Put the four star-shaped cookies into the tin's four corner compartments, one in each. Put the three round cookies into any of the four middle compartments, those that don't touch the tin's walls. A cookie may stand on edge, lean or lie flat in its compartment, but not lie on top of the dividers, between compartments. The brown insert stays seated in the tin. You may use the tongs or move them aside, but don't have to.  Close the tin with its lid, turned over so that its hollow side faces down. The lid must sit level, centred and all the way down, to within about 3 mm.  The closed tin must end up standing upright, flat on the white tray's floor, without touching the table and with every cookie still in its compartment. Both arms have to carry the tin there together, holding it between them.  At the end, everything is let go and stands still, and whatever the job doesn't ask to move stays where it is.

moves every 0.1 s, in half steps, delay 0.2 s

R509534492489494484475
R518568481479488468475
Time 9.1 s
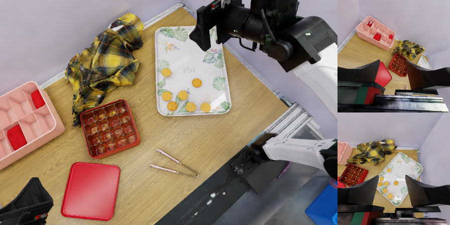C572 R526608348436543563569498572082 L425615243440529574556450566085

R522610482465480447482
R522632482455474434500
R521638486450470428500
R525640484448468427500
R526638482446468426500
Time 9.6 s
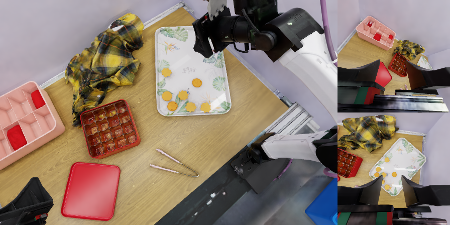C572 R528631347450575542560496580060 L425615243440529574556450566085

R529634485449468425500
R516636495454468432500
R507640501458470437500
R507636501466476449500
R507628501475480460500
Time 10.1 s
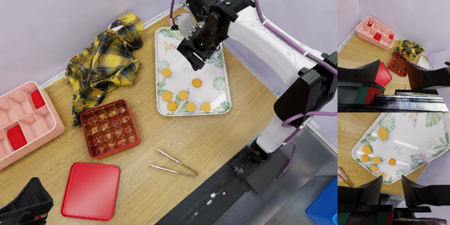C572 R531658347480597510546501589060 L425615243440529574556450566085

R515602491484486475500
R516580489489490484500
R515556491495494491500
R509540495498494493500
R505524496
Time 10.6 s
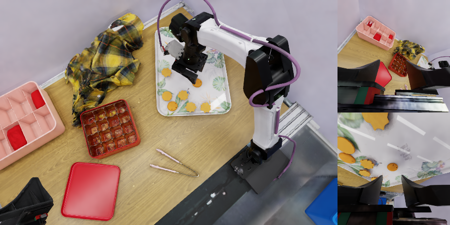C572 R533680345497600495540506591060 L425615243440529574556450566085

R504512498
R502506497
R502504497
R504504495
R503504492
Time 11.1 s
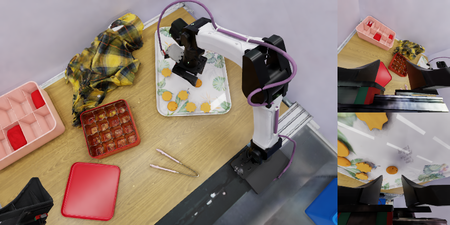C572 R533682346497600496539505592060 L425615243440529574556450566085

R503504492
R503504492
R502502494
R504502495
R504500495
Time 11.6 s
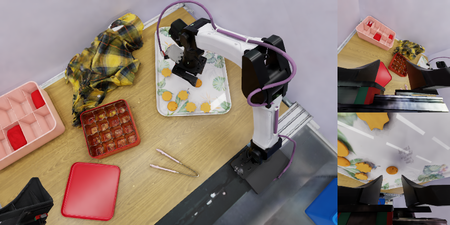C572 R533682345498600496538505592060 L425615243440529574556450566085

R502498497
hold
R499506502502502501500
R496512505
R500522503
R500528503
R499528502
R497524508503502502500
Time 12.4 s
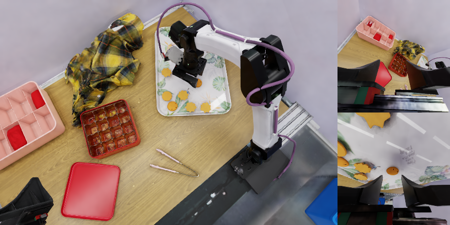C572 R534685344500600494538506592060 L425615243440529574556450566085

R494516511
R491512511
R494508511
R495504509
R495502509
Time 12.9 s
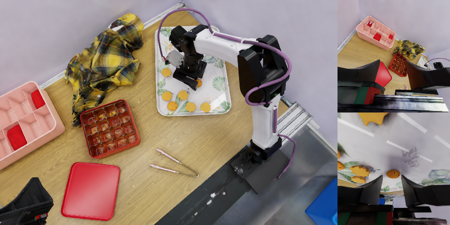C572 R535688344500600494538506592060 L425615243440529574556450566085

R494502508
R494502508
R497500508
R496500505
hold
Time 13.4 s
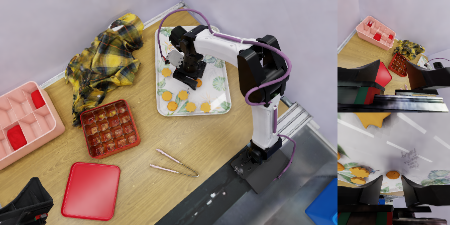C572 R534688344499600495538505592060 L425615243440529574556450566085

hold
hold
hold
hold
R502500501498500499468
R502500501498500499468
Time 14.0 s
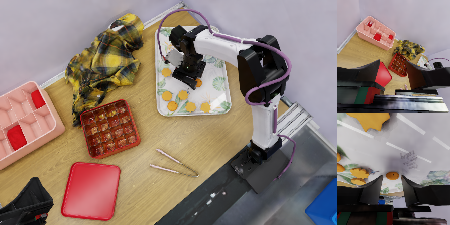C572 R534688345499600495538505592056 L425615243440529574556450566085

R500500500498500499477
R500498500498500499487
R500498500500500500488
R499498502500500500487
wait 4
R499474492494504501490
R500448480490508503490
R448402495508512526490
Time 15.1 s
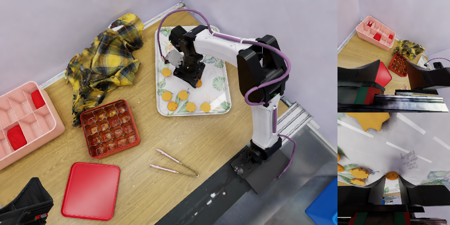C572 R534688345499600495538505592042 L425615243440529574556450566085

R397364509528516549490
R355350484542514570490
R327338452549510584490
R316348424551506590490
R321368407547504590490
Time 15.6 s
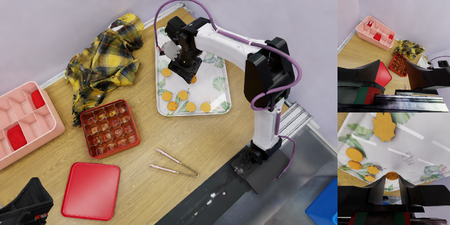C572 R517670341476596511542500591035 L425615243440529574556450566085

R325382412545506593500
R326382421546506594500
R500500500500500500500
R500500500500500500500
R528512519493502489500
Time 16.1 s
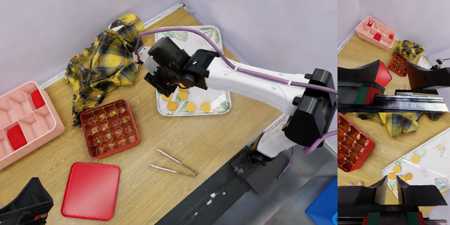C572 R492658321443578525537498593028 L425615243440529574556450566085

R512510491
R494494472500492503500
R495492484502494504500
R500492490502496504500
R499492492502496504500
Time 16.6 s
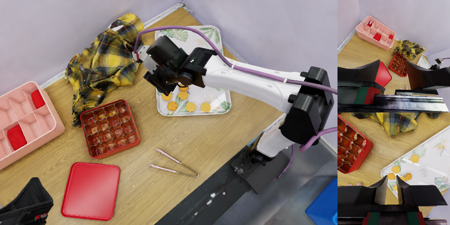C572 R496660326450583524541498591028 L425615243440529574556450566085

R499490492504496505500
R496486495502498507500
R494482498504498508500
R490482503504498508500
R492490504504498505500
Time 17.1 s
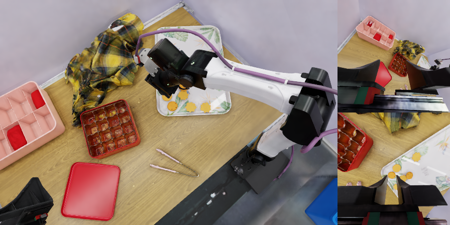C572 R497660324449583524540498592028 L425615243440529574556450566085

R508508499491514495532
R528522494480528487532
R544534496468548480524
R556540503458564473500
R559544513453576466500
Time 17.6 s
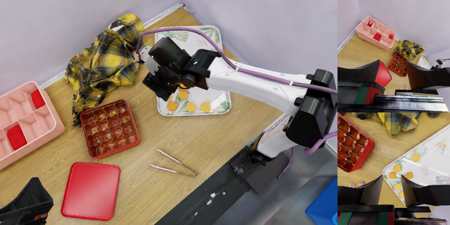C572 R498660323450584523545502589060 L425615243440529574556450566085

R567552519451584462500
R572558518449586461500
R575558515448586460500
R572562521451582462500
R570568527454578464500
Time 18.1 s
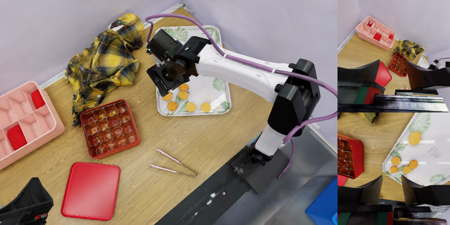C572 R506667326473595514581514557060 L425615243440529574556450566085

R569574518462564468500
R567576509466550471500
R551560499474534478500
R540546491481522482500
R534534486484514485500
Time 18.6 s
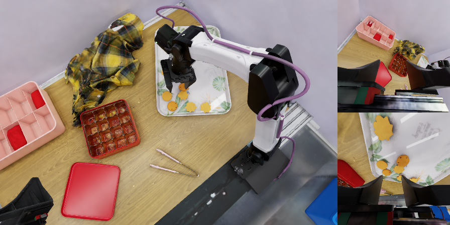C572 R514677331487599506595511528060 L425615243440529574556450566085

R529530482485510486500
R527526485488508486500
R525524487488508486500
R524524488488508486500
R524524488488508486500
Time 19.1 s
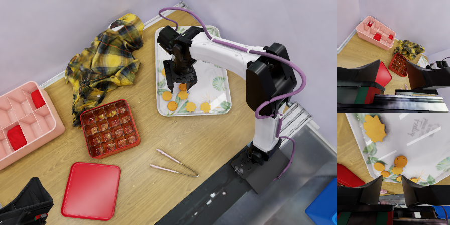C572 R515678331488599504596510525060 L425615243440529574556450566085

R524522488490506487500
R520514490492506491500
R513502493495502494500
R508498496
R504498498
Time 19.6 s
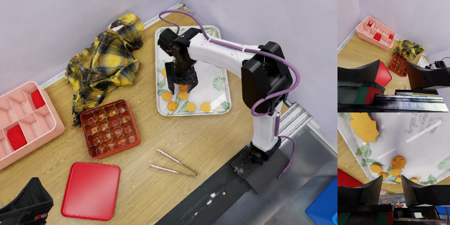C572 R517681330492600500597508522060 L425615243440529574556450566085

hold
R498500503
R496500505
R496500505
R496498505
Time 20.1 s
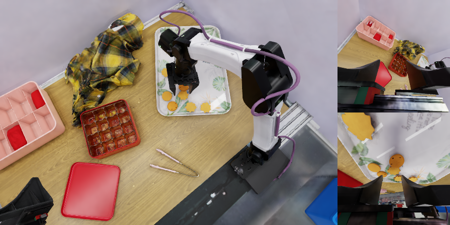C572 R518681329494600499597506521060 L425615243440529574556450566085

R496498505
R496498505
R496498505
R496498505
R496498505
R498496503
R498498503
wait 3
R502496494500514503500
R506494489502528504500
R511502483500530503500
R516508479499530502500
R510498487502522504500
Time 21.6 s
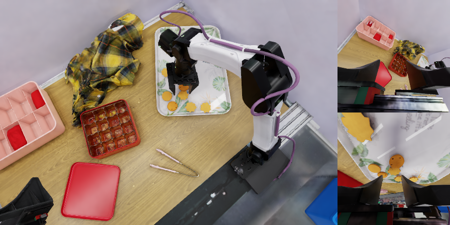C572 R518682328495600498599505516060 L425615243440529574556450566085

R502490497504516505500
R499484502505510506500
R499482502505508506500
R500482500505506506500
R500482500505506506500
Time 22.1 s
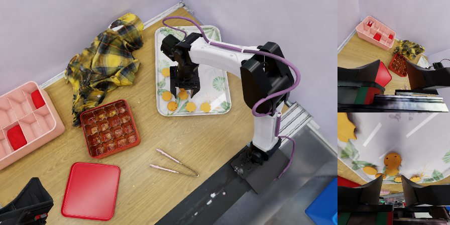C572 R520684326496600497599504509060 L425615243440529574556450566085

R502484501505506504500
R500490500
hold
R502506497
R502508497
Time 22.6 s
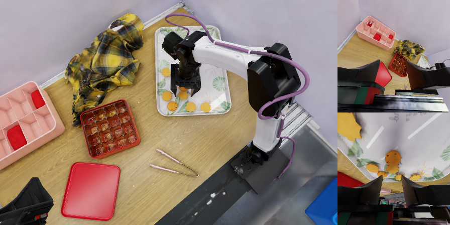C572 R519681327493600500600507506060 L425615243440529574556450566085

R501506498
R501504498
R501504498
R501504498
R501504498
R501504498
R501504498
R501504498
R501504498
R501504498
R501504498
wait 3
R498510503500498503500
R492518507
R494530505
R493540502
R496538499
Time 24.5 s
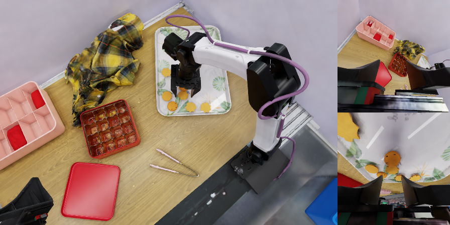C572 R519684326494600500600506506060 L425615243440529574556450566085

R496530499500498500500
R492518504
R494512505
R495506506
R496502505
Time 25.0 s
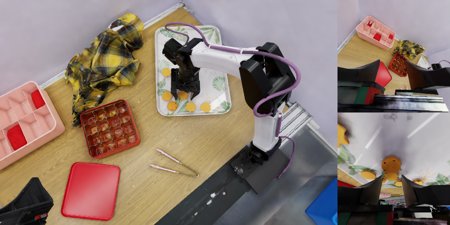C572 R520689326495600499600506506060 L425615243440529574556450566085

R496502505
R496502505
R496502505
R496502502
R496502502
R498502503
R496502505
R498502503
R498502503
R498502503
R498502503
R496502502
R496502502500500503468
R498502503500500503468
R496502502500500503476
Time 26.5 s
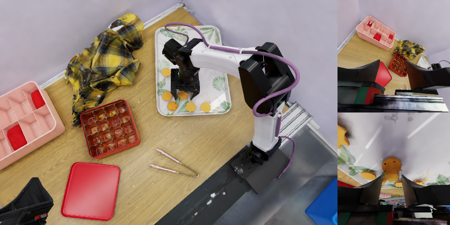C572 R520689326495600500600505506047 L425615243440529574556450566085

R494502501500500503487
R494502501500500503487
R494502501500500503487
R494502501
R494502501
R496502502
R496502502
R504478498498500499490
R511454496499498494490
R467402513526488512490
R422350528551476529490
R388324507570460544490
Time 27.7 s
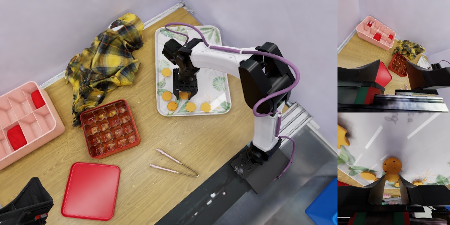C572 R519687327494600503599506508042 L425615243440529574556450566085

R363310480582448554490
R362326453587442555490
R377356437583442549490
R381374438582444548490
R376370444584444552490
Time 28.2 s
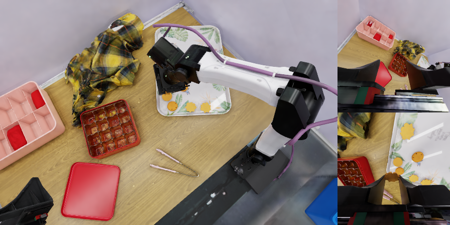C572 R495662319458583536584521550042 L425615243440529574556450566085

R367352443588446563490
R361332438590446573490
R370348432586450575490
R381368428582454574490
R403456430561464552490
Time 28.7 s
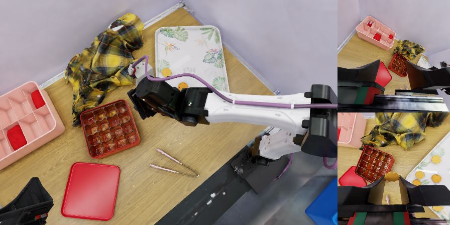C572 R473651305425551542554512583042 L425615243440529574556450566085

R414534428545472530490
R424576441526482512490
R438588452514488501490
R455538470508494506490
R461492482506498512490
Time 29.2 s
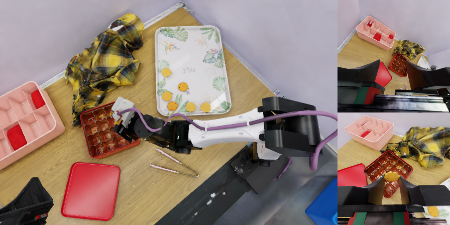C572 R459665291412534533534495594042 L425615243440529574556450566085

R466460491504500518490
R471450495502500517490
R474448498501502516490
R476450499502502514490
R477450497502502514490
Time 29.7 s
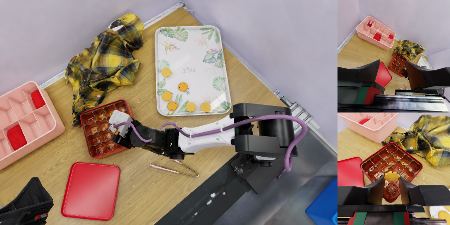C572 R457670289412534533533493594042 L425615243440529574556450566085

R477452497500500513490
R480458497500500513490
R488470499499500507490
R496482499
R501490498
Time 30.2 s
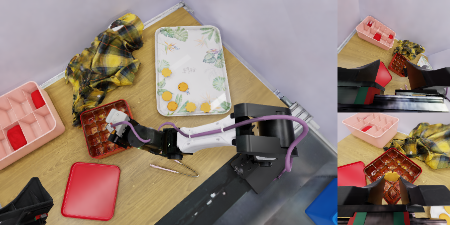C572 R454665289410529534533494594042 L425615243440529574556450566085

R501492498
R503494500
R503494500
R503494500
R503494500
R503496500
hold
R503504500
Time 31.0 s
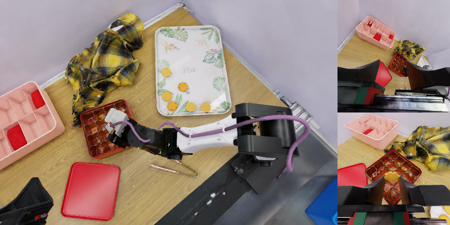C572 R454663289410528534533494594042 L425615243440529574556450566085

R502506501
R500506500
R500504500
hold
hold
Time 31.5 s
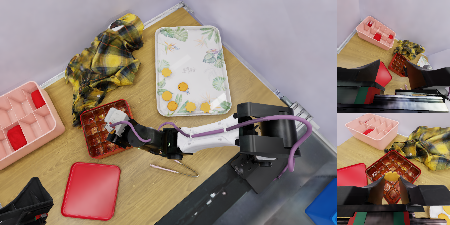C572 R454664289410528534533494594042 L425615243440529574556450566085

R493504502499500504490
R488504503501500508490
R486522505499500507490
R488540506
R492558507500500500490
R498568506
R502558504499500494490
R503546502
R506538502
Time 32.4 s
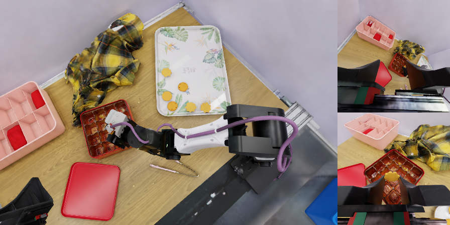C572 R452668289410527534534495594042 L425615243440529574556450566085

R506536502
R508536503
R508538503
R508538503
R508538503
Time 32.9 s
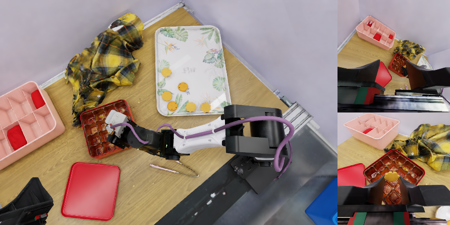C572 R452668289410526534534495594042 L425615243440529574556450566085

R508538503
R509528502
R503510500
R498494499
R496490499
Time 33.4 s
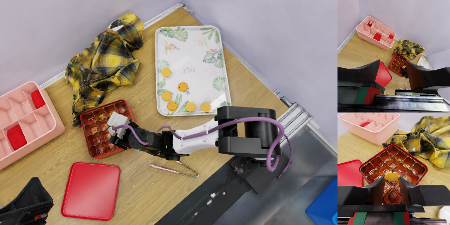C572 R453674289410529534533494594042 L425615243440529574556450566085

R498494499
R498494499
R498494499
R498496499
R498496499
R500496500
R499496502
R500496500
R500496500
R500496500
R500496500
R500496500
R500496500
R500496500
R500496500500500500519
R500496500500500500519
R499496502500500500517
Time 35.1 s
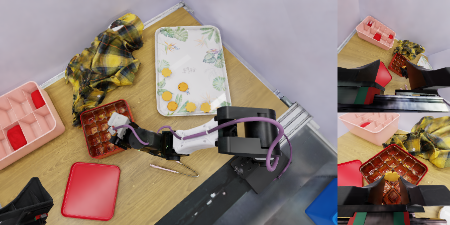C572 R453673289410529534533494594051 L425615243440529574556450566085

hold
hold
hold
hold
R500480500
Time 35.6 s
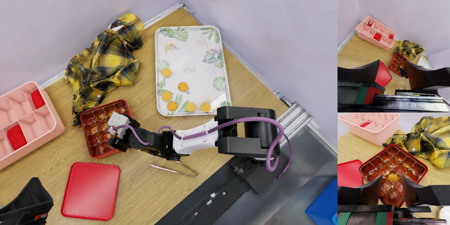C572 R453673289410529534533494594060 L425615243440529574556450566085

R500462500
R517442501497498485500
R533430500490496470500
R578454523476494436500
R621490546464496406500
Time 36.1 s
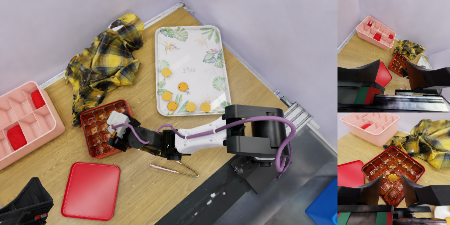C572 R455663289411533532532494595060 L425615243440529574556450566085

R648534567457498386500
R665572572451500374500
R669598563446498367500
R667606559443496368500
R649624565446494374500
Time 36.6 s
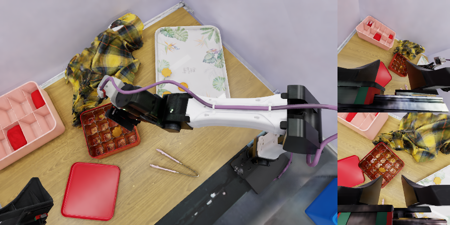C572 R470653306435572525534499594060 L425615243440529574556450566085

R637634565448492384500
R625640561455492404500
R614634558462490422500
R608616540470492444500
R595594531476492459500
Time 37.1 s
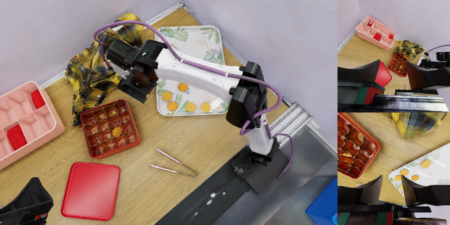C572 R486670324478597507538501593060 L425615243440529574556450566085

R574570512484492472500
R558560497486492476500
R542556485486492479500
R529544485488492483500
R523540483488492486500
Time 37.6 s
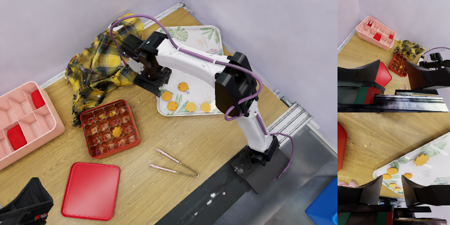C572 R498678331490600501539502592060 L425615243440529574556450566085

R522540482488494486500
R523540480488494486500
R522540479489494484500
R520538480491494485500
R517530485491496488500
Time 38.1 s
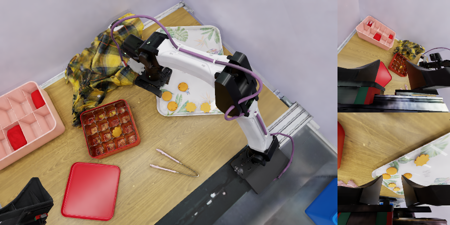C572 R498679331492600500537503593060 L425615243440529574556450566085

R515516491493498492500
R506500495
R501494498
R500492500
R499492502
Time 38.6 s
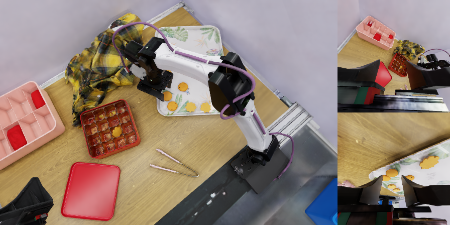C572 R500684329497600496536505593060 L425615243440529574556450566085

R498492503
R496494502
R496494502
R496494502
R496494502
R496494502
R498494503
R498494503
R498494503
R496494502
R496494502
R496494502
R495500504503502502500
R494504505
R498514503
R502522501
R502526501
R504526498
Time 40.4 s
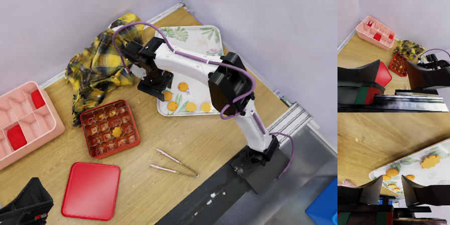C572 R501685329497600496536505593060 L425615243440529574556450566085

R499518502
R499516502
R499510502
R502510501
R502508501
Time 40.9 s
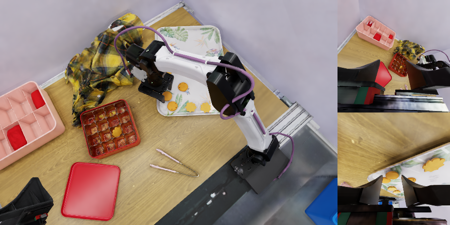C572 R501687329497600496536505593060 L425615243440529574556450566085

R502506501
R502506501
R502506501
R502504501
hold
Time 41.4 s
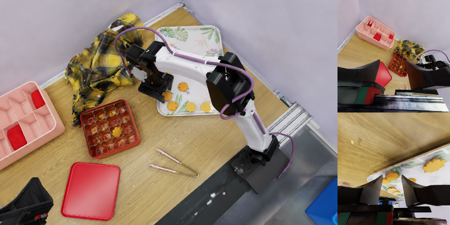C572 R501688329497600496536505593060 L425615243440529574556450566085

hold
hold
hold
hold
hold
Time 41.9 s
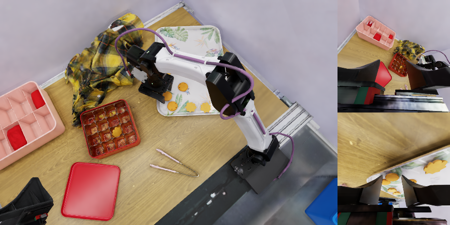C572 R501688329496600496536505593060 L425615243440529574556450566085

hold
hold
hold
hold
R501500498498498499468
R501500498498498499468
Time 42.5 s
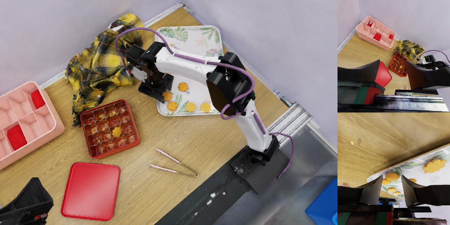C572 R501688329496600497536505593056 L425615243440529574556450566085

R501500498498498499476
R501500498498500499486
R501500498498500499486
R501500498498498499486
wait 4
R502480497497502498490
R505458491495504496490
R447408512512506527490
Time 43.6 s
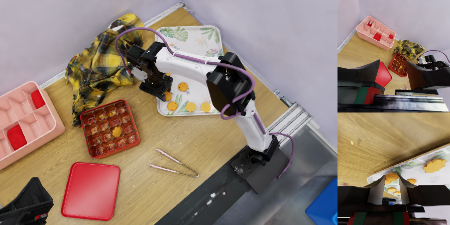C572 R501688329496600496536505593043 L425615243440529574556450566085

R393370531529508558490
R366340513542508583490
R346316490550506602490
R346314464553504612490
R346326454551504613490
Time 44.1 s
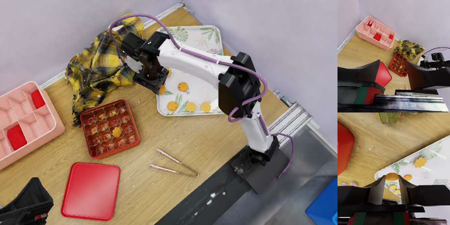C572 R487665329467593514537499593043 L425615243440529574556450566085

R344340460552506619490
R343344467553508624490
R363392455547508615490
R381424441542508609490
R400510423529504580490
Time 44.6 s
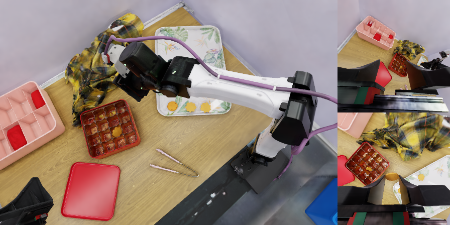C572 R467645318425559531535496594043 L425615243440529574556450566085

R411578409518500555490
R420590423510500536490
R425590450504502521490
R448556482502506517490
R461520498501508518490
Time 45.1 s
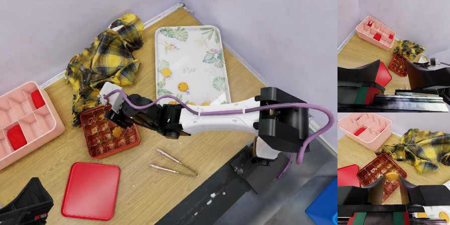C572 R453662299413540530530493595043 L425615243440529574556450566085

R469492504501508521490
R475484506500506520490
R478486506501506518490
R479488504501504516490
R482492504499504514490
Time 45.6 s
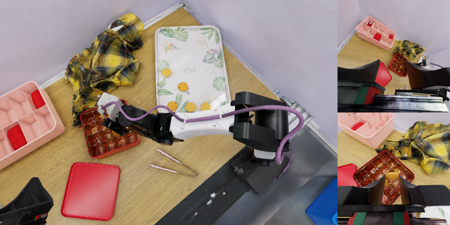C572 R451666299413538532532493594043 L425615243440529574556450566085

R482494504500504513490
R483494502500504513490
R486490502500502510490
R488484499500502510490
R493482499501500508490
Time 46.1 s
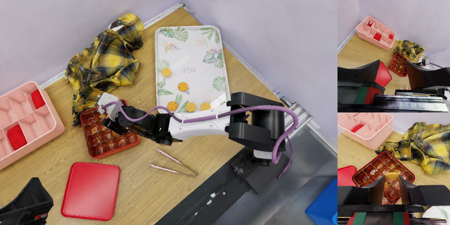C572 R450667300413535534534494594043 L425615243440529574556450566085

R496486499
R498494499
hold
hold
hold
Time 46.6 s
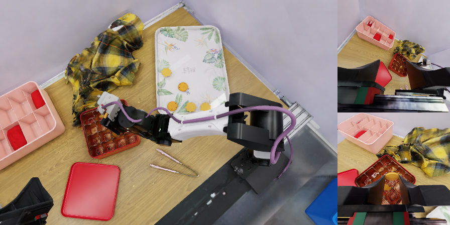C572 R448664300411531534535496594043 L425615243440529574556450566085

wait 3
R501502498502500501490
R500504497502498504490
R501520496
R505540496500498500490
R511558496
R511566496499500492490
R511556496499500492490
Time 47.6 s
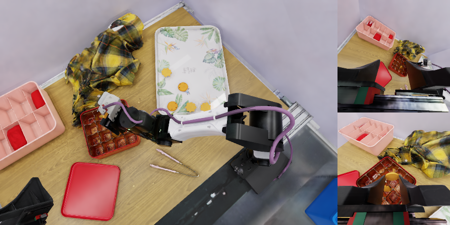C572 R448665300410529534535496594043 L425615243440529574556450566085

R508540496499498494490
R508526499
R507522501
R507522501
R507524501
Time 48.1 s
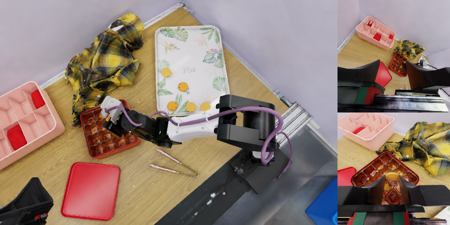C572 R448670299411530534534496594043 L425615243440529574556450566085

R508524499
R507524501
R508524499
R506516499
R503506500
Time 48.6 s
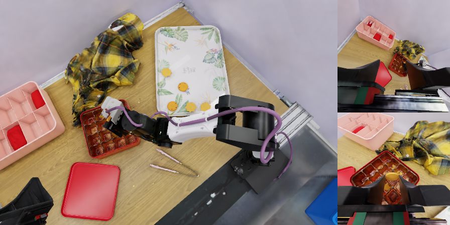C572 R449672299411532534534495594043 L425615243440529574556450566085

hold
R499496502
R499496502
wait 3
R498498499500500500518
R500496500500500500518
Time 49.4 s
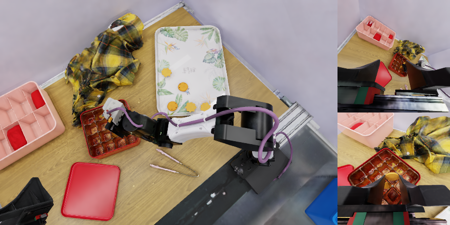C572 R449673299411532533534495594043 L425615243440529574556450566085

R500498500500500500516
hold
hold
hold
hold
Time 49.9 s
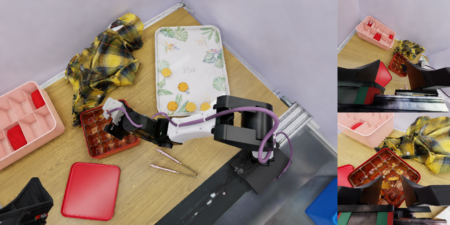C572 R449673299411532533534495594059 L425615243440529574556450566085

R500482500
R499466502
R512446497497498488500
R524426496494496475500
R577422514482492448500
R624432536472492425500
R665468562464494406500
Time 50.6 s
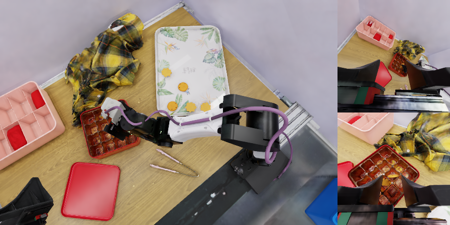C572 R452668298414541531531495595059 L425615243440529574556450566085

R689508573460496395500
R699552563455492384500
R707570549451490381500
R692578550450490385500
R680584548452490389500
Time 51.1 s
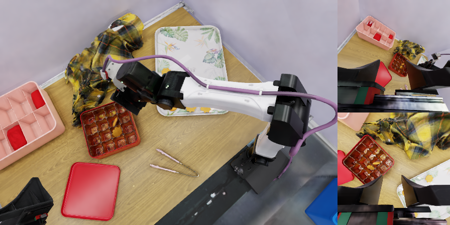C572 R475657317441578522532497595059 L425615243440529574556450566085

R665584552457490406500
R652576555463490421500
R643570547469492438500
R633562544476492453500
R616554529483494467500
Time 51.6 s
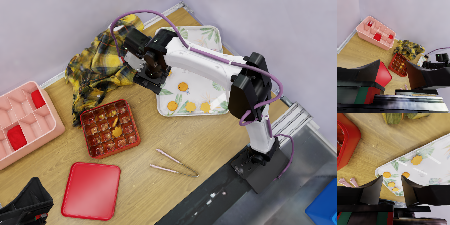C572 R500673334485599503532502595059 L425615243440529574556450566085

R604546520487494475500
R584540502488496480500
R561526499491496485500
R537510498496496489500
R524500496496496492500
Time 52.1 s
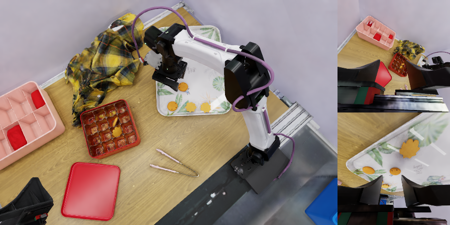C572 R515682340497600495532506594059 L425615243440529574556450566085

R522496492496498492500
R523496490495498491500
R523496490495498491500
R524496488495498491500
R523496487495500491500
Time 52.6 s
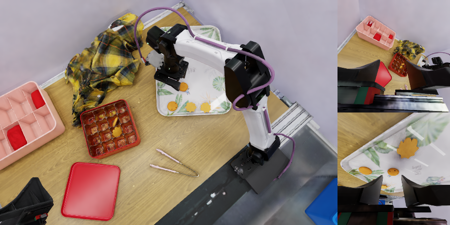C572 R516682340496600496531505595059 L425615243440529574556450566085

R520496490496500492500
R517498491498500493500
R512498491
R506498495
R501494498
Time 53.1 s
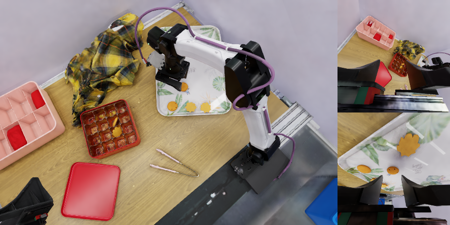C572 R518683340500600494531506595059 L425615243440529574556450566085

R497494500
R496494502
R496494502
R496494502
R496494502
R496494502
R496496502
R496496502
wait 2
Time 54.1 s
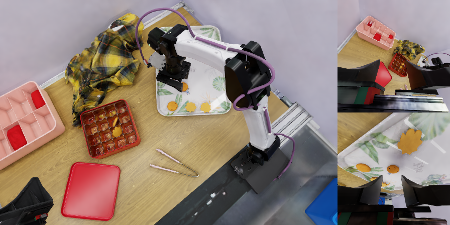C572 R519682339500600494531505595059 L425615243440529574556450566085

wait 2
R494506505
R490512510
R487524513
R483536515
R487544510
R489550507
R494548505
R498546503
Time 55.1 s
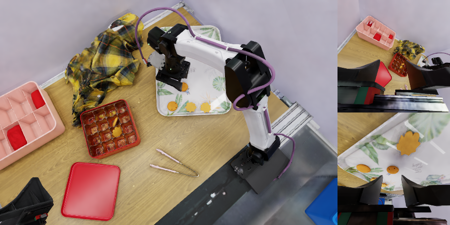C572 R517683341499600496531504595059 L425615243440529574556450566085

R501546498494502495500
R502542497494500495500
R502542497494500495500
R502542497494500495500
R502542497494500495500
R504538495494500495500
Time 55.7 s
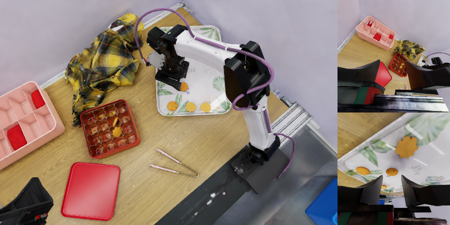C572 R517684341498600496531504595059 L425615243440529574556450566085

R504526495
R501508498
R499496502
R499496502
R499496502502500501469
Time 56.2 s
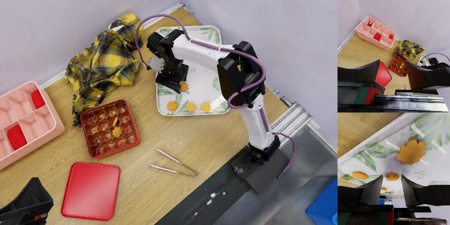C572 R517689340501600494531506595059 L425615243440529574556450566085

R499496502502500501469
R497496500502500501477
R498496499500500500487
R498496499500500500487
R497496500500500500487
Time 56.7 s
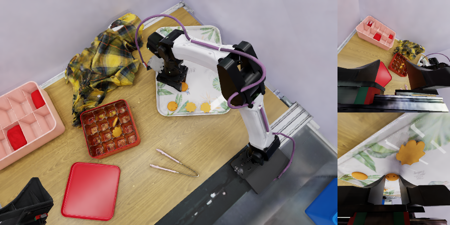C572 R517688341501600494531505595042 L425615243440529574556450566085

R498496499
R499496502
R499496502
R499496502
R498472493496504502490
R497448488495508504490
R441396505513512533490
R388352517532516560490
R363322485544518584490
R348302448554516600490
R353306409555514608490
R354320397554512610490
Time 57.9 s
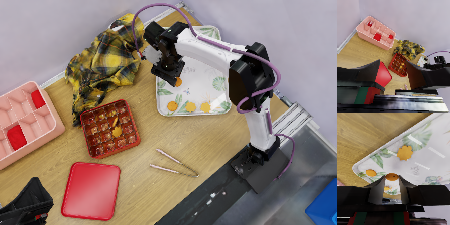C572 R506671339477597509536500593042 L425615243440529574556450566085

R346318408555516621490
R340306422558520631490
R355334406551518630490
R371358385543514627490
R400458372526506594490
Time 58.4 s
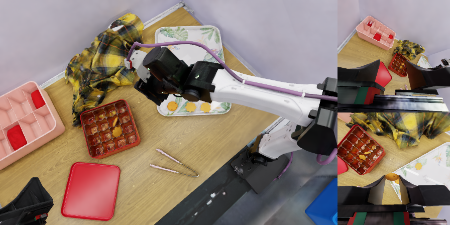C572 R480646310424556533536494593042 L425615243440529574556450566085

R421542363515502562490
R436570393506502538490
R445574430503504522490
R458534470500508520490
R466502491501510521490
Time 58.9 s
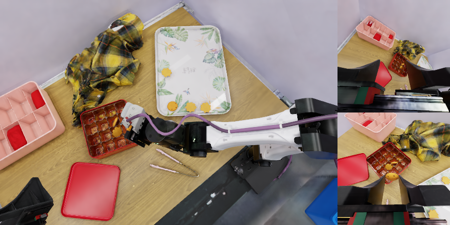C572 R469662284413541529528492596042 L425615243440529574556450566085

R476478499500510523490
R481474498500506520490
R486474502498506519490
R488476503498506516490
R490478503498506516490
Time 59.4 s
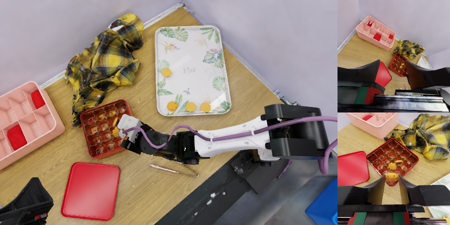C572 R466664284413538532531492595042 L425615243440529574556450566085

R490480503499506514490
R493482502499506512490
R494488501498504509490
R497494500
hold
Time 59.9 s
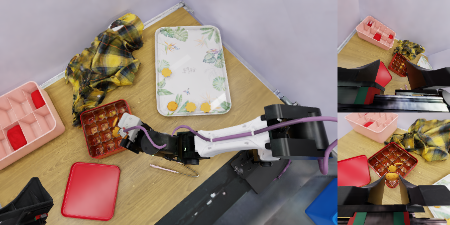C572 R465662284412532534534495594042 L425615243440529574556450566085

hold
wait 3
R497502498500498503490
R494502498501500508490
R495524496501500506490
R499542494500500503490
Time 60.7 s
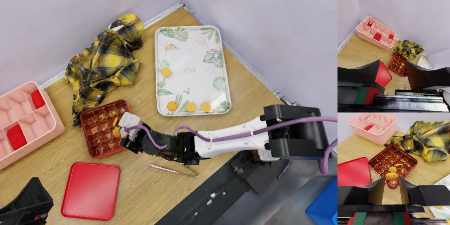C572 R465662284411531534535496594042 L425615243440529574556450566085

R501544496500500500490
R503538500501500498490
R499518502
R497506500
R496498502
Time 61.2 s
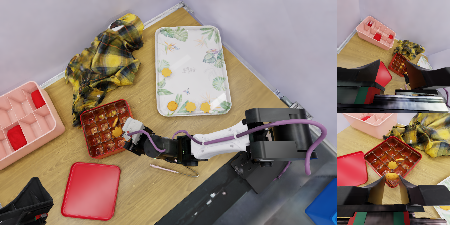C572 R466672284412534534534494594042 L425615243440529574556450566085

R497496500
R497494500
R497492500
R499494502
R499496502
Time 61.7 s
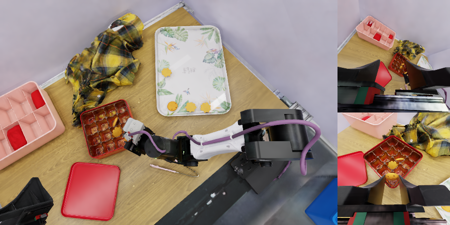C572 R466672284412532534534495594042 L425615243440529574556450566085

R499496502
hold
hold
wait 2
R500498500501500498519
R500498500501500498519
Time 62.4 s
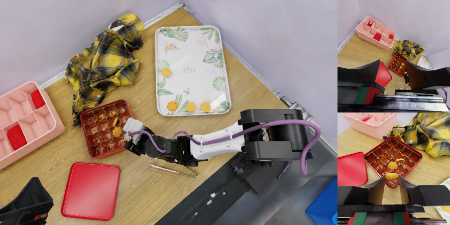C572 R466672284411532534534495594042 L425615243440529574556450566085

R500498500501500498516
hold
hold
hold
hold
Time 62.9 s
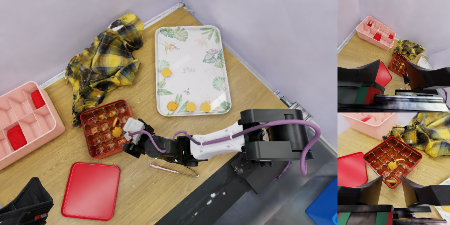C572 R466672284412531534535495594060 L425615243440529574556450566085

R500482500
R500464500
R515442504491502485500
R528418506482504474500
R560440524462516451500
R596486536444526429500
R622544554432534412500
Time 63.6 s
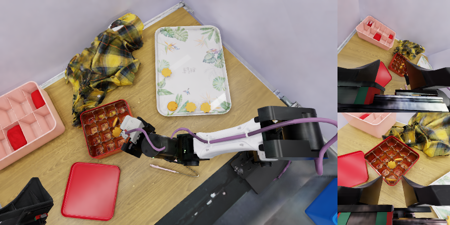C572 R468659285416542534537498593060 L425615243440529574556450566085

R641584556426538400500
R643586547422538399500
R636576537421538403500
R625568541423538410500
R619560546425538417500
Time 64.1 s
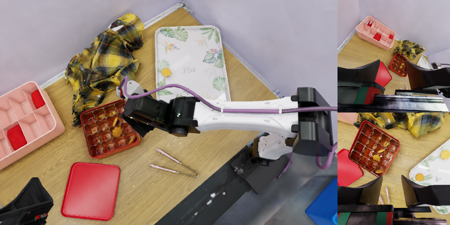C572 R483662299449581529557507582060 L425615243440529574556450566085

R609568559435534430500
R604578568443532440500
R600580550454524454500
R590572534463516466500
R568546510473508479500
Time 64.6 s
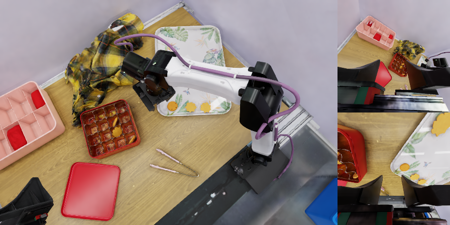C572 R500677318491599506579503561060 L425615243440529574556450566085

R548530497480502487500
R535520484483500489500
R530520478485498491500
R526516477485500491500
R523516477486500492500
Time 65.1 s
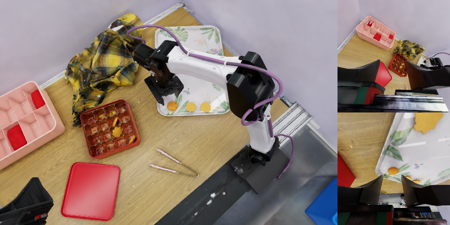C572 R505680321495600502580503559060 L425615243440529574556450566085

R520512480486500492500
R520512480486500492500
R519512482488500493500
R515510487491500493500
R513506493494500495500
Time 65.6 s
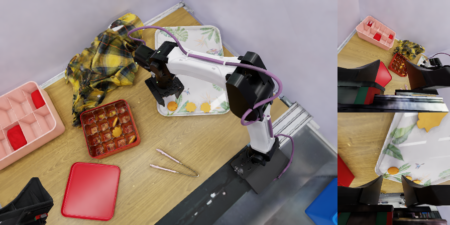C572 R506681319496600499580504560060 L425615243440529574556450566085

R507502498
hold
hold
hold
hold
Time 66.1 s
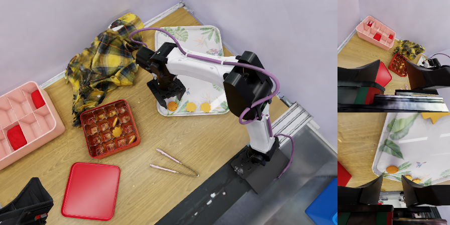C572 R508682318498600496580504560060 L425615243440529574556450566085

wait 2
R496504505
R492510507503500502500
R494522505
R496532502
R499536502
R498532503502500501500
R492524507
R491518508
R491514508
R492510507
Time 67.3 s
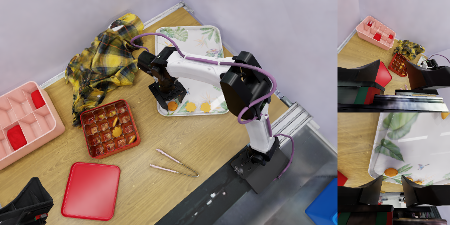C572 R509686317500600495580503560060 L425615243440529574556450566085

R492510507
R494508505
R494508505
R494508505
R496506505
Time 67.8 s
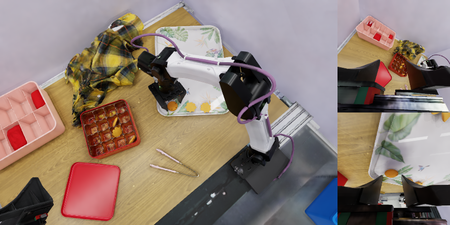C572 R509687317499600495580504560060 L425615243440529574556450566085

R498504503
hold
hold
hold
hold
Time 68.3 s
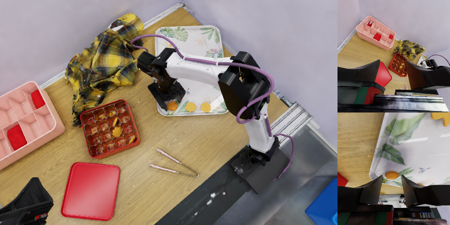C572 R508688318498600496580504560060 L425615243440529574556450566085

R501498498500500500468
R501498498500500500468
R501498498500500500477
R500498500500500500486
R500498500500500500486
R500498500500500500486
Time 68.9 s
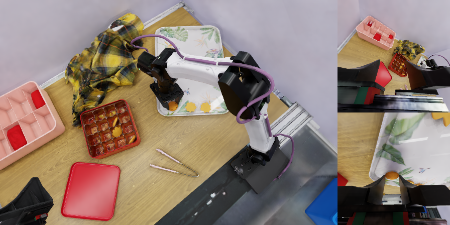C572 R508688318498600496580504560043 L425615243440529574556450566085

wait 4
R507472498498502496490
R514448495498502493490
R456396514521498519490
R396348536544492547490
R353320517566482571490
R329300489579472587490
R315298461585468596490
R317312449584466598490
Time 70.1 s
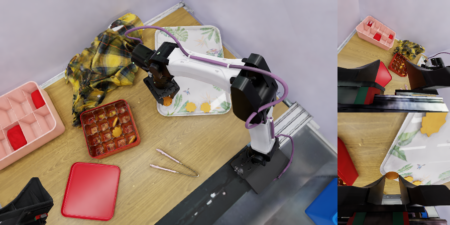C572 R492667317473595517571508570043 L425615243440529574556450566085

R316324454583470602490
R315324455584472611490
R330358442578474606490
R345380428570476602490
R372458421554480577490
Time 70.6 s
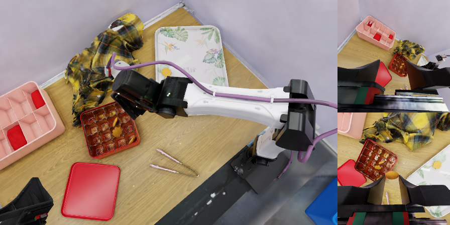C572 R466651303430562535548506587043 L425615243440529574556450566085

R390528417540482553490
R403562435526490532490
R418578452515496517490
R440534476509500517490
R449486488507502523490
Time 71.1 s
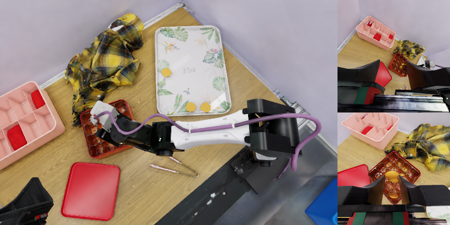C572 R449666287415542532533494594043 L425615243440529574556450566085

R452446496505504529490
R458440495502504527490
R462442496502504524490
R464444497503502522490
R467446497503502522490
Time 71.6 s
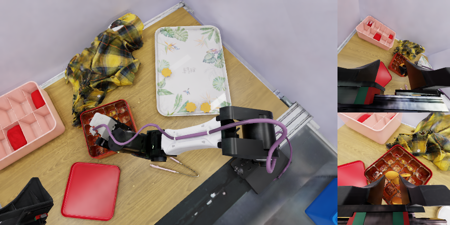C572 R447671286415541533533493594043 L425615243440529574556450566085

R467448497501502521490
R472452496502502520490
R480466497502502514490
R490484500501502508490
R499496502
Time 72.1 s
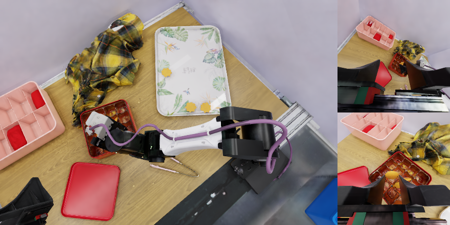C572 R443665286412533534534495594043 L425615243440529574556450566085

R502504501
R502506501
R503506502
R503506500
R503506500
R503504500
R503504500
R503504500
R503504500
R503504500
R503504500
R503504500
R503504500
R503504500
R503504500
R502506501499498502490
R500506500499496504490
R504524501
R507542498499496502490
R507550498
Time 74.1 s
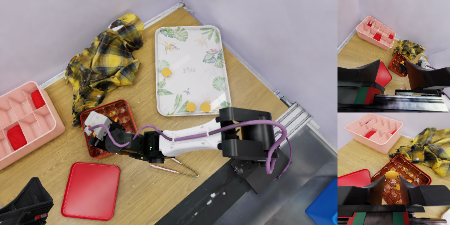C572 R442664286411531535535495594043 L425615243440529574556450566085

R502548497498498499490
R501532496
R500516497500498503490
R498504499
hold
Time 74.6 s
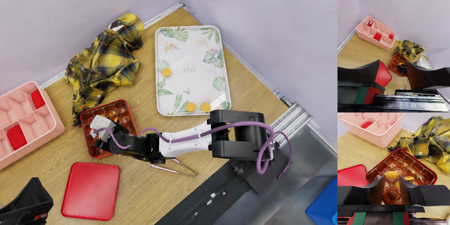C572 R443672285412534534534494594043 L425615243440529574556450566085

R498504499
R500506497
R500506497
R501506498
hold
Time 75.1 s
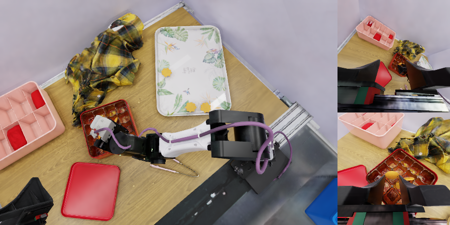C572 R443672285412533534534495594043 L425615243440529574556450566085

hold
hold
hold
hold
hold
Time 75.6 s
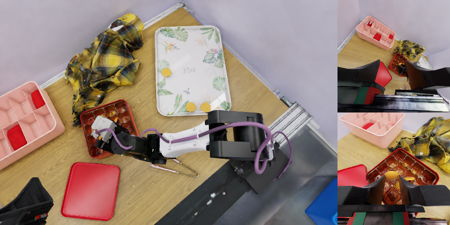C572 R443673285411532533534495594043 L425615243440529574556450566085

hold
R500500500500500500518
R500500500500500500518
R500500500500500500516
hold
hold
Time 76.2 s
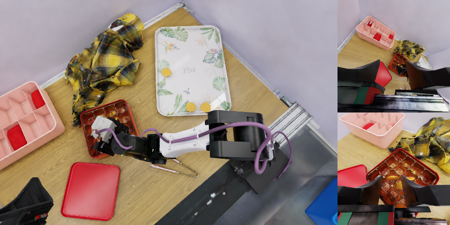C572 R443673285411532533534495594060 L425615243440529574556450566085

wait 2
R500486500
R500472500
R508448499497498490500
R517424498496496482500
R552422530487494462500
R582416564478494447500
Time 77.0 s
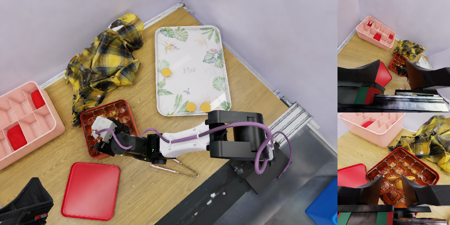C572 R445674285413538532532493594060 L425615243440529574556450566085

R613430605471498437500
R633460626466500426500
R643494619464500419500
R647514604461496417500
R647532594459494415500
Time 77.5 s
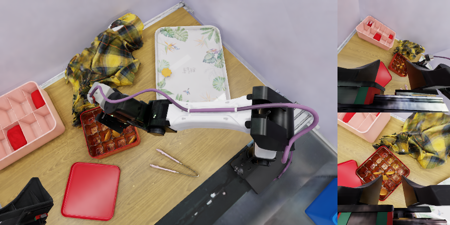C572 R459660307428563528534497594060 L425615243440529574556450566085

R645556590458494414500
R638574589458494417500
R630576590460494424500
R613566585468494440500
R602556584474494455500
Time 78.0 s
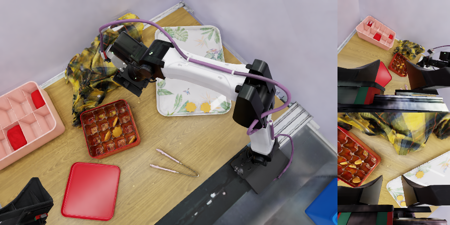C572 R480668336463592515537500593060 L425615243440529574556450566085

R597550570479494466500
R587544565484494475500
R577538547486496482500
R567532534487496487500
R548518517489496491500
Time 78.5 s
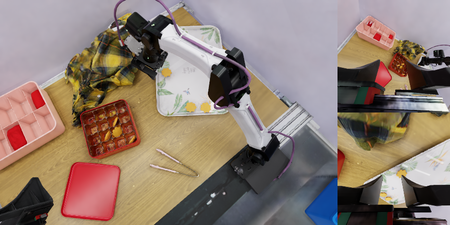C572 R495680354479597508538501593060 L425615243440529574556450566085

R535512504491496495500
R523506493491498495500
R515502487491498495500
R509498485492498497500
R509496485492498497500
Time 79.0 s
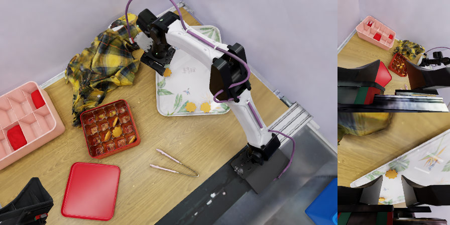C572 R499682358480598506537502593060 L425615243440529574556450566085

R509496485492500497500
R509498485492500497500
R511496486494500495500
R510496487494500495500
R509496492
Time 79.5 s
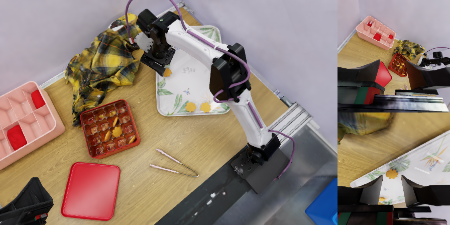C572 R499682357480598505537503593060 L425615243440529574556450566085

R504496495
hold
hold
hold
R498500503
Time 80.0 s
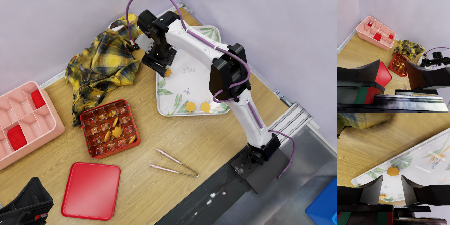C572 R500682355482598502537504593060 L425615243440529574556450566085

R498500503
hold
hold
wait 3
L514516508486514505460
L529534518473528509460
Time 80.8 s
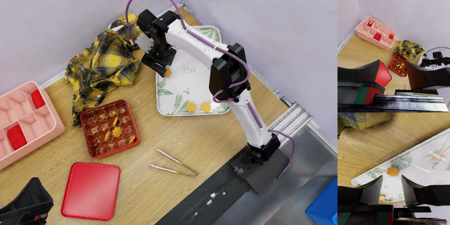C572 R500682356482598503537504593060 L425615243440529574556450566080

L552558538456548514460
L572572554442564516480
L585578566435576518484
L588578566433580519493
L587580560431582520500
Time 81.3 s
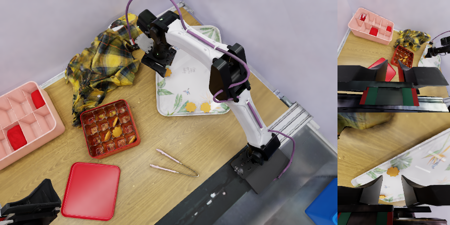C572 R500682356482598503537504593060 L433625250456545578574468559027

L590576554433582521500
L589574551433584519500
L587576547431584517500
L585576543429584516500
L585576538429584516500
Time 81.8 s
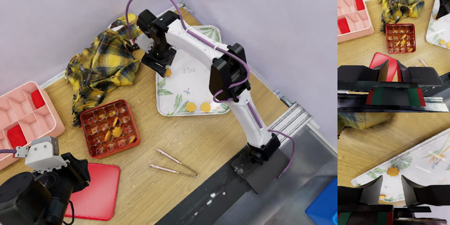C572 R500682356482598503537504593060 L450643264489577563598497520026

L586574549435580515500
L586574559439576513500
L583580562451562510500
L580586557461550508500
L562578528471532505500
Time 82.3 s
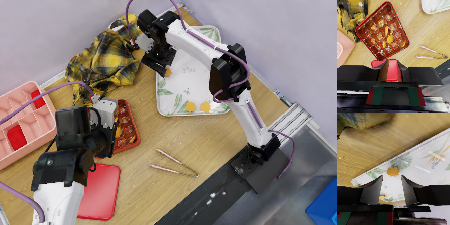C572 R500682356482598503537504593060 L463656278503593537597506477026

L547564511478520503500
L527538498486510502500
L516522495492506501500
L509508495494504501500
L506502495
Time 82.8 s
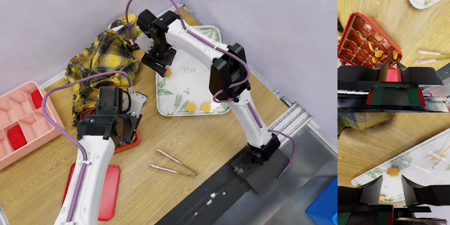C572 R500682356482598503537504593060 L472669283506597525593503464026

L506502495
L506502495
L506502495
L506502495
L505502494
L503502492
L501500493
L499500494
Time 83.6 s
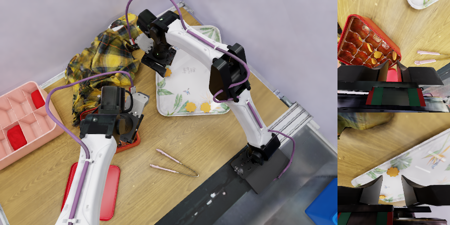C572 R500682356482598503537504593060 L472670283506597524593503462026

hold
hold
hold
hold
hold
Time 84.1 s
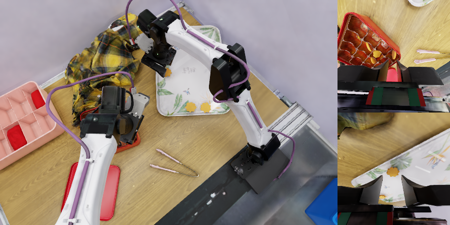C572 R500682356482598503537504593060 L472669282506597523593503462026

L500504503
L501508506504500501500
L500518503
L501528498503500500500
L501534493
L501530493498500499500
L501520498
L502514501
L500514500
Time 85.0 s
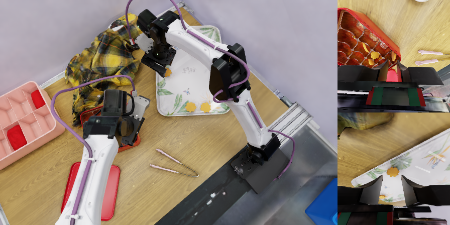C572 R500682356482598503537504593060 L472673281506597522592503462026

L501514498
L501514496
L501514496
L501514496
L501510496
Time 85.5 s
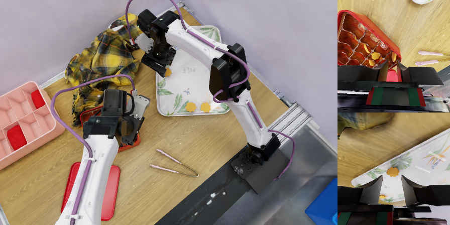C572 R500682356482598503537504593060 L472674282506597523592503462026

L500504500
hold
hold
hold
hold
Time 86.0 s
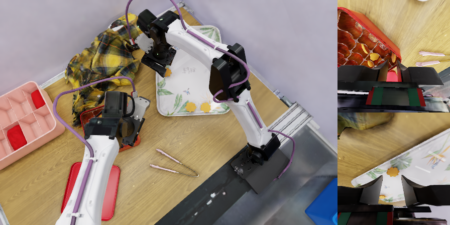C572 R500682356482598503537504593060 L472675282506597523592503462026

hold
L502500501
L500502503503500500500
L503508502
L502514501
L502510504
L503508502500500500500
L502508501
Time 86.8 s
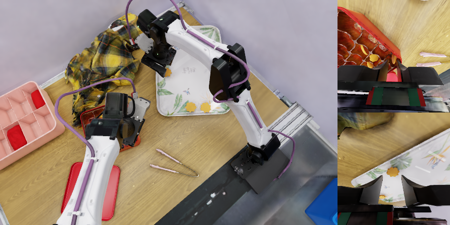C572 R500682356482598503537504593060 L472677282506597524592504462026

L503510500
L503510500
L503510500
L503508500
L501508498
L501506498
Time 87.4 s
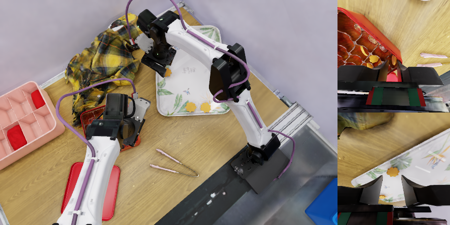C572 R500682356482598503537504593060 L472678282506597524592504462026

L501506498
L501504498
L502504497
L501502498
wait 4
L501504498498500499490
L503504500500500500490
L504504498500500500493
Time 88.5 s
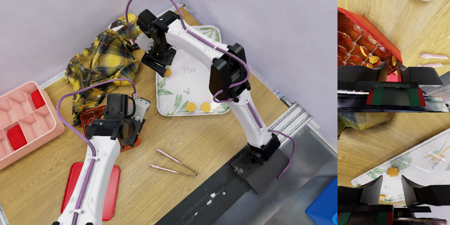C572 R500682356482598503537504593060 L472679282506597524592504462024

L501500498
L501498498
L501498498
L500496500
L502494501
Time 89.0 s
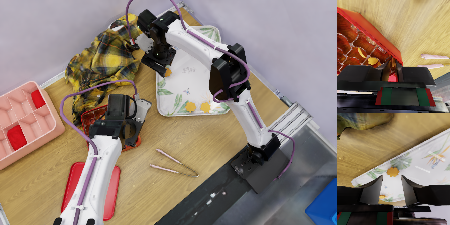C572 R500682356482598503537504593060 L473681281506597522592503462016

L500494500
L502492501
L502492501
L500490503
L500490503
L500490503
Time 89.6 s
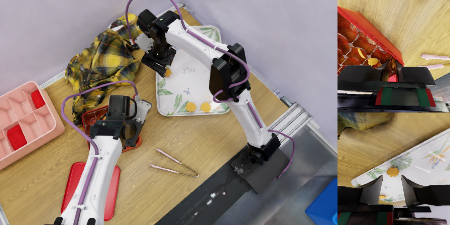C572 R500682356482598503537504593060 L473681281506597522592503462016

L499490502
L499490502
L499490502
L499490502
L499490502
L499490502
L499492502
L499494502
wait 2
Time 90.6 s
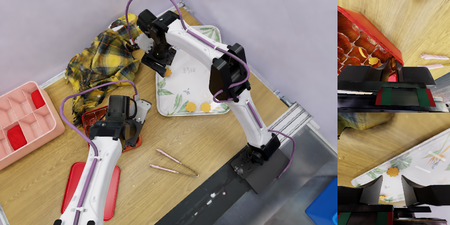C572 R500682356482598503537504593060 L473680281506597523592503462016

hold
L500502500497500500484
L499502502497500500484
L499502502498500499490
L499500502500500500492
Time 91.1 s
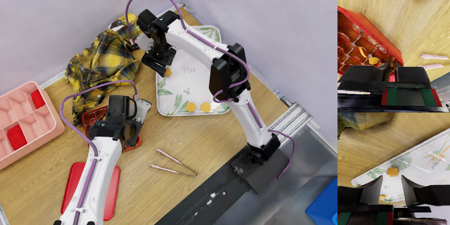C572 R500682356482598503537504593060 L473680281506597523592503462009

L499500502500500500492
L499500502500500500492
hold
hold
hold
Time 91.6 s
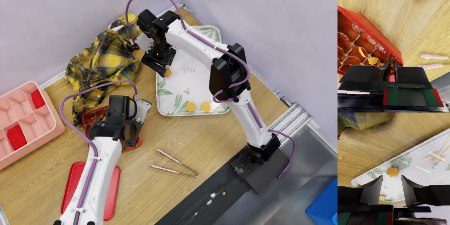C572 R500682356482598503537504593060 L473680281506597523592503462009

hold
L500496497497500500492
L499490492494500501492
L499474492
L499464492
L499454489
L500448487494502501492
L492436497500504500492
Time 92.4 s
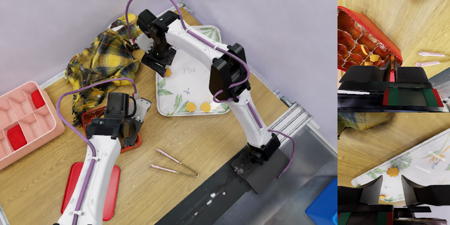C572 R500682356482598503537504593060 L473675281506598521592502462009

L486422512506506499492
L456440524508506496492
L431462530508504496492
L406492531504502495492
L396516530501502496492
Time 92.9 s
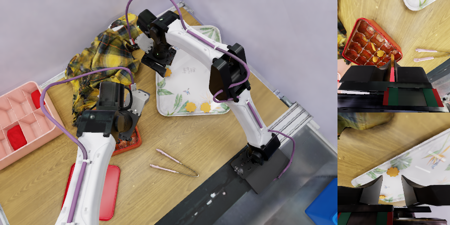C572 R500682356482598503537504593060 L470662285507596527592504461009

L406536533498504496492
L419542533496506495492
L440540529498506496492
L455536526498506496492
L475534513498506496492
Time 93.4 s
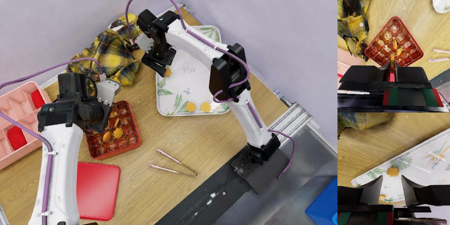C572 R500682356482598503537504593060 L449663292507595530593505465009

L484530511498506496492
L496526505498506496492
L499524504498506496492
L498522503498504496492
L498522503
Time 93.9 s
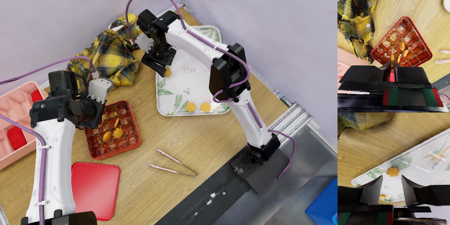C572 R500682356482598503537504593060 L446665294507595530593504464009

L498522503
L499522504
L499520504
L500514503
L500502503
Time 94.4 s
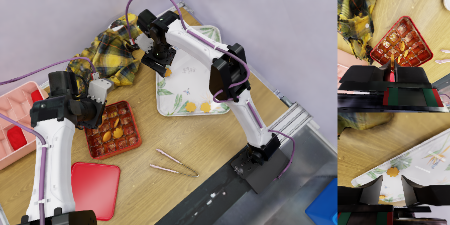C572 R500682356482598503537504593060 L446667294509595529593502463009

L500494503
L500494503
L498494503
L498494503
L499494502
L499494502
L499494502
L499494502
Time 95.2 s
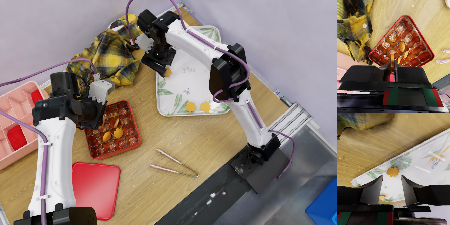C572 R500682356482598503537504593060 L446668294510595529593502462009

L500496500
L500496500
L500496500
L500496500
hold
L500496500
L500496500
hold
L499502504
L499506512503500502492
L499520512
L500534513
L502546504
L504554495
L503552490493500499492
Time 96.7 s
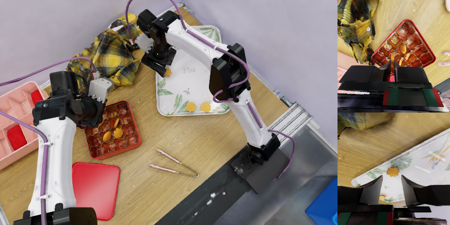C572 R500682356482598503537504593060 L445670296509594531592504462009

L503540492
L501530496
L503532492
L503526492
L503522492
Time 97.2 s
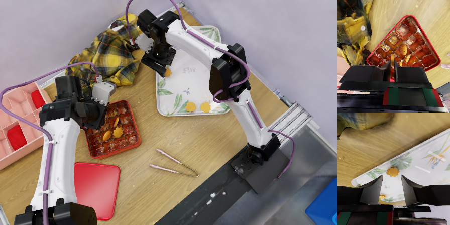C572 R500682356482598503537504593060 L445675296510595530592503462009

L503518492
L503516492
L502514494
L501508496
L500504497
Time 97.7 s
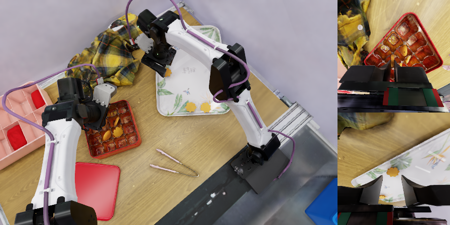C572 R500682356482598503537504593060 L446677295510595530592502462009

L500504497
L500504497
L498502496
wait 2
L501500498497500500523
L501500498498500499523
L501500498498500499521
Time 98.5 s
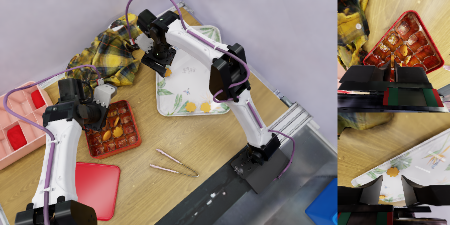C572 R500682356482598503537504593060 L445677295509595529593503462009

hold
hold
hold
hold
hold
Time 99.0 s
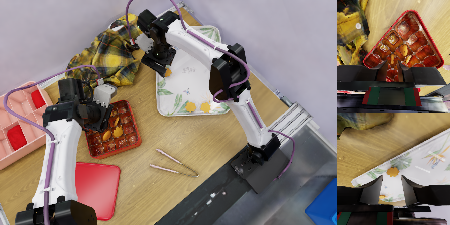C572 R500682356482598503537504593060 L446677294509595529593502462031

hold
L500490500500498500500
L498480496497496500500
L513466493
L529454492499496504500
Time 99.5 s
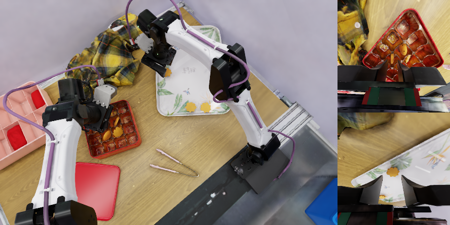C572 R500682356482598503537504593060 L446675294509595528593502462031

L557466478496500505500
L584472466496504505500
L577486463496504505500
L555500464498502503500
L521508483
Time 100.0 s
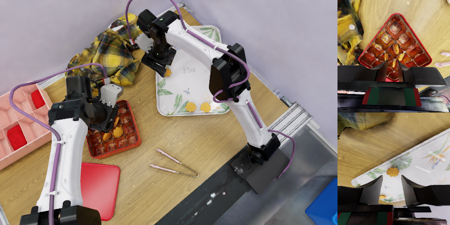C572 R500682356482598503537504593060 L457673290509597523591501459031

L502514491
L494506498503496502500
L495496504505496504500
L495492504506496502500
L495492504506496502500
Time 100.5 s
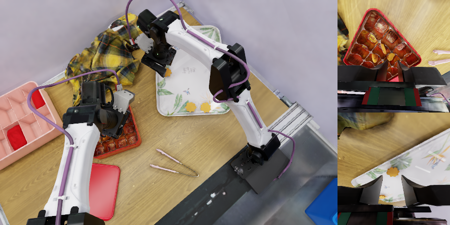C572 R500682356482598503537504593060 L459675287509597522591501459031

L495492504506498502500
L496492502505498504500
L494492501
L496490499
L497492500
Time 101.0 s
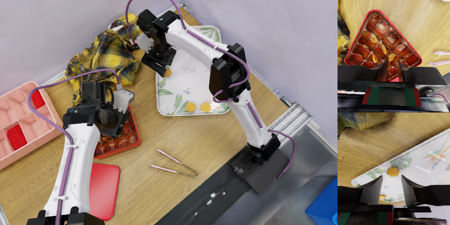C572 R500682356482598503537504593060 L459675288508597523591502460031

L500494500
hold
hold
L501504498
L501504498
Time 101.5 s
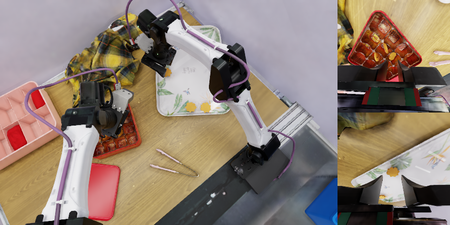C572 R500682356482598503537504593060 L459674288507597525592504460031

L501504498
L501504498
L501504498
L501504498
L501504498
L500504497
L498504499
L500504497
L501504498
L501504498
hold
L499506502
L498510506501500498500
L498516506
L498522506
L498524506498500499500
L499520507
L498516509
L498514509
L498516509
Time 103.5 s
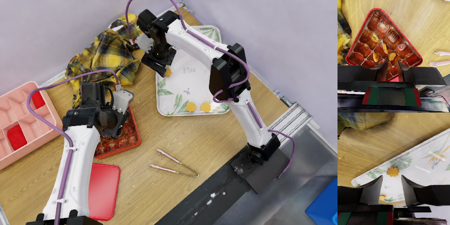C572 R500682356482598503537504593060 L459675288507597524592503460031

L498514509
L498514509
L499510507
L499502507
L499494507
L499492504
L499492504
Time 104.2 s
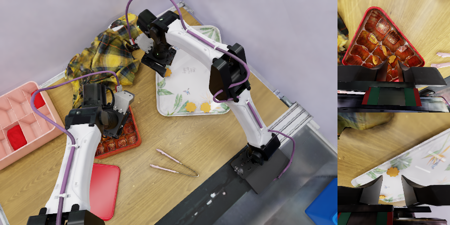C572 R500682356482598503537504593060 L459678288507597523592503460031

L500492503
L500494503
L500494503
L502496501
L502496501
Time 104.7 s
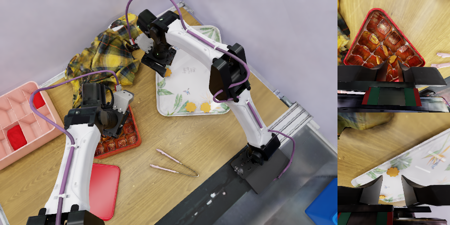C572 R500682356482598503537504593060 L458678289507597524592503461031

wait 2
L503500500
L502502501
L502506501
L502508501
L500512500
L501514498
L501514498
L501516496
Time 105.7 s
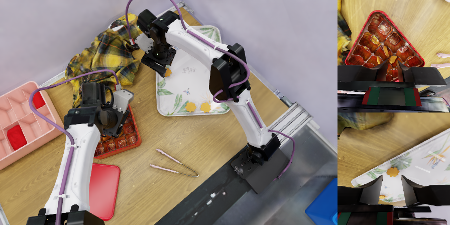C572 R500682356482598503537504593060 L458677290507597525592503460031

L502516491
L502516491
L502516491
L502516491
L502516491
L502514491
L502514491
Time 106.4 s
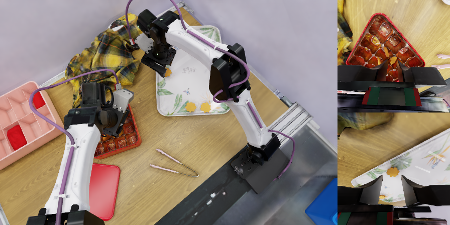C572 R500682356482598503537504593060 L458678290507596526592503460031

L501512493
L500500500500500500500
hold
L500498500
L501496498
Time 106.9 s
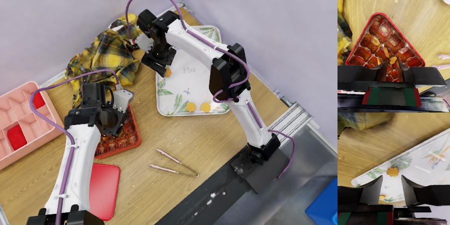C572 R500682356482598503537504593060 L458678290507596526592503460031

L501494498
L500494497
L500492497
L501490496
L501488496
L501486496
L501484496
L502482494
L502480494
L502478494
L502478494
L502478494
L502478494
L502478494
L501478496
L499478502
L499478507
L500478510507500501500
L500480510507500501500
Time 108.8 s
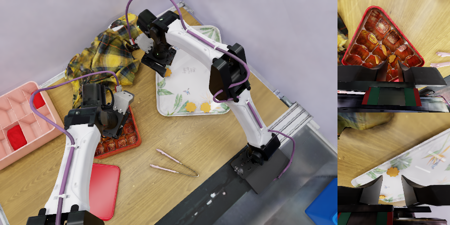C572 R500682356482598503537504593060 L459677288508597523592502460031

L499484507
L499490507
L499496504
hold
hold
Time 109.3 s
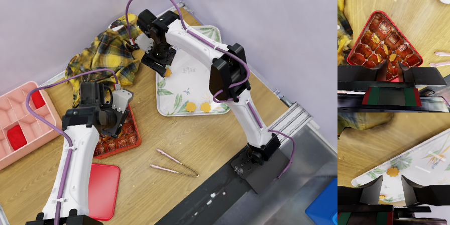C572 R500682356482598503537504593060 L458675289507596525592503460031

L500504503
L500498500
L501492498498498499500
L507480498500498500500
L513468500503496500500
L529474485
L542482472500500500500
L549496467
L544514466493502502500
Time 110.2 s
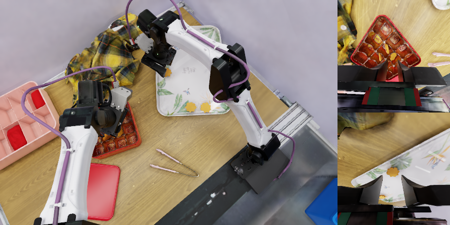C572 R500682356482598503537504593060 L461669288508595529592504462031

L526524477492500501500
L512530481490498503500
L501526486492498504500
L501526486492498504500
L500526487494498505500
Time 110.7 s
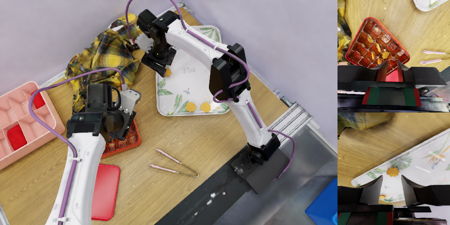C572 R500682356482598503537504593060 L466668286509595528592503461031

L500524487494498505500
L500524487494500505500
L501520488495500504500
L500518490495500504500
L499512494
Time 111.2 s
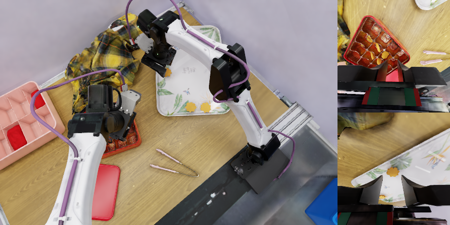C572 R500682356482598503537504593060 L466670285508596527592503461031

L498506499
L498504499
L500504500
L501504498
hold
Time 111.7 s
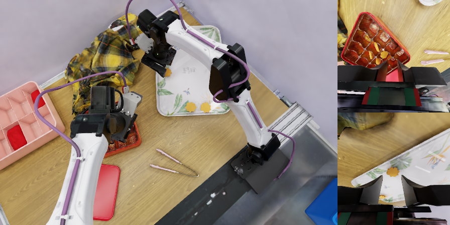C572 R500682356482598503537504593060 L466671285507596526592504461031

hold
L500502500498500499518
L500504500498500499518
L500502500498500499513
hold
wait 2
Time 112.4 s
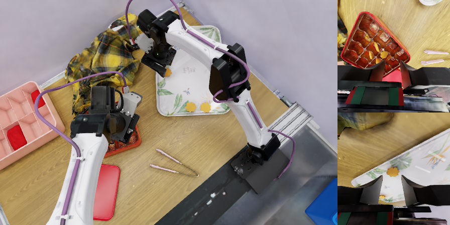C572 R500682356482598503537504593060 L466671285507596527592504461048

hold
L500506503501500498500
L501510508
L503520510
L503532510
L504542508
L505550504
L504554501
L504550501
L504544501
L504540498
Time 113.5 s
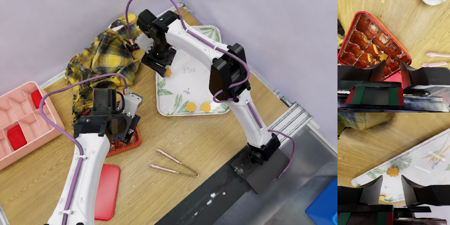C572 R500682356482598503537504593060 L466676285507596527592504461048

L503534500
L504530501498500499500
L503522502
L504522501
L503520500
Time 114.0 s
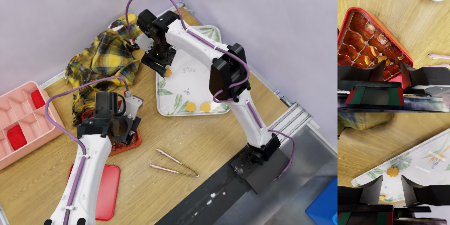C572 R500682356482598503537504593060 L466679285507596527592504461048

L503518500
L503518500
L504518498
L504514498
L502508497
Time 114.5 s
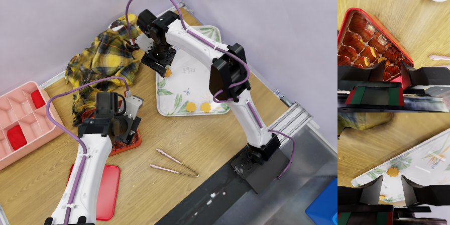C572 R500682356482598503537504593060 L466681285507596527592504462048

hold
hold
L503496500
L503496500
hold
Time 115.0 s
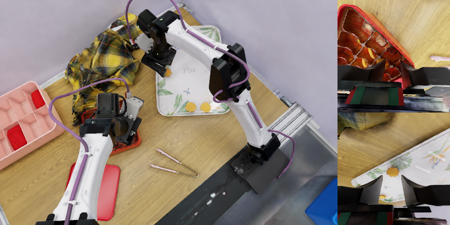C572 R500682356482598503537504593060 L467682285507596526592503461048

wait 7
L499500502
L499502502
L499506502
L500510500
L500512500
L500512500
L499508502
L499504504
L496504505
L496504505
L492502507
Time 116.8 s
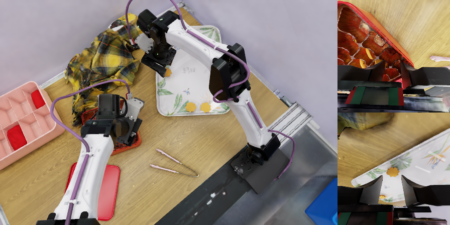C572 R500682356482598503537504593060 L467683284508596525592503461048

L489500507
L487500510
L486500512
L486498512
L487498513
L487498513
L487498513
L487498513
L487498510
L488498509
L492500504
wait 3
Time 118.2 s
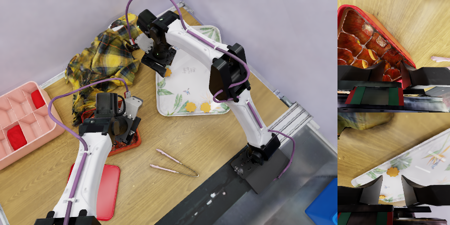C572 R500682356482598503537504593060 L466683285508596526592503461048

hold
L498498496499500502500
L501494488494500501500
L503476487494500501500
L502460484494500501500
L501444493497502500500
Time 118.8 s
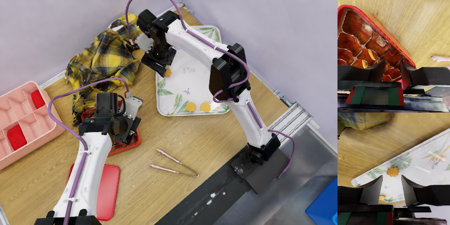C572 R500682356482598503537504593060 L466682285508596525592503460048

L496432499499502502500
L477442510502502501500
L459460517
L453490512497498500500
L455512509496498499500
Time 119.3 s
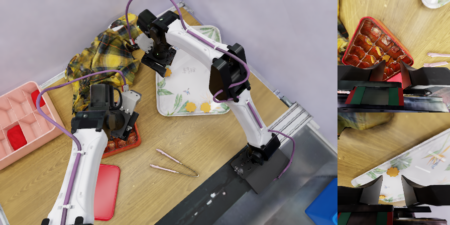C572 R500682356482598503537504593060 L463671289507596528591505460048

L480520497492500497500
L501514493494502498500
L512504494
L514496495
L511496496
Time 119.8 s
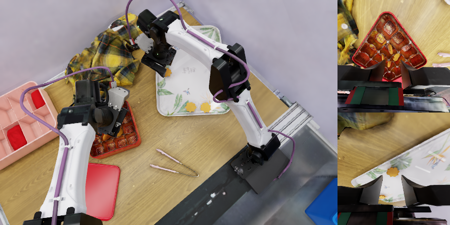C572 R500682356482598503537504593060 L455674290506596526592505462048

L511496496
L512496497
L514496495
L511496496
L511496496
L510496497
L507496498
L504496498
L501496498
hold
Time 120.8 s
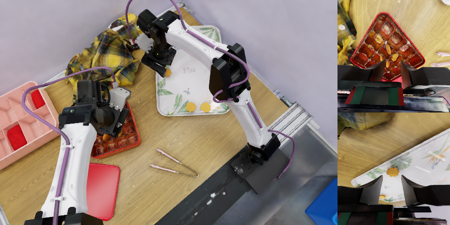C572 R500682356482598503537504593060 L457674290507596525592504461048

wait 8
L498498499500500500466
L498498499500500500466
L498498499500500500474
hold
hold
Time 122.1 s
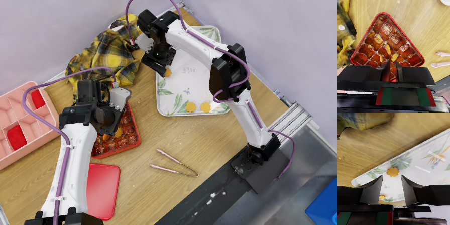C572 R500682356482598503537504593060 L457674290507596525592503461014

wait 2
L500500500
L502504501503500500500
L502510501
L503516500
L502514507503500500500
L500510510
L500506513
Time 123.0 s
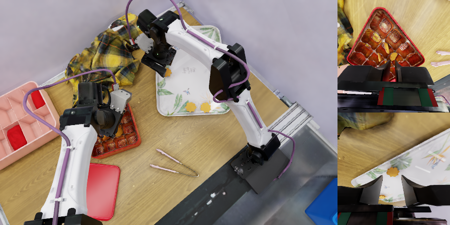C572 R500682356482598503537504593060 L457676288507597524592503461014

L500504513
L500506513
L501506511
L501506511
L500506510
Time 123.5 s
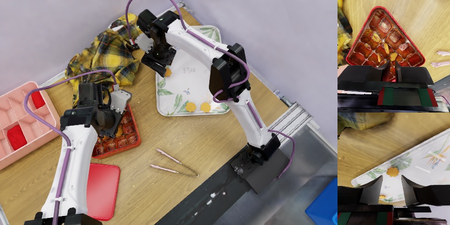C572 R500682356482598503537504593060 L457676288507597524592503461014

L501506506
L502506504
L503506500
L501506498
L501506498
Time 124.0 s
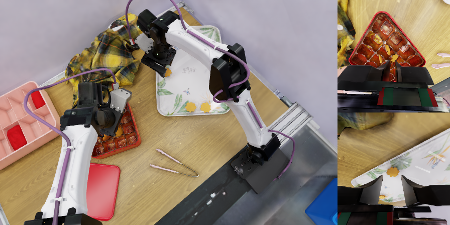C572 R500682356482598503537504593060 L457676290507596527592504461014

L501506498
L501506498
L501506498
L501506498
L501506498
L501506498
L501506498
L501506498
L501506498
L501506498
L501506498
L500504497
L500504497
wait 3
L500504500
L500508500
L500514500
L498518499
L499516502
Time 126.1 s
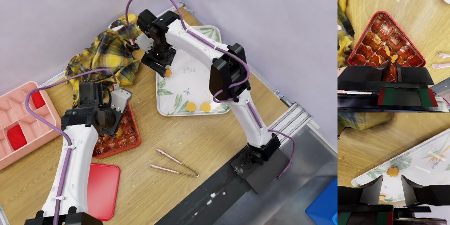C572 R500682356482598503537504593060 L457677289507596525592503461014

L499512504
L499512504
L500510503
L500510503
L500514503
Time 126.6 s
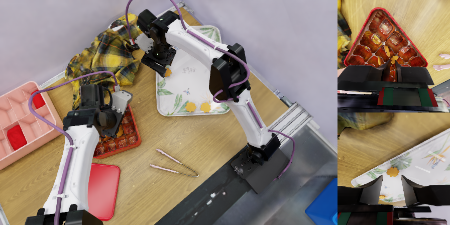C572 R500682356482598503537504593060 L457679289507596526592503461014

L500516503
L498516503
L496516505
L496516505
L498514503
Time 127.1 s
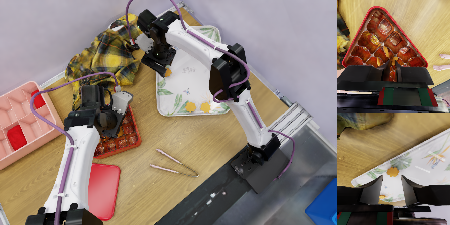C572 R500682356482598503537504593060 L457680289508596525592503461014

L496514505
L499512504
L499510504
L500508503
L500506503
L503506502
L504504501
L506502499
L508502499
L510500497
L511498499
L512496497
L515494497
L516494495
L518492493
L518492493
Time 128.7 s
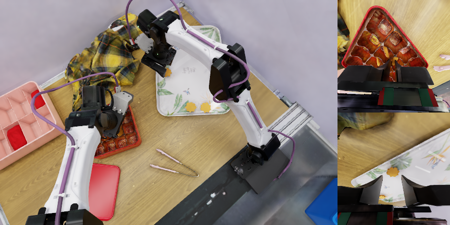C572 R500682356482598503537504593060 L458680289507596526592504461014

L519492492
L519490492
L519490489
L519492489
L520492488
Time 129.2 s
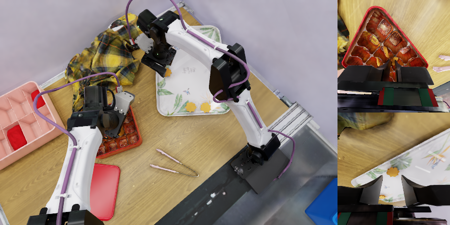C572 R500682356482598503537504593060 L459680289506596526592505461014

L520492488
L518492486
L518492486
L515492487
L515492487
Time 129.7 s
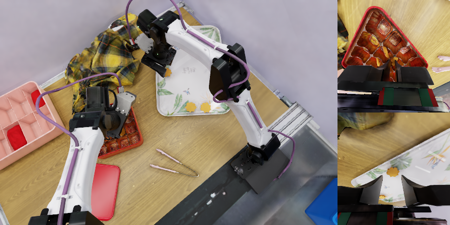C572 R500682356482598503537504593060 L460680289506596527592505461014

L514492488
L513492487
L513492487
L500500500500500500500
L500500500
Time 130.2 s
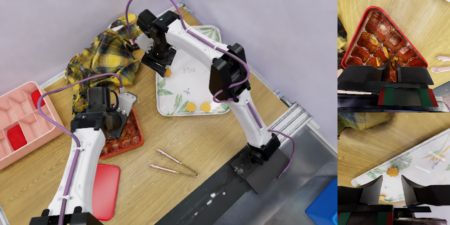C572 R500682356482598503537504593060 L461680288507596526592504461014

L496500502
L496500502
L496500502
L496500502
L496500502
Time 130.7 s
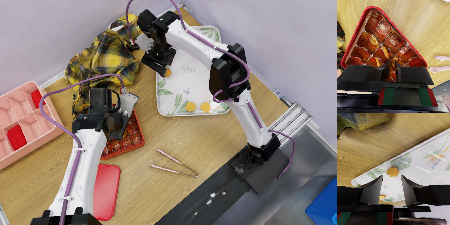C572 R500682356482598503537504593060 L462680288507596526592504461014

L496500502
L496498502
L496500502
L496500502
L496498502
L496500502
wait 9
L500498500500500500486
L502496501500500500486
L502494501500500500488
L502494501500500500488
L500496500500500500488
L500496500
L501492496497500500490
L502488491
L502474491
L502462494
L502450491496500499490
L502438494
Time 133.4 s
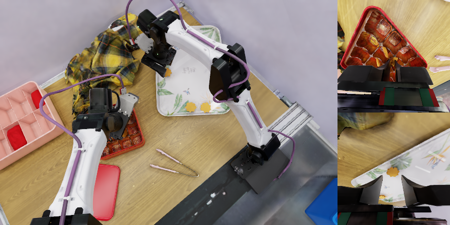C572 R500682356482598503537504593060 L462680287507597524592503461013

L502422504503498500490
L500416513507496501490
L520414510510494500490
L539418508512492501490
L562442492507494501490
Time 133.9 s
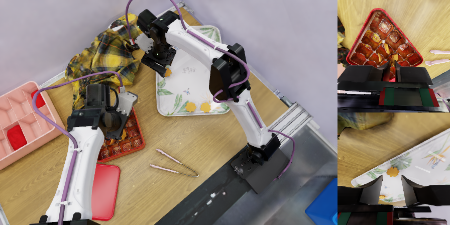C572 R500682356482598503537504593060 L463672286507597522592502462013

L575456485507498501490
L565472482506498502490
L547486478
L523490493508494503490
L510488503509494505490
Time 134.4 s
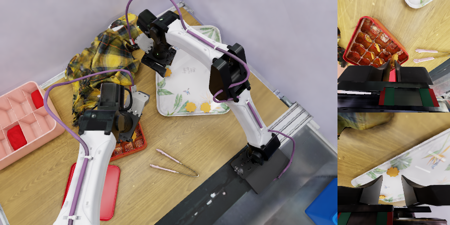C572 R500682356482598503537504593060 L475669280509598520592500461013

L503482512512496504490
L502476517512496504490
L502474517513498503490
L499474517513498503490
L499474517513498503490
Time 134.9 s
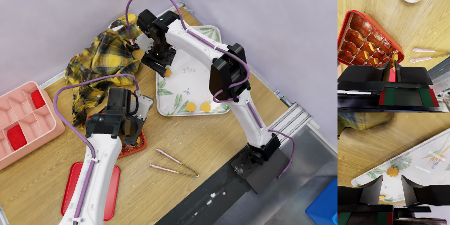C572 R500682356482598503537504593060 L476670279508598519593500462013

L499474517512498504490
L499476514510498503490
L501484511508500503490
L501492508
L501498506
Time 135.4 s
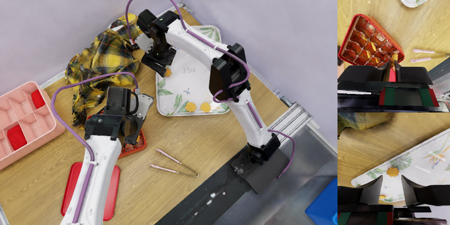C572 R500682356482598503537504593060 L476667281507597523593503463013

hold
hold
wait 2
L493498509507496511490
L487498517514494521490
L499498512518496529490
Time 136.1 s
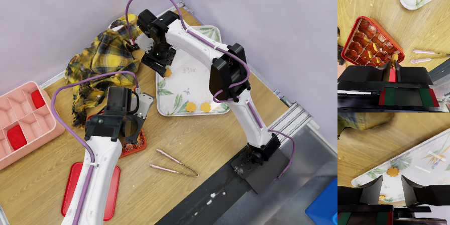C572 R500682356482598503537504593060 L476667282504597525593506463013

L512502497519498535490
L517514488514500531490
L514522488512500524490
L498532496508498516490
L490540497504496511490
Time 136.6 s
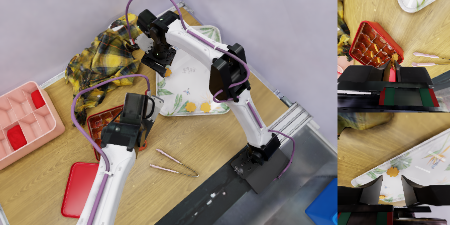C572 R500682356482598503537504593060 L480668281489593534589524462013

L491546498501496506490
L495548496
L495544496498498503490
L495544494
L496540492493500502490
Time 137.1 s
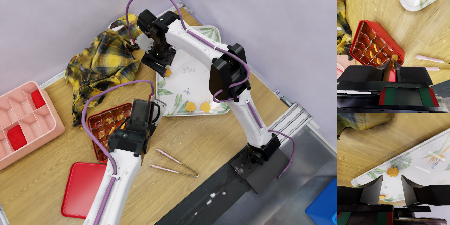C572 R500682356482598503537504593060 L479673282486592537589527464013

L495538491493500502490
L496538489493500502490
L496536489493500502490
L496538489493500502490
L495538486492500501490
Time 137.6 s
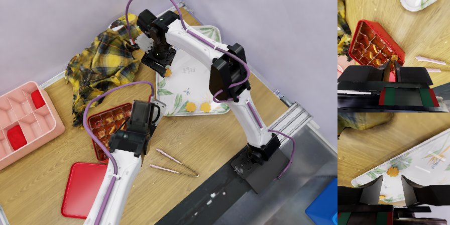C572 R500682356482598503537504593060 L479673282486592538589528465013

L495538486490500503490
L497536485490500503490
L497536485489500501490
L497536485489500501490
L496532482489500501490
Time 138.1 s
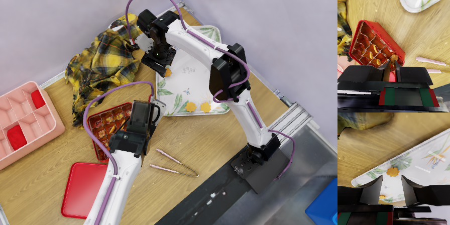C572 R500682356482598503537504593060 L479673282486591538589528465013

L494528478486500502490
L495518481486500502490
L496508482488500503490
L495500484489500501490
L497492488492500501490
L498488496494500501490
L499484502
L499484504
L501486506
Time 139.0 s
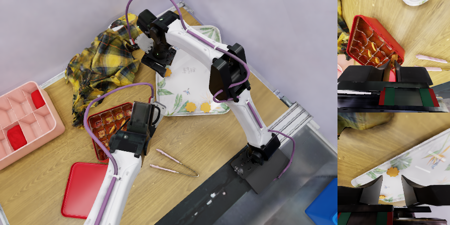C572 R500682356482598503537504593060 L479673280485593535589528464013

L500490503
L500492503
L500492503
L499492504
L499494504
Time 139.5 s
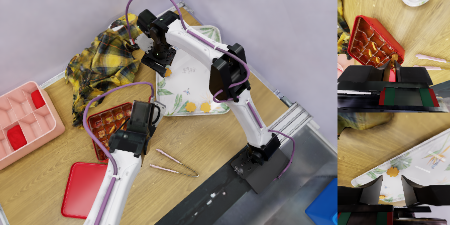C572 R500682356482598503537504593060 L479672280485593535589528464013

hold
L500506497
L498508496
L500506497
hold
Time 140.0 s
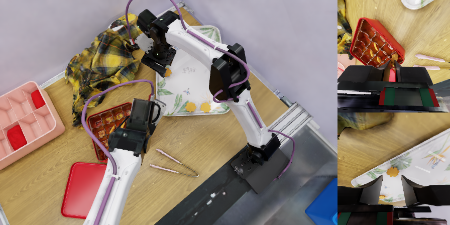C572 R500682356482598503537504593060 L479672281485593534589527464013

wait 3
L502500501
L506500502
L509500505503500500490
L509508505
L509514505
L509522505
L507530501
L505534496
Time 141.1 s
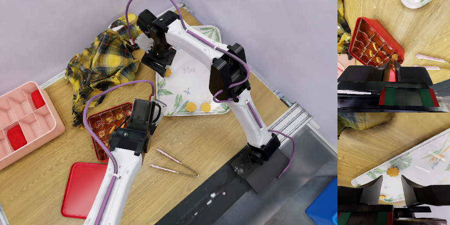C572 R500682356482598503537504593060 L479672282486592535589528464013

L505536491
L505530494
L505524494497500500490
L505520496
L504518495
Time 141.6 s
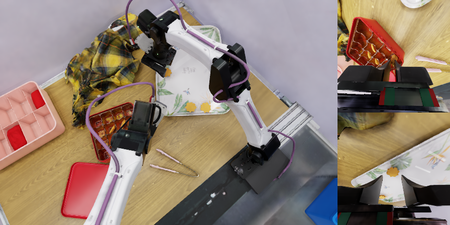C572 R500682356482598503537504593060 L479675281486593535589528464013

L505514496
L505512496
L505510496
L505510496
L504510495
L502508497
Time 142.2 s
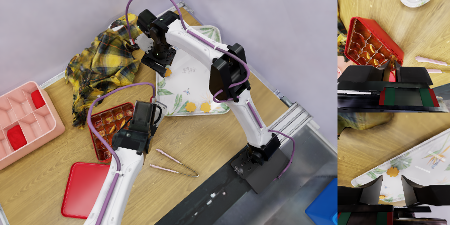C572 R500682356482598503537504593060 L479676281486593534589527464013

L502506497
hold
hold
hold
hold
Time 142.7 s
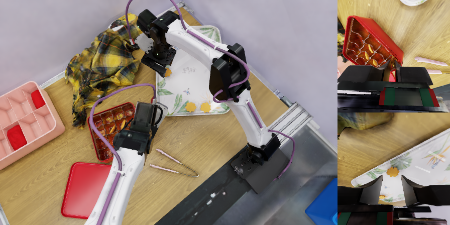C572 R500682356482598503537504593060 L480677281485593534589527464013

L498500499500500500515
L500500500500500500515
L500500500500500500514
hold
hold
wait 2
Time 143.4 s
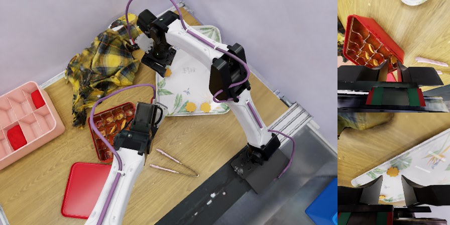C572 R500682356482598503537504593060 L480677280485593534589528464027

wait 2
L499490489496500499500
L499480479492500501500
L503452477492500501500
L508422481493502499500
L482394474496500495500
L457380464499496492500
L407392433494490488500
L370400417493484487500
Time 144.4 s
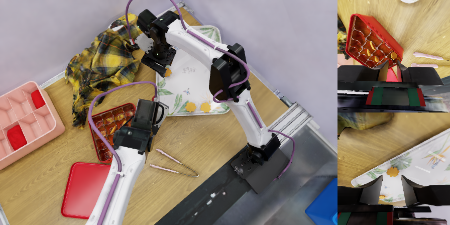C572 R500682356482598503537504593060 L480670277486595529589525462027

L349416408491482488500
L350436396489484489500
L363462389484490488500
L372474391483492487500
L375484393484492485500
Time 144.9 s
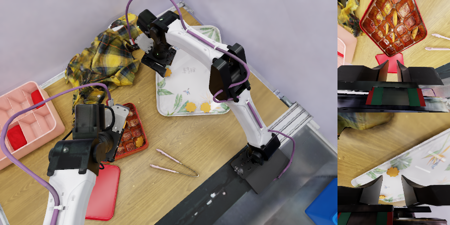C572 R500682356482598503537504593060 L452656265488596524596517477027

L378486396485492486500
L386492396488492486500
L389494399488490486500
L406494412490492487500
L418496426491494488500
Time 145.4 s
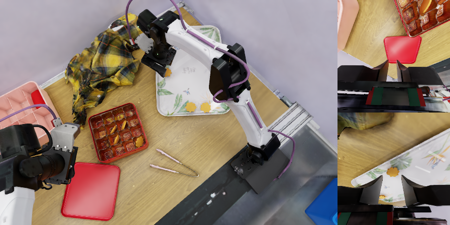C572 R500682356482598503537504593060 L426656247493599515599509490027

L444496452495498491500
L462494471496502492500
L485490483499504494500
L495486494501504496500
L501486496501504496500
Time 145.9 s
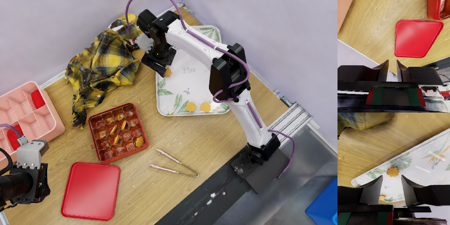C572 R500682356482598503537504593060 L413657238495599510600505497027

L502486497501504496500
L502486497501504496500
L501486496
L501488496
L502494494
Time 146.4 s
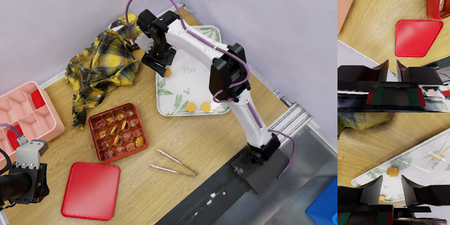C572 R500682356482598503537504593060 L413656238496599511600505495027

L502500494
hold
hold
hold
hold
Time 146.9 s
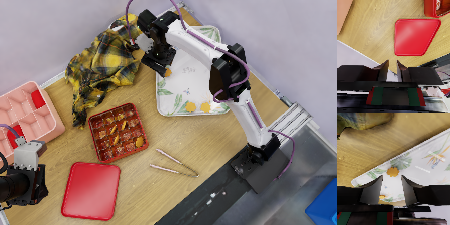C572 R500682356482598503537504593060 L413655237498599511600503495027

R496506505503500502500
R494512508
R498524506
R501530506
R503534502
R499522504502500501500
R494504511505500504500
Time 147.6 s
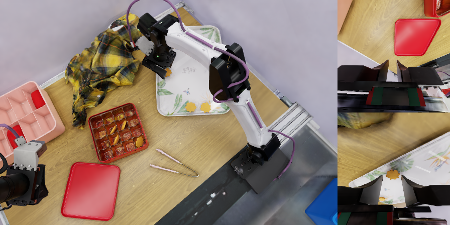C572 R501688355484599501537505593060 L413655237498599511600503495027

R493498512506500505500
R495496509505500504500
R497496508
R498496506
R498498506
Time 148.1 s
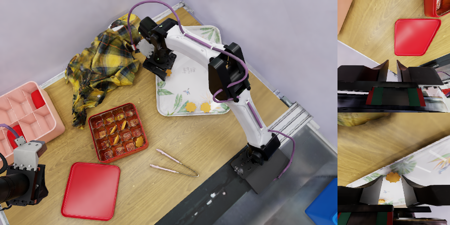C572 R501689355483599502537504593060 L413655237498599511600503495027

R498498506
R498496506
R498498506
R499498504
R499498504
R499498504
R499498504
R502498501500500500468
R504498498498500499468
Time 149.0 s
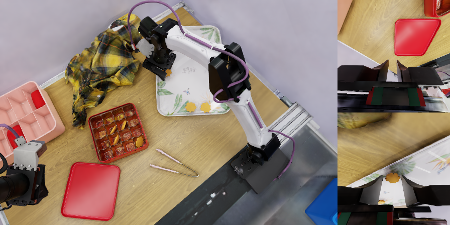C572 R500689356482598504537504593060 L413655237498599511600503495027

R504498498498500499477
R502498497498500499487
R502498497498500499487
R502498497498500499487
R502498497
R502498497
R502498497
hold
R498476496498500503490
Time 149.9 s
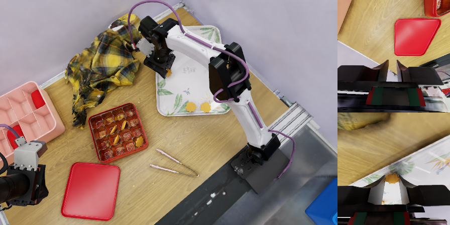C572 R500689356482598503537504593042 L413656237498599511600503495027

R492456494496502505490
R437390522517504536490
R380330551540506569490
R368304514548506588490
R370284472553504602490
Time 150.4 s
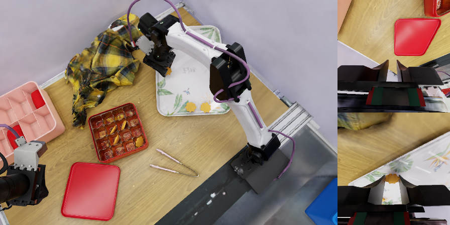C572 R496679359472596510538502593042 L413656237498599511600503495027

R382288427552502606490
R372292414556498614490
R363294422563500625490
R370296427565502631490
R389356411555502621490
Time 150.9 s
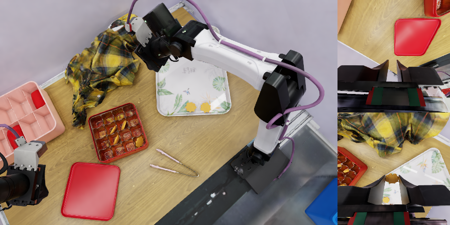C572 R483650344433567531538495592042 L413656237498599511600503495027

R409404389547502615490
R422494366532498586490
R428566348518494562490
R436582367510494543490
R440578401504496531490
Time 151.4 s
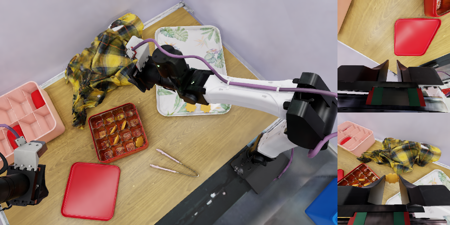C572 R469648324411529536535492593042 L413656237498599511600503495027

R455538457502502524490
R469504491502508524490
R480484500501508521490
R486484502501506518490
R490492497499504514490
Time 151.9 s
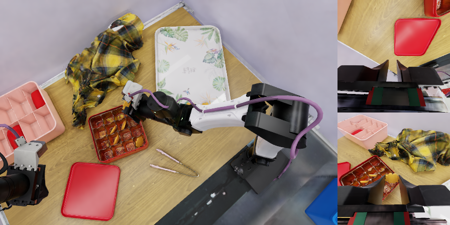C572 R463662310409524533532492595042 L413656237498599511600503495027

R489496494497502513490
R489498494499502512490
R491500493497502510490
R492500494498502509490
R495496496498500509490
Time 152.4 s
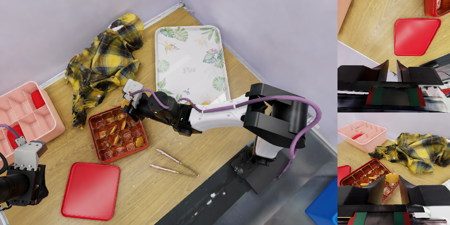C572 R462662310408522533533493594042 L413656237498599511600503495027

R494490501499500507490
R496488502501500506490
R498492503
R499496502
hold
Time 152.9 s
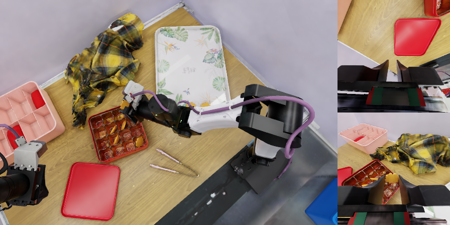C572 R461661310408519534533495594042 L413656237498599510600503495027

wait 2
R499500504502502504490
R499498504503502510490
R502520504502502507490
R508544503502502501490
R509554502
R507552501499502494490
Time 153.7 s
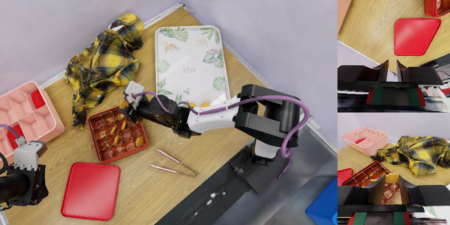C572 R461663310407516534533495594042 L413656237498599510600503495027

R506532502
R503516502
R503506502
R503506502
R506506502
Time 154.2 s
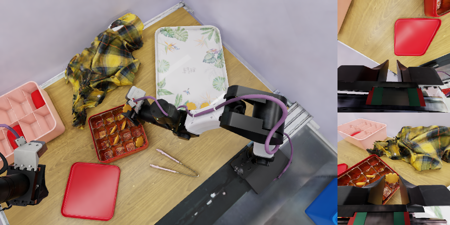C572 R461670310408518534533495594042 L413656237498599510600503495027

R506506502
R506506502
R506506502
R504506501
R504504501
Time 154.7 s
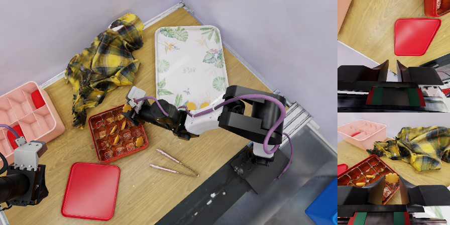C572 R462670310408518534534495594042 L413656237498599510600503495027

R502502501
hold
hold
hold
R498500499500500500516
R500500500500500500516
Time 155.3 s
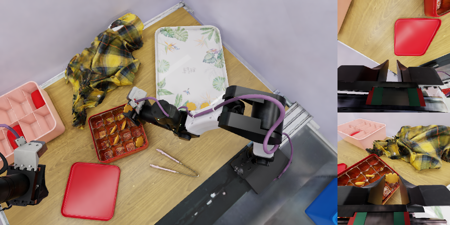C572 R462671310408518535534495594042 L413656237498599510600503495027

R500500500500500500514
hold
hold
hold
hold
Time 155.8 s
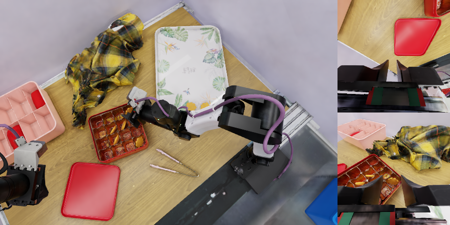C572 R462671310408518535534495594057 L413656237498599510600503495027

R500484500
R500468500
R516448499491504485500
R530428500480508474500
R571442499460522454500
R605470498441536439500
R634518497429542425500
R655562499422546412500
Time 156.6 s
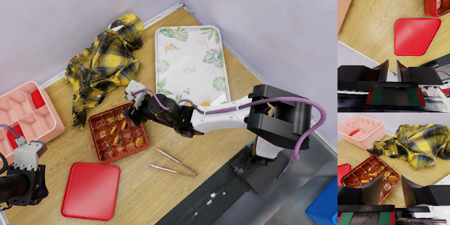C572 R468659309414536537541503591057 L413656237498599510600503495027

R664572498420548408500
R667554493420550410500
R661538488421548416500
R656538482421546419500
R652552484422542422500
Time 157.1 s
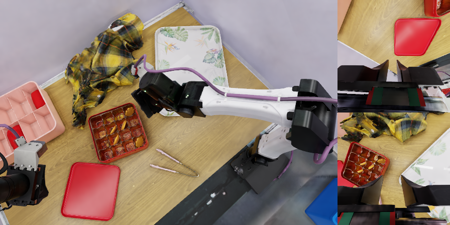C572 R488663314445576535566513574057 L413656237498599510600503495027

R647552487424540428500
R645556493434536439500
R641558498444532449500
R629554486457522461500
R613548479465514473500
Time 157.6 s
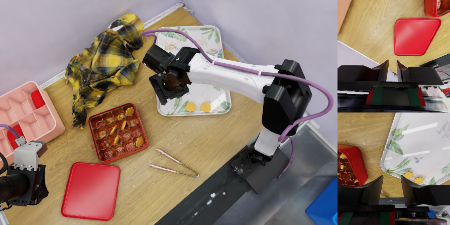C572 R511675319485598512586507550057 L413656237498599510600503495027

R589536467473506479500
R568524464478500486500
R538506471486498492500
R525498474488496496500
R517492478490496497500
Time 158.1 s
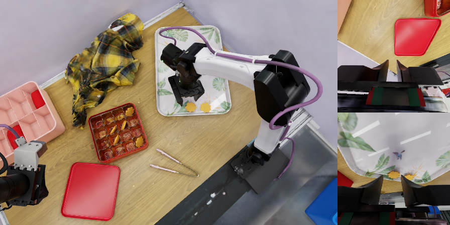C572 R525683319497600501591503542057 L413656237498599510600503495027

R516490479490496497500
R516488479490498497500
R516488479491498495500
R518490481491498495500
R515490484492498497500
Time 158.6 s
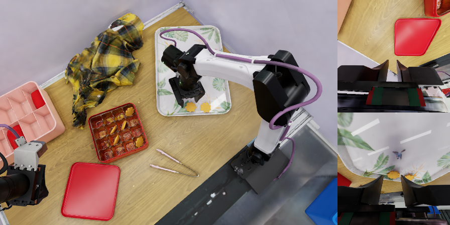C572 R525683318496600500590504543057 L413656237498599510600503495027

R513490487495500496500
R509492492
R504492495
R501494498
hold
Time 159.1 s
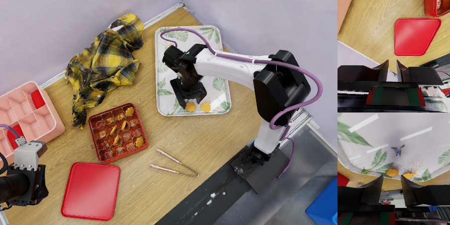C572 R527682316498600497590503543057 L413656237498599510600503495027

hold
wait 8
R495508504500500503500
R494514505502500504500
R497526500
R497536498502500501500
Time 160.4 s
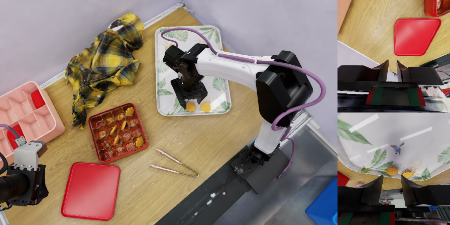C572 R527682316498600497590503543057 L413656237498599510600503495027

R496534499
R495530504
R492524507502500501500
R495522506
R495518504
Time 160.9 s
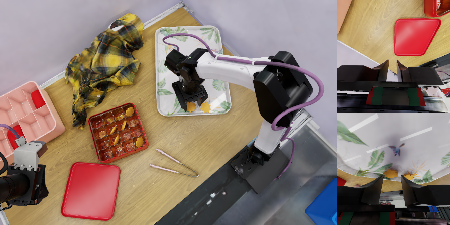C572 R528686315498600497590503543057 L413656237498599510600503495027

R496518505
R497516500
R499516502
R497516500
R499516502
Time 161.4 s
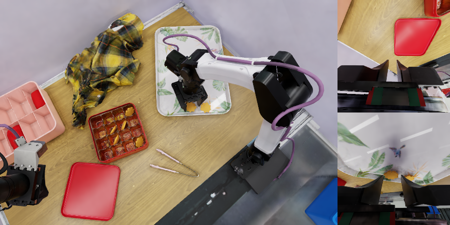C572 R527686315497600498590504543057 L413656237498599510600503495027

R497514500
R500512500
R500506500
hold
hold
hold
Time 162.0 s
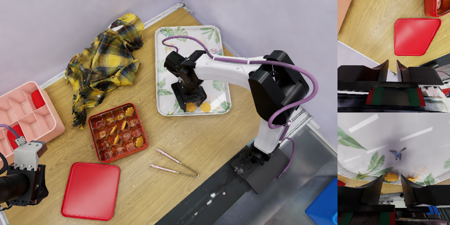C572 R527688316497600497590504543057 L413656237498599510600503495027

hold
R500500500498500499471
R500500500498500499471
R500500500498500499479
R500498500500500500487
R500498500500500500487
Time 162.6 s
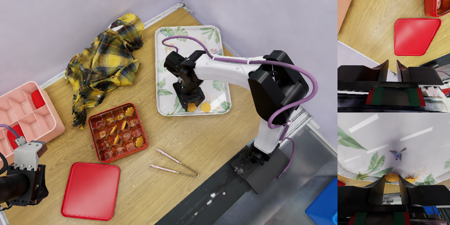C572 R527688316498600497590503543042 L413656237498599510600503495027

R500498500500500500487
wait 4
R512472491496502495490
R522444482491504488490
R476398499512500507490
R423356521536496528490
R376340503559484548490
R349334476572472561490
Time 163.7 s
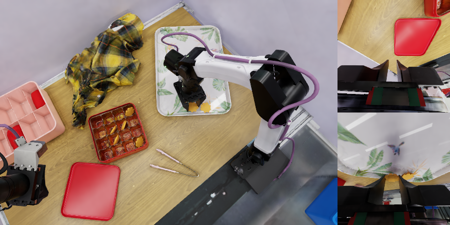C572 R526682315498600497590503543042 L413656237498599510600503495027

R341344448575464563490
R330356445576464569490
R319358446578466576490
R308350447579468584490
R304352437579466591490
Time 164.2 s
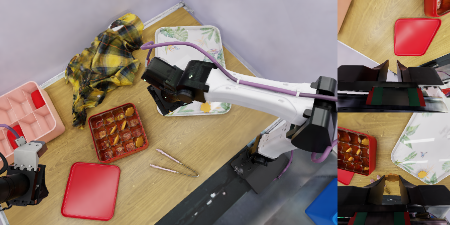C572 R493654301454584531569511572042 L413656237498599510600503495027

R302352425577464597490
R324396414571466588490
R341432408563470579490
R364506415548478555490
R384566421537484534490
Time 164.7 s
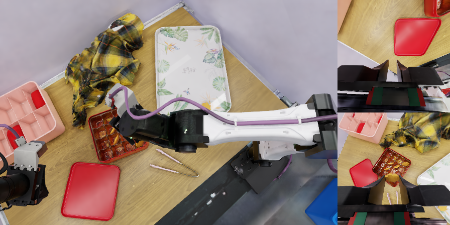C572 R464643283419546535543507590042 L413656237498599510600503495027

R409576445525492520490
R427562461518496516490
R446518478511500519490
R452482490507502523490
R458452495503504525490
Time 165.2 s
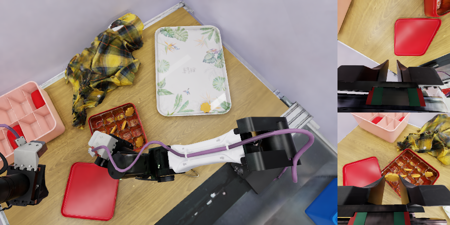C572 R450669270415542531531493595042 L413656237498599510600503495027

R461438498503504525490
R468438498504504524490
R474446498504504521490
R478452498502502520490
R478452498504502518490
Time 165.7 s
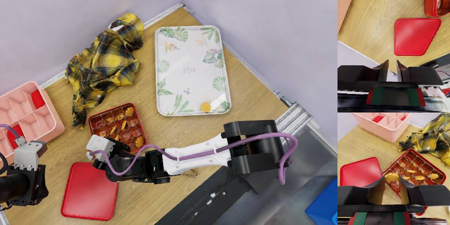C572 R448668269414539532532493594042 L413656237498599510600503495027

R480456500502502517490
R484464501502502514490
R490476500501502508490
R497490500
hold
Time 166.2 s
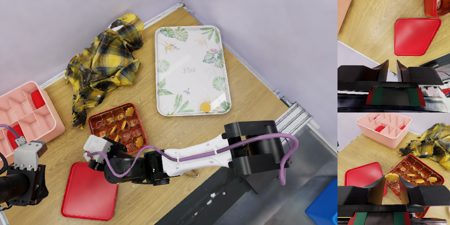C572 R445662269412532534534495594042 L413656237498599510600503495027

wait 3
R500504497498498503490
R498506496497498508490
R502526494498498506490
R508552493500498500490
R514574495501498493490
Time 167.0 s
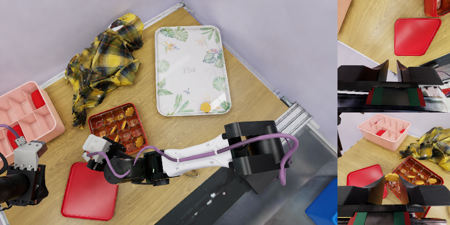C572 R443660269410528534534497594042 L413656237498599510600503495027

R517586498501498488490
R517572501501498488490
R516554499500498490490
R513536500501498493490
R513532500499498494490
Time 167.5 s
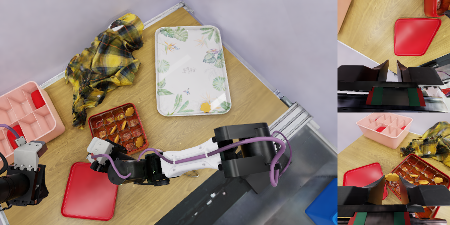C572 R444667269411530534534496594042 L413656237498599510600503495027

R513532500501498493490
R513534500501498493490
R514536501501498493490
R514534501501498493490
R513532500501498493490
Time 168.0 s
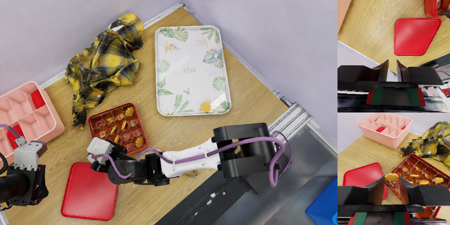C572 R444668269411529534534496594042 L413656237498599510600503495027

R508524499
R501510498
hold
hold
hold
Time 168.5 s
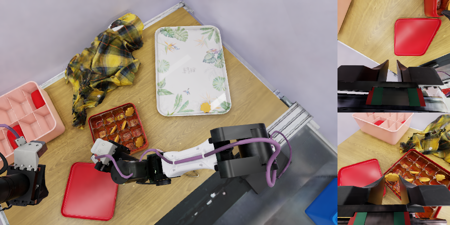C572 R446672269411532533533494594042 L413656237498599510600503495027

hold
hold
hold
R500498503500502500519
R500498503500502500519
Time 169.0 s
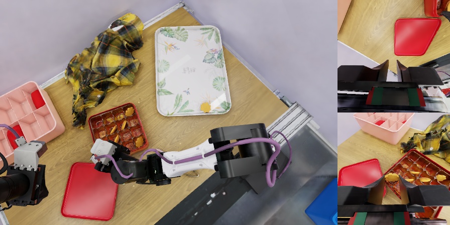C572 R445672268411532533533495594042 L413656237498599510600503495027

R500498503500502500517
hold
hold
hold
hold
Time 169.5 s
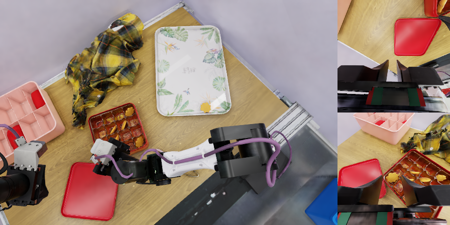C572 R446672269411532533533495594060 L413656237498599510600503495027

R499482502
R499466502
R510442503496504492500
R521416506493506487500
R576416526473520469500
R628426546455534457500
R668450564442546447500
R686476576434550441500
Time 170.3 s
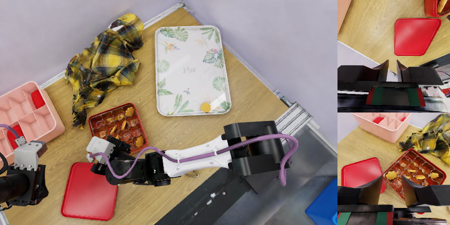C572 R452663269417544534536497593060 L413656237498599510600503495027

R690500574432552437500
R692514563429550438500
R690526556429548438500
R687530549428548439500
R682536550431548442500
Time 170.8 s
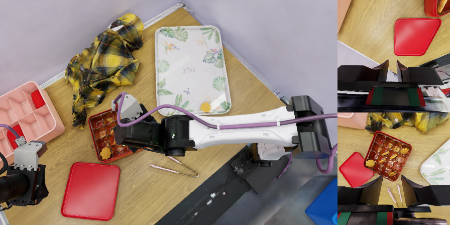C572 R481659287446577535566512574060 L413656237498599510600503495027

R677540546432546445500
R666542547437542451500
R653546550441540455500
R643556547451530462500
R636564540457518467500
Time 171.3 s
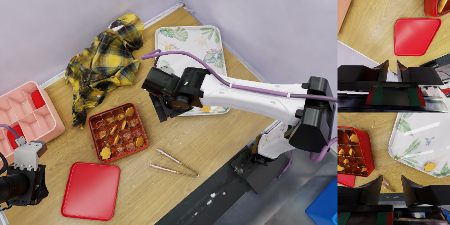C572 R513667306482597515591511540060 L413656237498599510600503495027

R629562529468508476500
R627560520473502479500
R609554509478498486500
R589546506485498491500
R562534498486496495500
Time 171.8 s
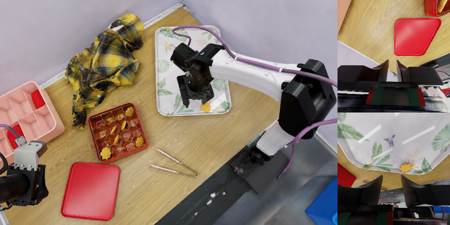C572 R535678316496600503596503528060 L413656237498599510600503495027

R545524491488496496500
R525512487490496497500
R516508482490496497500
R514506478490496497500
R514506475490498497500
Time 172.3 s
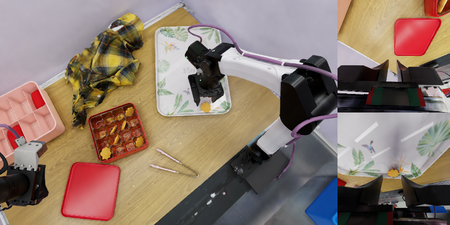C572 R541681319496600502596503528060 L413656237498599510600503495027

R514506475488498496500
R514504475488498496500
R513502477490498497500
R512502481490500497500
R509502485492500497500
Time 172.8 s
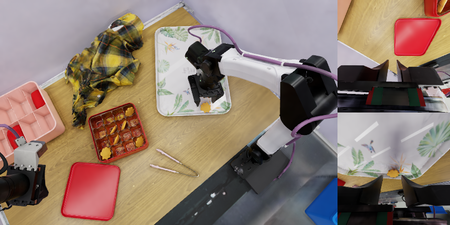C572 R541682318496600501595504530060 L413656237498599510600503495027

R507498491
R505498494
hold
hold
hold
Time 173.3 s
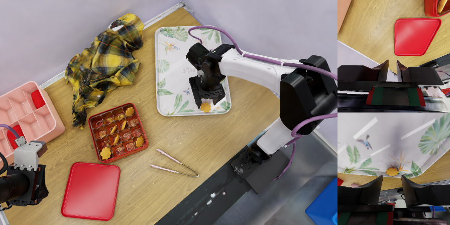C572 R542682316497600498595504530060 L413656237498599510600503495027

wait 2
R496506505503500502500
R494514505
R497524500
R500532497
R497534500
R494530505503500502500
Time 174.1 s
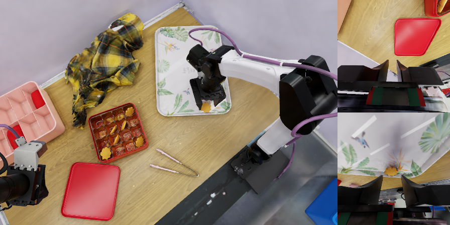C572 R544684314499600496596503529060 L413656237498599510600503495027

R489520511
R487516513
R489510511505500504500
R490506510
R491506508
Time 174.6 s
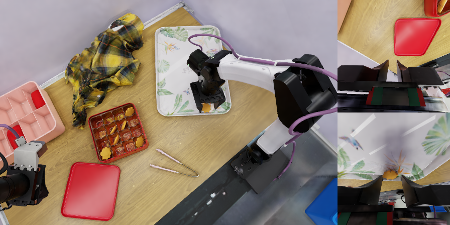C572 R544687314499600496596503529060 L413656237498599510600503495027

R491504508
R491504508
R492504507
R494504505
R498502503
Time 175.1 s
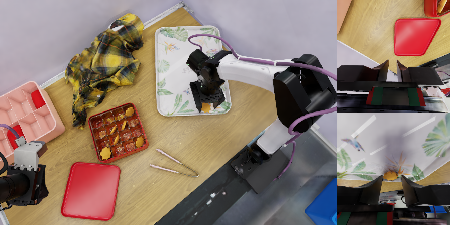C572 R543688314498600497596503529060 L413656237498599510600503495027

hold
hold
hold
hold
R501500498500500500468 L492520517506500505505
R501498498500500500468 L481540534513498510505
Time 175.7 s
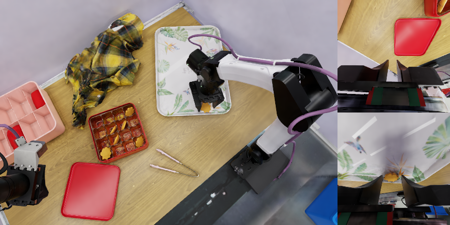C572 R543688315497600497595503529060 L413656237498599510600503495027

R501498498500500500476 L492588529509500507500
R499498502500500500487 L504624524506500505500
R499498502500500500487 L512626514502500501500
R499498502500500500487 L513612515502500501500
R512472484493502492490 L501576521
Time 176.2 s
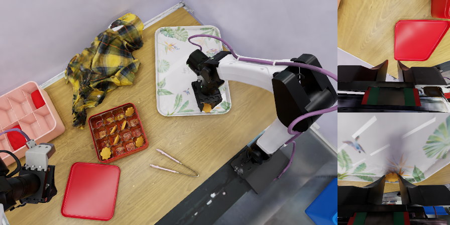C572 R543688315497600497595503529042 L415671236499600509600502495031

R524446468487504487490 L498554519505500504500
R478404498508500503490 L495528516
R427364535533498523490 L496516515
R369352535557482541490 L500512510
R334356518568470550490 L502510507
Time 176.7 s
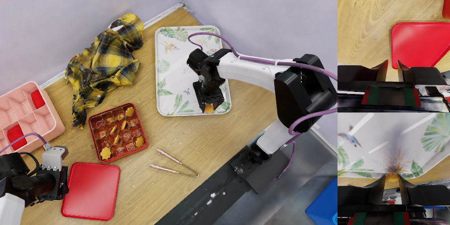C572 R542681314498600497595503530042 L415681238498599510600502496031

R326378489568462550490 L504512505
R317390488568460553490 L505510504
R308386496570462557490 L504508501
R299370501574462565490 L502504501
R283348499578462576490
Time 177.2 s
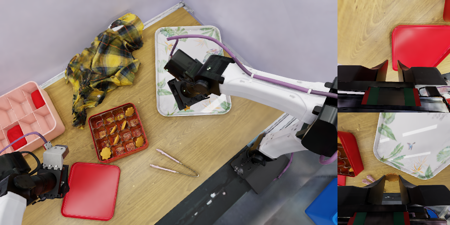C572 R513663309468592524580512559042 L416682238498599511600503495031

R276332496579458584490
R273334489578458588490
R273340483579458591490
R289398478571462578490
R310450474562466563490
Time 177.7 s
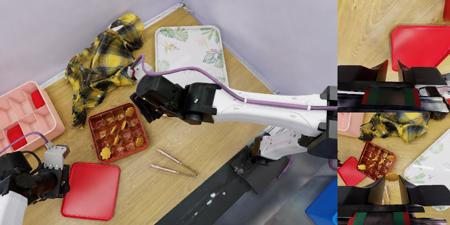C572 R472646301425555536549510587042 L416682238498599511600503495031

R342516476547476544490
R368558478534484529490
R394560486522492520490
R412544490515496517490
R427496496511500521490
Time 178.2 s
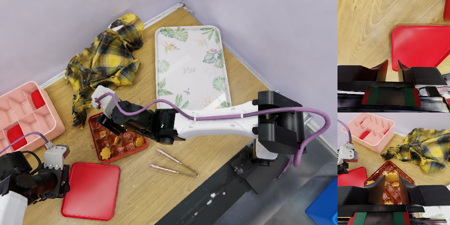C572 R449665295415543530532496595042 L416682238498599511600503495031

R433456501509502527490
R446434504508504529490
R458434505508504526490
R467442507507504523490
R469448507507504521490
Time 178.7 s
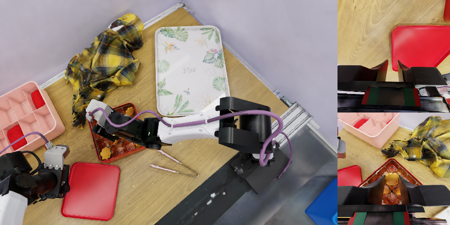C572 R443668294414541530531496595042 L416682238498599511600503495031

R471450505508502519490
R471452505507502518490
R475456503505502516490
R482466504505502514490
R490480503501502508490
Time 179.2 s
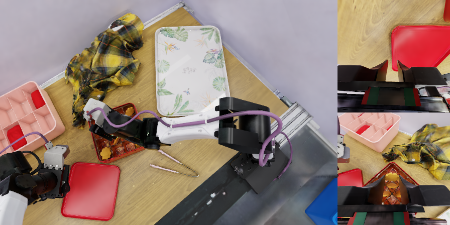C572 R440664295412535532532495595042 L416682238498599511600503495031

R497494500
hold
hold
R501504498
hold
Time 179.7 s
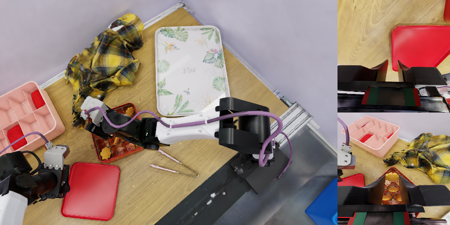C572 R439662295411532533533495594042 L416682238498599511600503495031

hold
R501504498
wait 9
R494506501 L495504504502500501500
R486510505500498500490 L491510505503502502500
R470516512 L490522503
R458522521500500503490 L490532500
R466530521 L492534497500502500500
R481536515 L499536492
R497532510 L503530490
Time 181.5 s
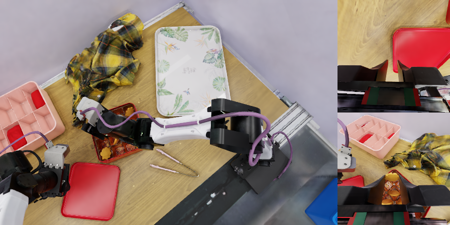C572 R433667295411533532533495594042 L415685240497599512600503495031

R500520510502500504490 L503524490
R501510511 L503516490
R504510511 L503514490
R507512511 L504514488
R507512511 L504514488
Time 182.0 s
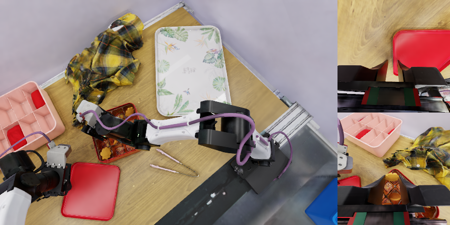C572 R433670296411533532533495594042 L414687240497599511600503495031

R510512510 L503510490
R510514510 L501506496
R510514510
R510514510
R508512509
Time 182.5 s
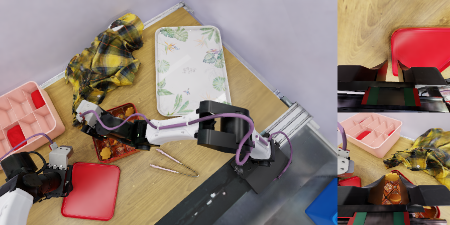C572 R433670296411532533533495594042 L415688239498599510600503494031

R505506506
hold
hold
hold
hold
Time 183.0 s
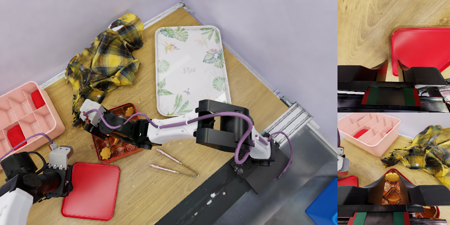C572 R434672297411532533533496594042 L415688239498599510600503494031

hold
hold
R501500498500500497521 L498502499500500500469
R501500498500500497521 L498502499500500500469
R501500498498500499518 L497502498500498500479
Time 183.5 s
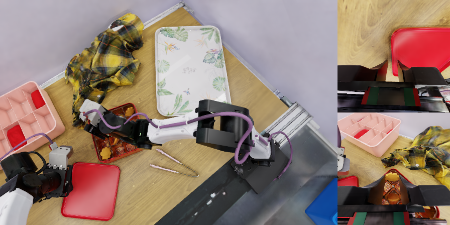C572 R433672297411531533533495594043 L416688239498599511600502494022

L501498496
L502498497
L502498497
L502498497
R500484500 L502498497
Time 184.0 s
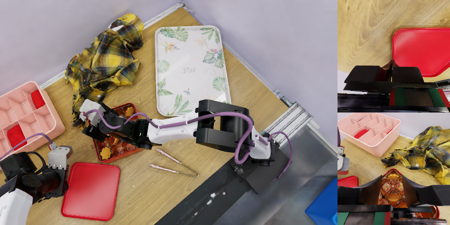C572 R434672297411532533533495594062 L415688239498599511600503494002

R500466500
R501418496498498503500
R499364492497498510500 L502498497
R531326463493492525500 L514476495498500493499
R563300438488486541500 L523454493497500488499
R607324414484482546500 L520400523521496486499
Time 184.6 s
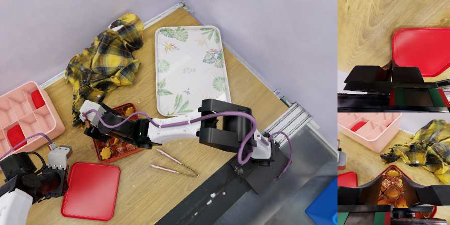C572 R438664295411535531531495595062 L415688238498599510600502494002

R626364396480480545500 L510348559548492487499
R627392388480478542500 L500320588580484488499
R626404390478478541500 L499310603601480487499
R624400396480478542500 L507330602609478480499
R622390395479476544500 L510354604613480479499
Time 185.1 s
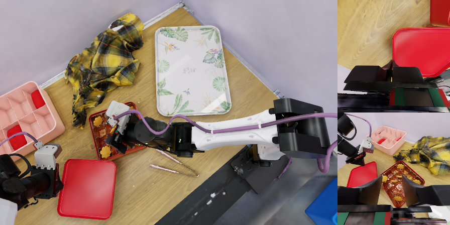C572 R461647279404522518520507598062 L415671243503595531600497501002

R564396421482480539500 L515372598612484476499
R508410448486486532500 L515370598614486477499
R470442477490494520500 L516362591616488481499
R463470489493498509500 L516354583614488487499
R474468495493500509500 L523370568600494489499
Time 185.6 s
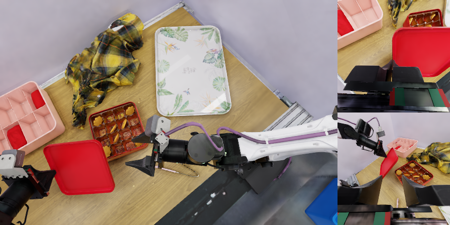C572 R474633265400506506507517598062 L417656256503563577597478514002

R481460498494500511500 L526386558586496491499
R487462497496500512500 L523404546568500494499
R487468497494500511500 L519416535551502499499
R490470497495500509500 L511422529539504505499
R488470499495500509500 L510434523529506508499
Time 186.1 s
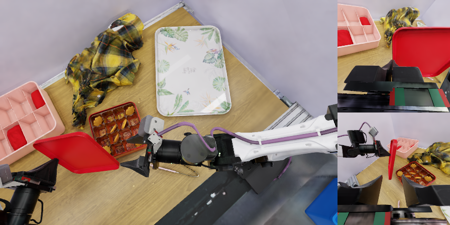C572 R472632265400506506507518598062 L419648263499528596592462512002

R490472497495500509500 L514452518519508508499
R491480498497500508500 L515462514515508507499
R496490499 L516470512512508507499
L514470511512508507499
L513474510511506506499
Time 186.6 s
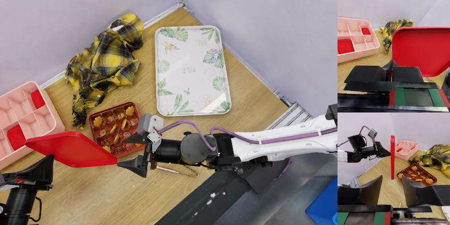C572 R471629264400502506506520598062 L419644264499521598592462509002

L508480506506504505499
L502488504
L500494500
L497494500
L497496500
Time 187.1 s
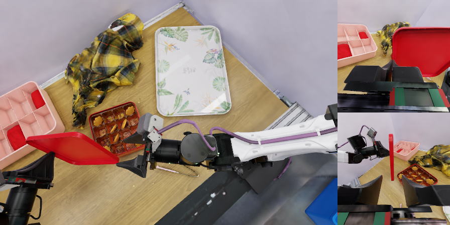C572 R470629264400502506506520598062 L421641266501518598593463505002

L497496500
L497496500
L497496500
L497496500
L497496500
L497496500
L497496500
L497496500
L497496500
L497496500
L497496500
L497496500
L497496500
R493500499500498500494 L497496500
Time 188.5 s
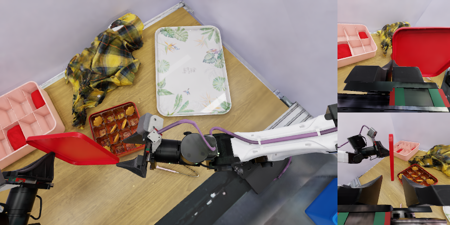C572 R470629264400502505506520598061 L421641265502519598593463506002

R484500498498498499494 L497496500
R467500500498498499489 L497496500
R452504503497498498489
R447508507498498496489
R448510508498500496489
R459508507497500498489
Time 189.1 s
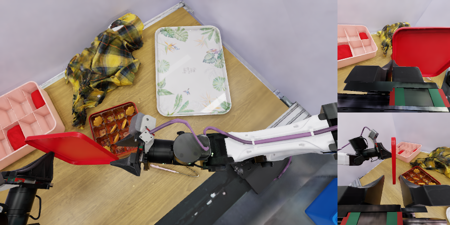C572 R464627264400501504504520598046 L421641266501518598593464506002

R468510506497500498489
R479512504497500498489
R485510506497502498489
R492508504498502499489
R495506504498500499489
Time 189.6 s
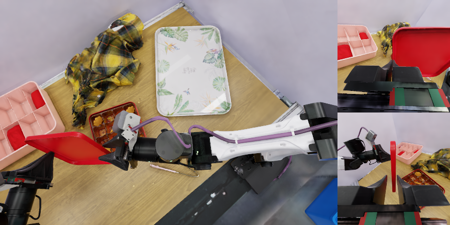C572 R458628264400502504504521598025 L421641266501518598593464506002

R496508505498500499489
R497508500498500499490
R497508498498500499492
R497508498498500499493
R497506500498500499495
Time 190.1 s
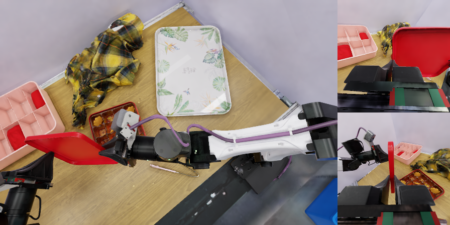C572 R458628265400502505505521598013 L421641265501518598593464506002

R499506502498500499495
R500506500498500499504
R498504499
R500504497
R500504500
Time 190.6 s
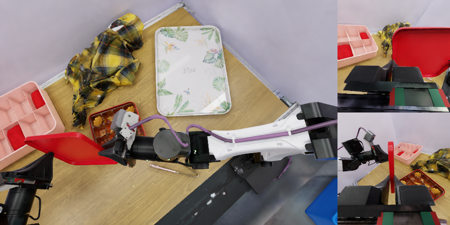C572 R457628265400502504505521598013 L420641265501518598593464506002

hold
hold
R501504498
R501504498
R501504498
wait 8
R500504500501500498490 L502500501502502501529
L502500501502502501529
L502502501500500500525
R502492501 L497506498
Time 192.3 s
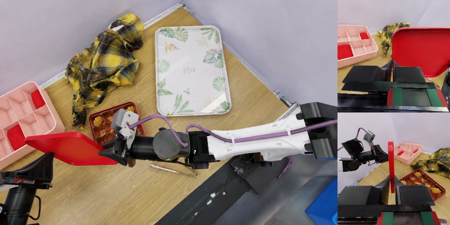C572 R457629265400503504505522597013 L421640266501517598593464505028

R502482504 L495508496
R502482504504500505490 L495508496
R502482504504500505490 L494508498
R502482501 L495508496
R503482500 L497508498
R504482521502506504490 L500524487492500497500
R505484542502510504490 L504538475485502496500
R513484591501522506490 L513550460472504501500
R519486636502532504490 L525558448461508505500
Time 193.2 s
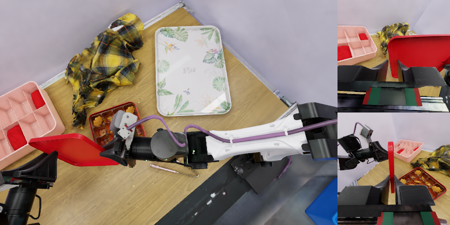C572 R457630267400505506507522597013 L421642265502520598593463506030

R525490666502540504490 L548548461449518516500
R532496674502542501490 L562536482444526527500
R541502669502540501490 L570534498437532532500
R548502664500540500490 L580546501429536533500
R558502661502540501490 L576560493423534531500
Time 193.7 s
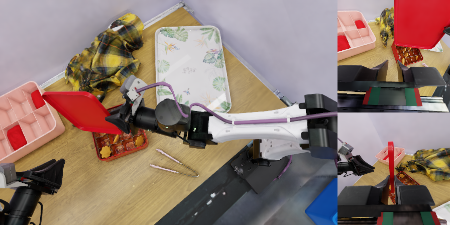C572 R461629296404503528528522594013 L428645263507542590597475504030

R562500655502538501490 L568572487420534532500
R558500634502534501490 L563584483417532532500
R553500614502530501490 L562586479417532532500
R538500578502520501490 L555580482419532533500
R526500555502514501490 L549574485423532534500
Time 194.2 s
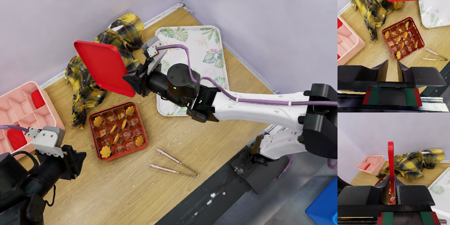C572 R473629328415503552552521583013 L444653267513578561599495484030

R511500529502508501490 L544578499433532531500
R503500515 L544582506440530529500
R499500507 L528576496456522521500
R499500507 L514568485466514514500
R499500507 L501548473478506508500
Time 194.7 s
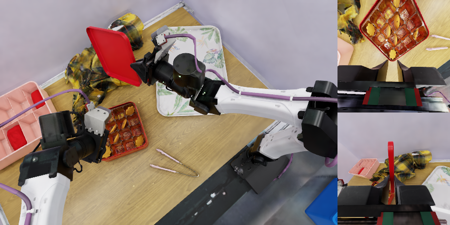C572 R475629332417503556555521581013 L453664271508595531594503466030

R499500507 L497534475486502505500
R499502507 L497530478489502501500
R499504507 L499528479487502500500
R499506504 L500526480490502500500
R500506503 L501524483490502500500
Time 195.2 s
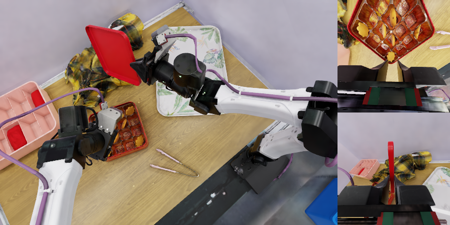C572 R475628333417502556555521581013 L453667270505596526593505464030

L501524483490502500500
L499526482490502500500
L501524483490502500500
L502522484491500498500
L502512491
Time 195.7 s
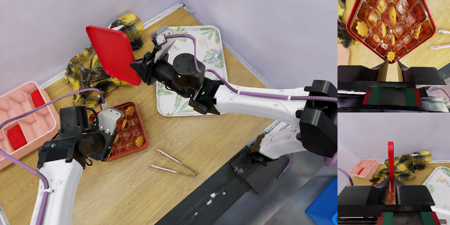C572 R475629333417502556555521581013 L453669269505597524593504463030

L501502496
hold
hold
hold
hold
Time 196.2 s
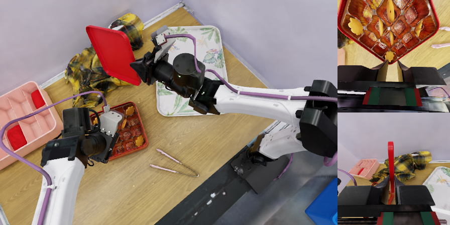C572 R475629333417502556555521581013 L453671267506597522593503463030

hold
hold
hold
L500496503
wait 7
L498496503
L496494502500502500500
L489492511
L481490521503502500500
L478500526
L478514521
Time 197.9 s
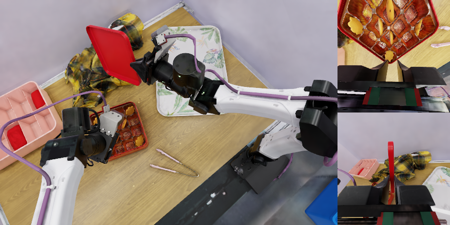C572 R475629333417502556555521581013 L452669269505597522593503463030

L487526510
L496532505
L500528503
L502530501
L502532497
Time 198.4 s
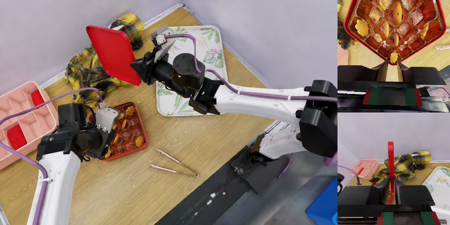C572 R475629333417502556555521581013 L450671271505597522593504464030

L502530494498502499500
L501522498
L503518500
L501518498
L502518497
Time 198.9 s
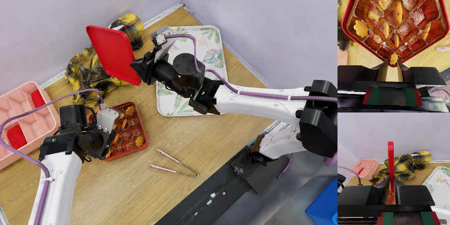C572 R475629333417502556555521581013 L450673271505597523593504464030

L502518497
L502516497
L501512498
L500508500
hold
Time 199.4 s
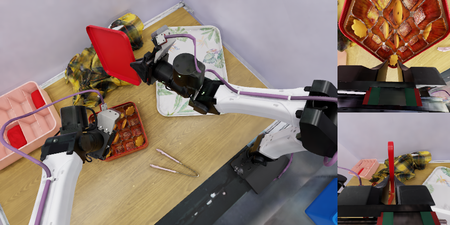C572 R475629333417502556555521581013 L450675270505597522593503464030

hold
hold
hold
L501498498498500499470
L502496497498500499470
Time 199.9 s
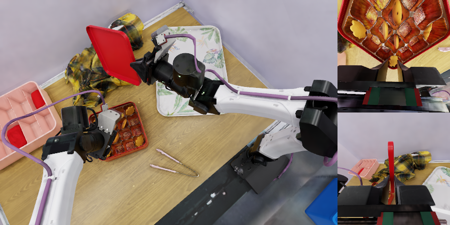C572 R475629333417502556555521581013 L450675270506597522593503463030

L501496498498500499480
L502494497498500499490
L502494497498500499490
L502494497498500499490
L501494496
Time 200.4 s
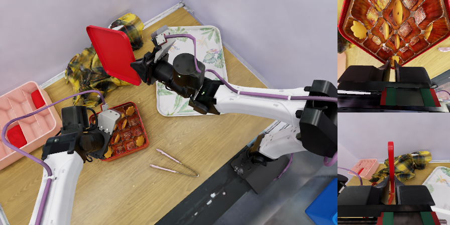C572 R475629333417503556555521581013 L450675270506597522593503463011

L499492494
L501492493
L499490492
L498490493
L499492494
L499490494
L498490496
L499492494
L498490496
L498492496
L498490496
L498492496
L498492499
L499492502
L499492504
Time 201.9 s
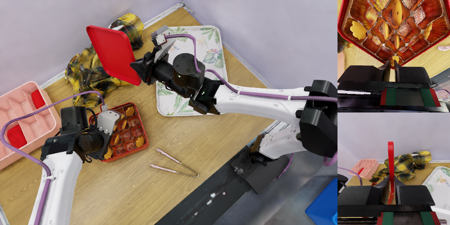C572 R475629333417503556555521581013 L450675269507598521593501462011

L499492504
L499492504
L499492504
L498492506
L498496506
L498498506
L499500504
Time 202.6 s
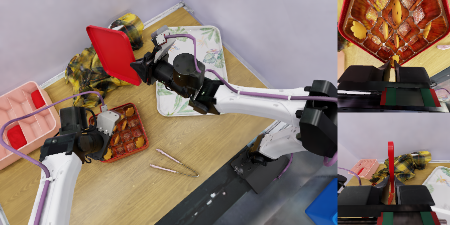C572 R475629333417503556555521581013 L450674269507598521593501462011

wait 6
L495498506504498505490
L492498507504498508490
L491498508507498513490
L491498508509496515490
L495498506512496520490
L502504501511498521490
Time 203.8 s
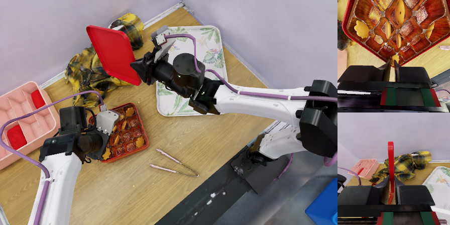C572 R475629333417503556555521581013 L448673270502597523593507464011

L504508495510498526490
L502510497511498529490
L501510496512496530490
L501510496514496531490
L500508497514496531490
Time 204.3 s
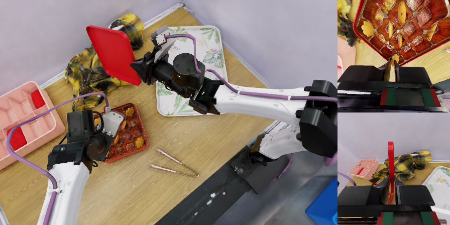C572 R475629333417503556555521581013 L449673269487594530590524464011

L500508497514496531490
L501510498514496528490
L501512496512496524490
L501512496510496520490
L499512494508498519490
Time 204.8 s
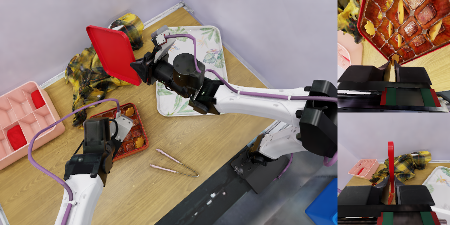C572 R475629333417503556555521581013 L450673269473589536585540465011

L499512494506498515490
L501514493504498511490
L499514494502498507490
L498514493
L499514494
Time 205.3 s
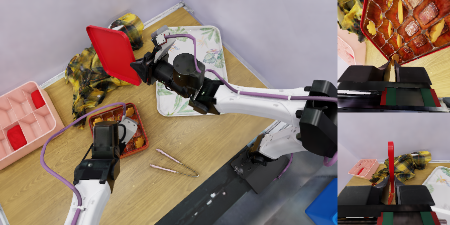C572 R475629333417503556555521581013 L450673269467586539582546466011

L501514493
L501514493
L501512493
L499510494
L498506496
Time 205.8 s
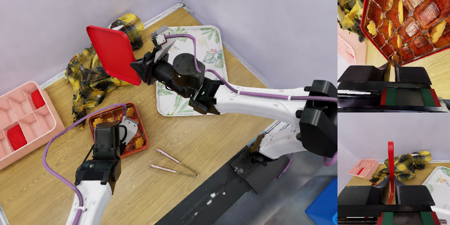C572 R475629333417503556555521581013 L450674268466585540582547467011

L498504496
L498504496
L499504494
L499504494
L500504497
L500502497
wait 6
L498504496
L496508495500500500490
L496512495
L496518495
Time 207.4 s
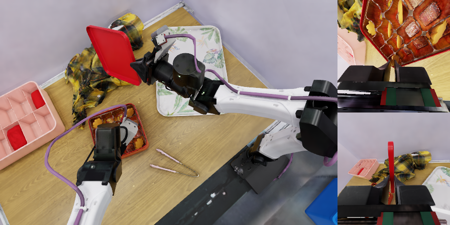C572 R475629333417503556555521581013 L450675268466585540582548467011

L497518498
L498514503
L498510506
L498508509
L498506509
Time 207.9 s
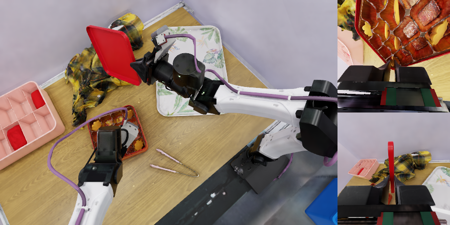C572 R475629333417503556555521581013 L450678266466586538582547467011

L498504509
L498504509
L497502510
L498502509
L500502510
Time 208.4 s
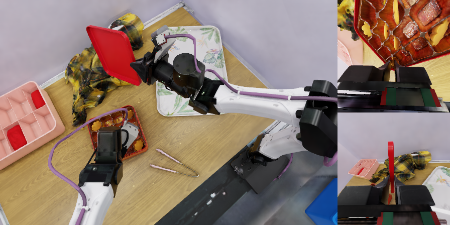C572 R475629333417503556555521581013 L450678266466586538582547467011

L500502510
L500500510
L499500507
L501502506
L502502504
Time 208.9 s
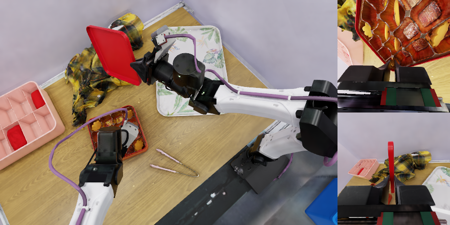C572 R475629333417503556555521581013 L450678267466585540582548467011

hold
hold
hold
hold
hold
hold
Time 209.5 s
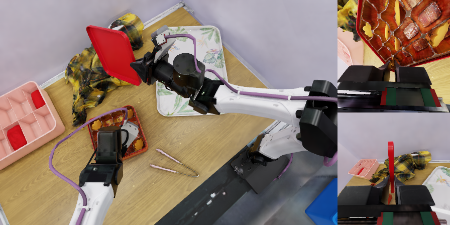C572 R475629333417503556555521581013 L450678267466585540582548468011

hold
hold
L500498500497500500514
L500498500497500500514
L500498500497500500513
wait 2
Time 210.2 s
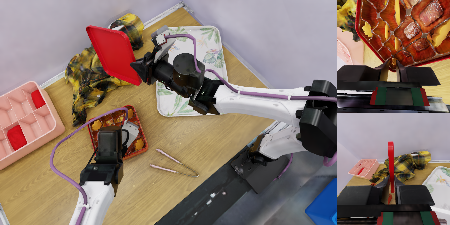C572 R475629333417503556555521581013 L450679267465585539581548468024

hold
hold
hold
hold
L500494490497500500500
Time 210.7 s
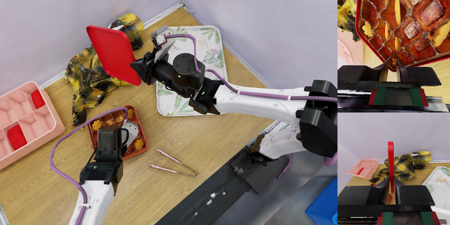C572 R475629333417503556555521581013 L450678267465585539581548467024

L502486481493500499500
L515462487496506492500
L528440496501512486500
L521406489519518466500
L509376479535522451500
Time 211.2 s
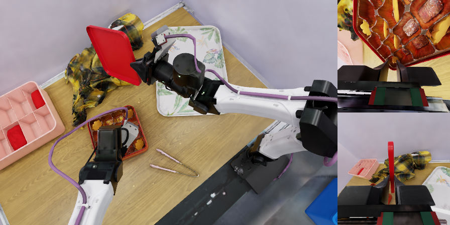C572 R475629333417503556555521581013 L451677265468588535582545464024

L481360455551524434500
L460364434560524425500
L449406410556524424500
L449438402552526426500
L458468414546524434500
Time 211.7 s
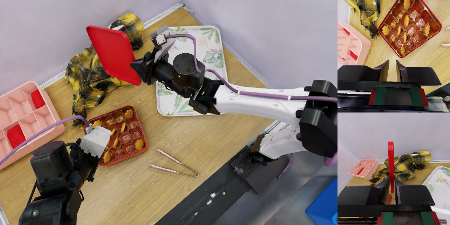C572 R475629333417503556555521581013 L438649257499575566594524474024

L465480425543520442500
L489488449534518456500
L504496468527518465500
L521498489518518476500
L527494498515516484500
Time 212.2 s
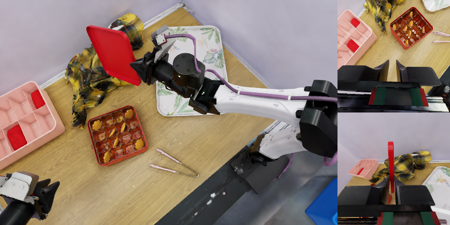C572 R475629333417503556555521581013 L425646244516559579597503478024

L526492502510512490500
L520492503509508492500
L517494501508506493500
L514494501506506495500
L513496500505504496500
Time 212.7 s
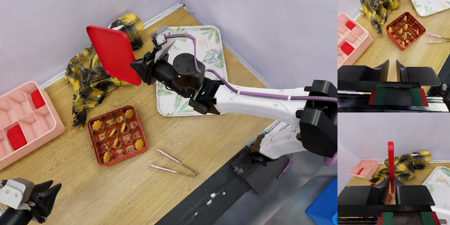C572 R475629333417503556555521581013 L428645244522556580596500473024

L508500499
L507502498
L505504496
L504504495
L502504497
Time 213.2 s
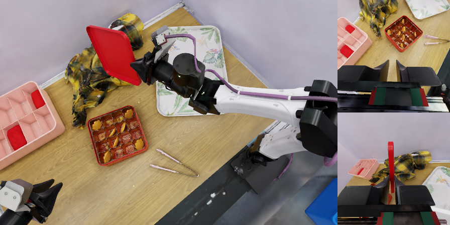C572 R475629333417503556555521581013 L429645244525554581596499472024

hold
hold
hold
hold
hold
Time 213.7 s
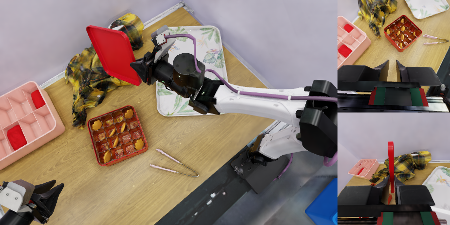C572 R475629333417503556555521581013 L429645244525554581596499472024

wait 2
R505504496512508484490
R513510493526516467490
R504498452545518451490
R490482411558514441490
R475470382567510436490
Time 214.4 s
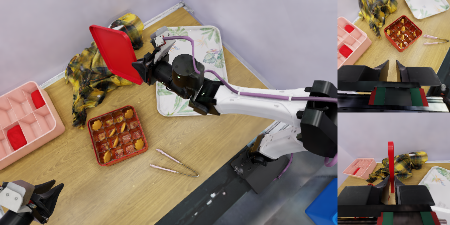C572 R476630332421506560561509579013 L429645244524553581596499472024

R475464379573512435490
R481482394576516435490
R485508405575522432490
R483550411576522428490
R479576413576522425490
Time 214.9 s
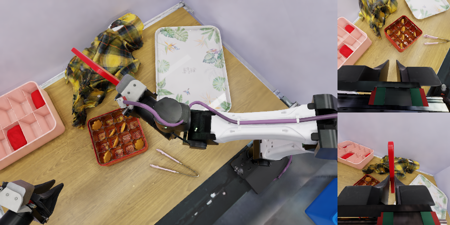C572 R469624303422506562553454571013 L429645244524553581596499472024

R483592414576520425490
R483590414576520428490
R483586414577518430490
R483586411577518433490
R481592407572514437490
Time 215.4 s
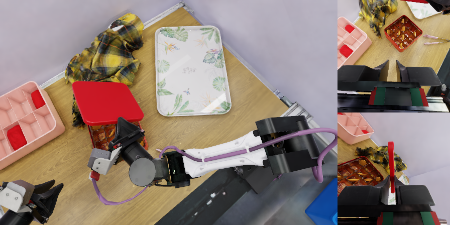C572 R464640285428510568527413542013 L429645244524554581596499472024

R479598406567512440490
R485592425550510452490
R492582445538508464490
R501556476524508476490
R503536490515506487490
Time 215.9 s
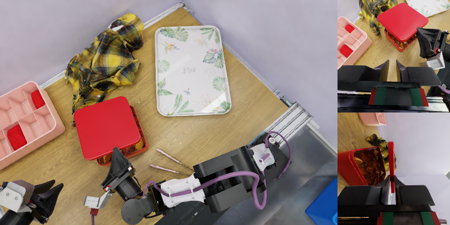C572 R459658268432507573496400506013 L429645244524554581596499472024

R504522498509506492490
R502518497505504494490
R501522496505502494490
R501526496505502491490
R499526494505500491490
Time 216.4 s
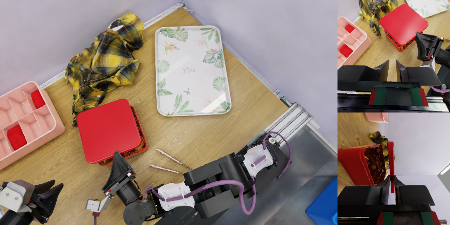C572 R460659267434506575494400502013 L429645244524554581596499472024

R499528494505500491490
R499526494505500491490
R501520496503500492490
R501508496
hold
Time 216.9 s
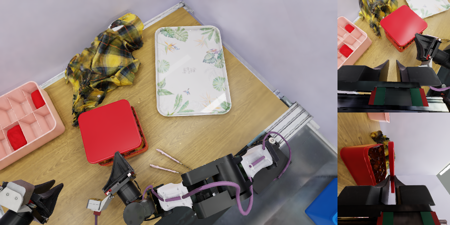C572 R460662267435506575491400500013 L429645244524554581596499472024

R500496497
hold
hold
hold
hold
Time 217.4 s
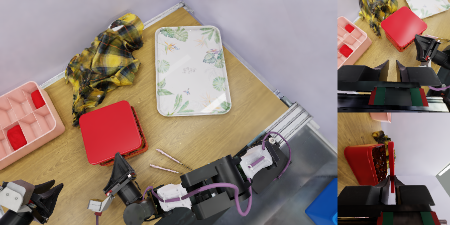C572 R460662267434507575490401500013 L429645244524554581596499472024

R500496500
R499496502
R499494502
R499496502
R500496500
R500496500
R499496502
R499496502
R500496500
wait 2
R498506503499498494490
R495516506496496489490
R493518512494496488490
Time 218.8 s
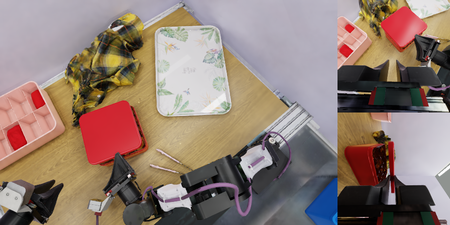C572 R460662267434507575489401500013 L429645244524554581596499472024

R491516515492496491490
R491516511491496495490
R493520512494498498490
R494520508
R495520504
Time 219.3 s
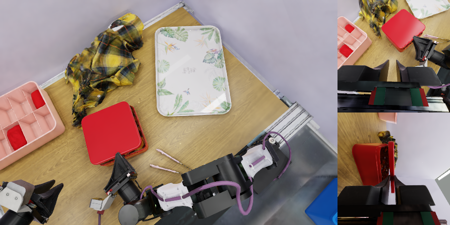C572 R459666268434513574481402501013 L429645244524554581596499472024

R495522504
R496524502
R496524502
R498524503
R502522501
R507522501
R515520497
R522518494
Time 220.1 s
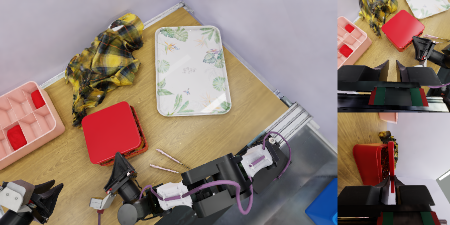C572 R459666268434513574482402502013 L429645244524554581596499472024

R525518494
R525516497
R519508495
R516504495
R516502499
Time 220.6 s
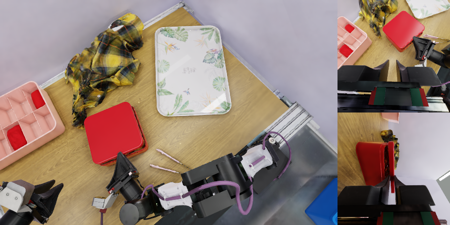C572 R460668267434514574481402501013 L429645244524554581596499472024

R514502501
R514502501
R513500500
R508496499
R506494499
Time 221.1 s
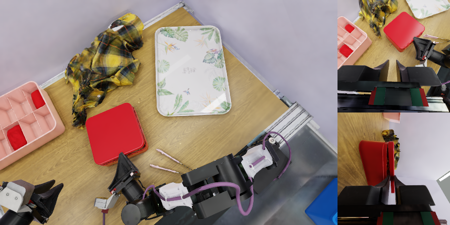C572 R461670267434514574481402502013 L429645244524554581596499472024

R504494501
R502494501
R502494501
R502494501
hold
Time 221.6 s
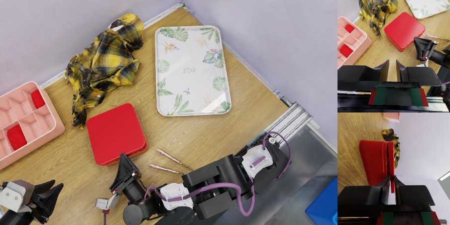C572 R462669267434514574482402502013 L429645244524554581596499472024

hold
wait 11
R498498499501498496490
R498494499501498493490
R486480502498498496490
R474466505496500502490
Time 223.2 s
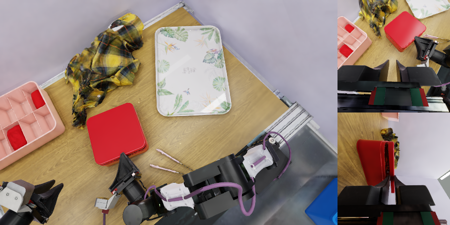C572 R462668267434514574482402502013 L429645244524554581596499472024

R474480505496500505490
R472498504495500506490
R479512501
R482524501
R482526501497498500490
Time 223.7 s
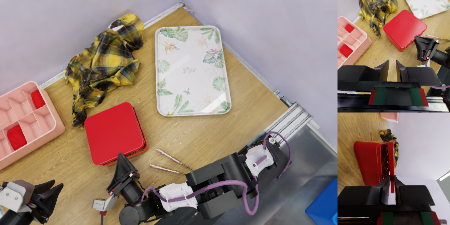C572 R461666267434515574481402502013 L429645244524554581596499472024

R482528501
R483528502
R483528502
R489528501
R493526499499500502490
R501524496
R508524493
R511524496
R512522497
R508520496
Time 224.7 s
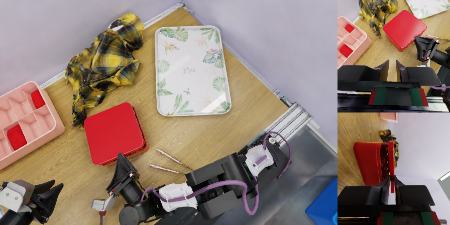C572 R462667267434515574481402503013 L429645244524554581596499472024

R505514496
R502514497
R504514498
R502514497
R501514498
R501514498
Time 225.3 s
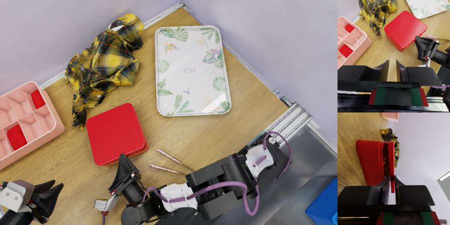C572 R463667266434515574482402503013 L429645244524554581596499472024

R501514498
R500514500
R502514501
R500512503
R499512502502498494490
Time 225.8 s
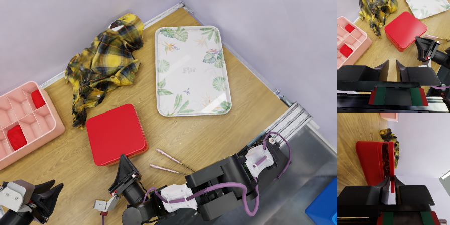C572 R463667266434514574485401505013 L429645244524554581596499472024

R500510503503498492490
R499510502503498492490
R499510502502498494490
R499508502502498494490
R499508502502498494490
R499508502502498494490
R500506500502498494490
R500506500502498494490
R500506500502498494490
R500506500502498494490
R500506500
R500504500
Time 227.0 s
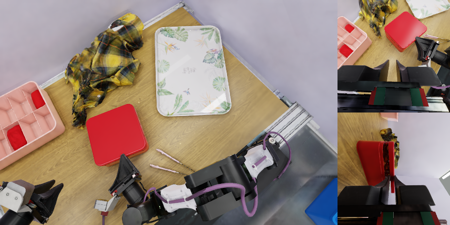C572 R463668266435514574484401504013 L429645244524554581596499472024

hold
hold
hold
hold
R498496499501498496490
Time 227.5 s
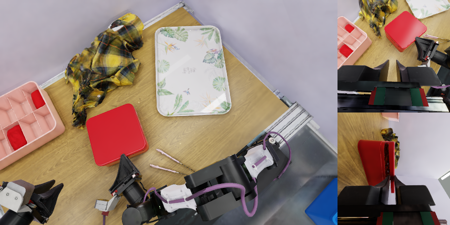C572 R463668266435514574482402503014 L429645244524554581596499472024

R500490497502496494490
R486480502501498496490
R473464509497498500490
R473474509
R472480506495500509490
R478488506496500512490
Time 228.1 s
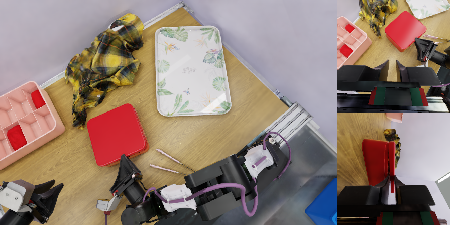C572 R462670266434518573475403501014 L429645244524554581596499472024

R483494502496502512490
R483498502496502512490
R485498503495502509490
R486496505497500508490
R488496503497500508490
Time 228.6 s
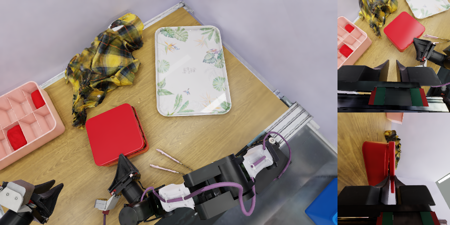C572 R461670266434517573477403502014 L429645244524554581596499472024

R493494502497502508490
R499494502497502508490
R507492498497502508490
R512490494497502508490
R515490494497502508490
R516490495498502506490
R515488497498502506490
R512488497498502506490
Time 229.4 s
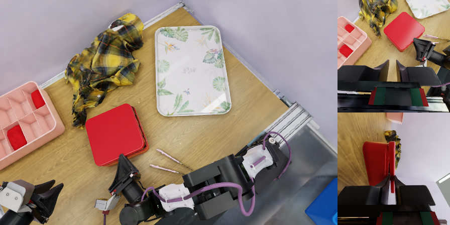C572 R461670266434517573477403502014 L429645244524554581596499472024

R511488499498502506490
R510488497498502506490
R510488497498502506490
R508488499498502506490
R508488499498502506490
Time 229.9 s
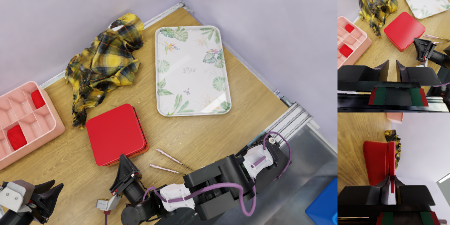C572 R462670266434517573477403502014 L429645244524554581596499472024

R507488498498502506490
R508486496499502502490
R508484496500500497490
R498466503496500499490
R489444511492502504490
R487456510489502507490
R487472507490502510490
R486482505490502513490
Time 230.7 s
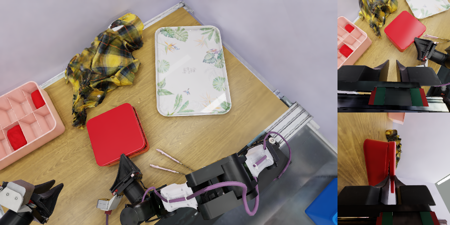C572 R462670266434520573472404501014 L429645244524554581596499472024

R486490505492502514490
R486492505493502512490
R486494505493502512490
R486494505493502512490
R486492505493502512490
R492492504493504512490
R499490502493504512490
R507490498494502511490
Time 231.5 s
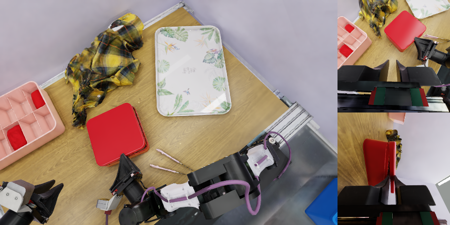C572 R462670267434520572473404502014 L429645244524554581596499472024

R514488495495502509490
R515486494495502509490
R518486493497502508490
R515484497497502508490
R512482497497502508490
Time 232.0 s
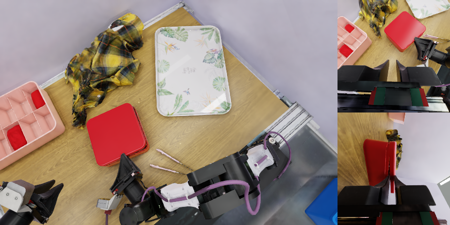C572 R463671267434520572474403504014 L429645244524554581596499472024

R512482497498502506490
R511482496498502506490
R511482496498502506490
R511482496498502506490
R508482496498502506490
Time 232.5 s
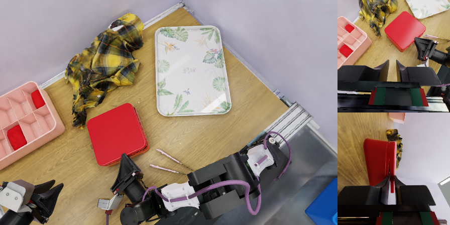C572 R464671267434520572474403504014 L429645244524554581596499472024

R505484496498502506490
R502484497498504506490
R501484498498502506490
R500484500
R497484500
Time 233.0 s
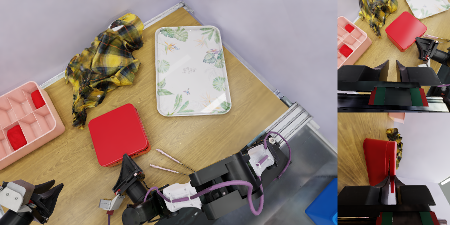C572 R465670266434521572475403505014 L429645244524554581596499472024

R497486500
R497486500
R497486500
R497488500
R497490500
R497492500
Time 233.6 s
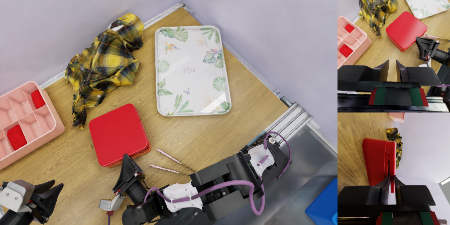C572 R465670266434520572475403505014 L429645244524554581596499472024

R497494500
R497494500
R497494500
R497496500
R497496500
hold
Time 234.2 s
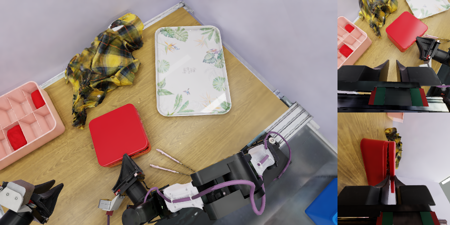C572 R465669266434520572477403505014 L429645244524554581596499472024

hold
hold
R498498499501500498514
hold
hold
R498500499500500500492
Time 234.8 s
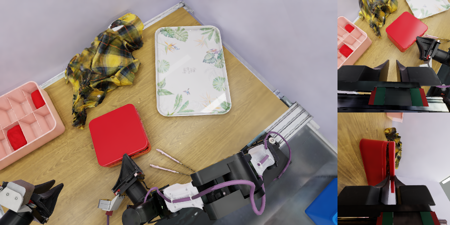C572 R465669266434520573477403505026 L429645244524554581596499472024

R498500499500500500491
R498500499500500500493
hold
hold
hold
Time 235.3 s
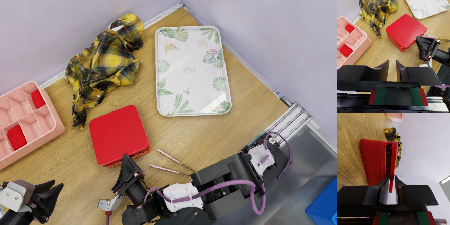C572 R465668266434519573477403505018 L429645244524554581596499472024

R522502484501502498500
R542502469501506498500
R555496452501504498500
R561492441498500499500
R553492455
R546500473
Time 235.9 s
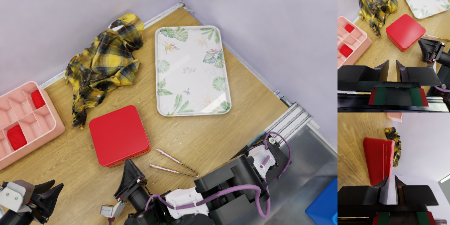C572 R470666257433519572478403505018 L429645244524554581596499472024

R534512496
R525520507504504495500
R517518511
R514516508
R514516508
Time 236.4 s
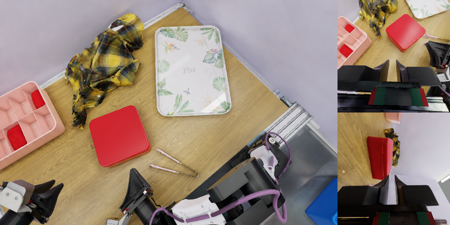C572 R473664254433519572478403505018 L429645244524554581596499472024

R514516508
R512516507
R508512506
R503506502
R502504501
hold
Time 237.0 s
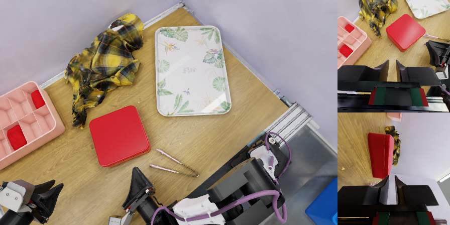C572 R474666255434519573477403504018 L429645244524554581596499472024

R500504500
hold
hold
R503520502481486492540 L495506519496488502540
R507536508461472488540 L493512538491474505540
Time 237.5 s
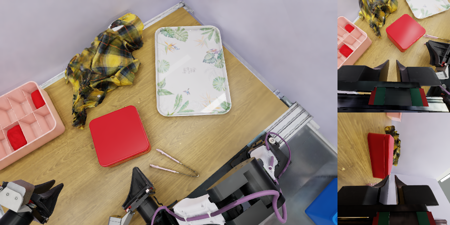C572 R475666255434519573478403505018 L429645244524554581596499472024

R539538535437458477540 L536530568487472507540
R564522555419448470529 L576538592484472511523
R585510571406444468525 L605538606486474512518
R588508566396438468513 L605536616487470513508
R571518555395436472500 L597534623493470512500
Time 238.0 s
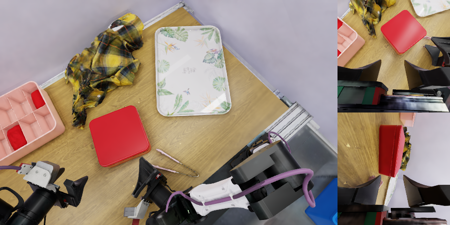C572 R486670266427545551465411528084 L444654254522563574597496475084

R560530547395430472500 L595538629494470511500
R524548547396432468500 L583546618498474509500
R502560550394428464500 L573538615507478508500
R480562552386428465500 L548524598515482507500
R453544557375428469500 L534518587518484506500
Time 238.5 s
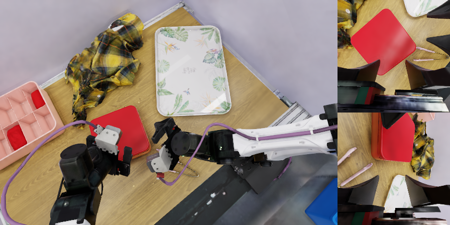C572 R496672288427568507451440563084 L470669270517575564597497477084

R411524583377434486500 L514520551509486505500
R386512601383442498500 L499534517498488506500
R396514559405452508500 L488574463472488506500
R426516494427460509500 L484610422451490508500
R473500424445466508500 L485638389438490508500
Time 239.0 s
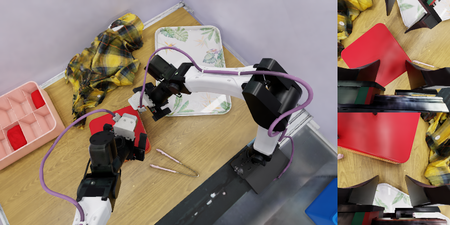C572 R476684320440566455432488572084 L475670280515570570598499480084

R481482410460472509500 L484662364425490508500
R493478431471480511500 L484662364425490508500
R498478453477486510500 L486658365425490508500
R501482466478490508500 L486616411449492506500
R500482470481490508500 L490582451470492502500
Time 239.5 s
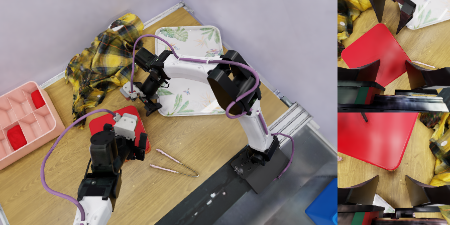C572 R473686313445559441425497566084 L475671280514570570598501480084

R499482472481492508500 L492544478486494502500
R499482472481492508500 L496514502497496500500
R498484476484492508500 L495500496502500501500
R498486480487494507500 L493486492506506499500
R495490486489496507500 L461488449511508499500
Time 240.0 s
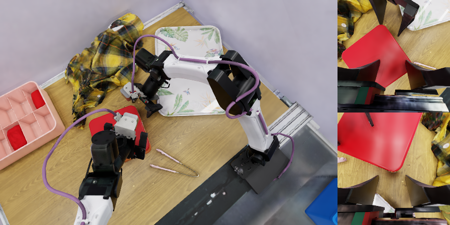C572 R473685310446557438424499565084 L475671281514569571598501480084

R495494494492498504500 L430492408516510495500
R495496496 L388488380526502500500
L367482382532494502500
L395510416528494504500
L427538444522498504500
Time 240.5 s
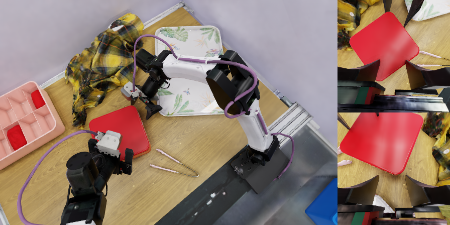C572 R472683308446552434423500563084 L457670263513562578599499484084

L473558476512506504500
L498558499509510505500
L503536515511508506500
L500518520512506507500
L497496520514504508500
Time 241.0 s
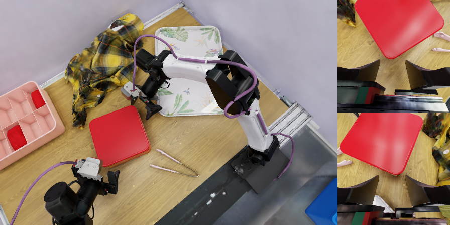C572 R472683308446552434423500563084 L452684255514563576599495486084

L495486519514504508500
L498484516512504507500
L497486513511504506500
L499488512509502505500
L500488510508502506500
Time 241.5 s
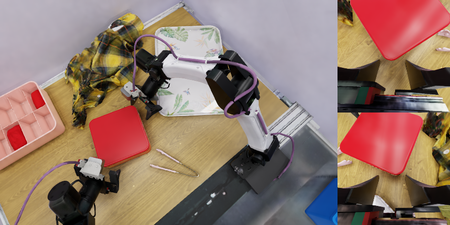C572 R472683308446552434423500563084 L452685256514561578599497485084

L498490509506502505500
L501494506505502504500
L499496504
hold
hold
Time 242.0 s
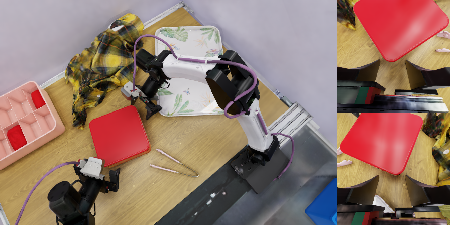C572 R472683308446552434423500563084 L451683257513559580599499484084

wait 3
R496504499502498501500 L504500488492500497500
R492506497 L509500479486500495500
R489508494502496501500 L508472481488500493500
R486510495 L504440488491500495500
R486510495 L492410501496494499500
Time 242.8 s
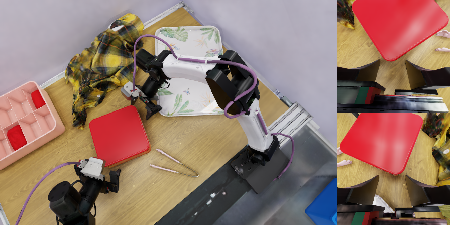C572 R472684308446552434423500563084 L453684255515561578599497484084

R492512494 L480396510499488502500
R496514495 L505408529490486503500
R497514498 L531426544482486504500
R497514498 L573444582478492503500
R497514498 L594456608479492504500
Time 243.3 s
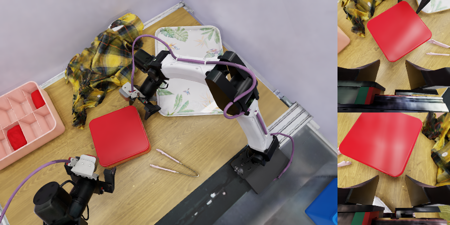C572 R471683308446552434422499563084 L454667260513560579599500484084

R497514498 L589498607479492504500
R497508498 L579528597482490504500
L540552559485486503500
R498496503 L517560536489484501500
R498496503 L495542516493484502500
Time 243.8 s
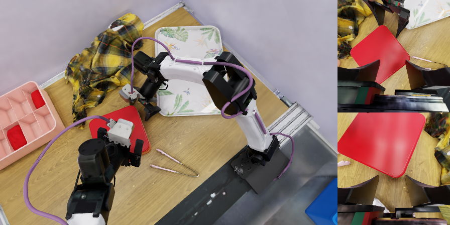C572 R471685307447552433422501562084 L476667277517570570597501476084

R498496503 L488528506495486504500
R498496503 L483566459472486504500
L483604421451488505500
L482632390436488504500
L481658361422488506500
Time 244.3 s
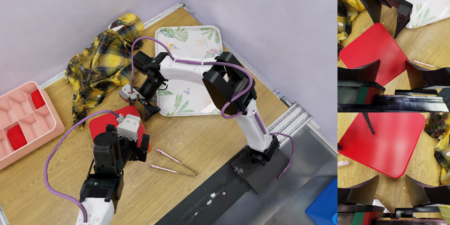C572 R471685307447552433422500562084 L477671280515570570598501478084

L481656364425488505500
L483654365425488505500
L484616409448490505500
L487580452469490501500
L490544480484492501500
L493510502497494500500
L492498497500498500500
L491482495506504499500
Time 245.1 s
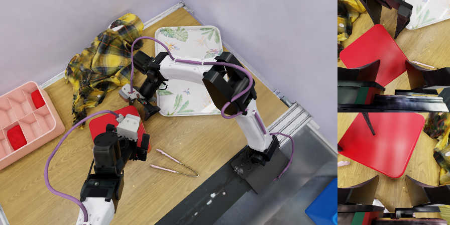C572 R471685307447552433422500562084 L477671280515569571598501479084

L456486456510506497500
L422488414516508495500
L379482389525498497500
L356476389530492500500
L389506421526494502500
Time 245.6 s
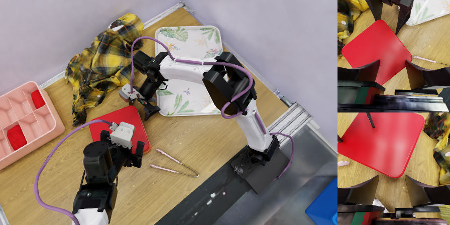C572 R471685307447552433422500562084 L467670270517565575598500478084

L424534451519498502500
L473558479510504500500
L499566494504506498500
L504548505503504500500
L498526509504502501500
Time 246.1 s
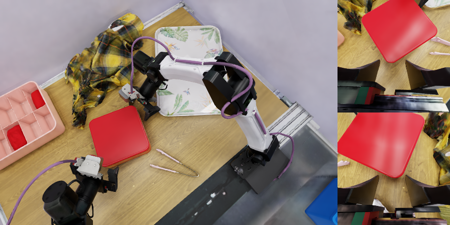C572 R471685307447552433422500562084 L453680257513560579599499484084

L496504512506502502500
L494494511506502502500
L498496506
L498498503
L498500503
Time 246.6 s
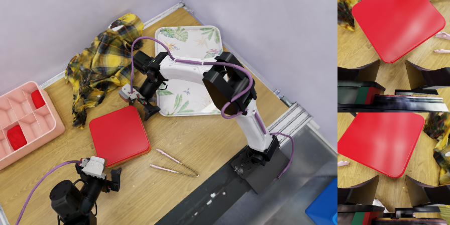C572 R471685307447552433422500562084 L453683257514559579599500483084

hold
hold
hold
L496498502
L496498502
L498498503
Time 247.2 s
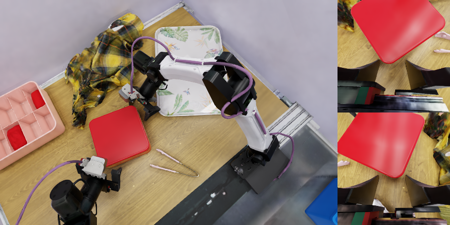C572 R471685307447552433422500562084 L453683258515559579598499482084

hold
L499496502
L498496503
L498496503
L499496502
L499496502
L499496502
L499496502
L499496502
L499496502
L499496502
L499496502
L499496502
L499496502
R496502495 L500498510502498501500
R489502491 L499498517503496500500
R489504481 L503502525
R488506470 L507506531
R493506464497500498500 L508510529498498499500
R499506462495500496500 L507508523
R503498457488498496500 L503494525506498499500
R504490450484496498500 L509484527510502500500
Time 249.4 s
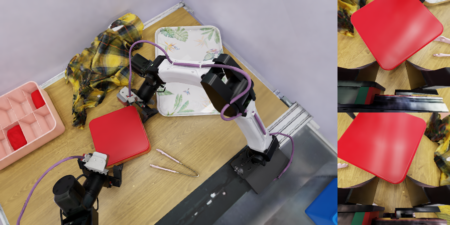C572 R469687304448552432421499561084 L454682262516558580598500481084

R500480434480492500500 L513470535517506501500
R499476416474488500500 L517454546524508501500
R498470408470486502500 L520444553529510502500
R497464399468484503500 L522436560533512503500
R497454399466482504500 L522430557532514502500
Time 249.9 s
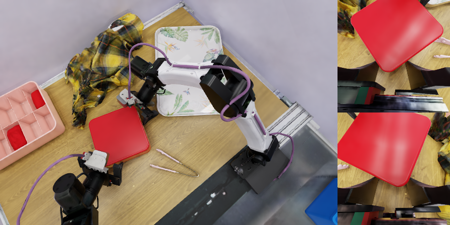C572 R469687303448552432421500561085 L454682263515558580598500481084

R498446398466482504500 L523424556530514500500
R498428398466482504500 L524404554530514500500
R496410398465482506500 L524384554530514500500
R497386399465482506500 L525356552532514502500
R493364401467482507500 L522334553536514503500
R489346403469482511500 L519324557539512505500
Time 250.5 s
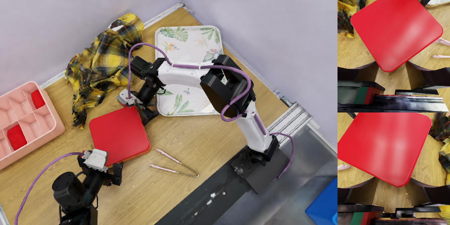C572 R470685303449552432421503561086 L455677262516559579598499481085

R488340405470482512500 L519324557542512505500
R488346405469482514500 L519346557540514503500
R486352403469482514500 L520368556538514504500
R489370400469482514500 L522394553536514503500
R488382397466482514500 L525410550534514501500
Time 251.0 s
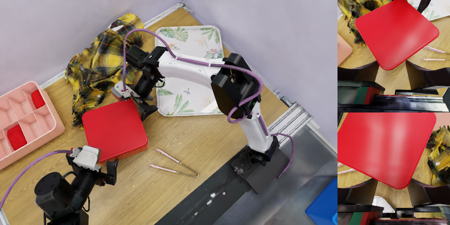C572 R469671304448553433421500562086 L454662264515556582598502481085

R489394393465480516500 L526420545533514500500
R489400393463480515500 L526424545532514502500
R489402393463480515500 L526424545532514502500
R489404393463480515500 L526424545532514502500
R489408393463482515500 L526424545532514502500
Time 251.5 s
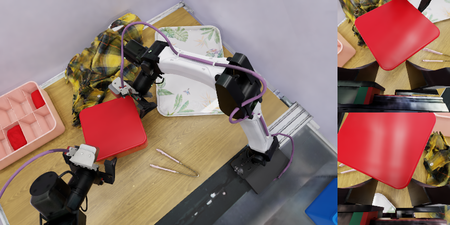C572 R469668305448554434421500562086 L454661265515555582598502481085

R488410392465482516500 L524422547533514503500
R488412392465482516500 L524422547533514503500
R488412392465480516500 L524422547533514503500
R489414393463480515500 L524422547533514503500
R488414392463480515500 L524422547533514503500
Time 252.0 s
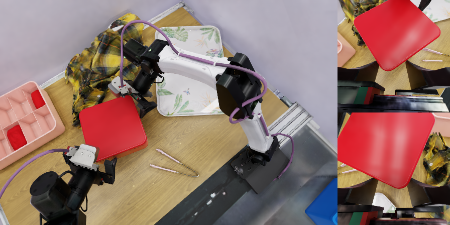C572 R469667305448554434421500562086 L454661265515555582598502481085

R488414392463482515500 L524422547533514503500
R492416400465482516500 L529422550534514501500
R494416407467484517500 L531422554534516501500
R508416418468488518500 L543420566536520503500
R522416429467492520500 L556420578537524501500
R552420449468500518500 L580422600538534499500
R570422465467506520500 L595424616540540498500
R589426480468514521500 L612428630541546496500
R597430489470518522500 L624428637541552493500
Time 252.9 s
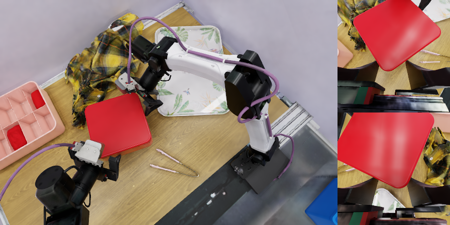C572 R477666309444554438426501567086 L460661270521555581597501474085

R598432495470520522500 L633426638542554492500
R594436499470520525500 L636426638540554491500
R591444500470520525500 L640430633540556491500
R591450500470522525500 L647434627537558488500
R588452500469522527500 L652436620535560487500
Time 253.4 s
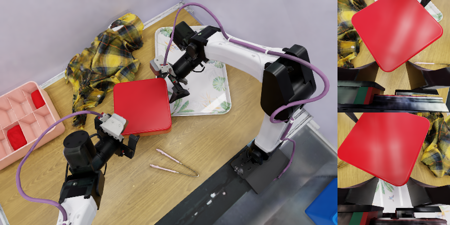C572 R502663324431555453444499583086 L476662289540552575588499453085

R583452501471524528500 L657438614531560486500
R577454502472524529500 L660442606529558485500
R571458499472524529500 L662448598525558484500
R561466497472520529500 L663456586522554484500
R552472498474518530500 L661462576519552485500
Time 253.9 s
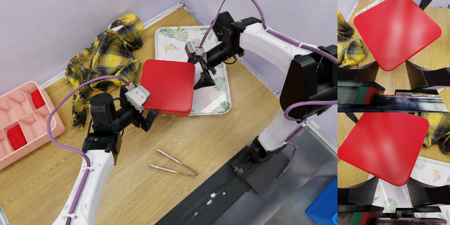C572 R526662338421555472465498594086 L493661311559546567575500434085

R538480494473516532500 L658466564518548486500
R526488492471514531500 L654470556517544485500
R510492487470510532500 L642470542517540485500
R496492482470506532500 L634466533517536485500
R481484473470502532500 L621456517518532486500
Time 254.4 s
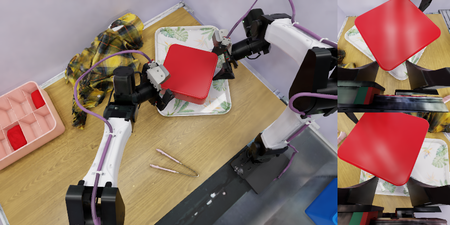C572 R546665350418555488482496598086 L508665329571541557562500422085

R469476466470500532500 L611450507518530486500
R456472456470498532500 L600446494518528486500
R450470451470496532500 L594444487517526488500
R448470447469496534500 L592448483517526488500
R446470448469496534500 L592448483517526488500
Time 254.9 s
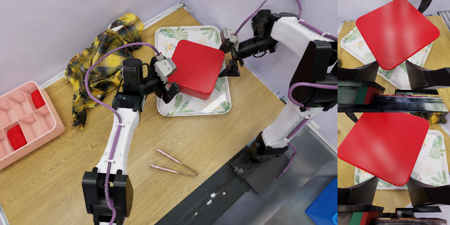C572 R550666352417555490485496599086 L511665333573540555560500420085

R446470448469496534500 L592448483517524488500
R446468448470496532500 L591446484517524488500
R446468448470496532500 L591448484517524488500
R446468448470498532500 L591448484517524488500
R444478452471496534500 L595450485521526489500
R443488456476496534500 L598452488524526488500
R444508454473496535500 L598470488523526487500
R446528453473496535500 L597490486523526487500
R445542450473496535500 L597506486521526489500
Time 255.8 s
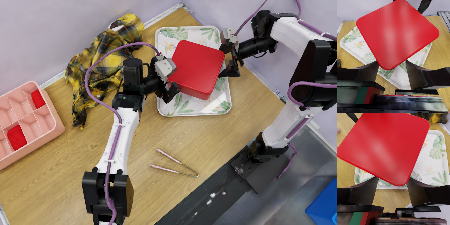C572 R550667353417555489484496599086 L511665333573540555560500420085

R444548444471498534500 L595524482517526488500
R444538444473498532500 L593534481514524488500
R444530444473496532500 L592538480513524490500
R446524443471496531500 L591538477510522490500
R447524438467496530500 L590540476507522491500
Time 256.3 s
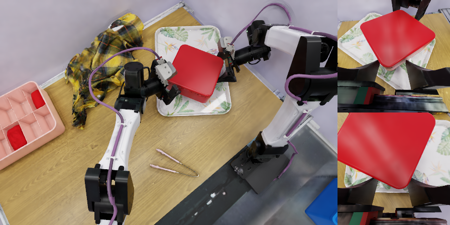C572 R550680353417555489484496599086 L512673333574538555559501419085

R448516437468496528500 L588538472503522492500
R449508435469496527500 L588532472503520492500
R457504441473498522500 L576528473502518494500
R462506448475498519500 L565526475498514496500
R473504464480500512500 L539526485497508498500
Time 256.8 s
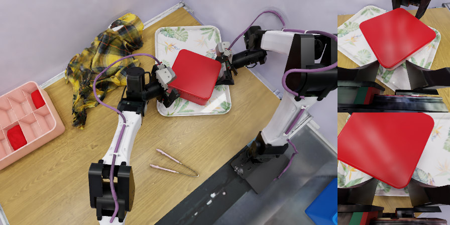C572 R550685352417555488484496599086 L512679333574540554559500420085

R483502479486500505500 L514528495496502499500
R494502485487502497500 L495528496494500501500
R505502491487502490500 L477530497494496501500
R509488489487502485500 L470528490492498501500
R514474485485502481500 L465530483489498501500
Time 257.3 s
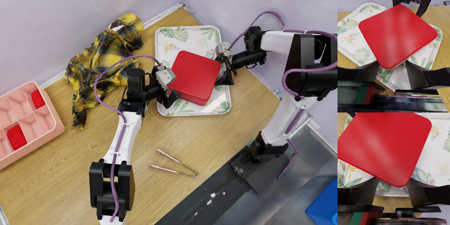C572 R550685353417555488484496599085 L511680333574540554560499420085

R514446478483504477500 L468512476487500500500
R516418472481504473500 L473496469484500501500
R508386481490502470500 L471452465486502499500
R501368488499502466500 L469402466490504500500
R498394486498502470500 L459366468498502499500
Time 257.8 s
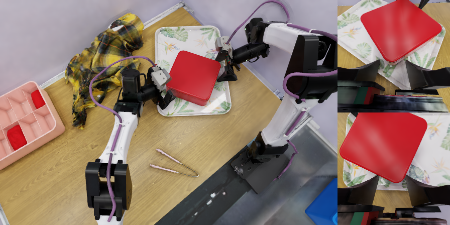C572 R552672356425566489484497599085 L506682331573544553560495421085

R499426479493502477500 L447348474506500499500
R506470472485504483500 L453370482508500499500
R510498470483506487500 L465404483
R508508473485504491500 L484448485
R506506479488504493500 L496482482
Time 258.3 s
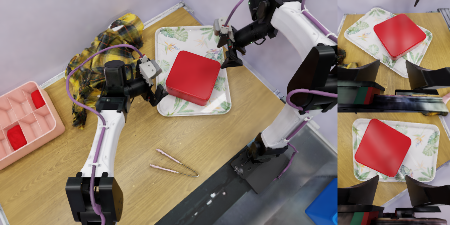C572 R551659356432573492482495598085 L497661330572541556561499421085

R503506480489504494500 L502490484496502499500
R502504481490504497500 L503488487
R502504484491502495500 L504486488
R501504486494502498500 L501486488
R502502491 L501488488
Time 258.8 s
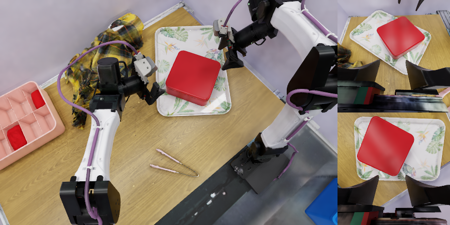C572 R552659355433574490484498599085 L496660329572542555561498421085

R501502496 L503490490
R501502496 L502494491
L501502496
L500508497
L501510498
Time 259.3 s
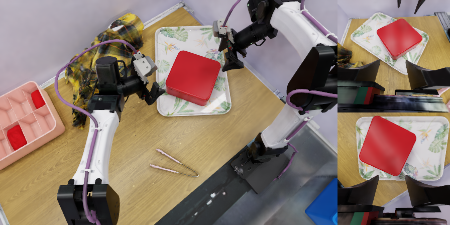C572 R552660353434574489484501599085 L496657328573541555561498421085

L500510500
L500508500
L500506500
L502506501
L500504503
hold
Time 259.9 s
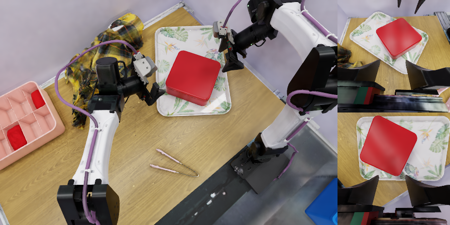C572 R552660353434574489484501599085 L496658327573541554561497421085

hold
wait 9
L500506500
L500508500
L500508500
L500508500
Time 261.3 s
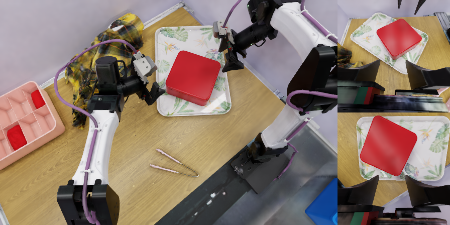C572 R552660353434574489484501599085 L496657328573541555561498421085

L500508500
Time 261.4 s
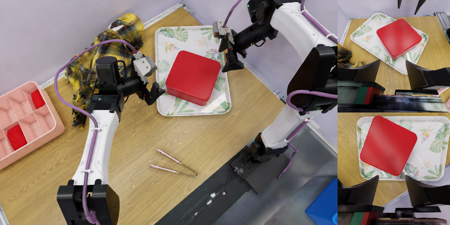C572 R552660353434574489484501599085 L496657328573541555561498421085

done
